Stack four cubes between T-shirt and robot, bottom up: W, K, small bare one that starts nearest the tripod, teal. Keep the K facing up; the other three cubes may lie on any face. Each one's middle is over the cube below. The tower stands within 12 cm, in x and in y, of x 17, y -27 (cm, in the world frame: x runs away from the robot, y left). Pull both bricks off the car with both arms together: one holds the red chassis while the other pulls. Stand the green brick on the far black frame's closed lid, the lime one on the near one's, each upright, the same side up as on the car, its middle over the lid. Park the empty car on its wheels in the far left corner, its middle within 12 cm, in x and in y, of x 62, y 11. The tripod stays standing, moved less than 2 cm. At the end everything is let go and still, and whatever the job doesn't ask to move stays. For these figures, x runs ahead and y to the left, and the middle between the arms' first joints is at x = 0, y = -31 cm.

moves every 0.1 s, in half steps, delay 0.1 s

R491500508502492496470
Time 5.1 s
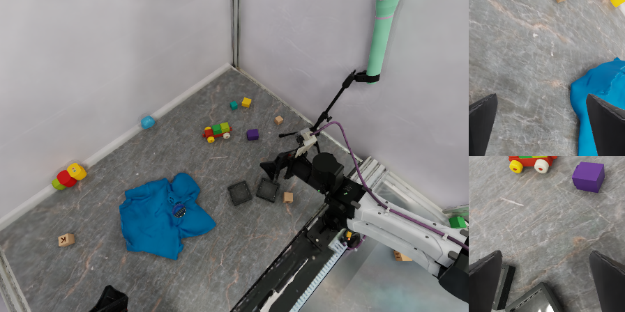C565 R528664327435529571576537554085 L413664224419539544519446582085

R480502518503484494470
R462500534506470487479
R444484546513456486500
R424454556522442490500
R412438560529434495500
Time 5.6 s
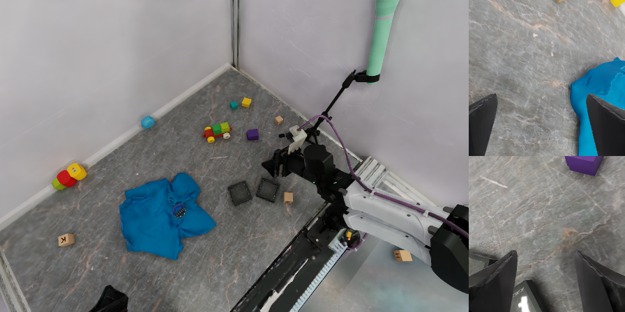C565 R527673331435543562575532557056 L413664224419539544519446582085

R413440557532432495500
R416448555531432494500
R421458550527432491500
R425466550525432488500
R431478544521432484500
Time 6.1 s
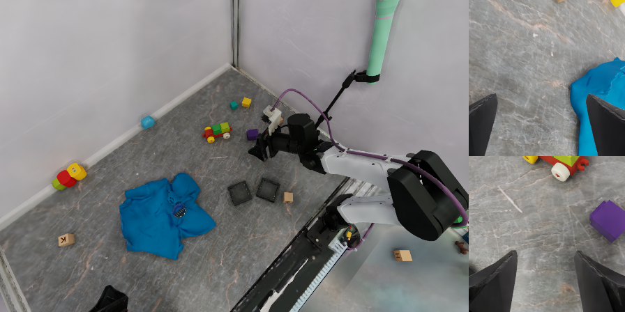C565 R513669343420545541554521582056 L413664224419539544519446582085

R437488539517434481500
R442496536513434479500
R446500531510434478500
R449502532510436478500
R451504526508436477500
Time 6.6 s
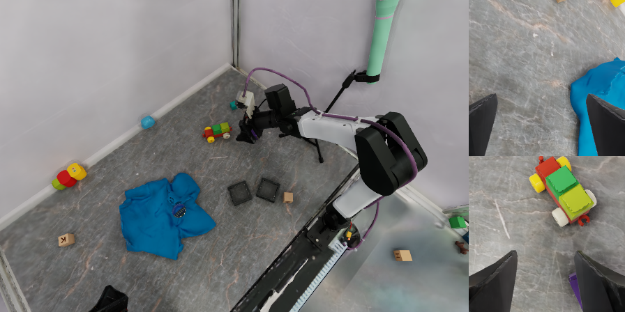C565 R499667356417553517525507597056 L413664224419539544519446582085

R471504505503450485500
R474504499501452486500
R476504491499456487500
R468496500500456488500
R473496493499464494500
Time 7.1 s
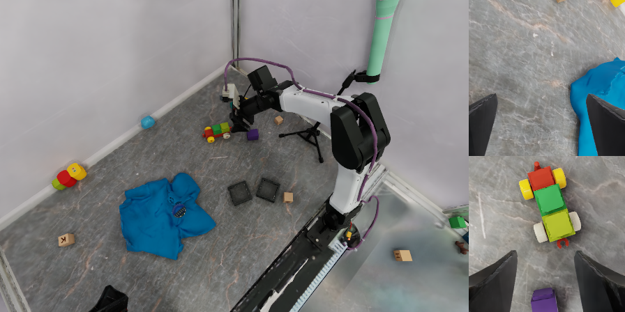C565 R494669363421562502503501600056 L413664224419539544519446582085

R480498481496468493500
R484496479495470496500
R477492488496472498500
R477492488496474498500
R478492485495474499500
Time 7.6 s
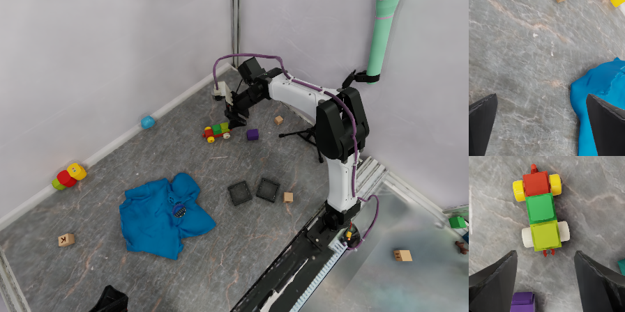C565 R490669367427567492488499599056 L413664224419539544519446582085

R479492484495476499500
R479492484495476499500
R485492481493480500500
R487492477494484501500
R490492475492488502500
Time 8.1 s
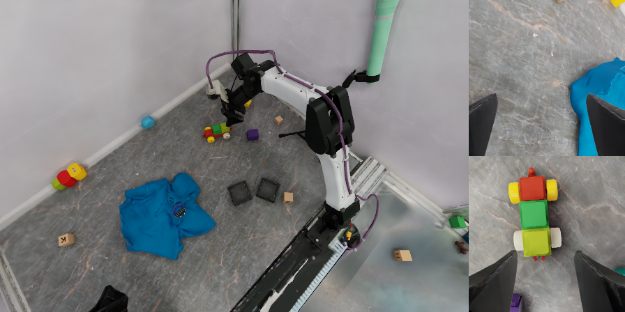C565 R487670369430570486479499598056 L413664224419539544519446582085

R490490475493490504500
R490490478494490506500
R487488482496490505500
R487490482497492506500
R489490488496494505500
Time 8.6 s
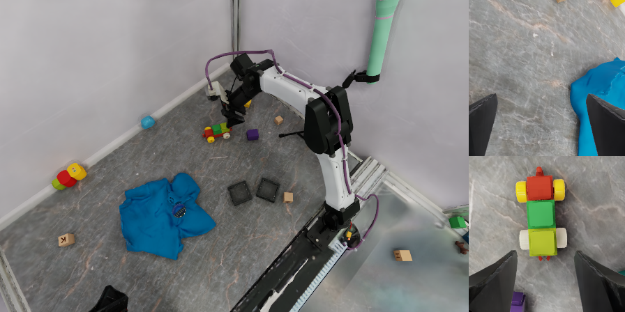C565 R487669368431570483476500597056 L413664224419539544519446582085

R495496491
R500498496
hold
hold
R502502503
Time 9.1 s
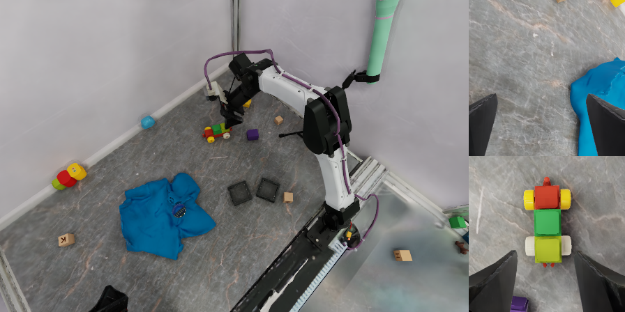C565 R486668366430569480474502596056 L413664224419539544519446582085

R502502503
R502502503
R502502503
R502502503
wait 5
R499516503
R498528501
R497538502501498502500
R497544499
R500542500
R497536499
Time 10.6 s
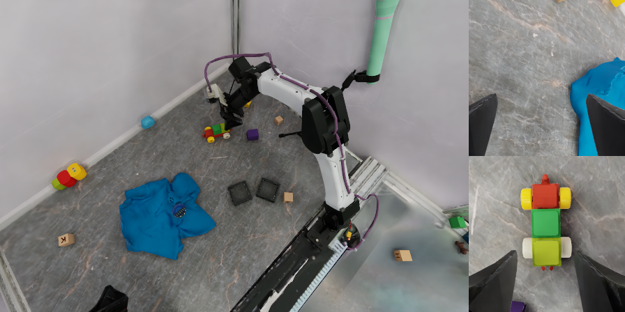C565 R486672366430569480474502596056 L413664224419539544519446582085

R497528499
R497528499503496501500
R499530498
R499528498
R498522497
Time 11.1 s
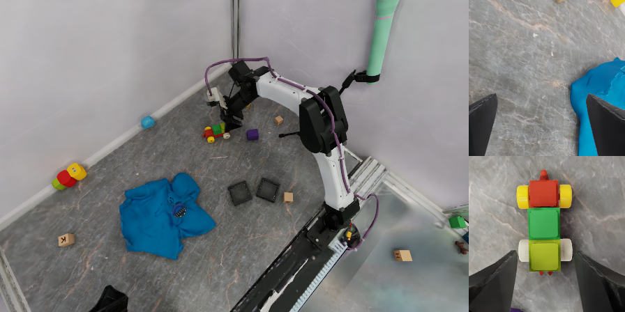C565 R485676367430569480473502596056 L413664224419539544519446582085

R500516496
R500512496
R501512495
R501512495
R501510495
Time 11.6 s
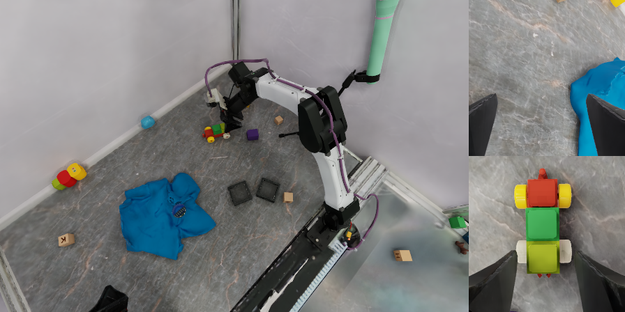C565 R485678367430569479473501596056 L413664224419539544519446582085

R498506497
R497500499
hold
hold
hold
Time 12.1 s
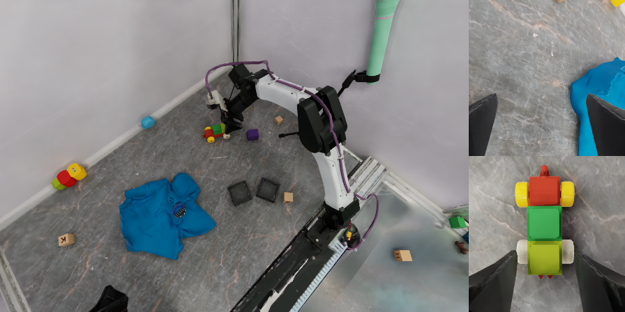C565 R485679366430569479472501596056 L413664224419539544519446582085

hold
R499498498500500500460 L507498508499506503460
R499498498500500500460 L515496514499512503460
R499498498500500500460 L533492534498526508472
R500498500500500500470 L551486552497540515500
R500498500500500500470 L565482564495552519500
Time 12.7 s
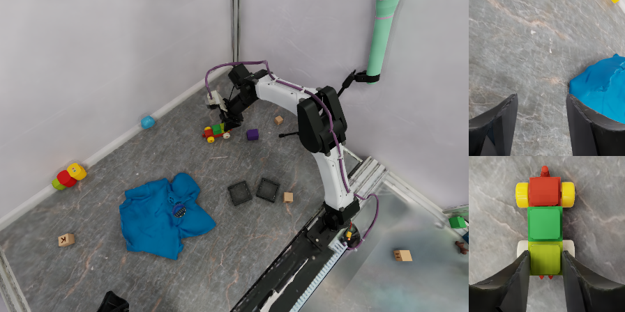C565 R485679366430569479472501596030 L415665225421539547523447582046

R500498500500500500470 L565476569497556523500
R502468499 L562468571499558526500
R500438500 L563466572502558527500
R500438500 L545472555501544522500
R500444500 L548474555500544521500
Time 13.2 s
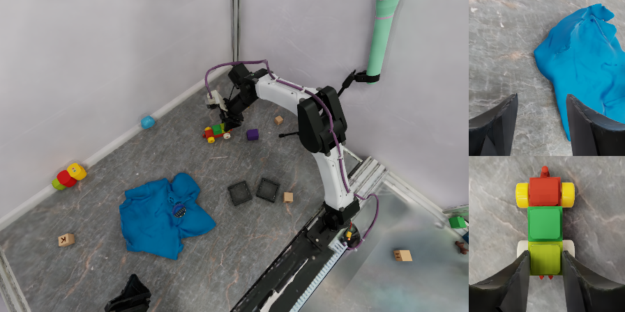C565 R485677366431569478472502596030 L427664236437536569552453571046

R501462495 L552472558501546522500
R512462465500492500490 L555470563501548522500
R518452439501484502490 L552466562506546522500
R527444415501476502490 L543458558508542521500
R521440425503478505490 L532450551511534519500
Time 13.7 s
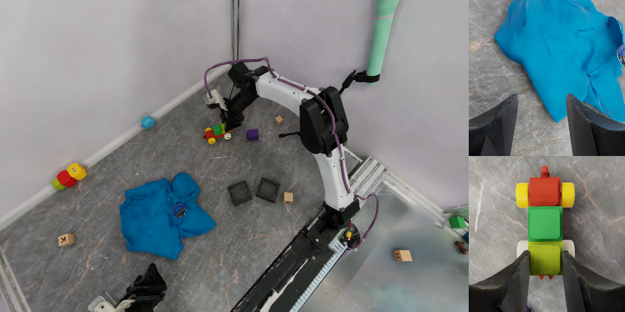C565 R487675362433570475469504595030 L437666244454536581571460558046

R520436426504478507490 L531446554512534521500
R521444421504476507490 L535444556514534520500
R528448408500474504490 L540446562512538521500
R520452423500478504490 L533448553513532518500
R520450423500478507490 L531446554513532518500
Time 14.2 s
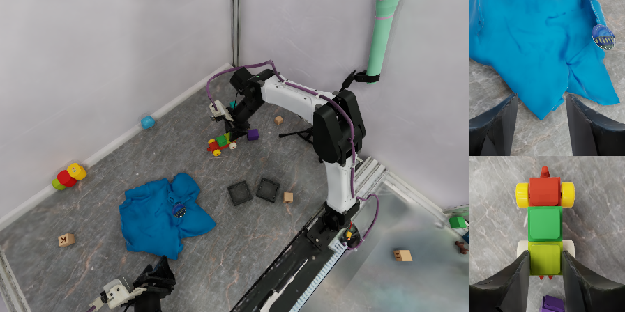C565 R491669348437570467456502590030 L443666250468536588582465545046

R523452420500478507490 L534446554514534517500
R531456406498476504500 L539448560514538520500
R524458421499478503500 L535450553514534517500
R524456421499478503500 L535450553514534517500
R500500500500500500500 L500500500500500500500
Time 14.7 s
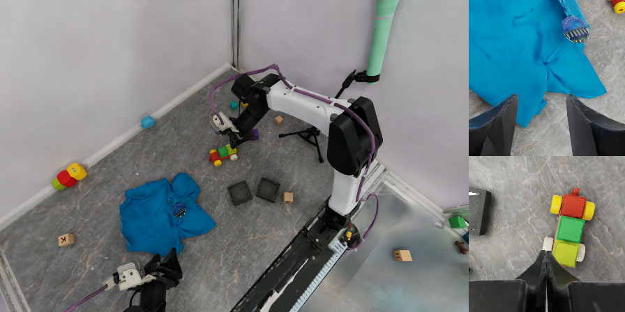C565 R494663334441570460444500583000 L449665256482536592590469530046

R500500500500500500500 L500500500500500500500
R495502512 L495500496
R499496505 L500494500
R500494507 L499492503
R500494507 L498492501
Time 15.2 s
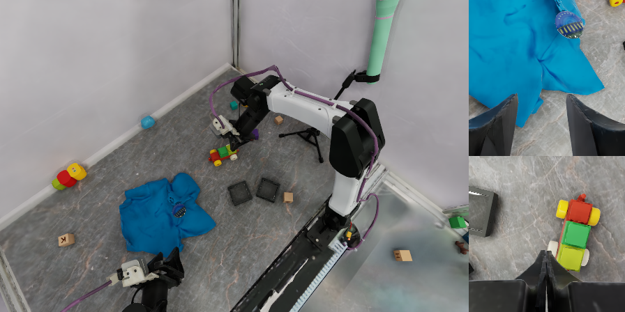C565 R494663332441570458442500581000 L450666256484537592591469528046

R496504521498514501540 L497492502
R493512532498522501540 L497492502
R493514532497522499540 L498492501
R497520532495524499519 L499492503
R498520533495526499514 L498492501
R501524534494526497507 L498494501
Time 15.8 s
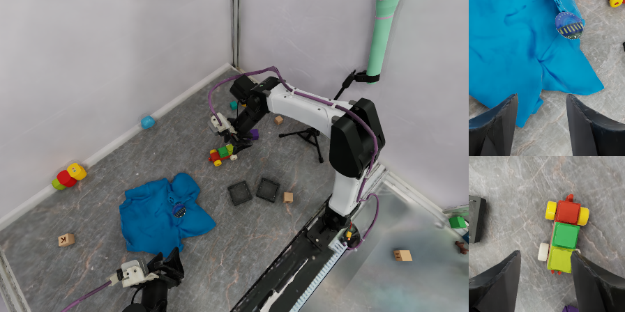C565 R492663335438569462447498585049 L450666256484537592591469528046

R502522531495524496500 L498494501
R501520530496522498500 L499496503
R503522529497520495500
R505524529497520495500
R505520529497520495500
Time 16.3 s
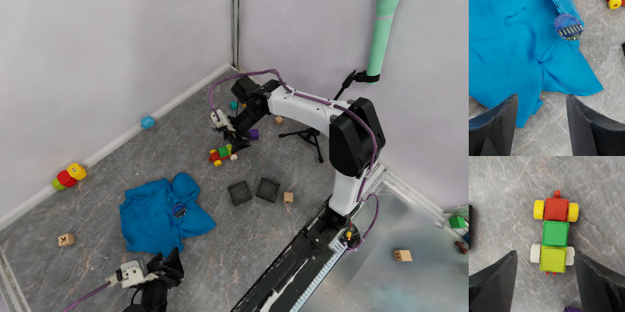C565 R490666339433567468456499590055 L450665256484536592591469528046

R510520525499516494500
R512518521499514494500
R513516518499512494500
R513516515499510494500
R513514515499510494500
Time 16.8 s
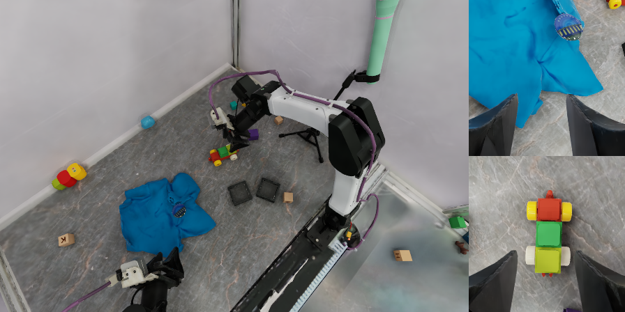C565 R489667340431566470460500592055 L450665256484536592591469528046

R512514514500508493500
R511514512500508493500
R507510508500504496500
R505508504
R501504502
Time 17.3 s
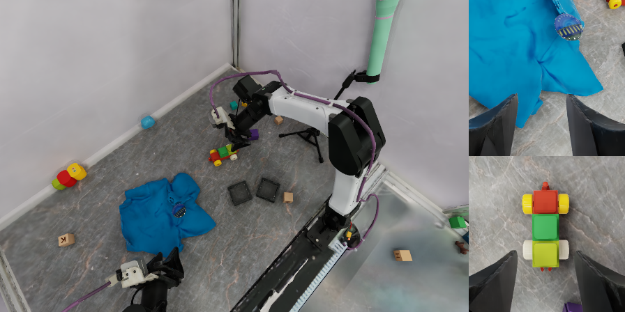C565 R491668342432568473463501593055 L450665256484536592591469528046

hold
hold
hold
R499496498
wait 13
R499514498
R500526500
R500536500
R500542500
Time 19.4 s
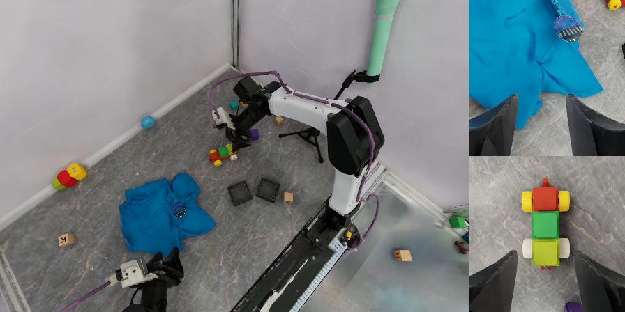C565 R492670342433569472464502593055 L450665256484536592591469528046

R498540504
R496538505
R496534505
R496532505
R498532504
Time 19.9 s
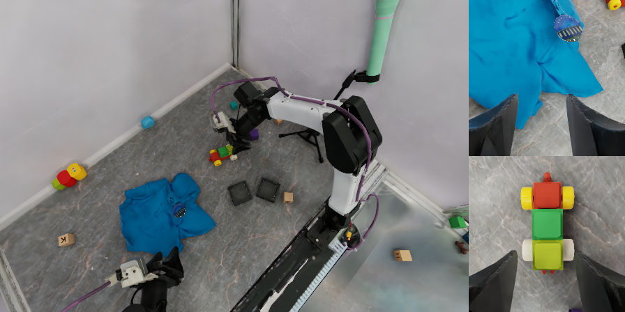C565 R492675342433569472464502593055 L450665256484536592591469528046

R498530504
R498524504
R498520504
R498516504
R499514503
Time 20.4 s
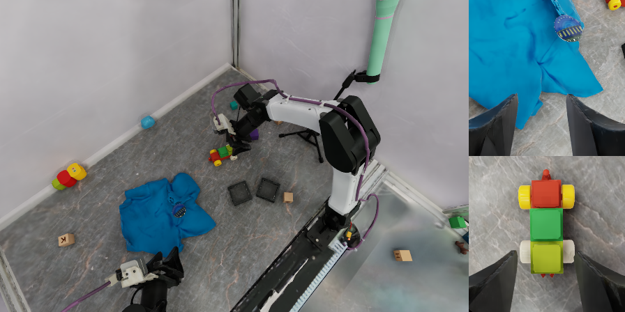C565 R492677342433569472464502593055 L450665256484536592591469528046

R499514503
R499514503
R498514501
R500510500
hold
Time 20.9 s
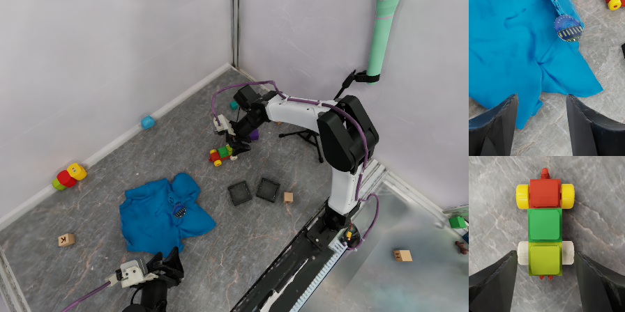C565 R492678342433569472463502593055 L450665256484536592591469528046

hold
hold
hold
hold
R500498500500500500460 L506498506501504502500
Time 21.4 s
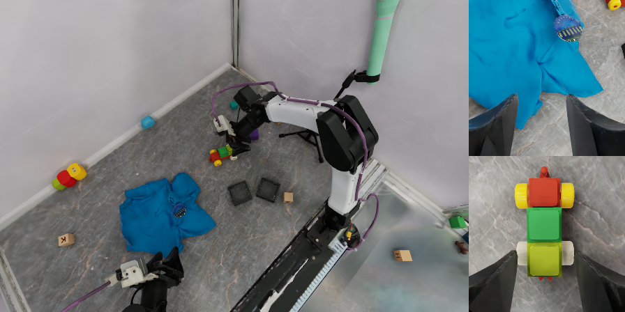C565 R492679342432569473463501593055 L450665256484536592591469528046

R500498500500500500460 L511496512499510503500
R500498500500500500460 L531490530501524509500
R500498500500500500470 L549484548501538513500
R500498500500500500470 L569482559501554518500
R500498500500500500470 L577480562500560521500
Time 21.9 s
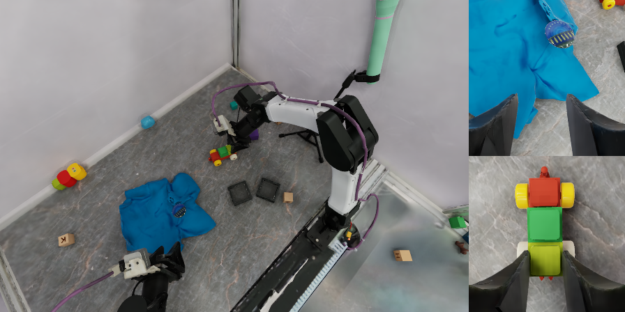C565 R492679342432568473463501593031 L453664261490536593593471521046

R500468500 L579478561503562521500
R500438500 L582480559502564524500
R500438500 L564494535498550517500
R500440496 L564500530497550518500
R502450487504496502490 L567504528494552517500
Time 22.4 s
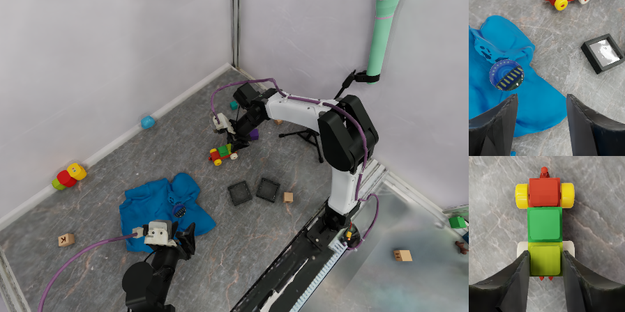C565 R492676342433569471463503593031 L463658275515533593598482491046

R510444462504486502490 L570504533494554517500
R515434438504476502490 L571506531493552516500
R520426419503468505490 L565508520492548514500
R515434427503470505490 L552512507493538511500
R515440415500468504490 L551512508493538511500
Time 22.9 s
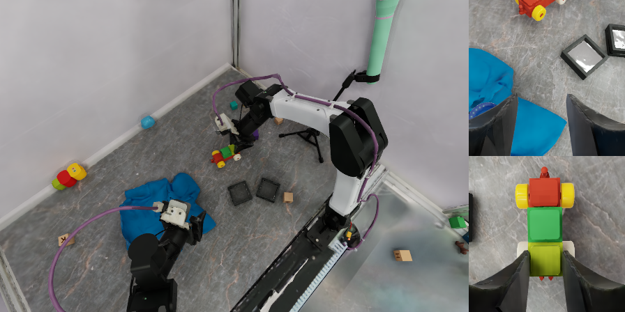C565 R495669337436569468456501590031 L472655284533535587594491468046

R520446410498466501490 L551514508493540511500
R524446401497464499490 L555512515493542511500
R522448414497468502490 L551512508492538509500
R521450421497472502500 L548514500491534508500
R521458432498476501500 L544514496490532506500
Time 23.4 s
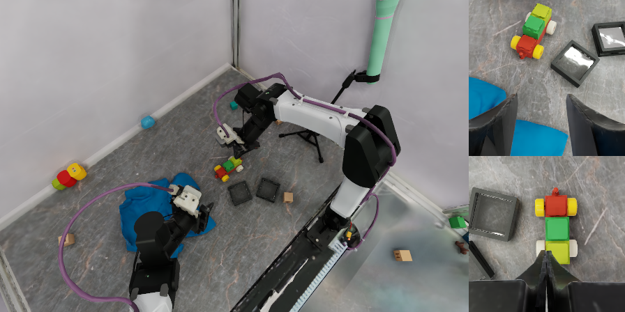C565 R497662324442569457441501580000 L478654290545538581588497452046

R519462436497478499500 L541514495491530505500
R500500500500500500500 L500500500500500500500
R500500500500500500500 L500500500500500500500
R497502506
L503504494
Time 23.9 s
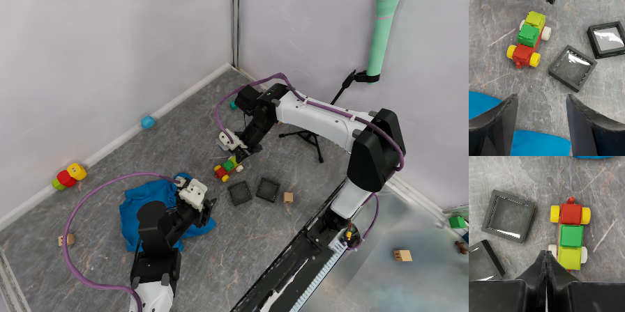C565 R498659319445569453435500576000 L480653293549539578585499447046

R500502496 L502504492
R500502496 L502504492
R499504498499500498540 L502528511496510500500
R499508503498502497540 L501550530496518500500
R499510505498502497540 L504572546494526501500
R499510505498502497519 L506566534495526503500
R492530523497506499514 L506558531498530504500
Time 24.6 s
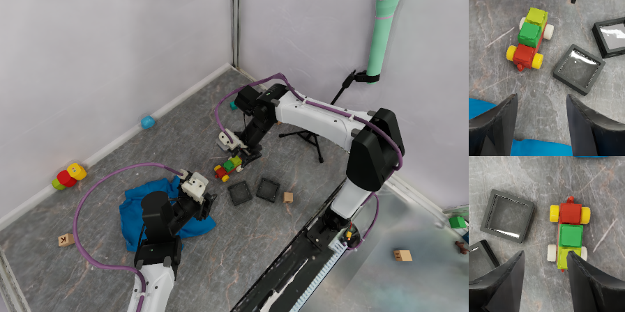C565 R498660320445569453435500576041 L480658298552540575583498444046

R487546542497508499506 L507550533499534503500
R483562558497512499500 L508556542498536501500
R485556550496510498500 L507562524494532501500
R487528533499508503500 L509566508490530499500
R488502519 L513552502492528498500
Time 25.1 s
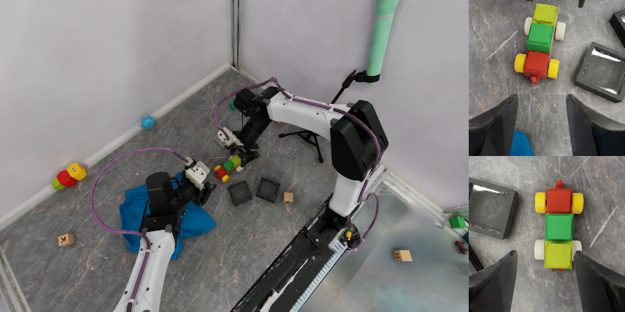C565 R497670326445569453438504579055 L479670309561542567574500433046

R490488510503504505500 L511540507495526499500
R494488506 L510540501494524497500
R496488505 L509538495492522498500
R498488504 L510534490491518496500
R498488501 L509528488491516496500
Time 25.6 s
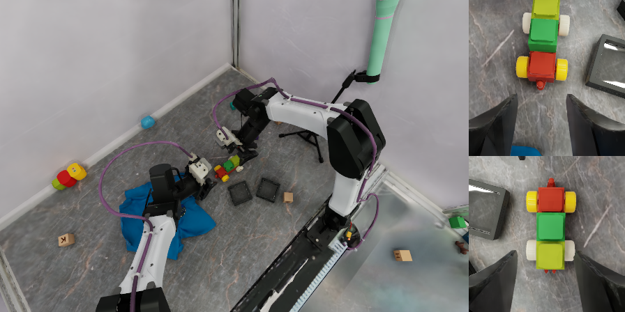C565 R496671328444569454439503579055 L479676314566544561567501426046

R497490502 L509526488491516496500
R497490502 L509526488493516495500
R497490502 L509528488493516495500
R498490504 L509526483492514493500
R498492504 L508520482492512493500
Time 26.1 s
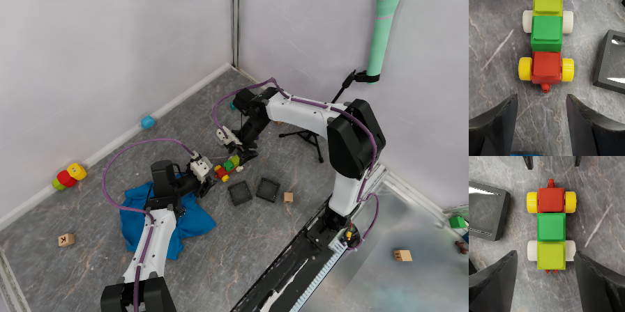C565 R496671327443568454440504580055 L479679317569545557563502423046

R498492504 L509514479492510493500
R499492503 L509508479492508493500
R498496501 L509508479492508493500
L509508479492508493500
L506508483494508494500
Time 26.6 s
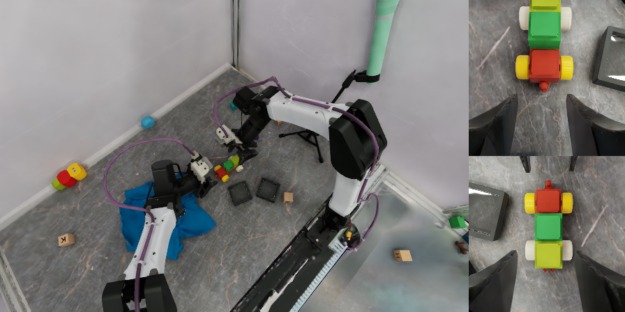C565 R496670328442568455440502580055 L480681316570545555562500422046

L505508488495506496500
L503506494
L502504496
hold
hold
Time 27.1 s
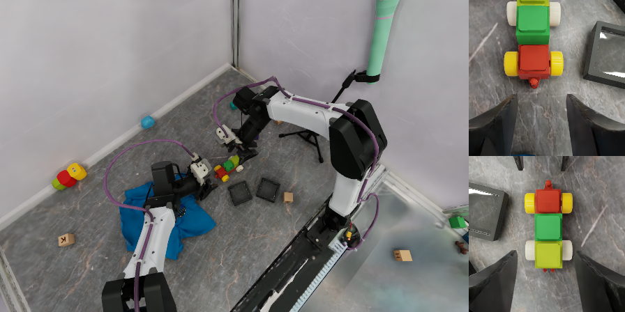C565 R496669328442568455440502580055 L480682314573545552560496420046

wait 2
R502518499 L506502510
R503530501 L513504518503498501500
R503540501 L516506523
R505546497 L515508522
R507548496 L517506522
R507548496495500496500 L519502521
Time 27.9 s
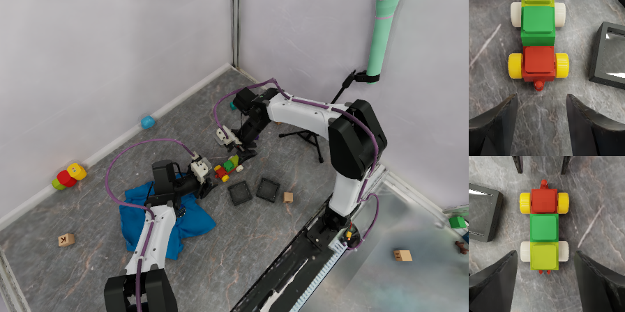C565 R495671329441568457440499580055 L480683316573544552559497420046

R509550495494500494500 L517502522504496502500
R510552494494500494500 L515502522
R510554494494500494500 L512504521504496502500
R510548494494500494500 L511504519502494503500
R510542494494500494500 L507502517502494503500
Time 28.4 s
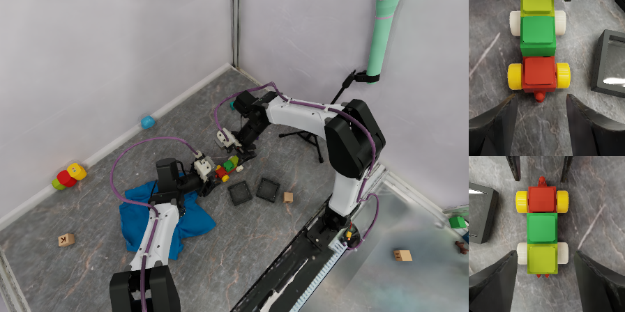C565 R495674329441568457440499580055 L482683317574543552559497419046

R510536494494500494500 L508502514501494502500
R511534491493500492500 L505500513501494502500
R513534490493500492500 L505500513499494503500
R513534490493500492500 L504502511499494503500
R511530491493500492500 L504502511499494503500
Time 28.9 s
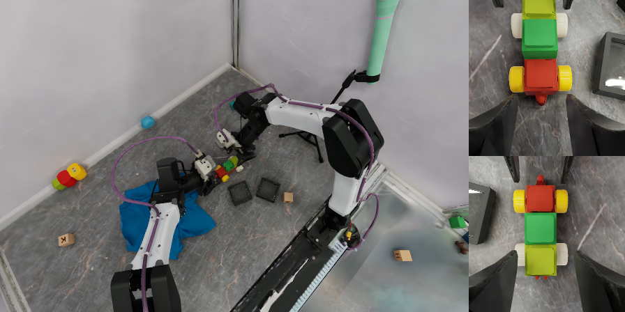C565 R495676329441568457440499580055 L483683318573543552559498419046

R509518495 L505504509
R503506501 L503504505
L500502504
hold
hold
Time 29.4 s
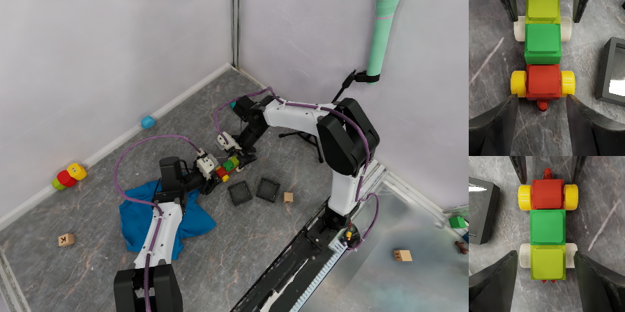C565 R496679328442568455440503580055 L484684319572544554561498421046

hold
hold
hold
R501498502502500499460 L502500499500502500460
R502498503502500499460 L503500498500502500460
R502498503502500499460 L503500498500502500466
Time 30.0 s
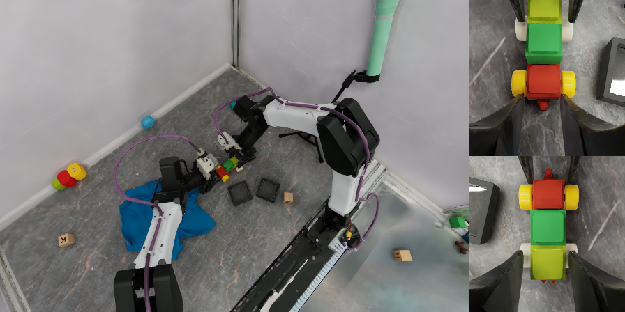C565 R496679328442568455440502580037 L484684320572544554561498421032

R503498501500500500470 L503502498500500500469
R503498501499500498470 L503500498500500500469
R503498501500500500470 L503502498501500502469
hold
hold
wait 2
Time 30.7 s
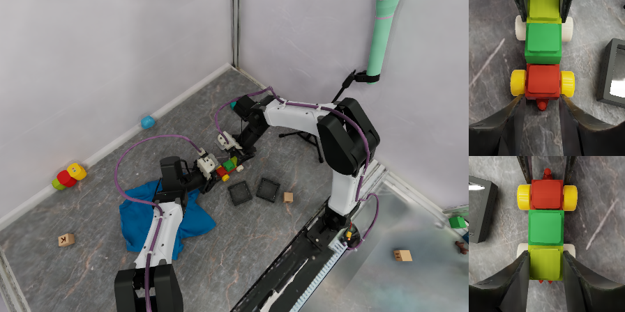C565 R496679329442568455440502580031 L484684320571544554561499421031

hold
L503502498500502500514
L504502500500500500505
L504502500499500498505
L504502500
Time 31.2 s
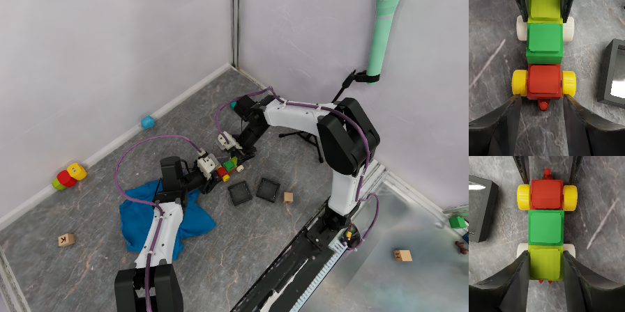C565 R496680329442568455440502580031 L484684320571544555561499421038

L503502498497502499463
L502502496497500499463
L501502497497502499469
L501502497497502499469
R499494498 L501502497497500499469
R499490498
R500486500
R498480501 L501502497
R498480501 L502502499
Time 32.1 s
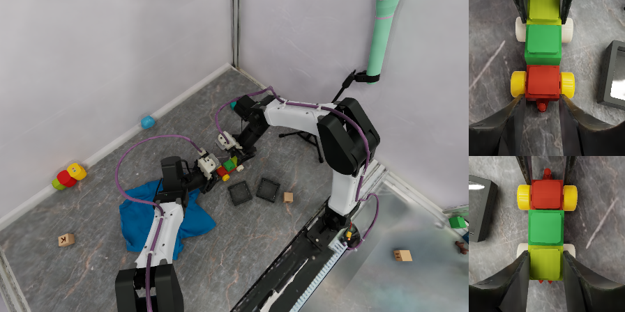C565 R496680329442568455440502580031 L484684320571544555561499421031

R498482501
R497482502
R497482502
R495482503
R495482503
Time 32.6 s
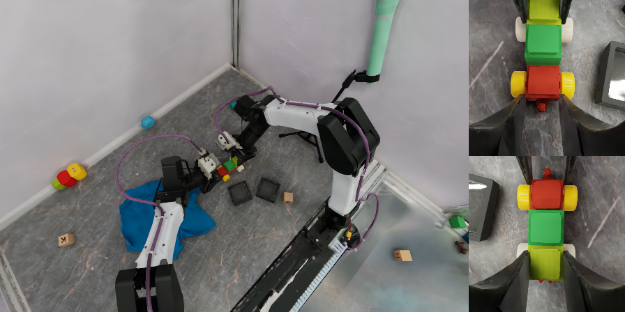C565 R496679329443569455440503580031 L485683320572544554561498421031

R495484503 L499504498
R496486500 L499506498
R496488500 L499506498
R496488500 L499506498
R496490500 L499508498
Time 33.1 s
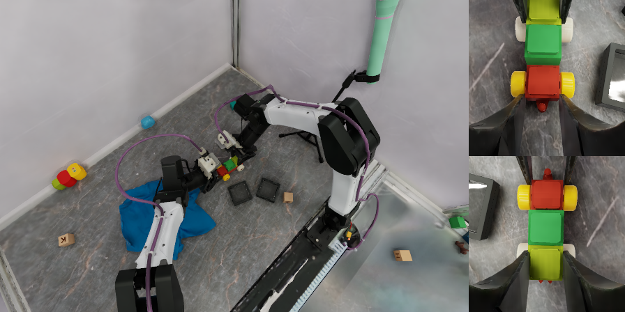C565 R497679329443569455440503580031 L485683320572544554561499420031

R496492500 L499508498
R496494500 L499508498
R497496502 L497508499
R497496502 L499508498
R496498500 L498508497
R496498500 L498508497
R496498500 L498508497
L498508497
R499492498 L498508497
R499484498 L498508497
R499476498 L498508497
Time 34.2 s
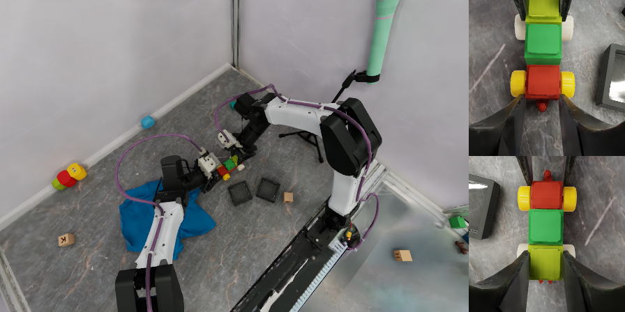C565 R496677329443569456441502580031 L485683320572543554561499420031

R499470498 L498508497
R504468500
R516484500496500493490
R526502501494500490490
R530510504494500490490
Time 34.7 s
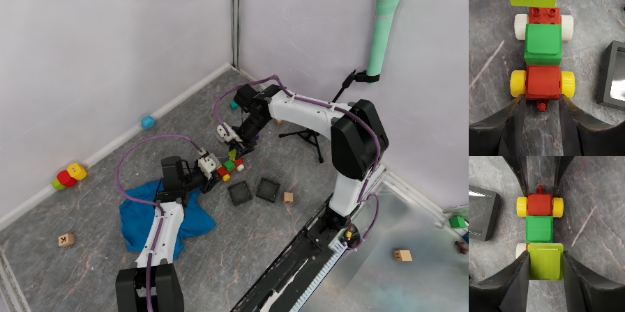C565 R495668330440567457440498580031 L485684320571544554561499421031

R530520504494500490490
R523524500495498491490
R515524498498498492490
R511526498498498492490
R511526498499498494490
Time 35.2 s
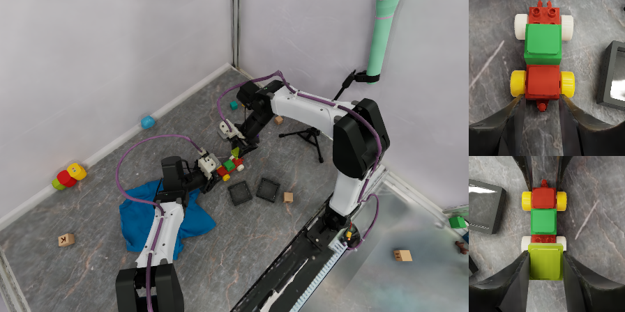C565 R497666330440567456441500581031 L485684320571544554561499421031

R511526498499498494490
R509526499499498494490
R509526499498500492490
R511526498498500492490
R511524498496500493490
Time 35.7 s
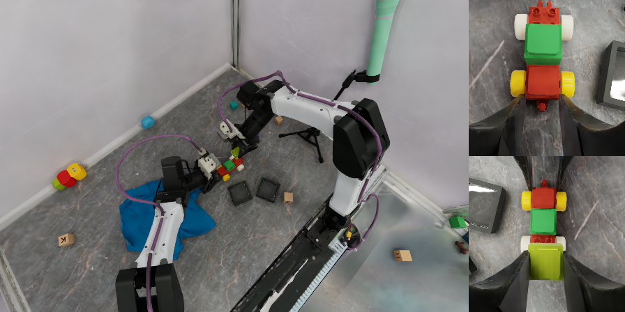C565 R497666331440567456440499580031 L485684320571544554561499421031

R511522498498500492490
R509518499499502494490
R507510500
R504504500
hold
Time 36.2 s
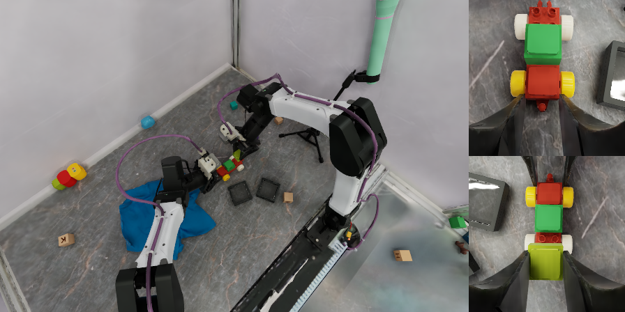C565 R498669330442568454440503580031 L485684320571544554561499421031

R498498504
R498496504
R498496504
R497496502
R497496502
R497496502
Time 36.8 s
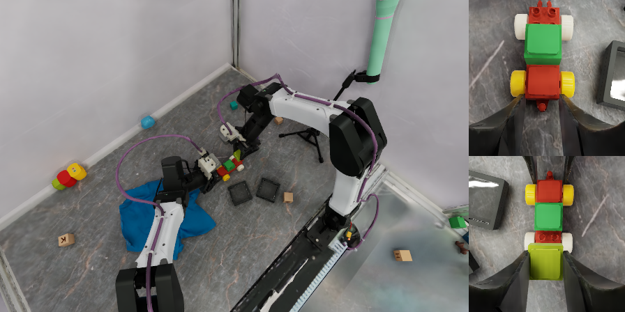C565 R499670330443569455440503580031 L485684320571544554561499421031

hold
hold
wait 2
R502496496
R506496494
R525496472
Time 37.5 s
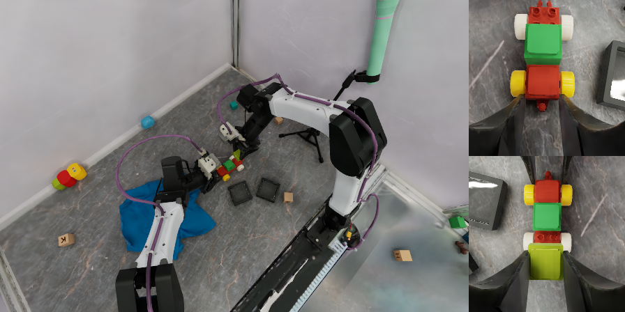C565 R498670330443569455440503580031 L485684320571544554561499421031

R543494450
R557490435501502502490
R542486453
R540488454505504504490
R544496452
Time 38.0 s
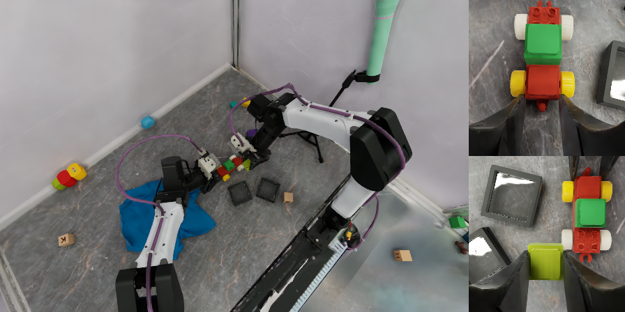C565 R507669321443569455441503581031 L485684320571544554561499421031

R556500437500506500490
R542496453
R541498455
R541506455
R546514448499504498490
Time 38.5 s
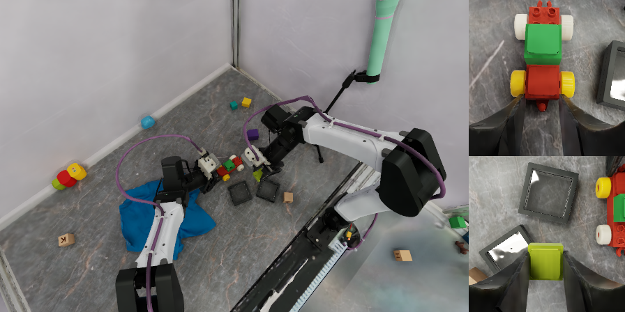C565 R516669310441569457443502582031 L485684320571544554561499421031

R543510454
R527504471
R514516488
R505526497
R502534499
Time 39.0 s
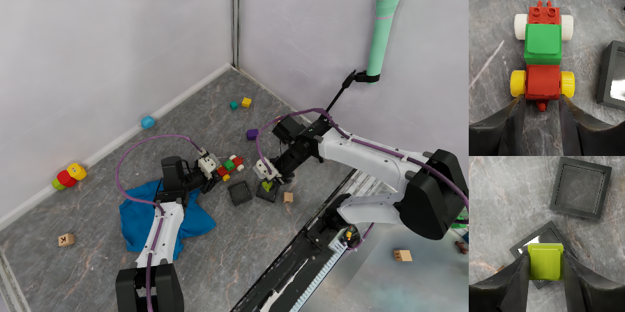C565 R522670303440569458444501583031 L485684320571544554561499421031

R501534502
R499532503
R499530503
R499528503
R501528502
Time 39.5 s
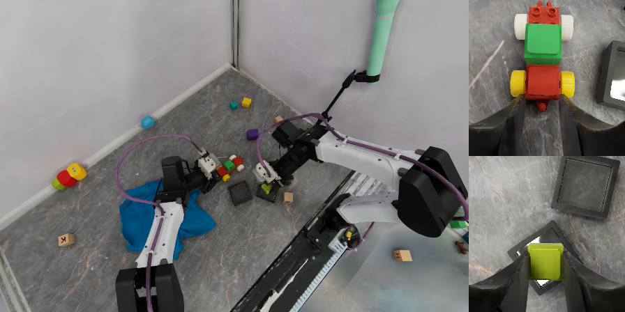C565 R523674303440569458444502583031 L485684320571544554561499421031

R501522502
R501516502
R501512502
R501510502
R502510499
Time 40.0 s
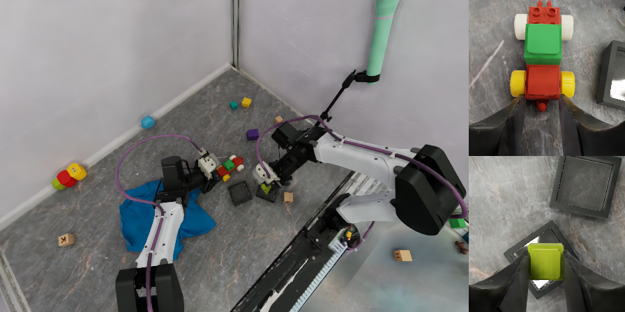C565 R522676303440569459444501583031 L485684320572544554561499421031

R503510498
R503508498
R503506498
hold
hold
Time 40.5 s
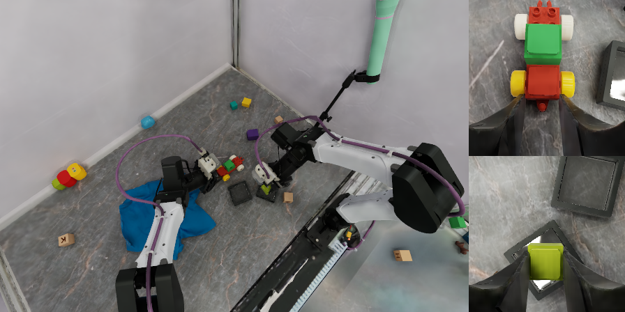C565 R523677303441569458444502583031 L485684320572544554561499421031

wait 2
R500500500501500502530
R500498500501500502530
R500496500501500502528
R498494501
R498454501
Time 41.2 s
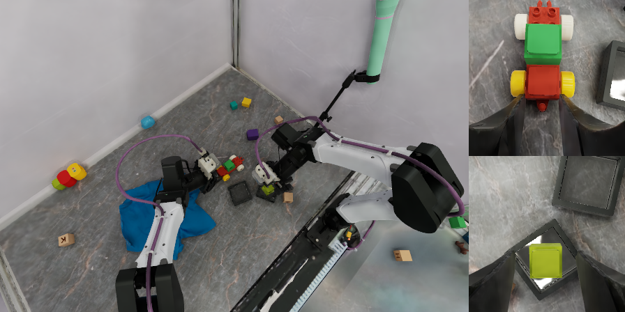C565 R523678303441569458444503583059 L485684320572544554561499421031

R498414501
R479392516500500504500
R462390531500498507500
R450424538494498506500
R446454538487498505500
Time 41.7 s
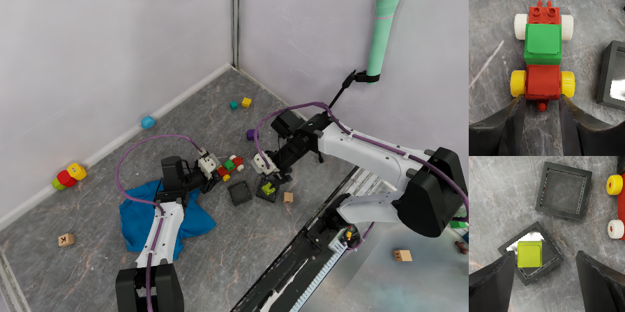C565 R519665308439569461444498583059 L485684320572544554561499421031

R438468540486496508500
R447468528487496510500
R440476532490496515500
R437486534489496518500
R424496544489496518500
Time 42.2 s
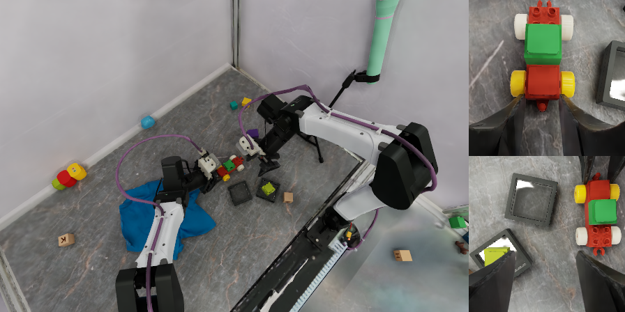C565 R510663316439567457444502583059 L485684320572544554561499421031

R434492538492496518500
R434504538496496521500
R438512533497496523500
R435522535495494524500
R438522536497494523500
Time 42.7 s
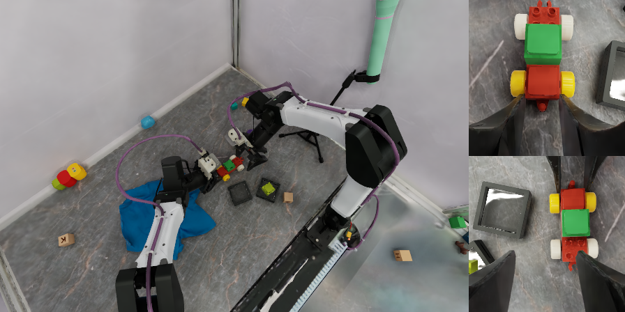C565 R502668323438563454444505582059 L485684320572544554561499421031

R445512520499496522500
R451502507503496521500
R455496498504496519500
R464502490500496516500
R468506481495496512500
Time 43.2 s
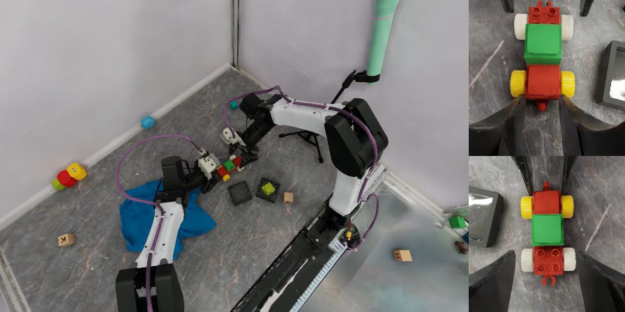C565 R496675328435560454443501582059 L485684320572544554561499421031

R473508477493496508500
R474506478493496508500
R474506478493496508500
R475506477492498507500
R479502480492498507500
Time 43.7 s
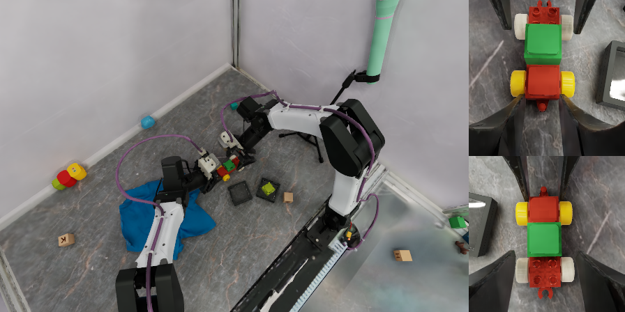C565 R494679327434560455443499582059 L485684320572544554561499421031

R482496480492496507500
R484492484493496508500
R484492484492496507500
R484490484492496507500
R486490483492496507500
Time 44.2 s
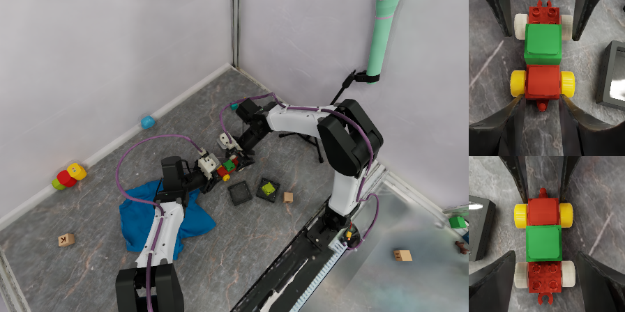C565 R493680327434559455443500582059 L485684320572544554561499421031

R487490485494496506500
R490490490497498506500
R493492495
R496494500
hold
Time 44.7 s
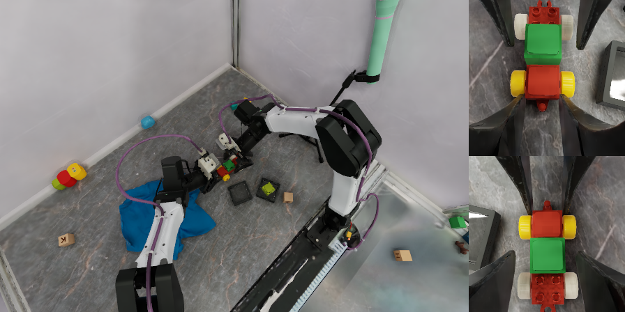C565 R491679325433556452442500581059 L485684320572544554561499421031

hold
hold
R503500501502500499460
R503500501502500499460
R503500501502500499460
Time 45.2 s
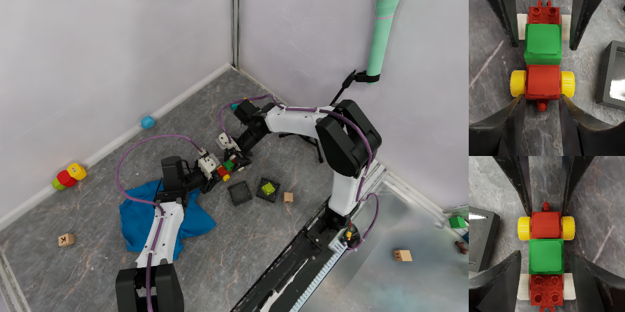C565 R491679325432556452442500581039 L485684320572544554561498421031

R502500499502500499470
R502500499502500499470
R503500501502500499470
R503494501
R503490501
R502480499
R502472499
R502462499
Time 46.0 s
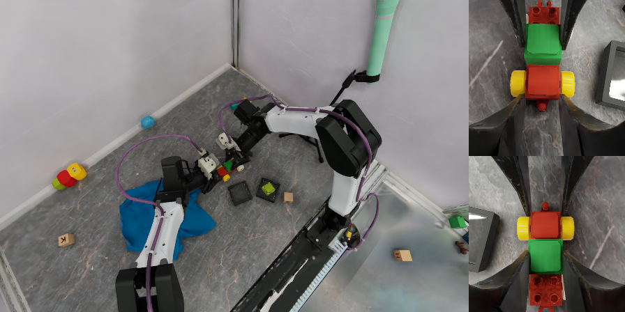C565 R491679325432556452442500581030 L485684320572544554561498420031

R500452500
R501442506
R503432510 L497502502
R506430515 L495502503
R510430517504498507490 L495506503
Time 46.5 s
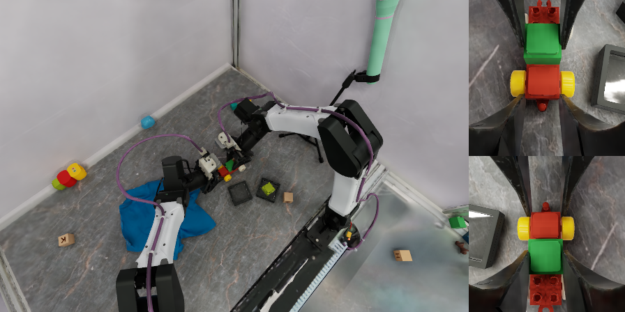C565 R492677324434558452443503582030 L486683319574542553559497419031

R506436515505498509490 L494508501
R504446514505498509490 L495504503
R502468511502498508490 L496500505
R501480509 L498500504
R497480511501500506490 L498500504
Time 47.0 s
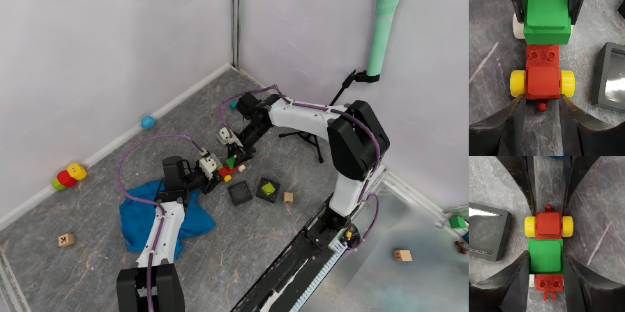C565 R493671324434558451442503581030 L486684319573544553560497420031

R496480514501500506490
R496482514503500505490
R498488508
R498496501
hold
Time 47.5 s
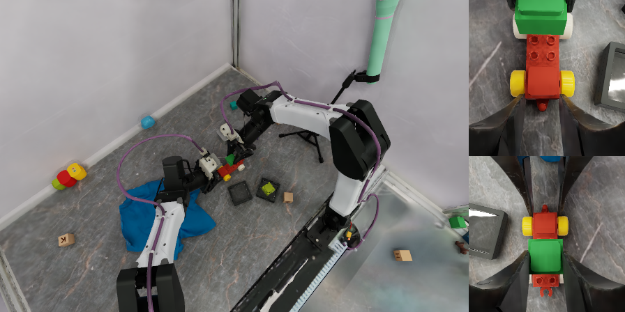C565 R493669326433556452442500581030 L485684320572544554561498420031

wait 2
R502502492
R504502484
R513508455498502501490
R522514430497504502490
R524520410497504502490
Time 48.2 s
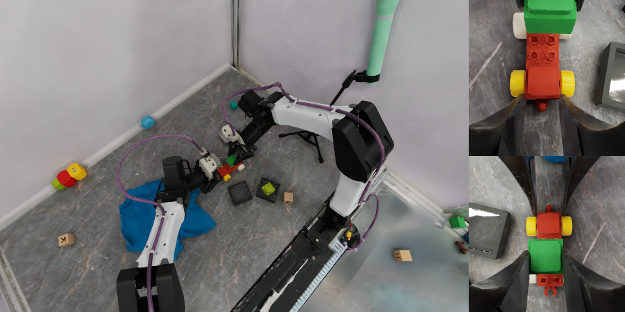C565 R494668325433556452442500581030 L485684320572544554561499420031

R508514431
R505514437499506505490 L489486493498502504490
R507518436498508504490 L476474486495502507490
R516526419495508503490 L463464480493502511490
R507516436497506502490 L463460480492500509490
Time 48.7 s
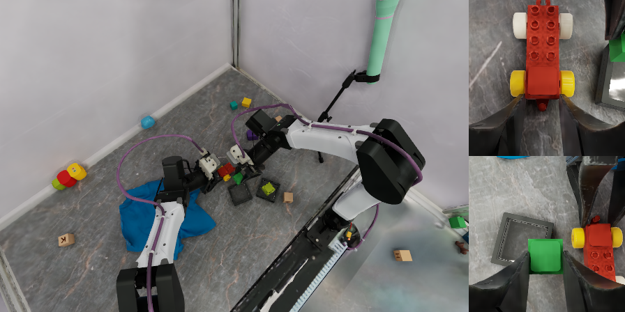C565 R500671308432555452442501582031 L485684319572545553560499420031

R496540470499506503490 L456452477495494507490
R491568496498508501490 L454442476498486504490
R495570503499508498490 L464442482499488503490
R496554500498506497490 L453428479503482501490
R493526504 L446412478507476500490
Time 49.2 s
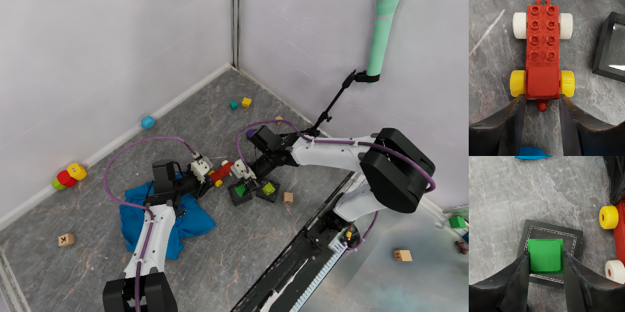C565 R501678301430553452444501583031 L477683314567552553564496423031

R493516504 L435398471509470499490
R497518499 L444398486512474500490
R501520497 L440388496516474500490
R502520496 L440388496518474499490
R505518497499502494490 L434390482515470498490
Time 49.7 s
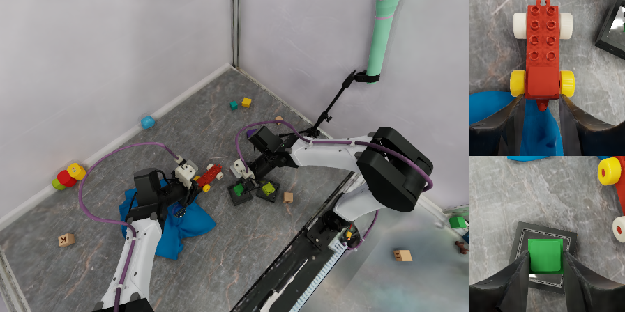C565 R500678302429552453445499583031 L467677307558555560575494434031

R504512500 L444394491518474499490
R502506503 L440390493519474501490
R502504503 L441390490519474501490
R502504503 L433390481516470500490
L444398486516474500490
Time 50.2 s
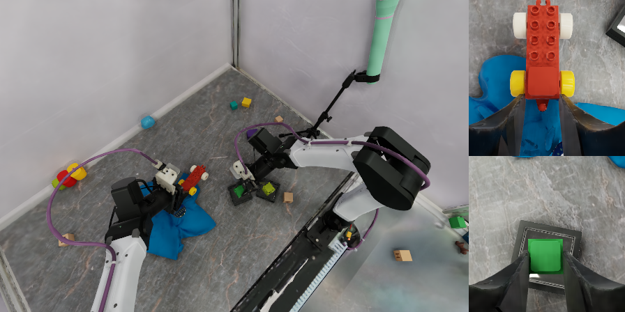C565 R500680302429553453445501584031 L456669301547556569585494447031

L438400485516474500490
L437408479513474499490
L429414469512470500490
L441420474512474500490
L439424471512474500490
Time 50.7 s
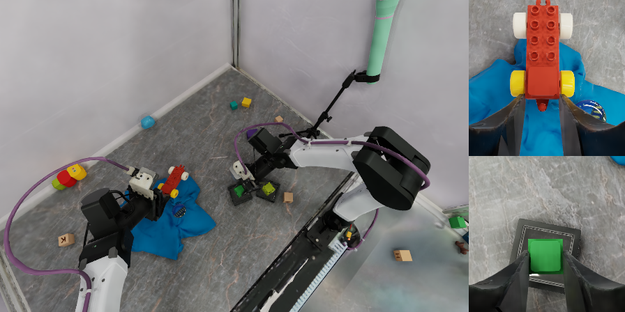C565 R500680302429553454445500584031 L443661296533555577593496463031

L438430469512474500490
L427436461511470498490
L436438470512474500490
L435438471513474502490
L435442471513474502490
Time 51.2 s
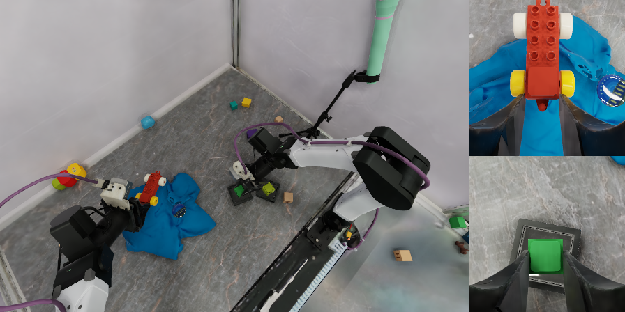C565 R500680302429553454445501584031 L430658288519556581598495480031

L426444464513470502490
L436442473514476504490
L431440473515474505490
L430438476516474507490
L421442467516470507490
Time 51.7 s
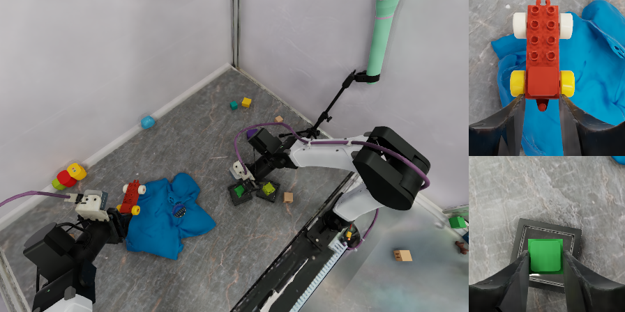C565 R500680302429553453445501584031 L418658280506558581600494496031

L431440477516476507490
L427438478517474509490
L427436478517474509490
L416436470518470511490
L427436478518476511490
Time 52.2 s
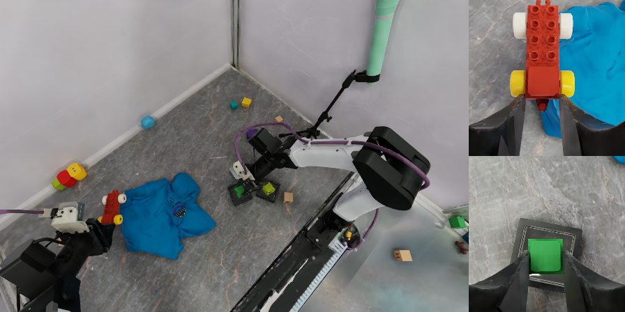C565 R500680302429553453445501584031 L406659272493559580599494513031

L426440476518474511490
L426444476518474511490
L414450471516470512490
L427450478516474512490
L422460478514474513490
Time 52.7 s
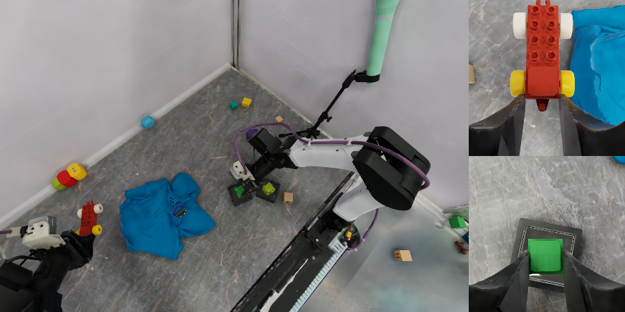C565 R500680302429553453445501584031 L392659264479559578595494530031

L423472480513474511490
L413484474513470511490
L423486480512474509490
L422498478511472507490
L423500480511472507490
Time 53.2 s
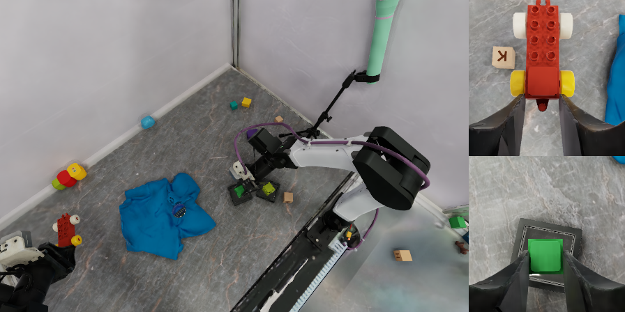C565 R500680302429553453445501584031 L381661256465558573589496545031

L414502476512470509490
L423496480510474510490
L421496479511472512490
L419494480511472512490
L407500475511468512490
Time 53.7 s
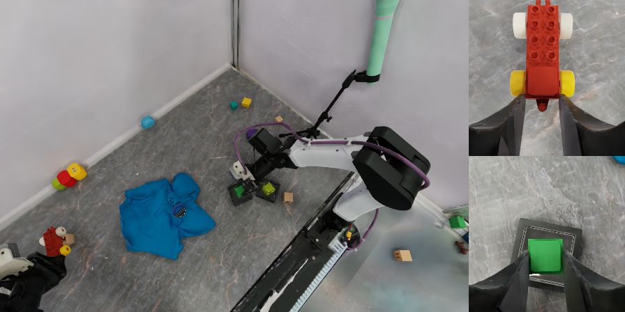C565 R500680302429553453445501584031 L370668250454560566581496559031

L418494478511474512490
L415490477511472512490
L410480480512472516490
L405484479512470516490
L407478482512472516490
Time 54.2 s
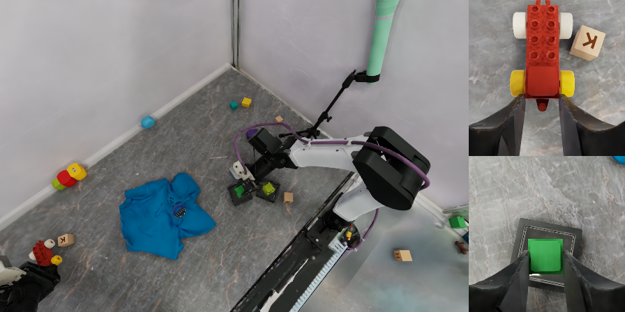C565 R500680302429553453445501584031 L360677242445562556570497571031

L424474496513480518490
L440468512515488522490
L454474517514494520490
L462480518513496515490
L470486515512498514490
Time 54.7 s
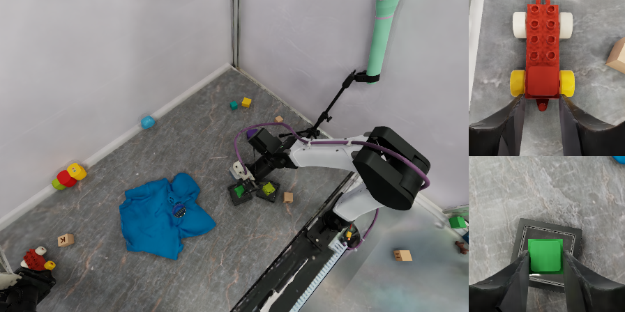C565 R500680302429553453445501584031 L353682239439560551563498577031

L475490512510498510490
L478494510509498508490
L482498508508498507490
L485502506507498505490
L490504506506498503490
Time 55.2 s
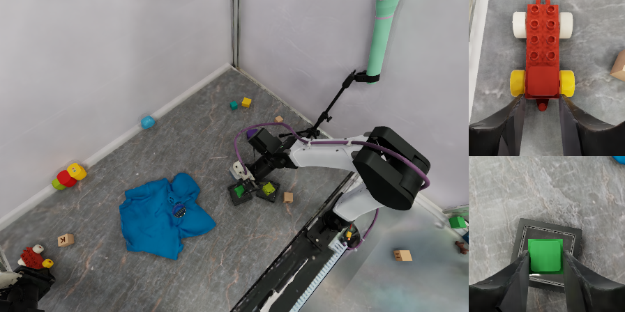C565 R500680302429553453445501584031 L351683240436557552563499578031

L491502505506498503490
L493502504
L493500504
L493500504
L495500503
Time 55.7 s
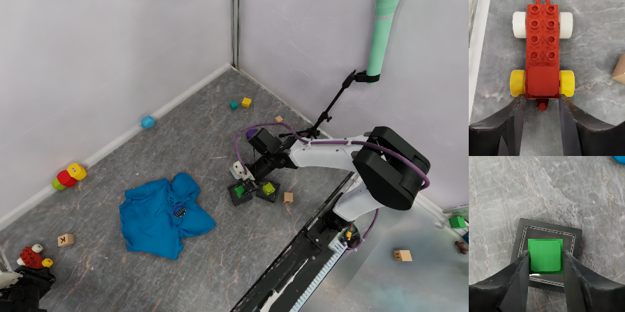C565 R500680302429553453445501584031 L350683240435555553563499578031

L495500503
L495500503
hold
hold
hold
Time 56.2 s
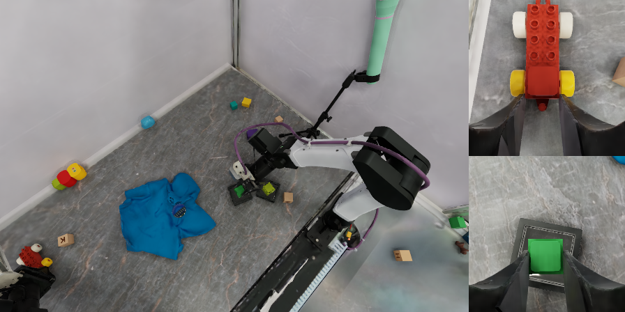C565 R500680302429553453445501584031 L350683241435554553563499578031

hold
hold
R500500500500500500530 L500498500499500498530
R500498500500500500530 L500496500499500498530
R500498500500500500528 L500496500499500498528
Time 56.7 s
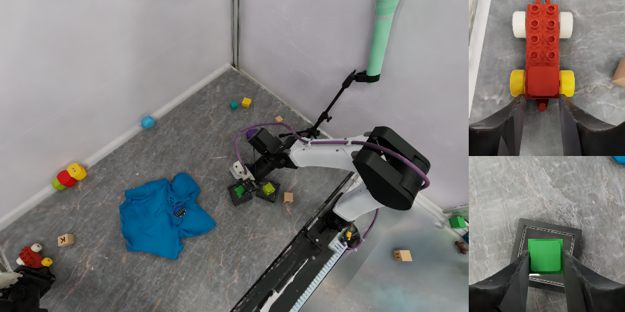C565 R500680302429553453445501584044 L350684241435555553562498578044

R500496500 L494484501
R501456497 L489434504504502507500
R501418497 L487392505502502508500
R526410497502510492500 L488390507503502510500
R555420491504522484500 L489394509505502513500
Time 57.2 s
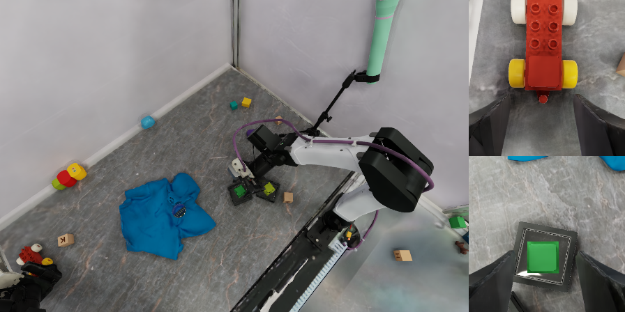C565 R499674303429553454445500584059 L351685240438560551562496579060

R591466482501534469500 L504412530500514507500
R611502484500546456500 L517436553491528501500
R592530488495540459500 L516444551491526501500
R597540492495544455500 L527466567487538498500
R600538498497548455500 L544498576481546490500
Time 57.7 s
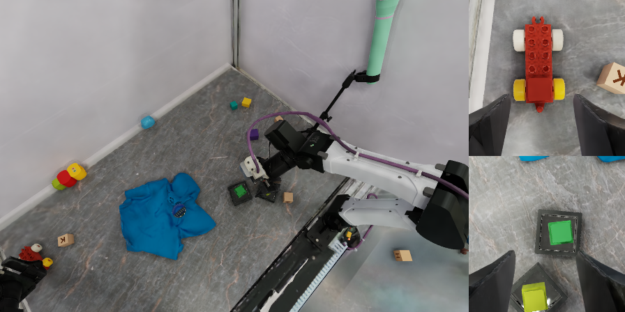C565 R510662300428560466456498590059 L350673243440560554565497576060

R585536499499540462500 L539506563482540492500
R592534500501544462500 L543514567480544489500
R596540502501548458500 L552520569476546486500
R606554499502552455500 L545516578476550486500
R601556499503552457500 L549514578477550488500
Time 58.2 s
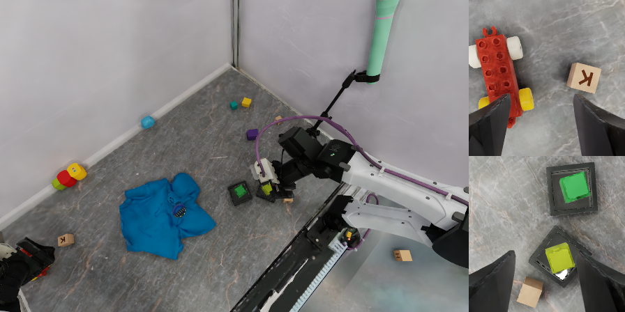C565 R523664299434572481475502597059 L354675255457570557579499561060

R589556502500546461500 L553516564479546487500
R565548504500536468500 L544510537485534490500
R555544503500530472500 L533502518492524493500
R548542503502528476500 L526496508496516498500
R547542501501526478500 L516490512499512503500
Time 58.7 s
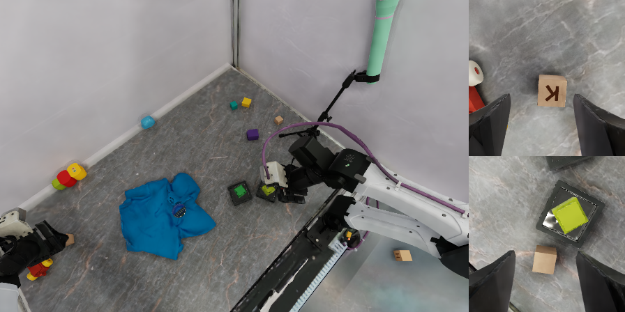C565 R534669298443582495493502600059 L359679263473579556589498546060

R543538503502524480500 L511486515502512503500
R537534504502522483500 L509484516503512505500
R537532504502522483500 L509484516503510505500
R536532502502520483500 L505484513502508503500
R536532502503520482500 L504486511
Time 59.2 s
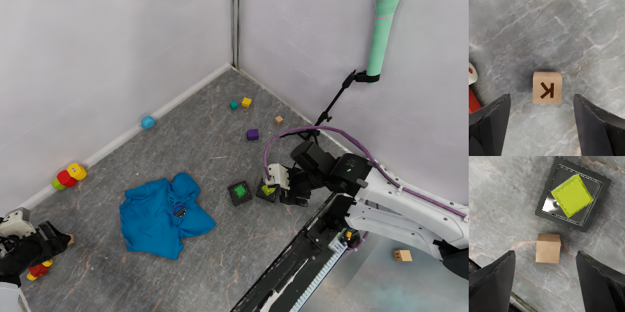C565 R538672298447585499502502600059 L360679263475579556590498543060

R532530503503516485500 L499486505
R527526503502514487500 L497490502
R524522505501514490500 L497494499
R521520504501512490500 L496494498
R519520505501512490500 L498496497
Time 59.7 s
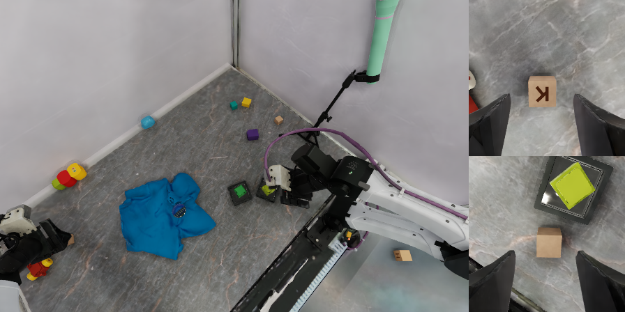C565 R540673298449586502505500600059 L361678265476578557591498541060

R519522505501510490500 L499496498
R516518504500510493500 L499496498
R509510504501506495500 L499498498
R503502505 L499496498
L499498498
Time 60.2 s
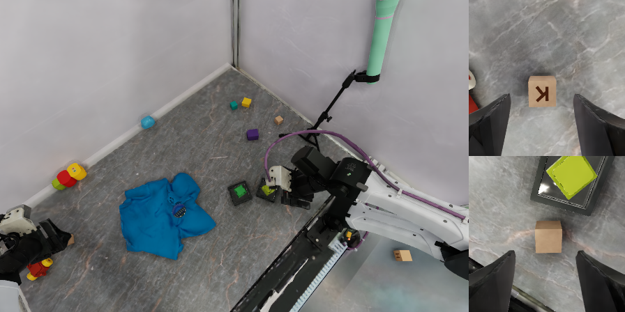C565 R542676298453588504509500600059 L361678265476578557591498541060

hold
hold
R496498500
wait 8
R497516499 L499512498
R497530499 L500524500
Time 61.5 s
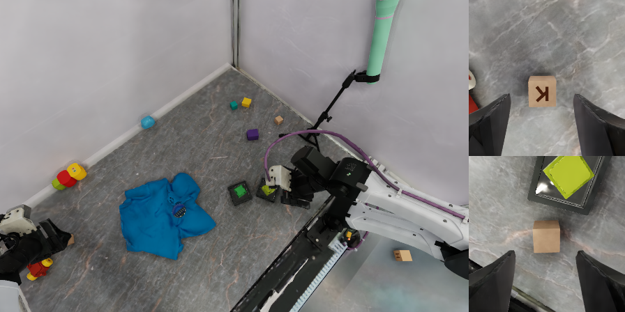C565 R542676298454589505510499600059 L361678265476578557591498541060

R499542498501498502500 L500532500
R501544497 L500534500
R498534501 L497530502
R495526503501496502500 L495528503
R495522503 L497528502
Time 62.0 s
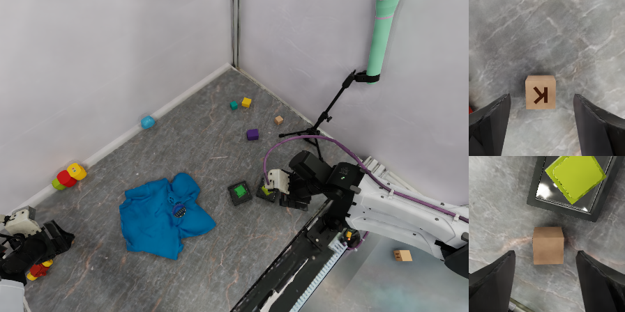C565 R542682298454588505509499600059 L361681265476579557591498541060

R497524502 L497532502
R499524498 L500536500
R499522498 L500536500
R499516498 L498534501
R499510498 L500532500
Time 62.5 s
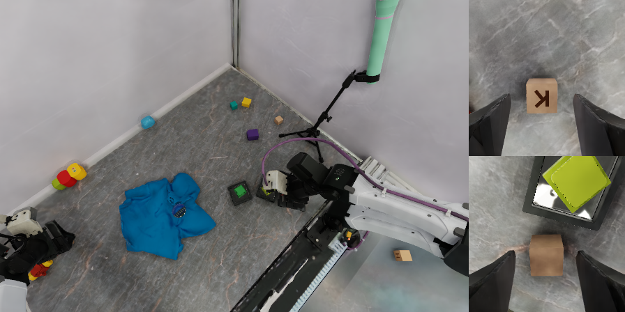C565 R542686299454589505509500600059 L361682265475578558591499541060

R501508497 L500530500
R502506496 L502530499
R504508495 L501532497
R504508495 L501532497
R504506495 L501530497
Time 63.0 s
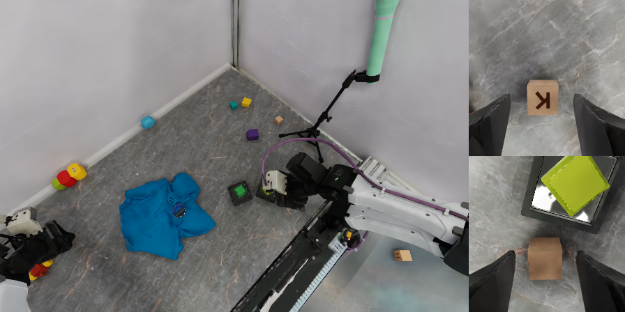C565 R541686299453588505509499600059 L361683265474577558591500541060

R501502497 L503528498
L503528498
L503524498
L501512497
hold
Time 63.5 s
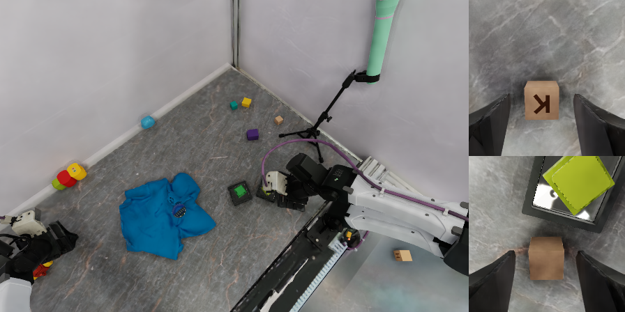C565 R542687299454588505509499600059 L361687265476578557591498541060

L498494501
L498494501
L498494501
L498494501
L498494501
L498494501
L498494501
L498494501
L498494501
L498494501
L500494500
L500494500
L500494500
R502500499500500500460 L500494500501500502460
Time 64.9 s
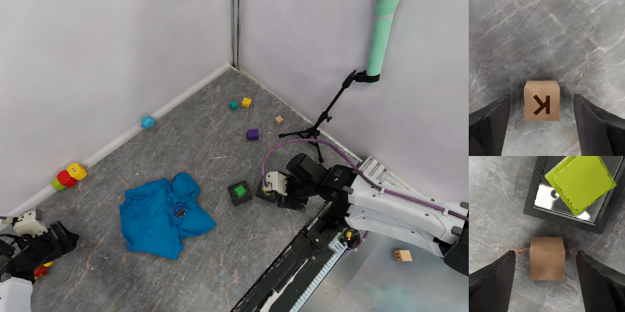C565 R542687298453588504508499600059 L361687265476579557591498541060

R502500499500500500460 L500494500501500502460
R502500499500500500460 L500494500501500502460
R502502499500500500471 L500494500501500502471
R502502499500500500472 L500494500501500502471
R502500499500500500472 L500494500501500502471
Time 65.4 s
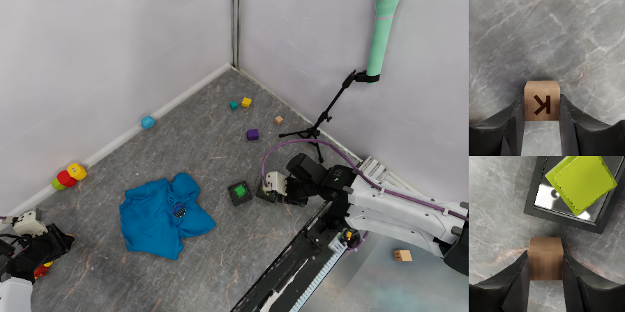C565 R542687298453588504508499600029 L361687265476579557591498541029

R502470499 L500464500
R502440499 L500434500
R499442487 L529432490500504500490
R493450476 L555432484503506501490
R498476473 L552446486504506502490
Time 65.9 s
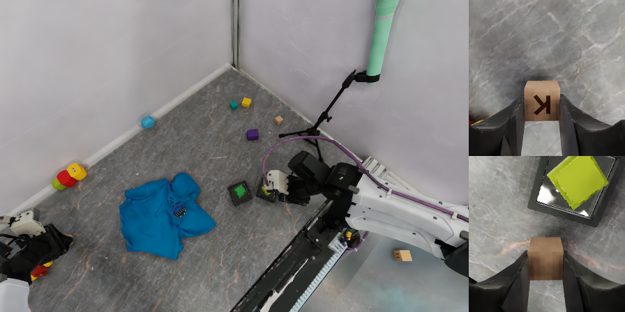C565 R541682297452588504506499600029 L362683264476579557591498541029

R495488459497508495490 L568466486501508502490
R484490449499514494490 L570480494503510501490
R471488434501514495490 L589494486500512500490
R474486455503520498490 L568488491501512502490
R458484471504530502490 L561474495505512504490
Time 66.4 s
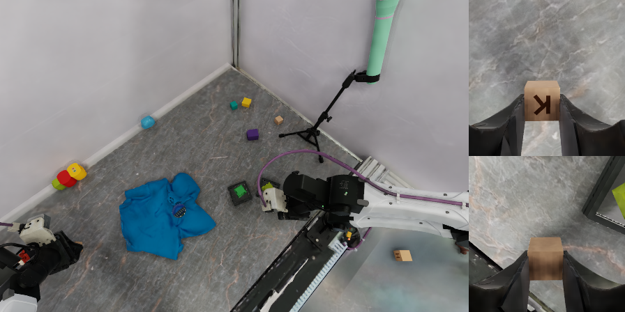C565 R539681285454588497496501600029 L375679258479580556592497539029

R437480479506532506490 L561472495506512506490
R415476468507528508490 L582480485505514504490
R417472476507522512490 L569482492504512502490
R406470481505526516490 L567480496505512504490
R401470481506524518490 L566482494505512504490
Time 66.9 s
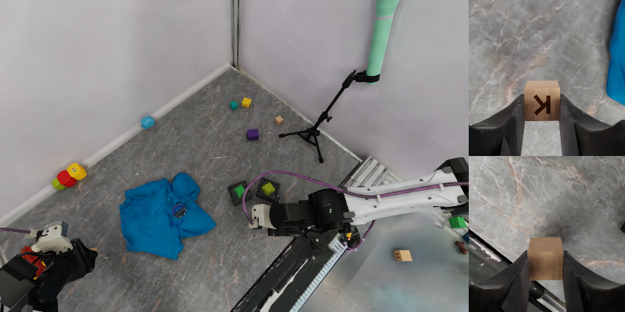C565 R533682274461592498499502600029 L390675254481579558594498534029

R388468470506520518490 L583490484504514502490
R402468474506516518490 L568488491501512502490
R402472478505518516490 L565484493504512502490
R399470482504518519490 L568486491503510501490
R385470476505516516490 L586496478500512500490
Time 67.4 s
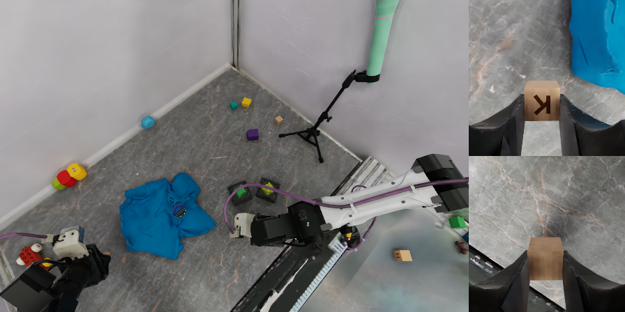C565 R520682268460592500503501600029 L404672251483578560596499528029

R401474481505514516490 L570494485499510498490
R401474481505514516490 L568492486500508500490
R401474481505514516490 L571496482499506498490
R389474476505514513490 L590504471495508496490
R404476482505512513490 L571500480495508496490
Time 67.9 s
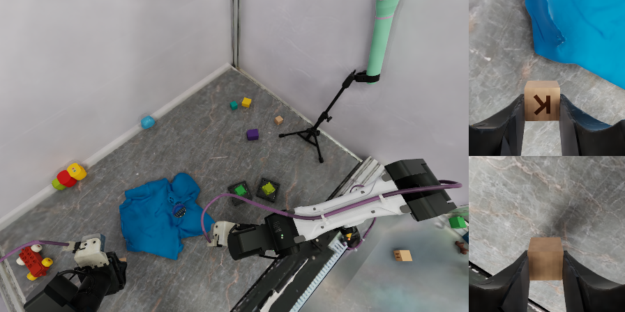C565 R506681262459591501505501600029 L418670247486577563597500522029

R427496489505512513490 L569498479495506496490
R451518496505512513490 L575504473493506495490
R457536497506510510490 L592510463492508493490
R462532499506510510490 L574508469492506493490
R470518504506510510490 L573506470492504493490
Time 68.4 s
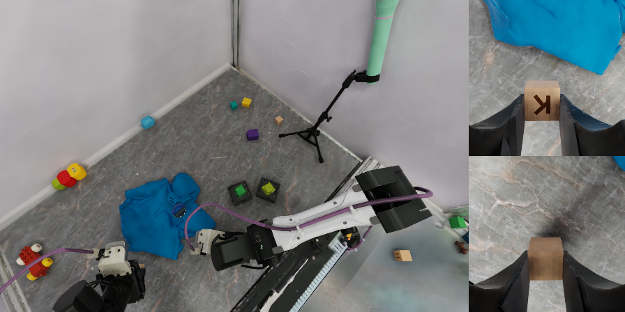C565 R497685257458591501506501600029 L433667244489575565599501516029

R477502509506510510490 L574510469490504494490
R479496512505510509490 L587514463489506493490
R485498513507510508490 L573510467490504494490
R487498514506510506490 L558510469490500494490
R487498514506510506490 L548514472487500494490
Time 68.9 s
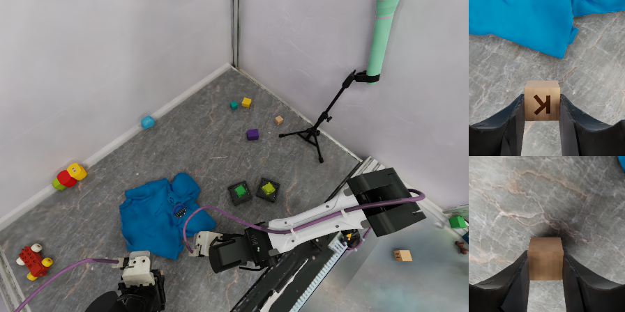C565 R495687256456590501506502600029 L446664240492574567599501510029

R489498513505510504490 L546518471485500495490
R492498509504506502490 L541516474486500496490
R494498506 L534516476488500495490
R495498503 L527518480488498495490
R496496500 L521518481489498497490
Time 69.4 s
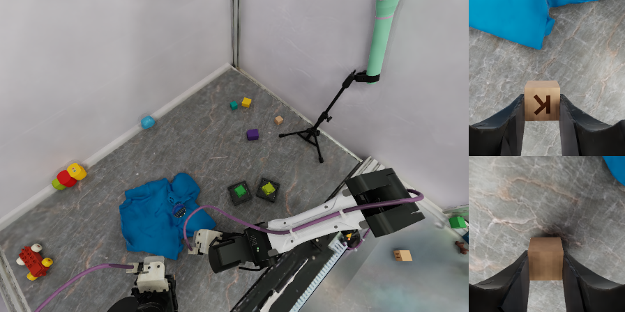C565 R494687258455589505510499599029 L454663237494575566600500508029

R496496500 L521518484489498497490
R497496499 L521516484489500497490
R497496499 L521514484489500497490
R496496498 L516514484490500499490
R496496498 L511516487490500499490
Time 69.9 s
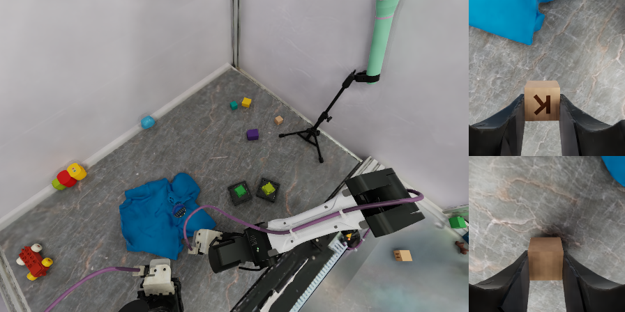C565 R494687258455589506510499599029 L458663236495575566600500508029

R496496498 L505518488490498499490
R496496498 L503518489488498500490
R496496498 L504518491488500500490
R496496498 L504516491490500499490
L502516492490500499490
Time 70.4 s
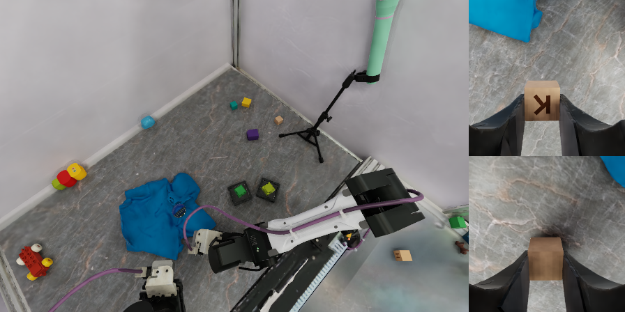C565 R494687258455589506510499599029 L459663235494575565600500508029

L500512496492500498490
L501508497
hold
L499496503
L499494503
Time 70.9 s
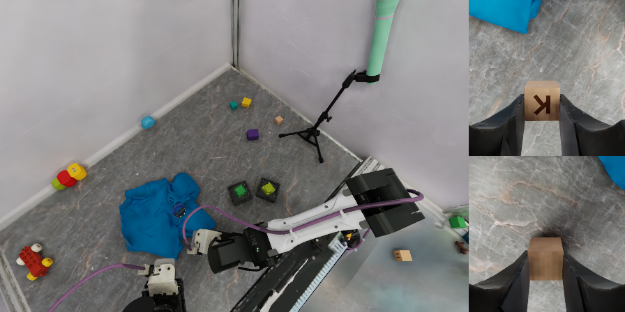C565 R493686258454589505510499599029 L459666234495579562600500509029

L499494503
L499494503
L499494503
L500494504
L500494504
L500494504
L500494504
L502494503
L502494503
L500494504
L499494503
L499496503
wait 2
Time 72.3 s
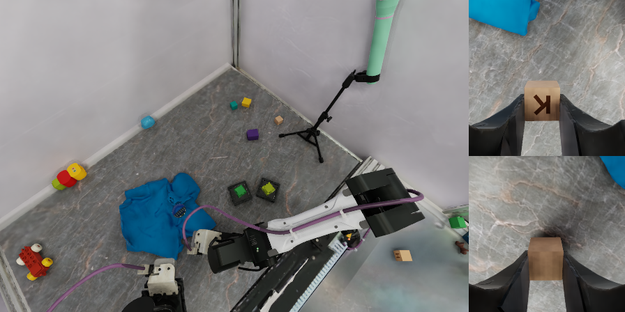C565 R493686258454589505510500599029 L459665234496578562600499508029

hold
R503504501
R503510501
R503508501500500500530
R503508501500500500530
R502504499501500502528
R500502500
R501458502 L500470500
R502414503 L500440500
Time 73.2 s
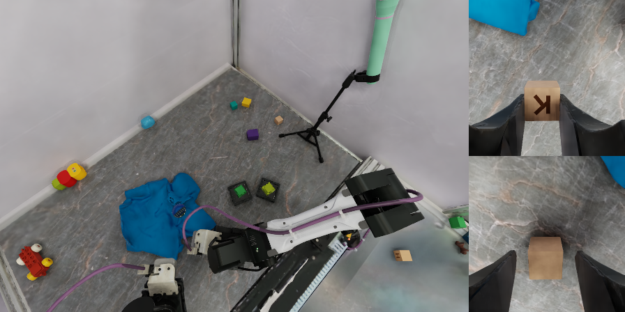C565 R493687258455589505510499599058 L459665234496578562600499508029

R499410503 L524456514501504502490
R502420503 L551494521497506499490
R513460506 L549532509490506499490
R533490537504506495500 L551546517490502499490
R537492560503512498500 L547546526496496500490
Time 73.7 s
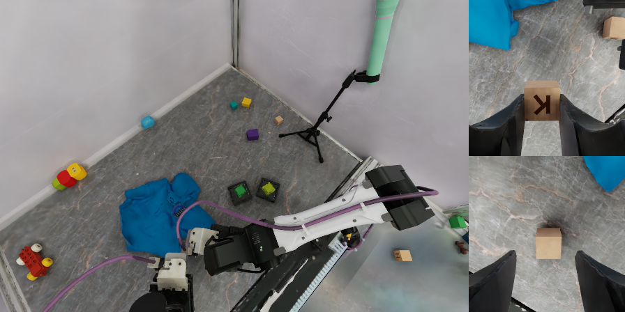C565 R492675257453588504510500600058 L466658238501577564600499500029

R541488583504516502500 L560550537497498502490
R539490572504514502500 L551546528
R541498571503512501494 L546546531499496503490
R542506573503510501494 L546544536502494503490
R549512585504514500500 L562550540501498502490
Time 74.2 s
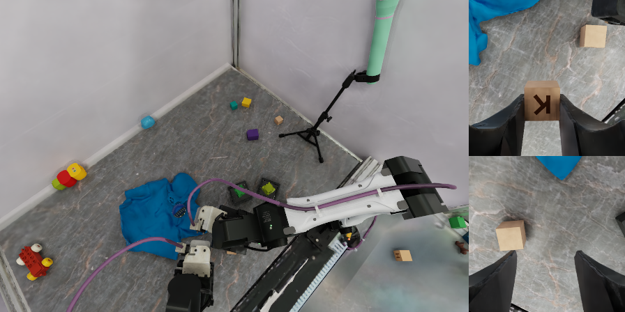C565 R496672270452587510520500598055 L478663244504578562600499495029

R538508570504512502500 L549546532
R533504564503510505500 L547540533503496501490
R532506567503508505500 L550534538505496501490
R539508579503512505500 L565538545505500501490
R529504566503510505500 L553530539
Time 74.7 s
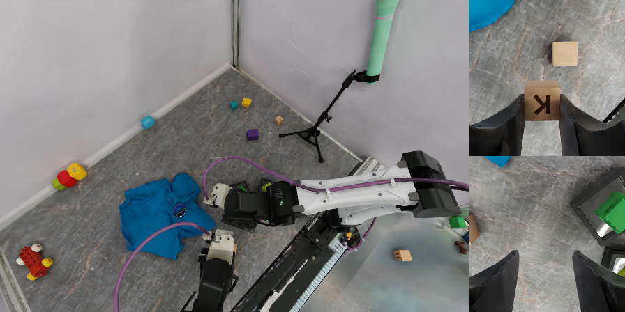C565 R504673285454587516530498595052 L489671250507580560599499490029

R527502563502508508500 L529510534507496500490
R525506564502506508500 L508492526512492500490
R534508575502510508500 L499490519510492501490
R527506563504508507500 L498496513507492500490
R525504559502506508500 L498498508505492501490
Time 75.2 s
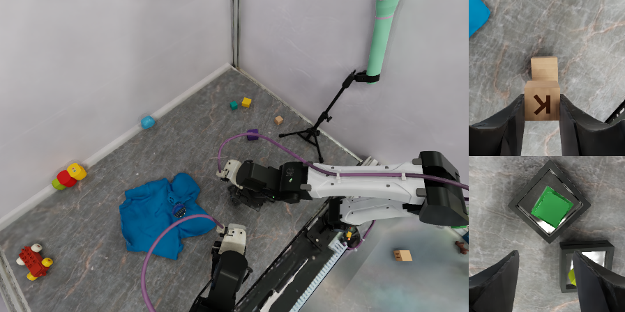C565 R510674300455586523541497591052 L495674253508579560599499488029

R523506560502506508500 L498498508504494502490
R530508575502508508500 L499500505504494502490
R526508561504508507500
R522506559505504509500
R522506559505504509500 L497504499
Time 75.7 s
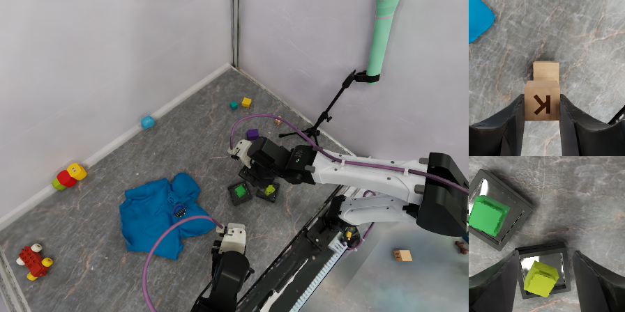C565 R516674313456585528549497587052 L494674254506578562600500490029

R526506573503508510500 L498504497
R523506563502508508500 L498504497
R521508560502506508500 L500504496
R519510561502504508500 L500504496
R522508575505508509500 L500504496
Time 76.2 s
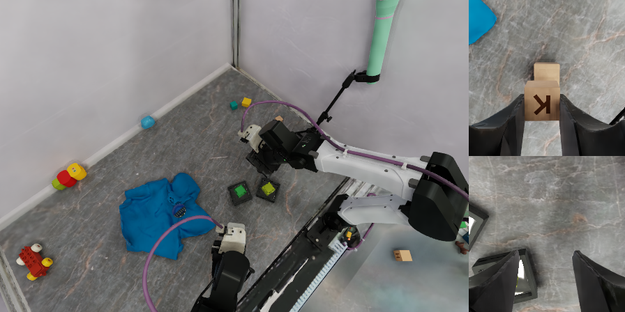C565 R522674327457584533556497582052 L494673255505577563600500491029

R516504564505506509500 L500504496
R511498567506504510500 L500504496
R506492575507504512500 L500504496
R511488591510508513500 L500504496
R507490577509508511500 L498504497
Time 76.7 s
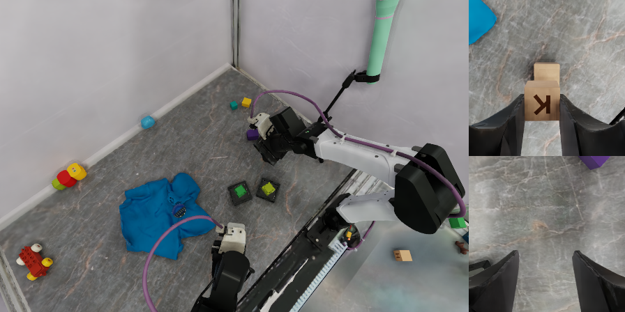C565 R528677339459584536564498577052 L494673255505577563600500491029

R508490574509506511500 L500504496
R507490577509506511500 L500504496
R514490591509508511500 L499504498
R512490576510508510500 L499504498
R511490575510508510500 L498504497
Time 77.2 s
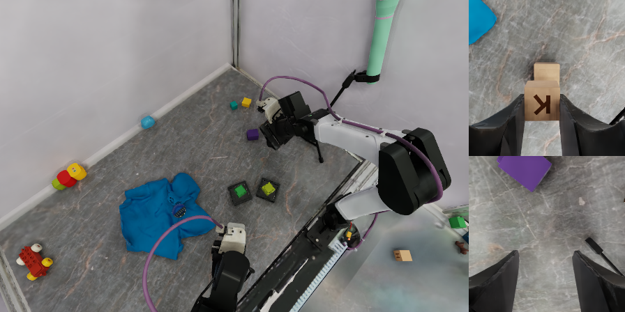C565 R534677354461582541571498571052 L494673255505577563600500491029

R512490576509508511500 L501504497
R514490589509510511500 L501504497
R514490580508508509500
R510490566509506508500
R504490555509504508500
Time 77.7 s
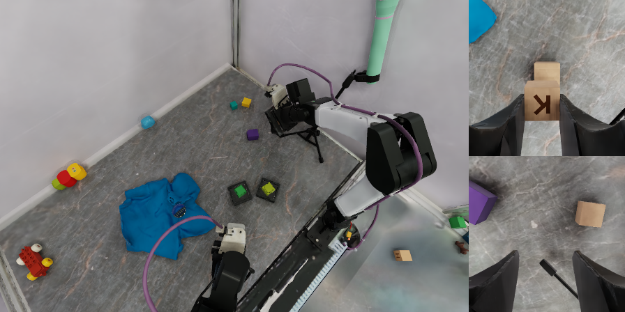C565 R539678367463581546577499564052 L494674255505578563600500491029

R505490553509504508500
R506492550507504508500
R504492544507502508500
R499490538507500508500
R499492531507500508500
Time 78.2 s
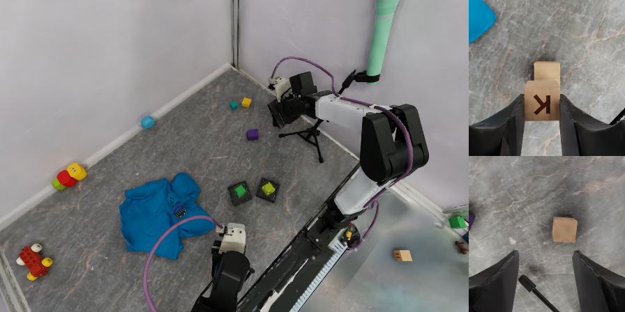C565 R541678375464580548580499561052 L494674254505578563600500491029

R498492529506500506500
R498490529507500505500
R499490531507502505500
R498492524507500505500
R498492520506500506500
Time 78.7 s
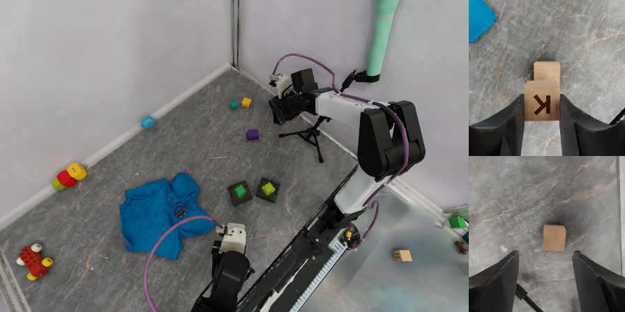C565 R542678378464579549580500559052 L494674254505578563600500491029

R496492516506500506500
R495490515506498506500
R494490513506498506500
R494492513506498506500
R494492510505498504500
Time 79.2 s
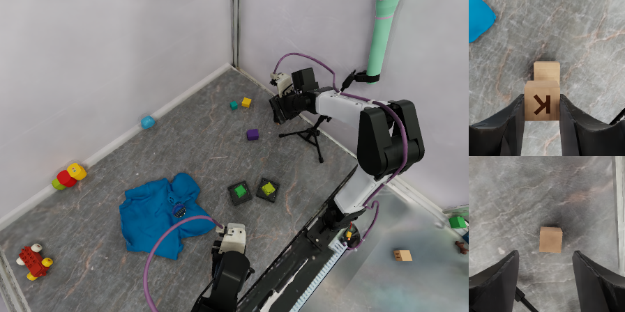C565 R543678379464579549581500559052 L494674254505578563600500491029

R496494509
R496496505
hold
hold
hold
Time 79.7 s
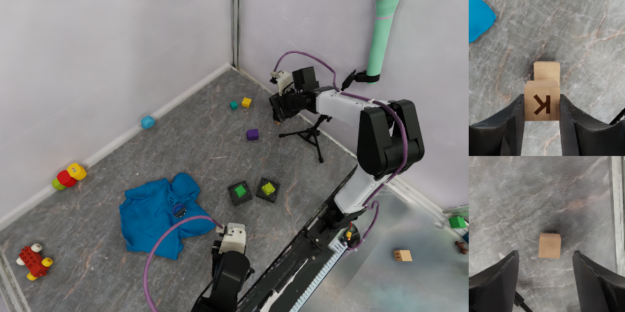C565 R542677381462577551580500560052 L494674254505578563600500491029

hold
R503522501500504500500 L502504508
R503540501500508500500 L506508515
R505552501500510500500 L508510521
R508558493497512499500 L512502528
R509552492496512498500 L513490534508502498490
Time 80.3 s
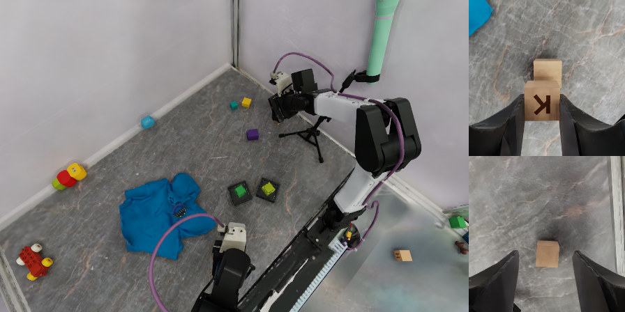C565 R541680382462576552580500559052 L494678254504580559600502491029

R509542495496512498500 L514482536511502496490
R509532495498512497500 L514476536513502495490
R508528491496512498500 L512480532511500496490
R511522487496510498500 L510486529510500497490
R510520485496510498500 L509492527510500497490
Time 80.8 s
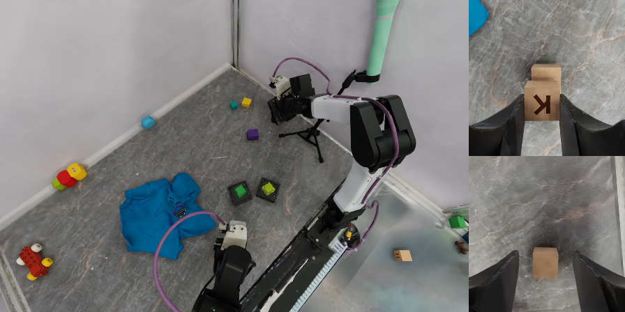C565 R541684383462576554582500558052 L495679256504580560600502491029

R510520485494508497500 L507498524508500498490
R509520483494508497500 L507498519508500498490
R510516485494508497500 L504498514
R507512489496506498500 L502498508
R503506494 L501498506
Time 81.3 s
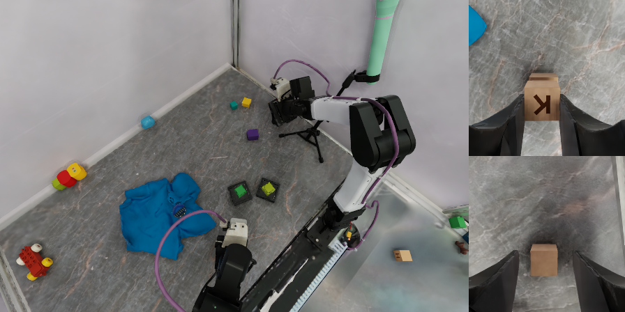C565 R543686382465577554584500555052 L496679258505578562600501491029

L501498506
R498496501 L501498506
R496496500 L500498504
R496496500 L500498504
R496496500
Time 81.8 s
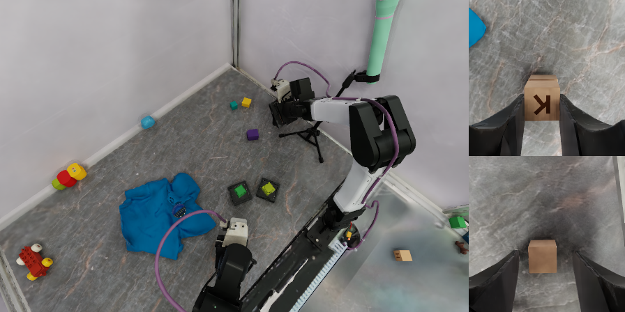C565 R544687382466578554585500553052 L496679258505578563600500491029

R496496500
R497496499
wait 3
R498496501
hold
R498496501500498500460 L500498500500502500530
R498496501500498500460 L500498500500502500530
R498496501500498500460 L500496500500500500528
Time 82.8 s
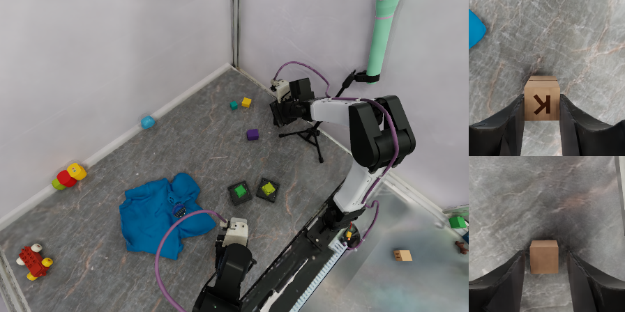C565 R543687381466577553584500554032 L496679259505578563600500491042

R498496501500498500477 L498494501
R498496501500498500477 L500464500
R498496501500498500477 L500434500
R498496501 L500416500
R498466501 L493408500503498498500
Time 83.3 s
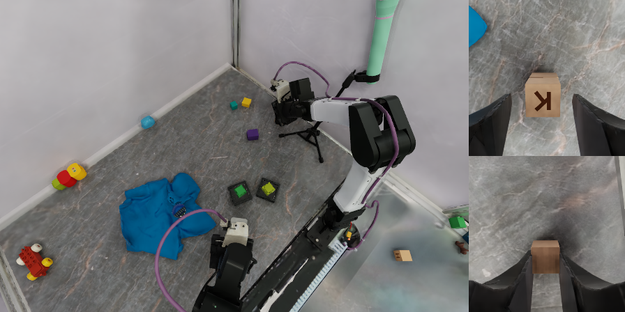C565 R543687381466577553584500554023 L496679258505579562600501491058

R498436501 L481420488502494499500
R499436503 L480450481
R488440479503494501490 L459468466497490502500
R482460448500488500490 L440474456498482501500
R475476417496482500490 L421474447500476500500
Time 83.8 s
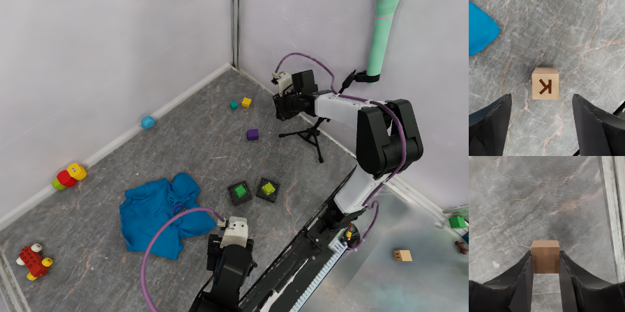C565 R543679382466576555584499554023 L495668257505578563600501491058

R481490423495484499490 L433484448499480498500
R482496420493484500490 L431494445496478500500
R481500419492484498490 L429500442494476501500
R477502405492482498490 L418502434494474501500
R482502420494484497490 L433498444496478500500
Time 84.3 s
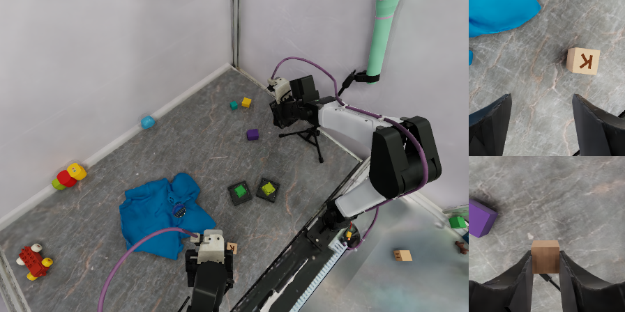C565 R538673370460575553579499561023 L483665250499576564600500502058

R480504421495484499490 L433496444496478500500
R482510420495484499490 L434500441495478499500
R479516404492482498490 L422504432493476500500
R485514421492486498490 L438502441493482500500
R484512424494488497490 L444502442493486500500
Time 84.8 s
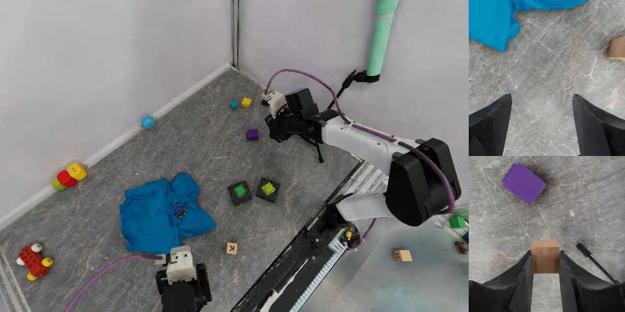C565 R532670353454575547570498572023 L467663241486575564598500521058

R483514422494488497490 L444506440493486500500
R480520405491486496490 L434508430492484498500
R489518425493492495490 L447506440493486500500
R492516431493496495490 L477506460492496498500
R493518428493496495490 L500510477492504498500
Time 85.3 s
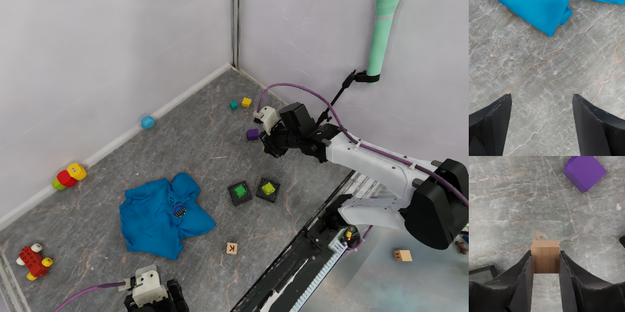C565 R525668339447574540559499581023 L454662232477575562594500534058

R488520412492494493490 L509512483491506496500
R496520429492496493490 L507510484494504497500
R496518433493498492490 L505510485494502497500
R496522433493500492490 L506508487494500497500
R491524417492496491490 L505508488
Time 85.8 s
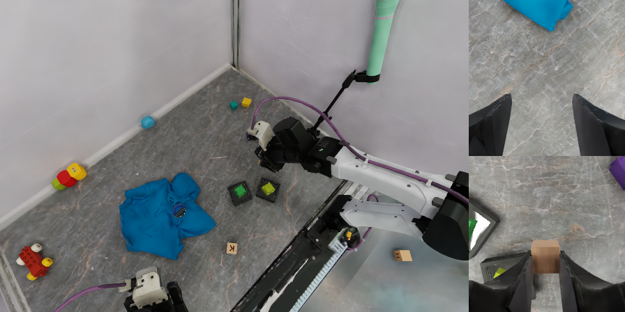C565 R520667325442574534551499586023 L454663231479576561595500532058

R496520433493498492490 L502504492
R497518439495500491490 L500502496
R497520439497500490490
R492522422497496490490
R497522439497500490490
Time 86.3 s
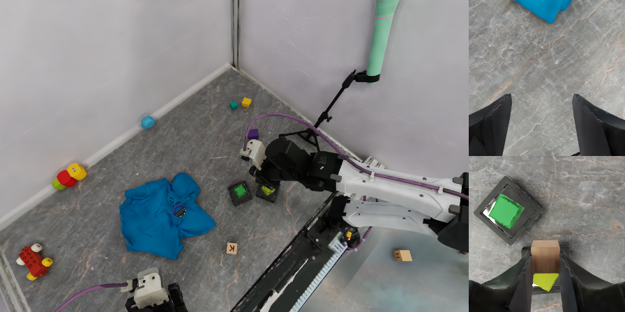C565 R515666309439574527540500592023 L455664229480578559595501531058

R499520445498502492490
R496520445498504492490
R490518430499500491490
R491516445499500494490
R491514452500504493490
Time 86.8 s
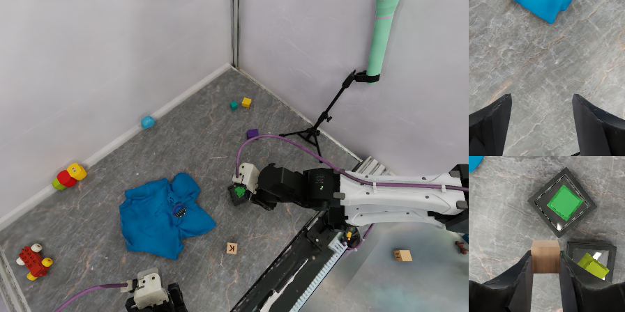C565 R511667293437575518529501596024 L455663229480578559595501531058

R486510452500504493490
R477508437503500494490
R477502449502500496490
R473496453502502499490
R470494453503502501490
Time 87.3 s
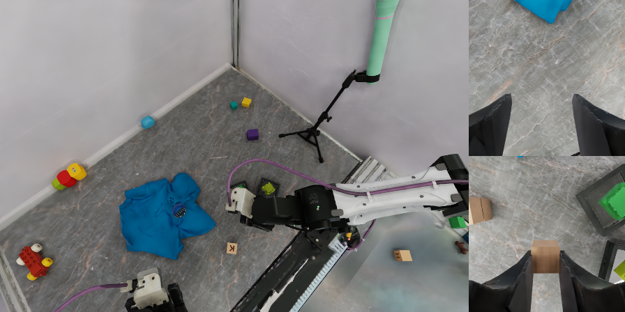C565 R508668279438577512520501598024 L455664229480578559595500532058

R466494441503500501490
R470496448503500501490
R473496460503504501490
R472494472504506502490
R472494472504506502490
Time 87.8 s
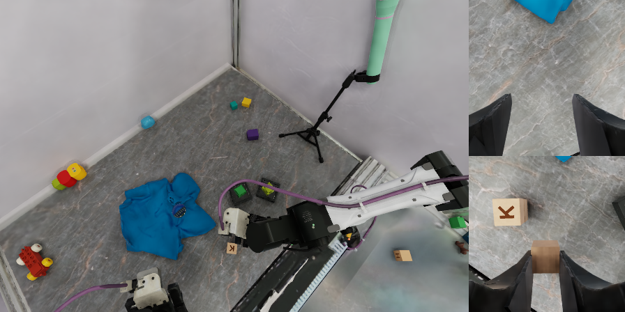C565 R504667266437578507512501599024 L455664229480578559595500532058

R474496476504504502490
R478498482504506502490
R480498489504506502490
R479496491504508502490
R479496491504508502490
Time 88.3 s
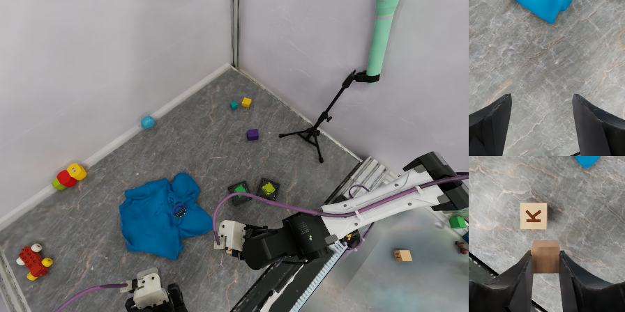C565 R502667260437578505508501600024 L455664229480578559595500532058

R479496491504508502490
R482500492504506502490
R483500498504508500490
R483500503505508501490
R485500506504510502490
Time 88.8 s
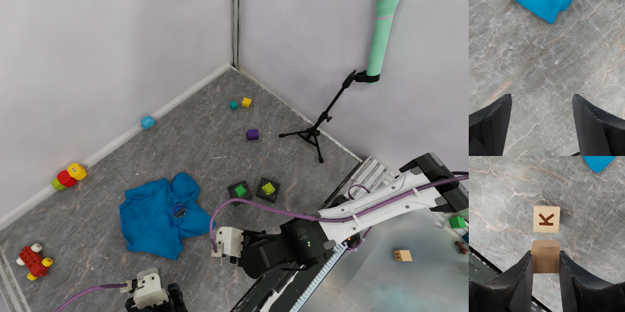C565 R501666257437578503506501600024 L455664229480578559595500532058

R489502509505510501490
R489502509504510500490
R490504510504510500490
R491502508503508501490
R495502507503506501490
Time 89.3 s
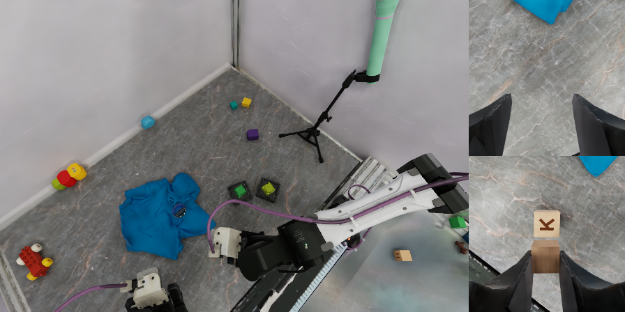C565 R500666257437577506509500600024 L455663230480578560595500532058

R496500505
hold
hold
hold
hold
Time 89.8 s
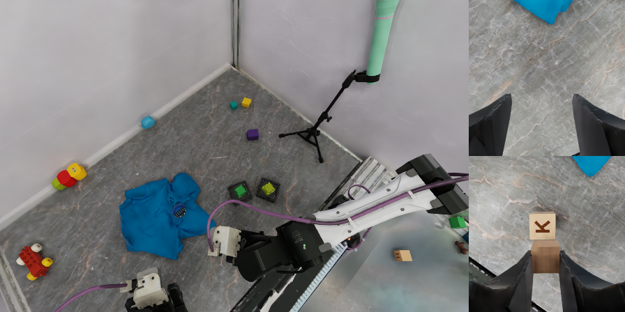C565 R499667258437577508511499599024 L455663230480578560595500532058

hold
R486506499
R476510498
R468514497
R468512497
R470506501
R478500501
R486504499
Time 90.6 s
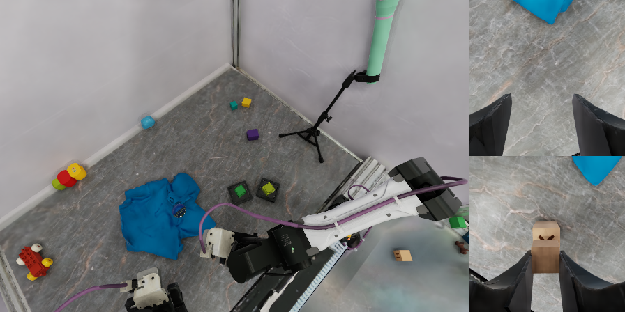C565 R495669257438578509512498599024 L455663230480578560595500532058

R492508498
R495516499
R498522501
R501522502
R506522503
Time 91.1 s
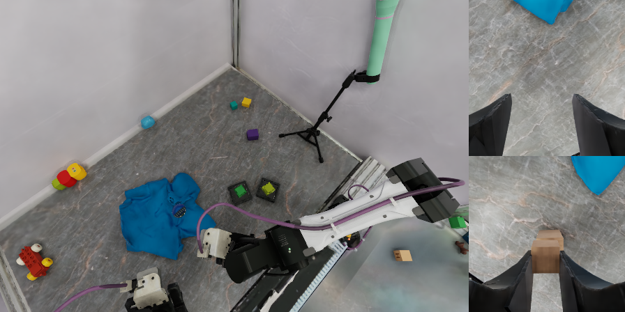C565 R493669257436576508512500599024 L455663230480578560595500532058

R510522506501496495490
R513522506501496495490
R513522506503496494490
R513522506503496494490
R513520506501496495490
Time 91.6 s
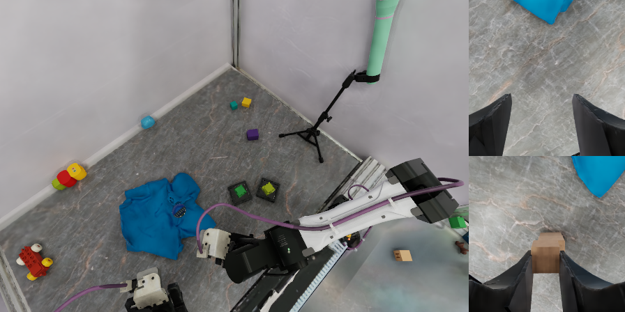C565 R492670257435576508512500599024 L455663230480578560595500532058

R509514504
R504506500
hold
R498496497
R499496498
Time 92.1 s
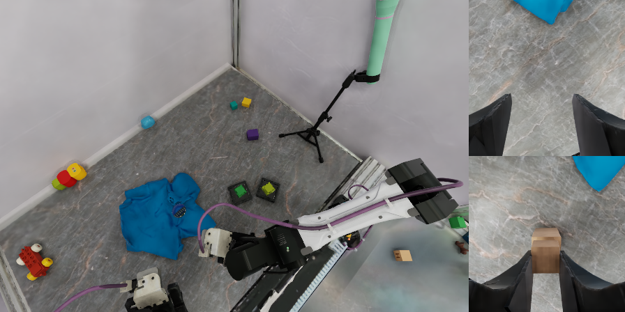C565 R494672258437577508511499599024 L455663230480578560595500532058

hold
hold
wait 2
R500496500500502500530
R500496500500502500530
R500494500500502500528
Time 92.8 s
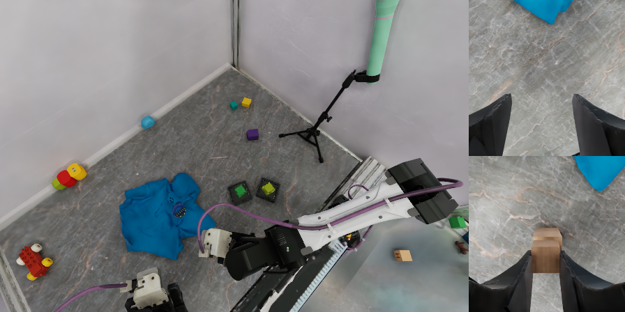C565 R494672257437577507510499599037 L455663230480578560595500532058

R499494498
R498454501
R500414500
R497414499
R501434502
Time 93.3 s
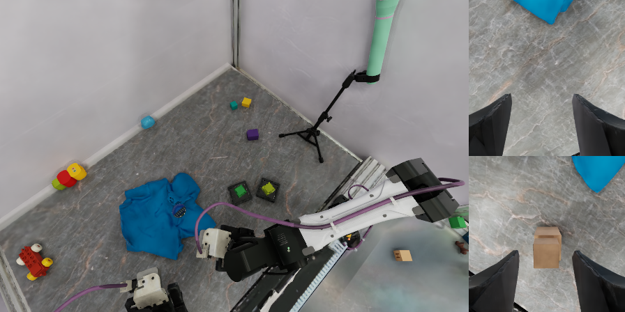C565 R493666257437577507510499599052 L455663230480578560595500532058

R514478536502506496500
R518502568504510491500
R513498587503514494500
R513502594501512495486
R516514588501508495486
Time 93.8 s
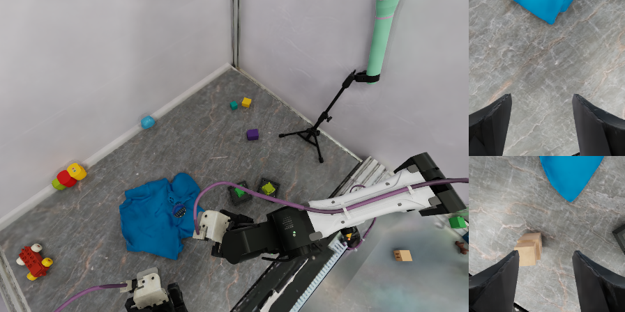C565 R492659264435576511517500599052 L455663230480578560595500532058

R518526587502506492490
R515524563500502493500
R507518560501502497500
R502514563500502500500
R501514578501506502500
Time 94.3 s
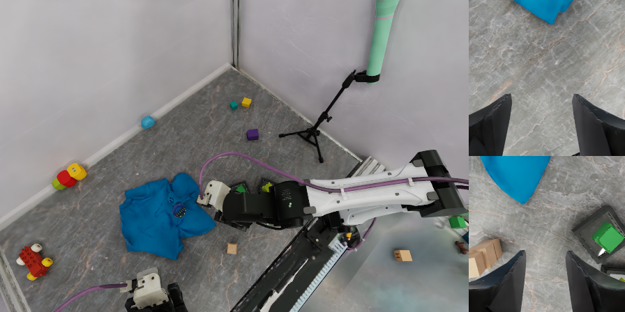C565 R494661282439577518527498596039 L455663230480578560595500532058

R500512564
R498512561501504502500
R497514562498502501500
R497518578498506501500
R497520566
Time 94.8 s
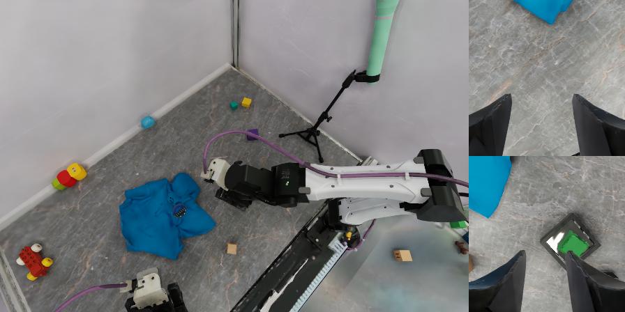C565 R495662296440577523534499594039 L455663230480578560595500532058

R494522561499502498500
R492520562500500500500
R491518577498504501500
R488512567
R483506567500504504500
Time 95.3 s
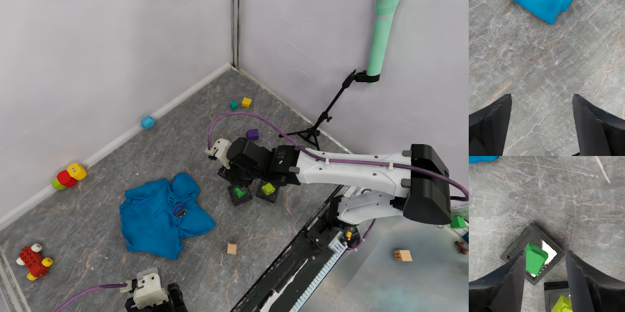C565 R497666313445579528544498590039 L455663230480578560595500532058

R477498569501502506500
R476498583502504508500
R480498574501504506500
R481500571501504506500
R479500572501504506500
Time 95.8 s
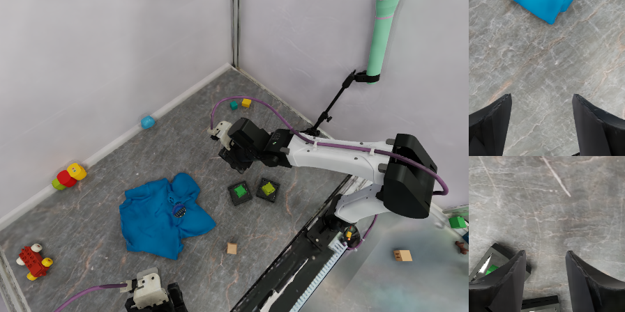C565 R497668327448579532551498586039 L455663230480578560595500532058

R478502586501506506500
R483502574501504506500
R483502574503504505500
R483502574503504505500
R479502588503506505500
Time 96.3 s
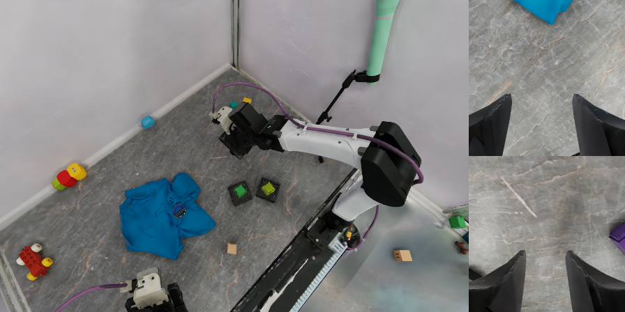C565 R497670341450579536557499582039 L455663230480578560595500532058

R483502574501504506500
R486506575500504504500
R486504575500504504500
R485506590500508504500
R491508572500506504500
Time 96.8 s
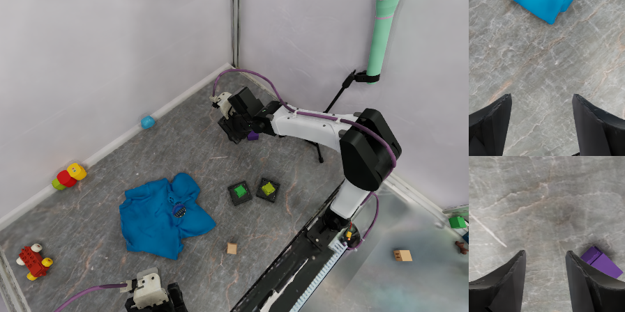C565 R496671356452578540563499578039 L455663230480578560595500532058

R492510569499506503500
R490510570499506503500
R486510587499506503500
R494512570498506501500
R500518567497506499500
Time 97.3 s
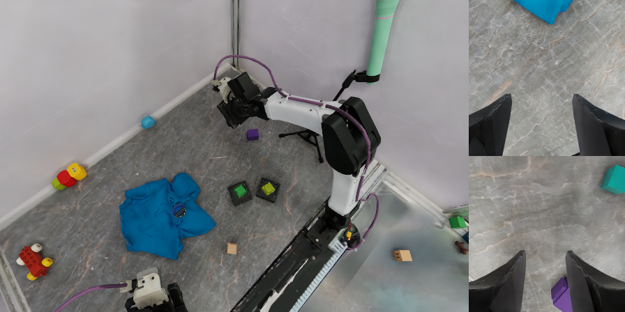C565 R495672373454576545569499572039 L455663230480578560595500532058

R500518564496506498500
R496516576497508499500
R500518567497508499500
R504520555495506499500
R504520544494506497500
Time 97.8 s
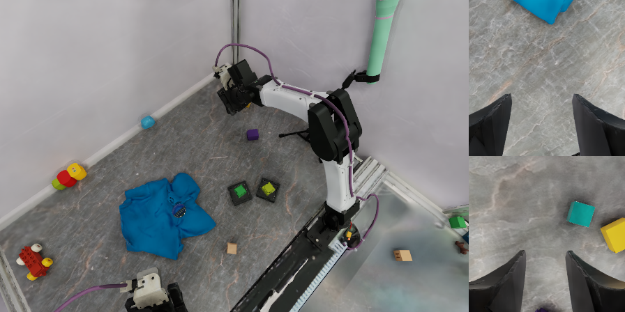C565 R495674387456576549574499568039 L455663230480578560595500532058

R499516542495504499500
R500516537496504498500
R504516528495504499500
R503516521495504499500
R504514519495504499500
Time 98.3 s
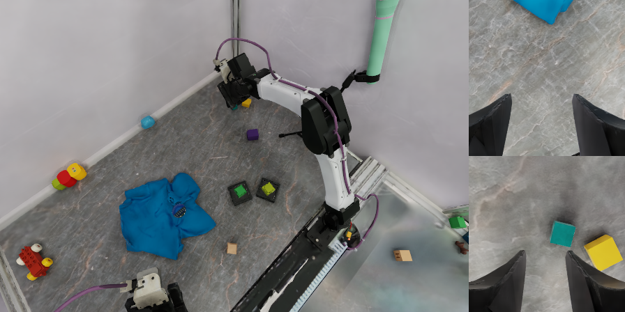C565 R495675395458576550576499565039 L455663230480578560595500532058

R502514520
R502516520
R504516519496504498500
R504516514
R504514507
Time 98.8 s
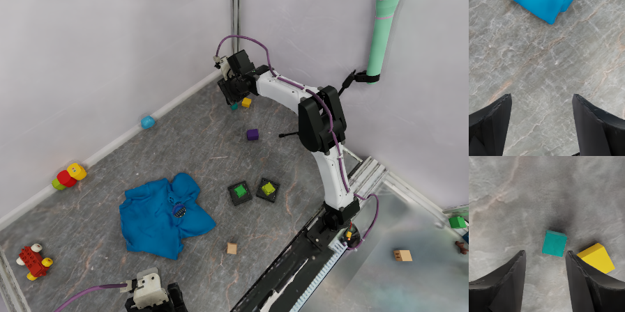C565 R495675398459576550577499564039 L455663230480578560595500532058

R503512505
R504512502
R503512505
R503512505
R502510503
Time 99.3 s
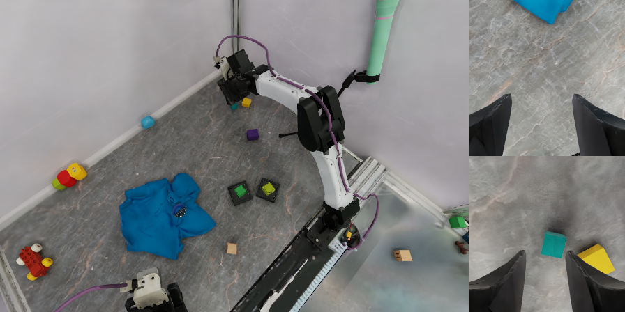C565 R494676399459577550577499564039 L455663230480578560595500532058

R503508501
hold
hold
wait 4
R504508507501518502500
R510516513501534502500
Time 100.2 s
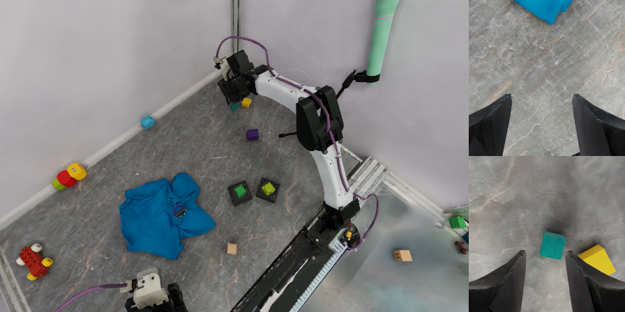C565 R495677399460577549577500564039 L455663230480578560595500532058

R510528513500534500500
R505538509500528500500
R501540506500520500500
R498536501503514501500
R496532498503510501500
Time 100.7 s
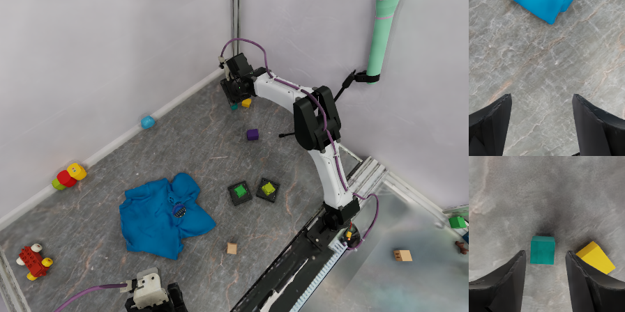C565 R497681401469578554587500550039 L455663230480578560595500532058

R495532496503506501500
R494530494502506499500
R493532495
R493532492
R493528488
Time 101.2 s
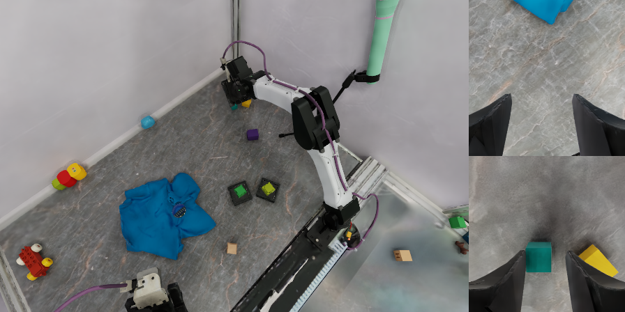C565 R498683402471577556589501546039 L455663230480578560595500532058

R493522488
R493518488
R491516489
R491516489
R491514489
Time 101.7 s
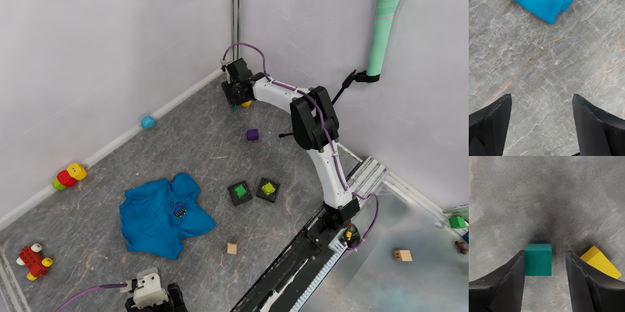C565 R498686402471577557589500545039 L455663230480578560595500532058

R494508494
hold
hold
R504502502
R504502500
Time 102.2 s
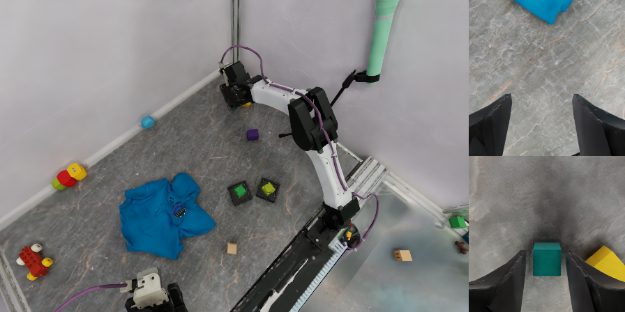C565 R496687401471577557589500546039 L455663230480578560595500532058

R504502500
R504502500
hold
hold
R503498501500502500461
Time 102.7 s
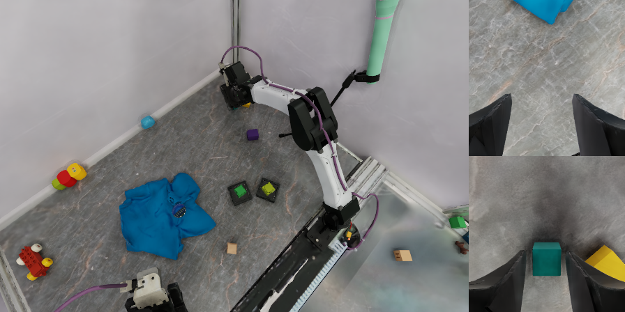C565 R496687401471577557589500546039 L455663230480578560595500532058

R500498500500502500461
R500500500500502500475
R500500500500500500477
R501498502500500500477
R500498500500500500476
R500468500
R500438500
R500438496
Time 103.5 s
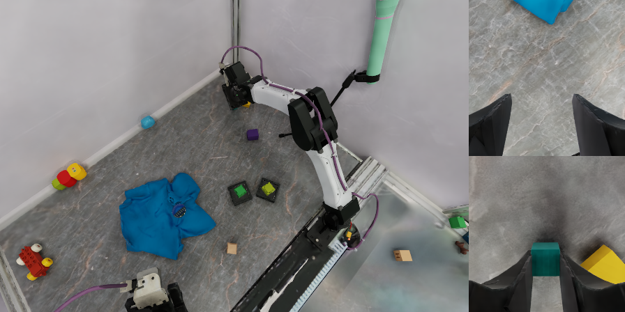C565 R497687401472578556589500545024 L455663230480578560595500532058

R497440495
R498446464504492502490
R499440438504486502490
R497432414505480504490
R481420435509480508490
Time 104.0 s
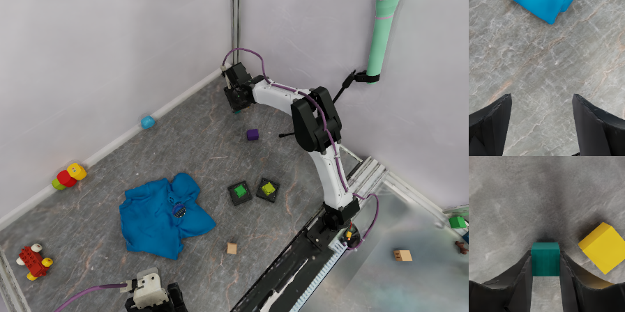C565 R500687396474581553589499545024 L455663230480578560595500532058

R472418440513478511490
R472426435513476511490
R480438417509474508490
R479442431509476508490
R474436434510474510490
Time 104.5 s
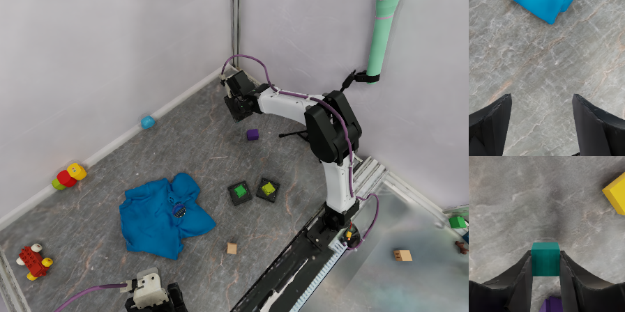C565 R500681379471581550585498553024 L455663230480578560595500532058

R475438433511474512490
R482442416508472509490
R480446429508474509490
R476444431508474509490
R479450427508474509490
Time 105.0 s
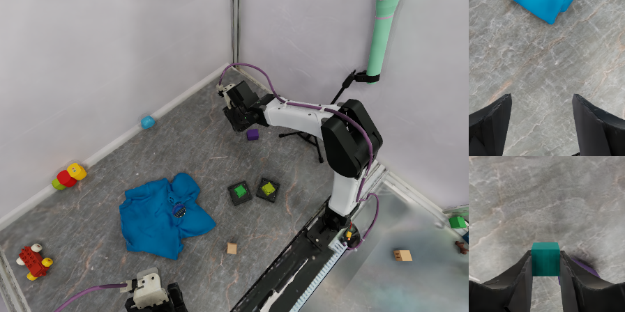C565 R499676366464580548579498561024 L455663230480578560595500532058

R485456410505472509490
R484458424505474509490
R480454426506474510490
R482458425506474510490
R486464409504472507490
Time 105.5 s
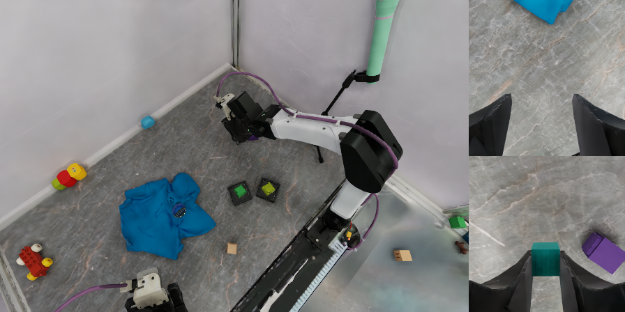C565 R499673352459579545572499569024 L455663230480578560595500532058

R486466423504474507490
R486464423504476507490
R490470418503476505490
R495476404502474503490
R495474420503478505490
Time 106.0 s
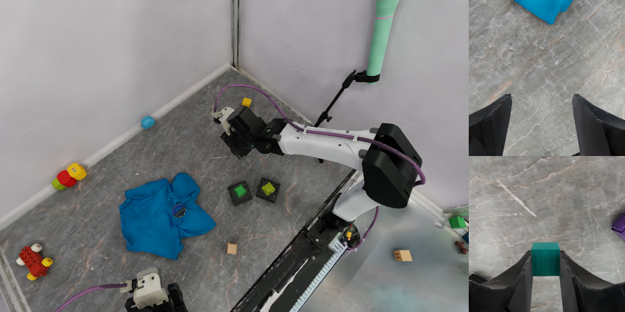C565 R497670337452578540563499577024 L455663230480578560595500532058

R498474420502480503490
R501478418500480504490
R502482404499478503490
R505484421498484501490
R504482424500486500490
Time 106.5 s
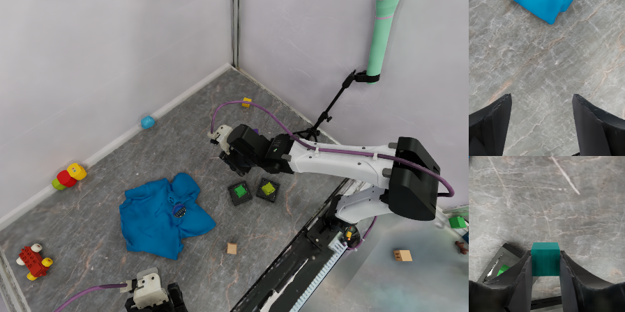C565 R496668323446577534553499585024 L455663230480578560595500532058

R506482423500486500490
R509486407500482500490
R512486424500486500490
R511484427500488500490
R510486425500488500490
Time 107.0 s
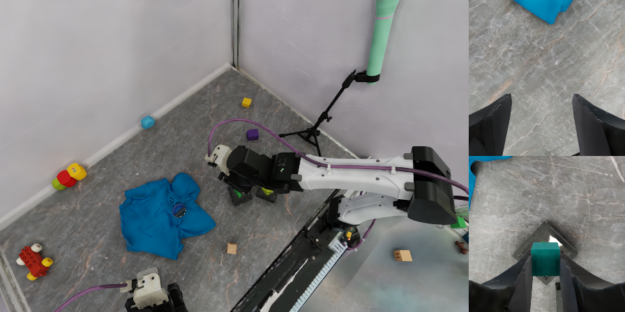C565 R496666306442577527541500591024 L455663230480578560595500532058

R511488411499484498490
R513490426500488500490
R513488430500490500490
R514488428500490500490
R513488414500486500490
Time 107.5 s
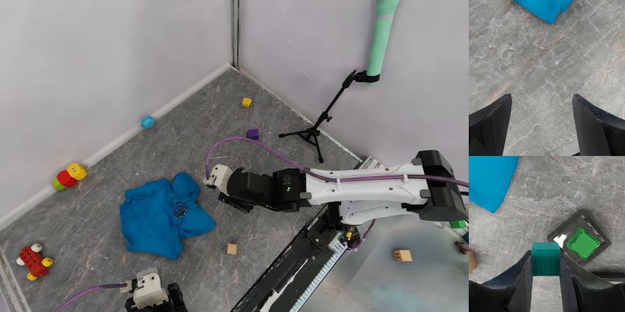C565 R495665291439577521532500595024 L455663230480578560595500532058

R511488431500488500490
R512486433502490499490
R512486433502490499490
R509482419502486499490
R505478433501488502490
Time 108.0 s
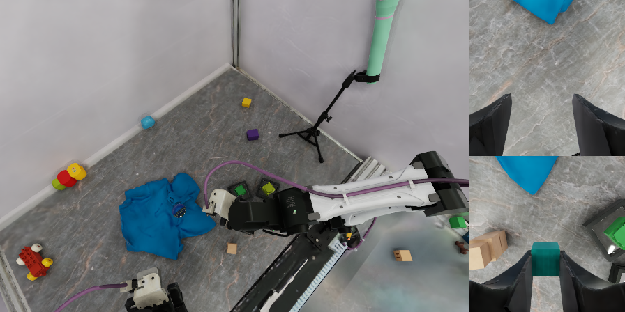C565 R497665275438577514521499598024 L455663230480578560595500532058

R500474444499492503490
R496474456500496504490
R496474456499494503490
R495478459
R495478468501496502490
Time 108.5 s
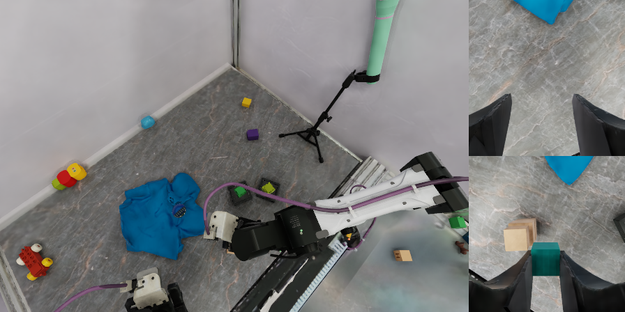C565 R498663264437577509514500599024 L455663230480578560595500532058

R496480472
R496480477501496502490
R495480480
R495478480
R496478477502496503490
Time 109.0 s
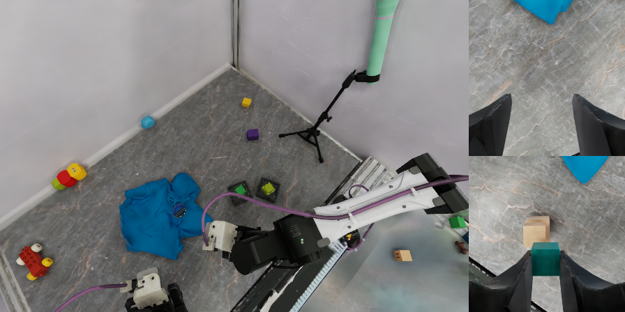C565 R497663260438578507511500599024 L455663230480578560595500532058

R496480481
R496482489
R495482496
R494482497
R494482497
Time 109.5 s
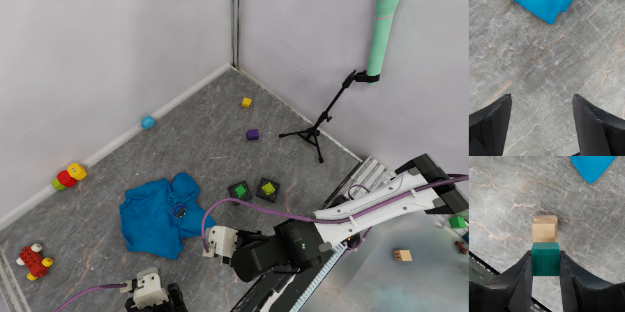C565 R498663257437578507510499600024 L455663230480578560595500532058

R495484496
R499490498
hold
hold
hold
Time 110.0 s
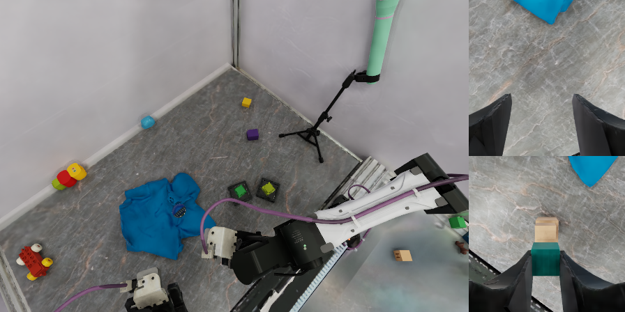C565 R497661257436577507510499600024 L455663229480578560595500532058

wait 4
R488504500
R480508502500502500490
R473512502
R470514504500504500490
R476510502
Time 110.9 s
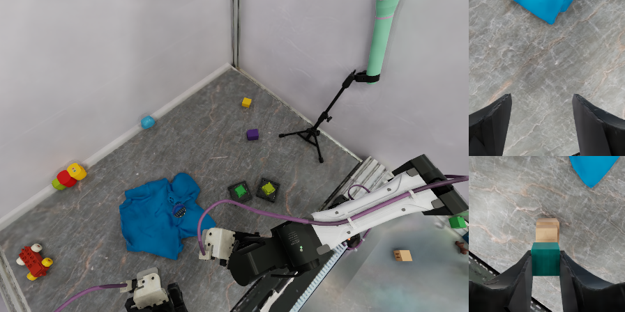C565 R496662257438578508510498600024 L455663229480578560595500532058

R480510505
R484510505499502505490
R485516506499502505490
R490524506
R493526508
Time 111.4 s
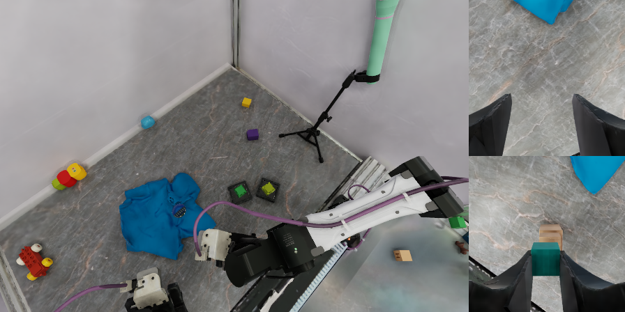C565 R493662256436577507510499599024 L455663229480578560595500532058

R499528510
R502526511
R502526511
R504526511
R503522510
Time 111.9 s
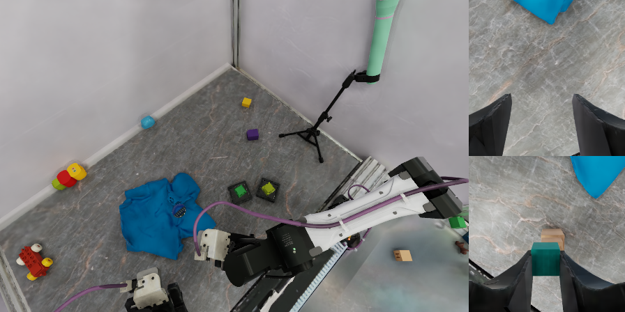C565 R493663256436576507511499599024 L455663229480578560595500532058

R501512506
hold
hold
hold
hold
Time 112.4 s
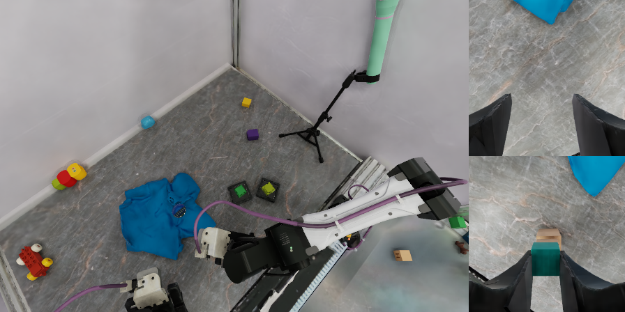C565 R493665257436577508512499599024 L455663229480578560595500532058

hold
R503500501500500500530
R503500501500500500530
R502496499500500500528
R500494500
R500452500
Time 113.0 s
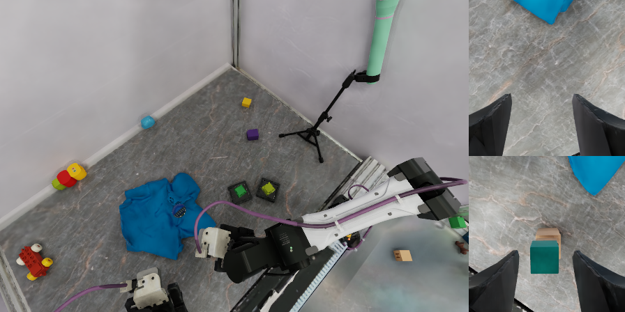C565 R493666257437577508511499599053 L455663229480578560595500532058

R500412500
R506402503
R513404506499504503500
R552442526501510497500
R579470537501516495500
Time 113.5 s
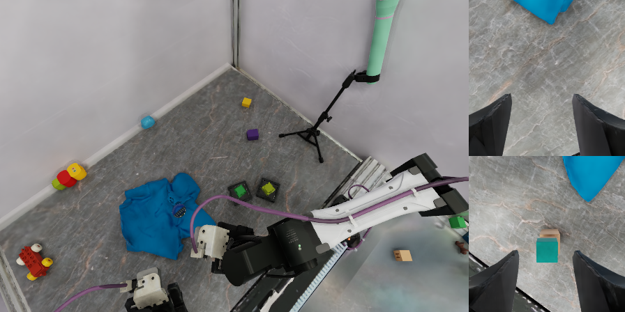C565 R492655257435576508512500599053 L455663229480578560595500532058

R591478545500522496500
R580488539500522496500
R571496535499520494500
R561504529500518493500
R558508529500518493500
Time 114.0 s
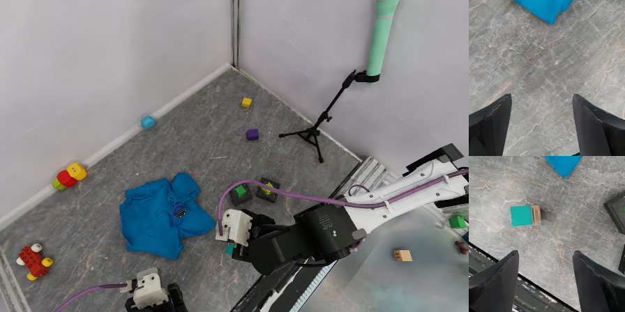C565 R504650263435575513520500598053 L455663229480578560595500532058

R552502526500516496500
R544498521500514496500
R538500517500512496500
R534502515500512496500
R534504515500510496500
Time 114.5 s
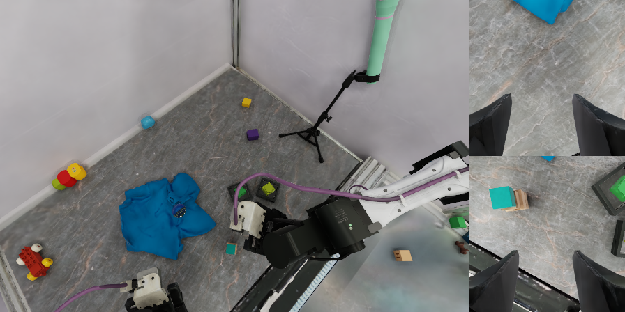C565 R511650267437576517526500597053 L455663229480578560595500532058

R533502513500510496500
R531502514501510497500
R526502513501508497500
R522504510502508496500
R516502507501506495500
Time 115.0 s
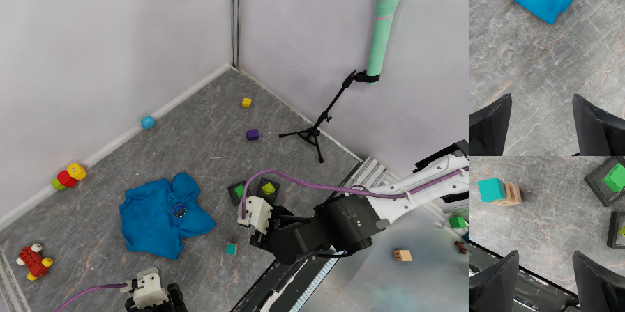C565 R514649269437576519529500596053 L455663229480578560595500532058

R514502504501504495500
R512502505
R511500503
R508500502
R505498501
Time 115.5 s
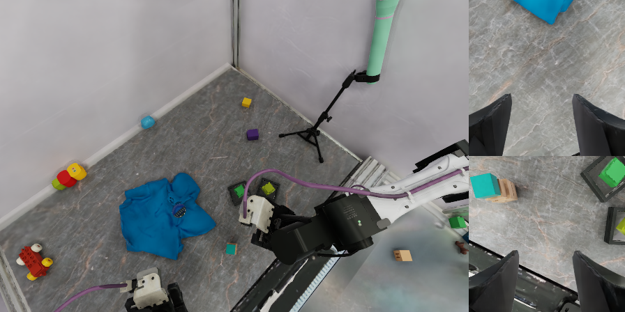C565 R516650270439577520531499595053 L455663229480578560595500532058

R502496499
R499496498
R496494498
R495494496
R495494496
R495494496
R496494498
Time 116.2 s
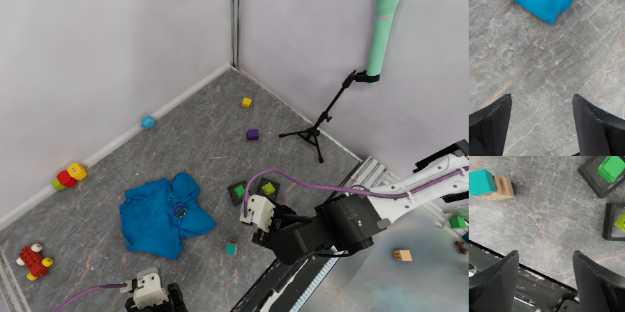C565 R517650270440577521532498595053 L455663229480578560595500532058

R497496499
hold
hold
hold
hold
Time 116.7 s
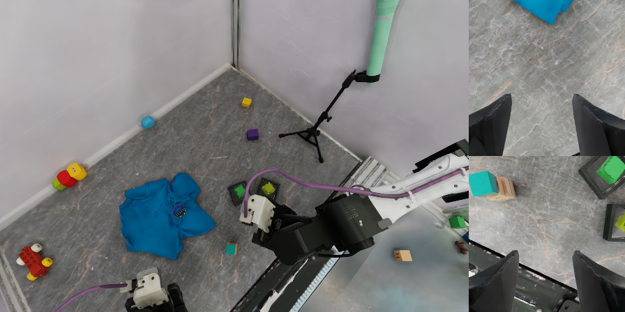C565 R517650270440577521531499595053 L455663229480578560595500532058

hold
hold
hold
hold
hold
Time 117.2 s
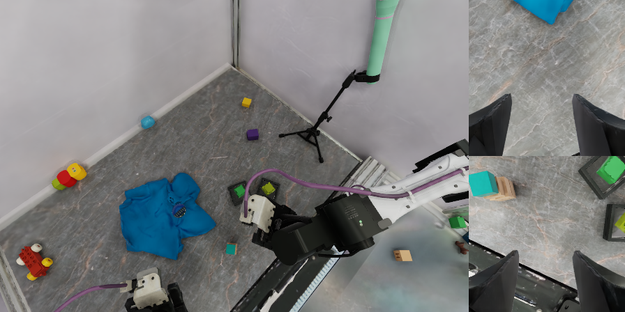C565 R517650270440577521531499595053 L455663229480578560595500532058

hold
hold
hold
hold
hold
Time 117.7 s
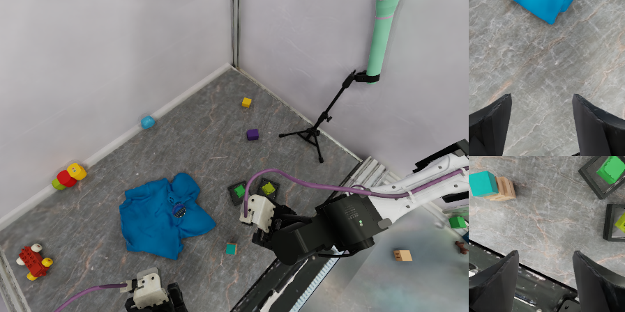C565 R517650270440577521531499595053 L455663229480578560595500532058

done
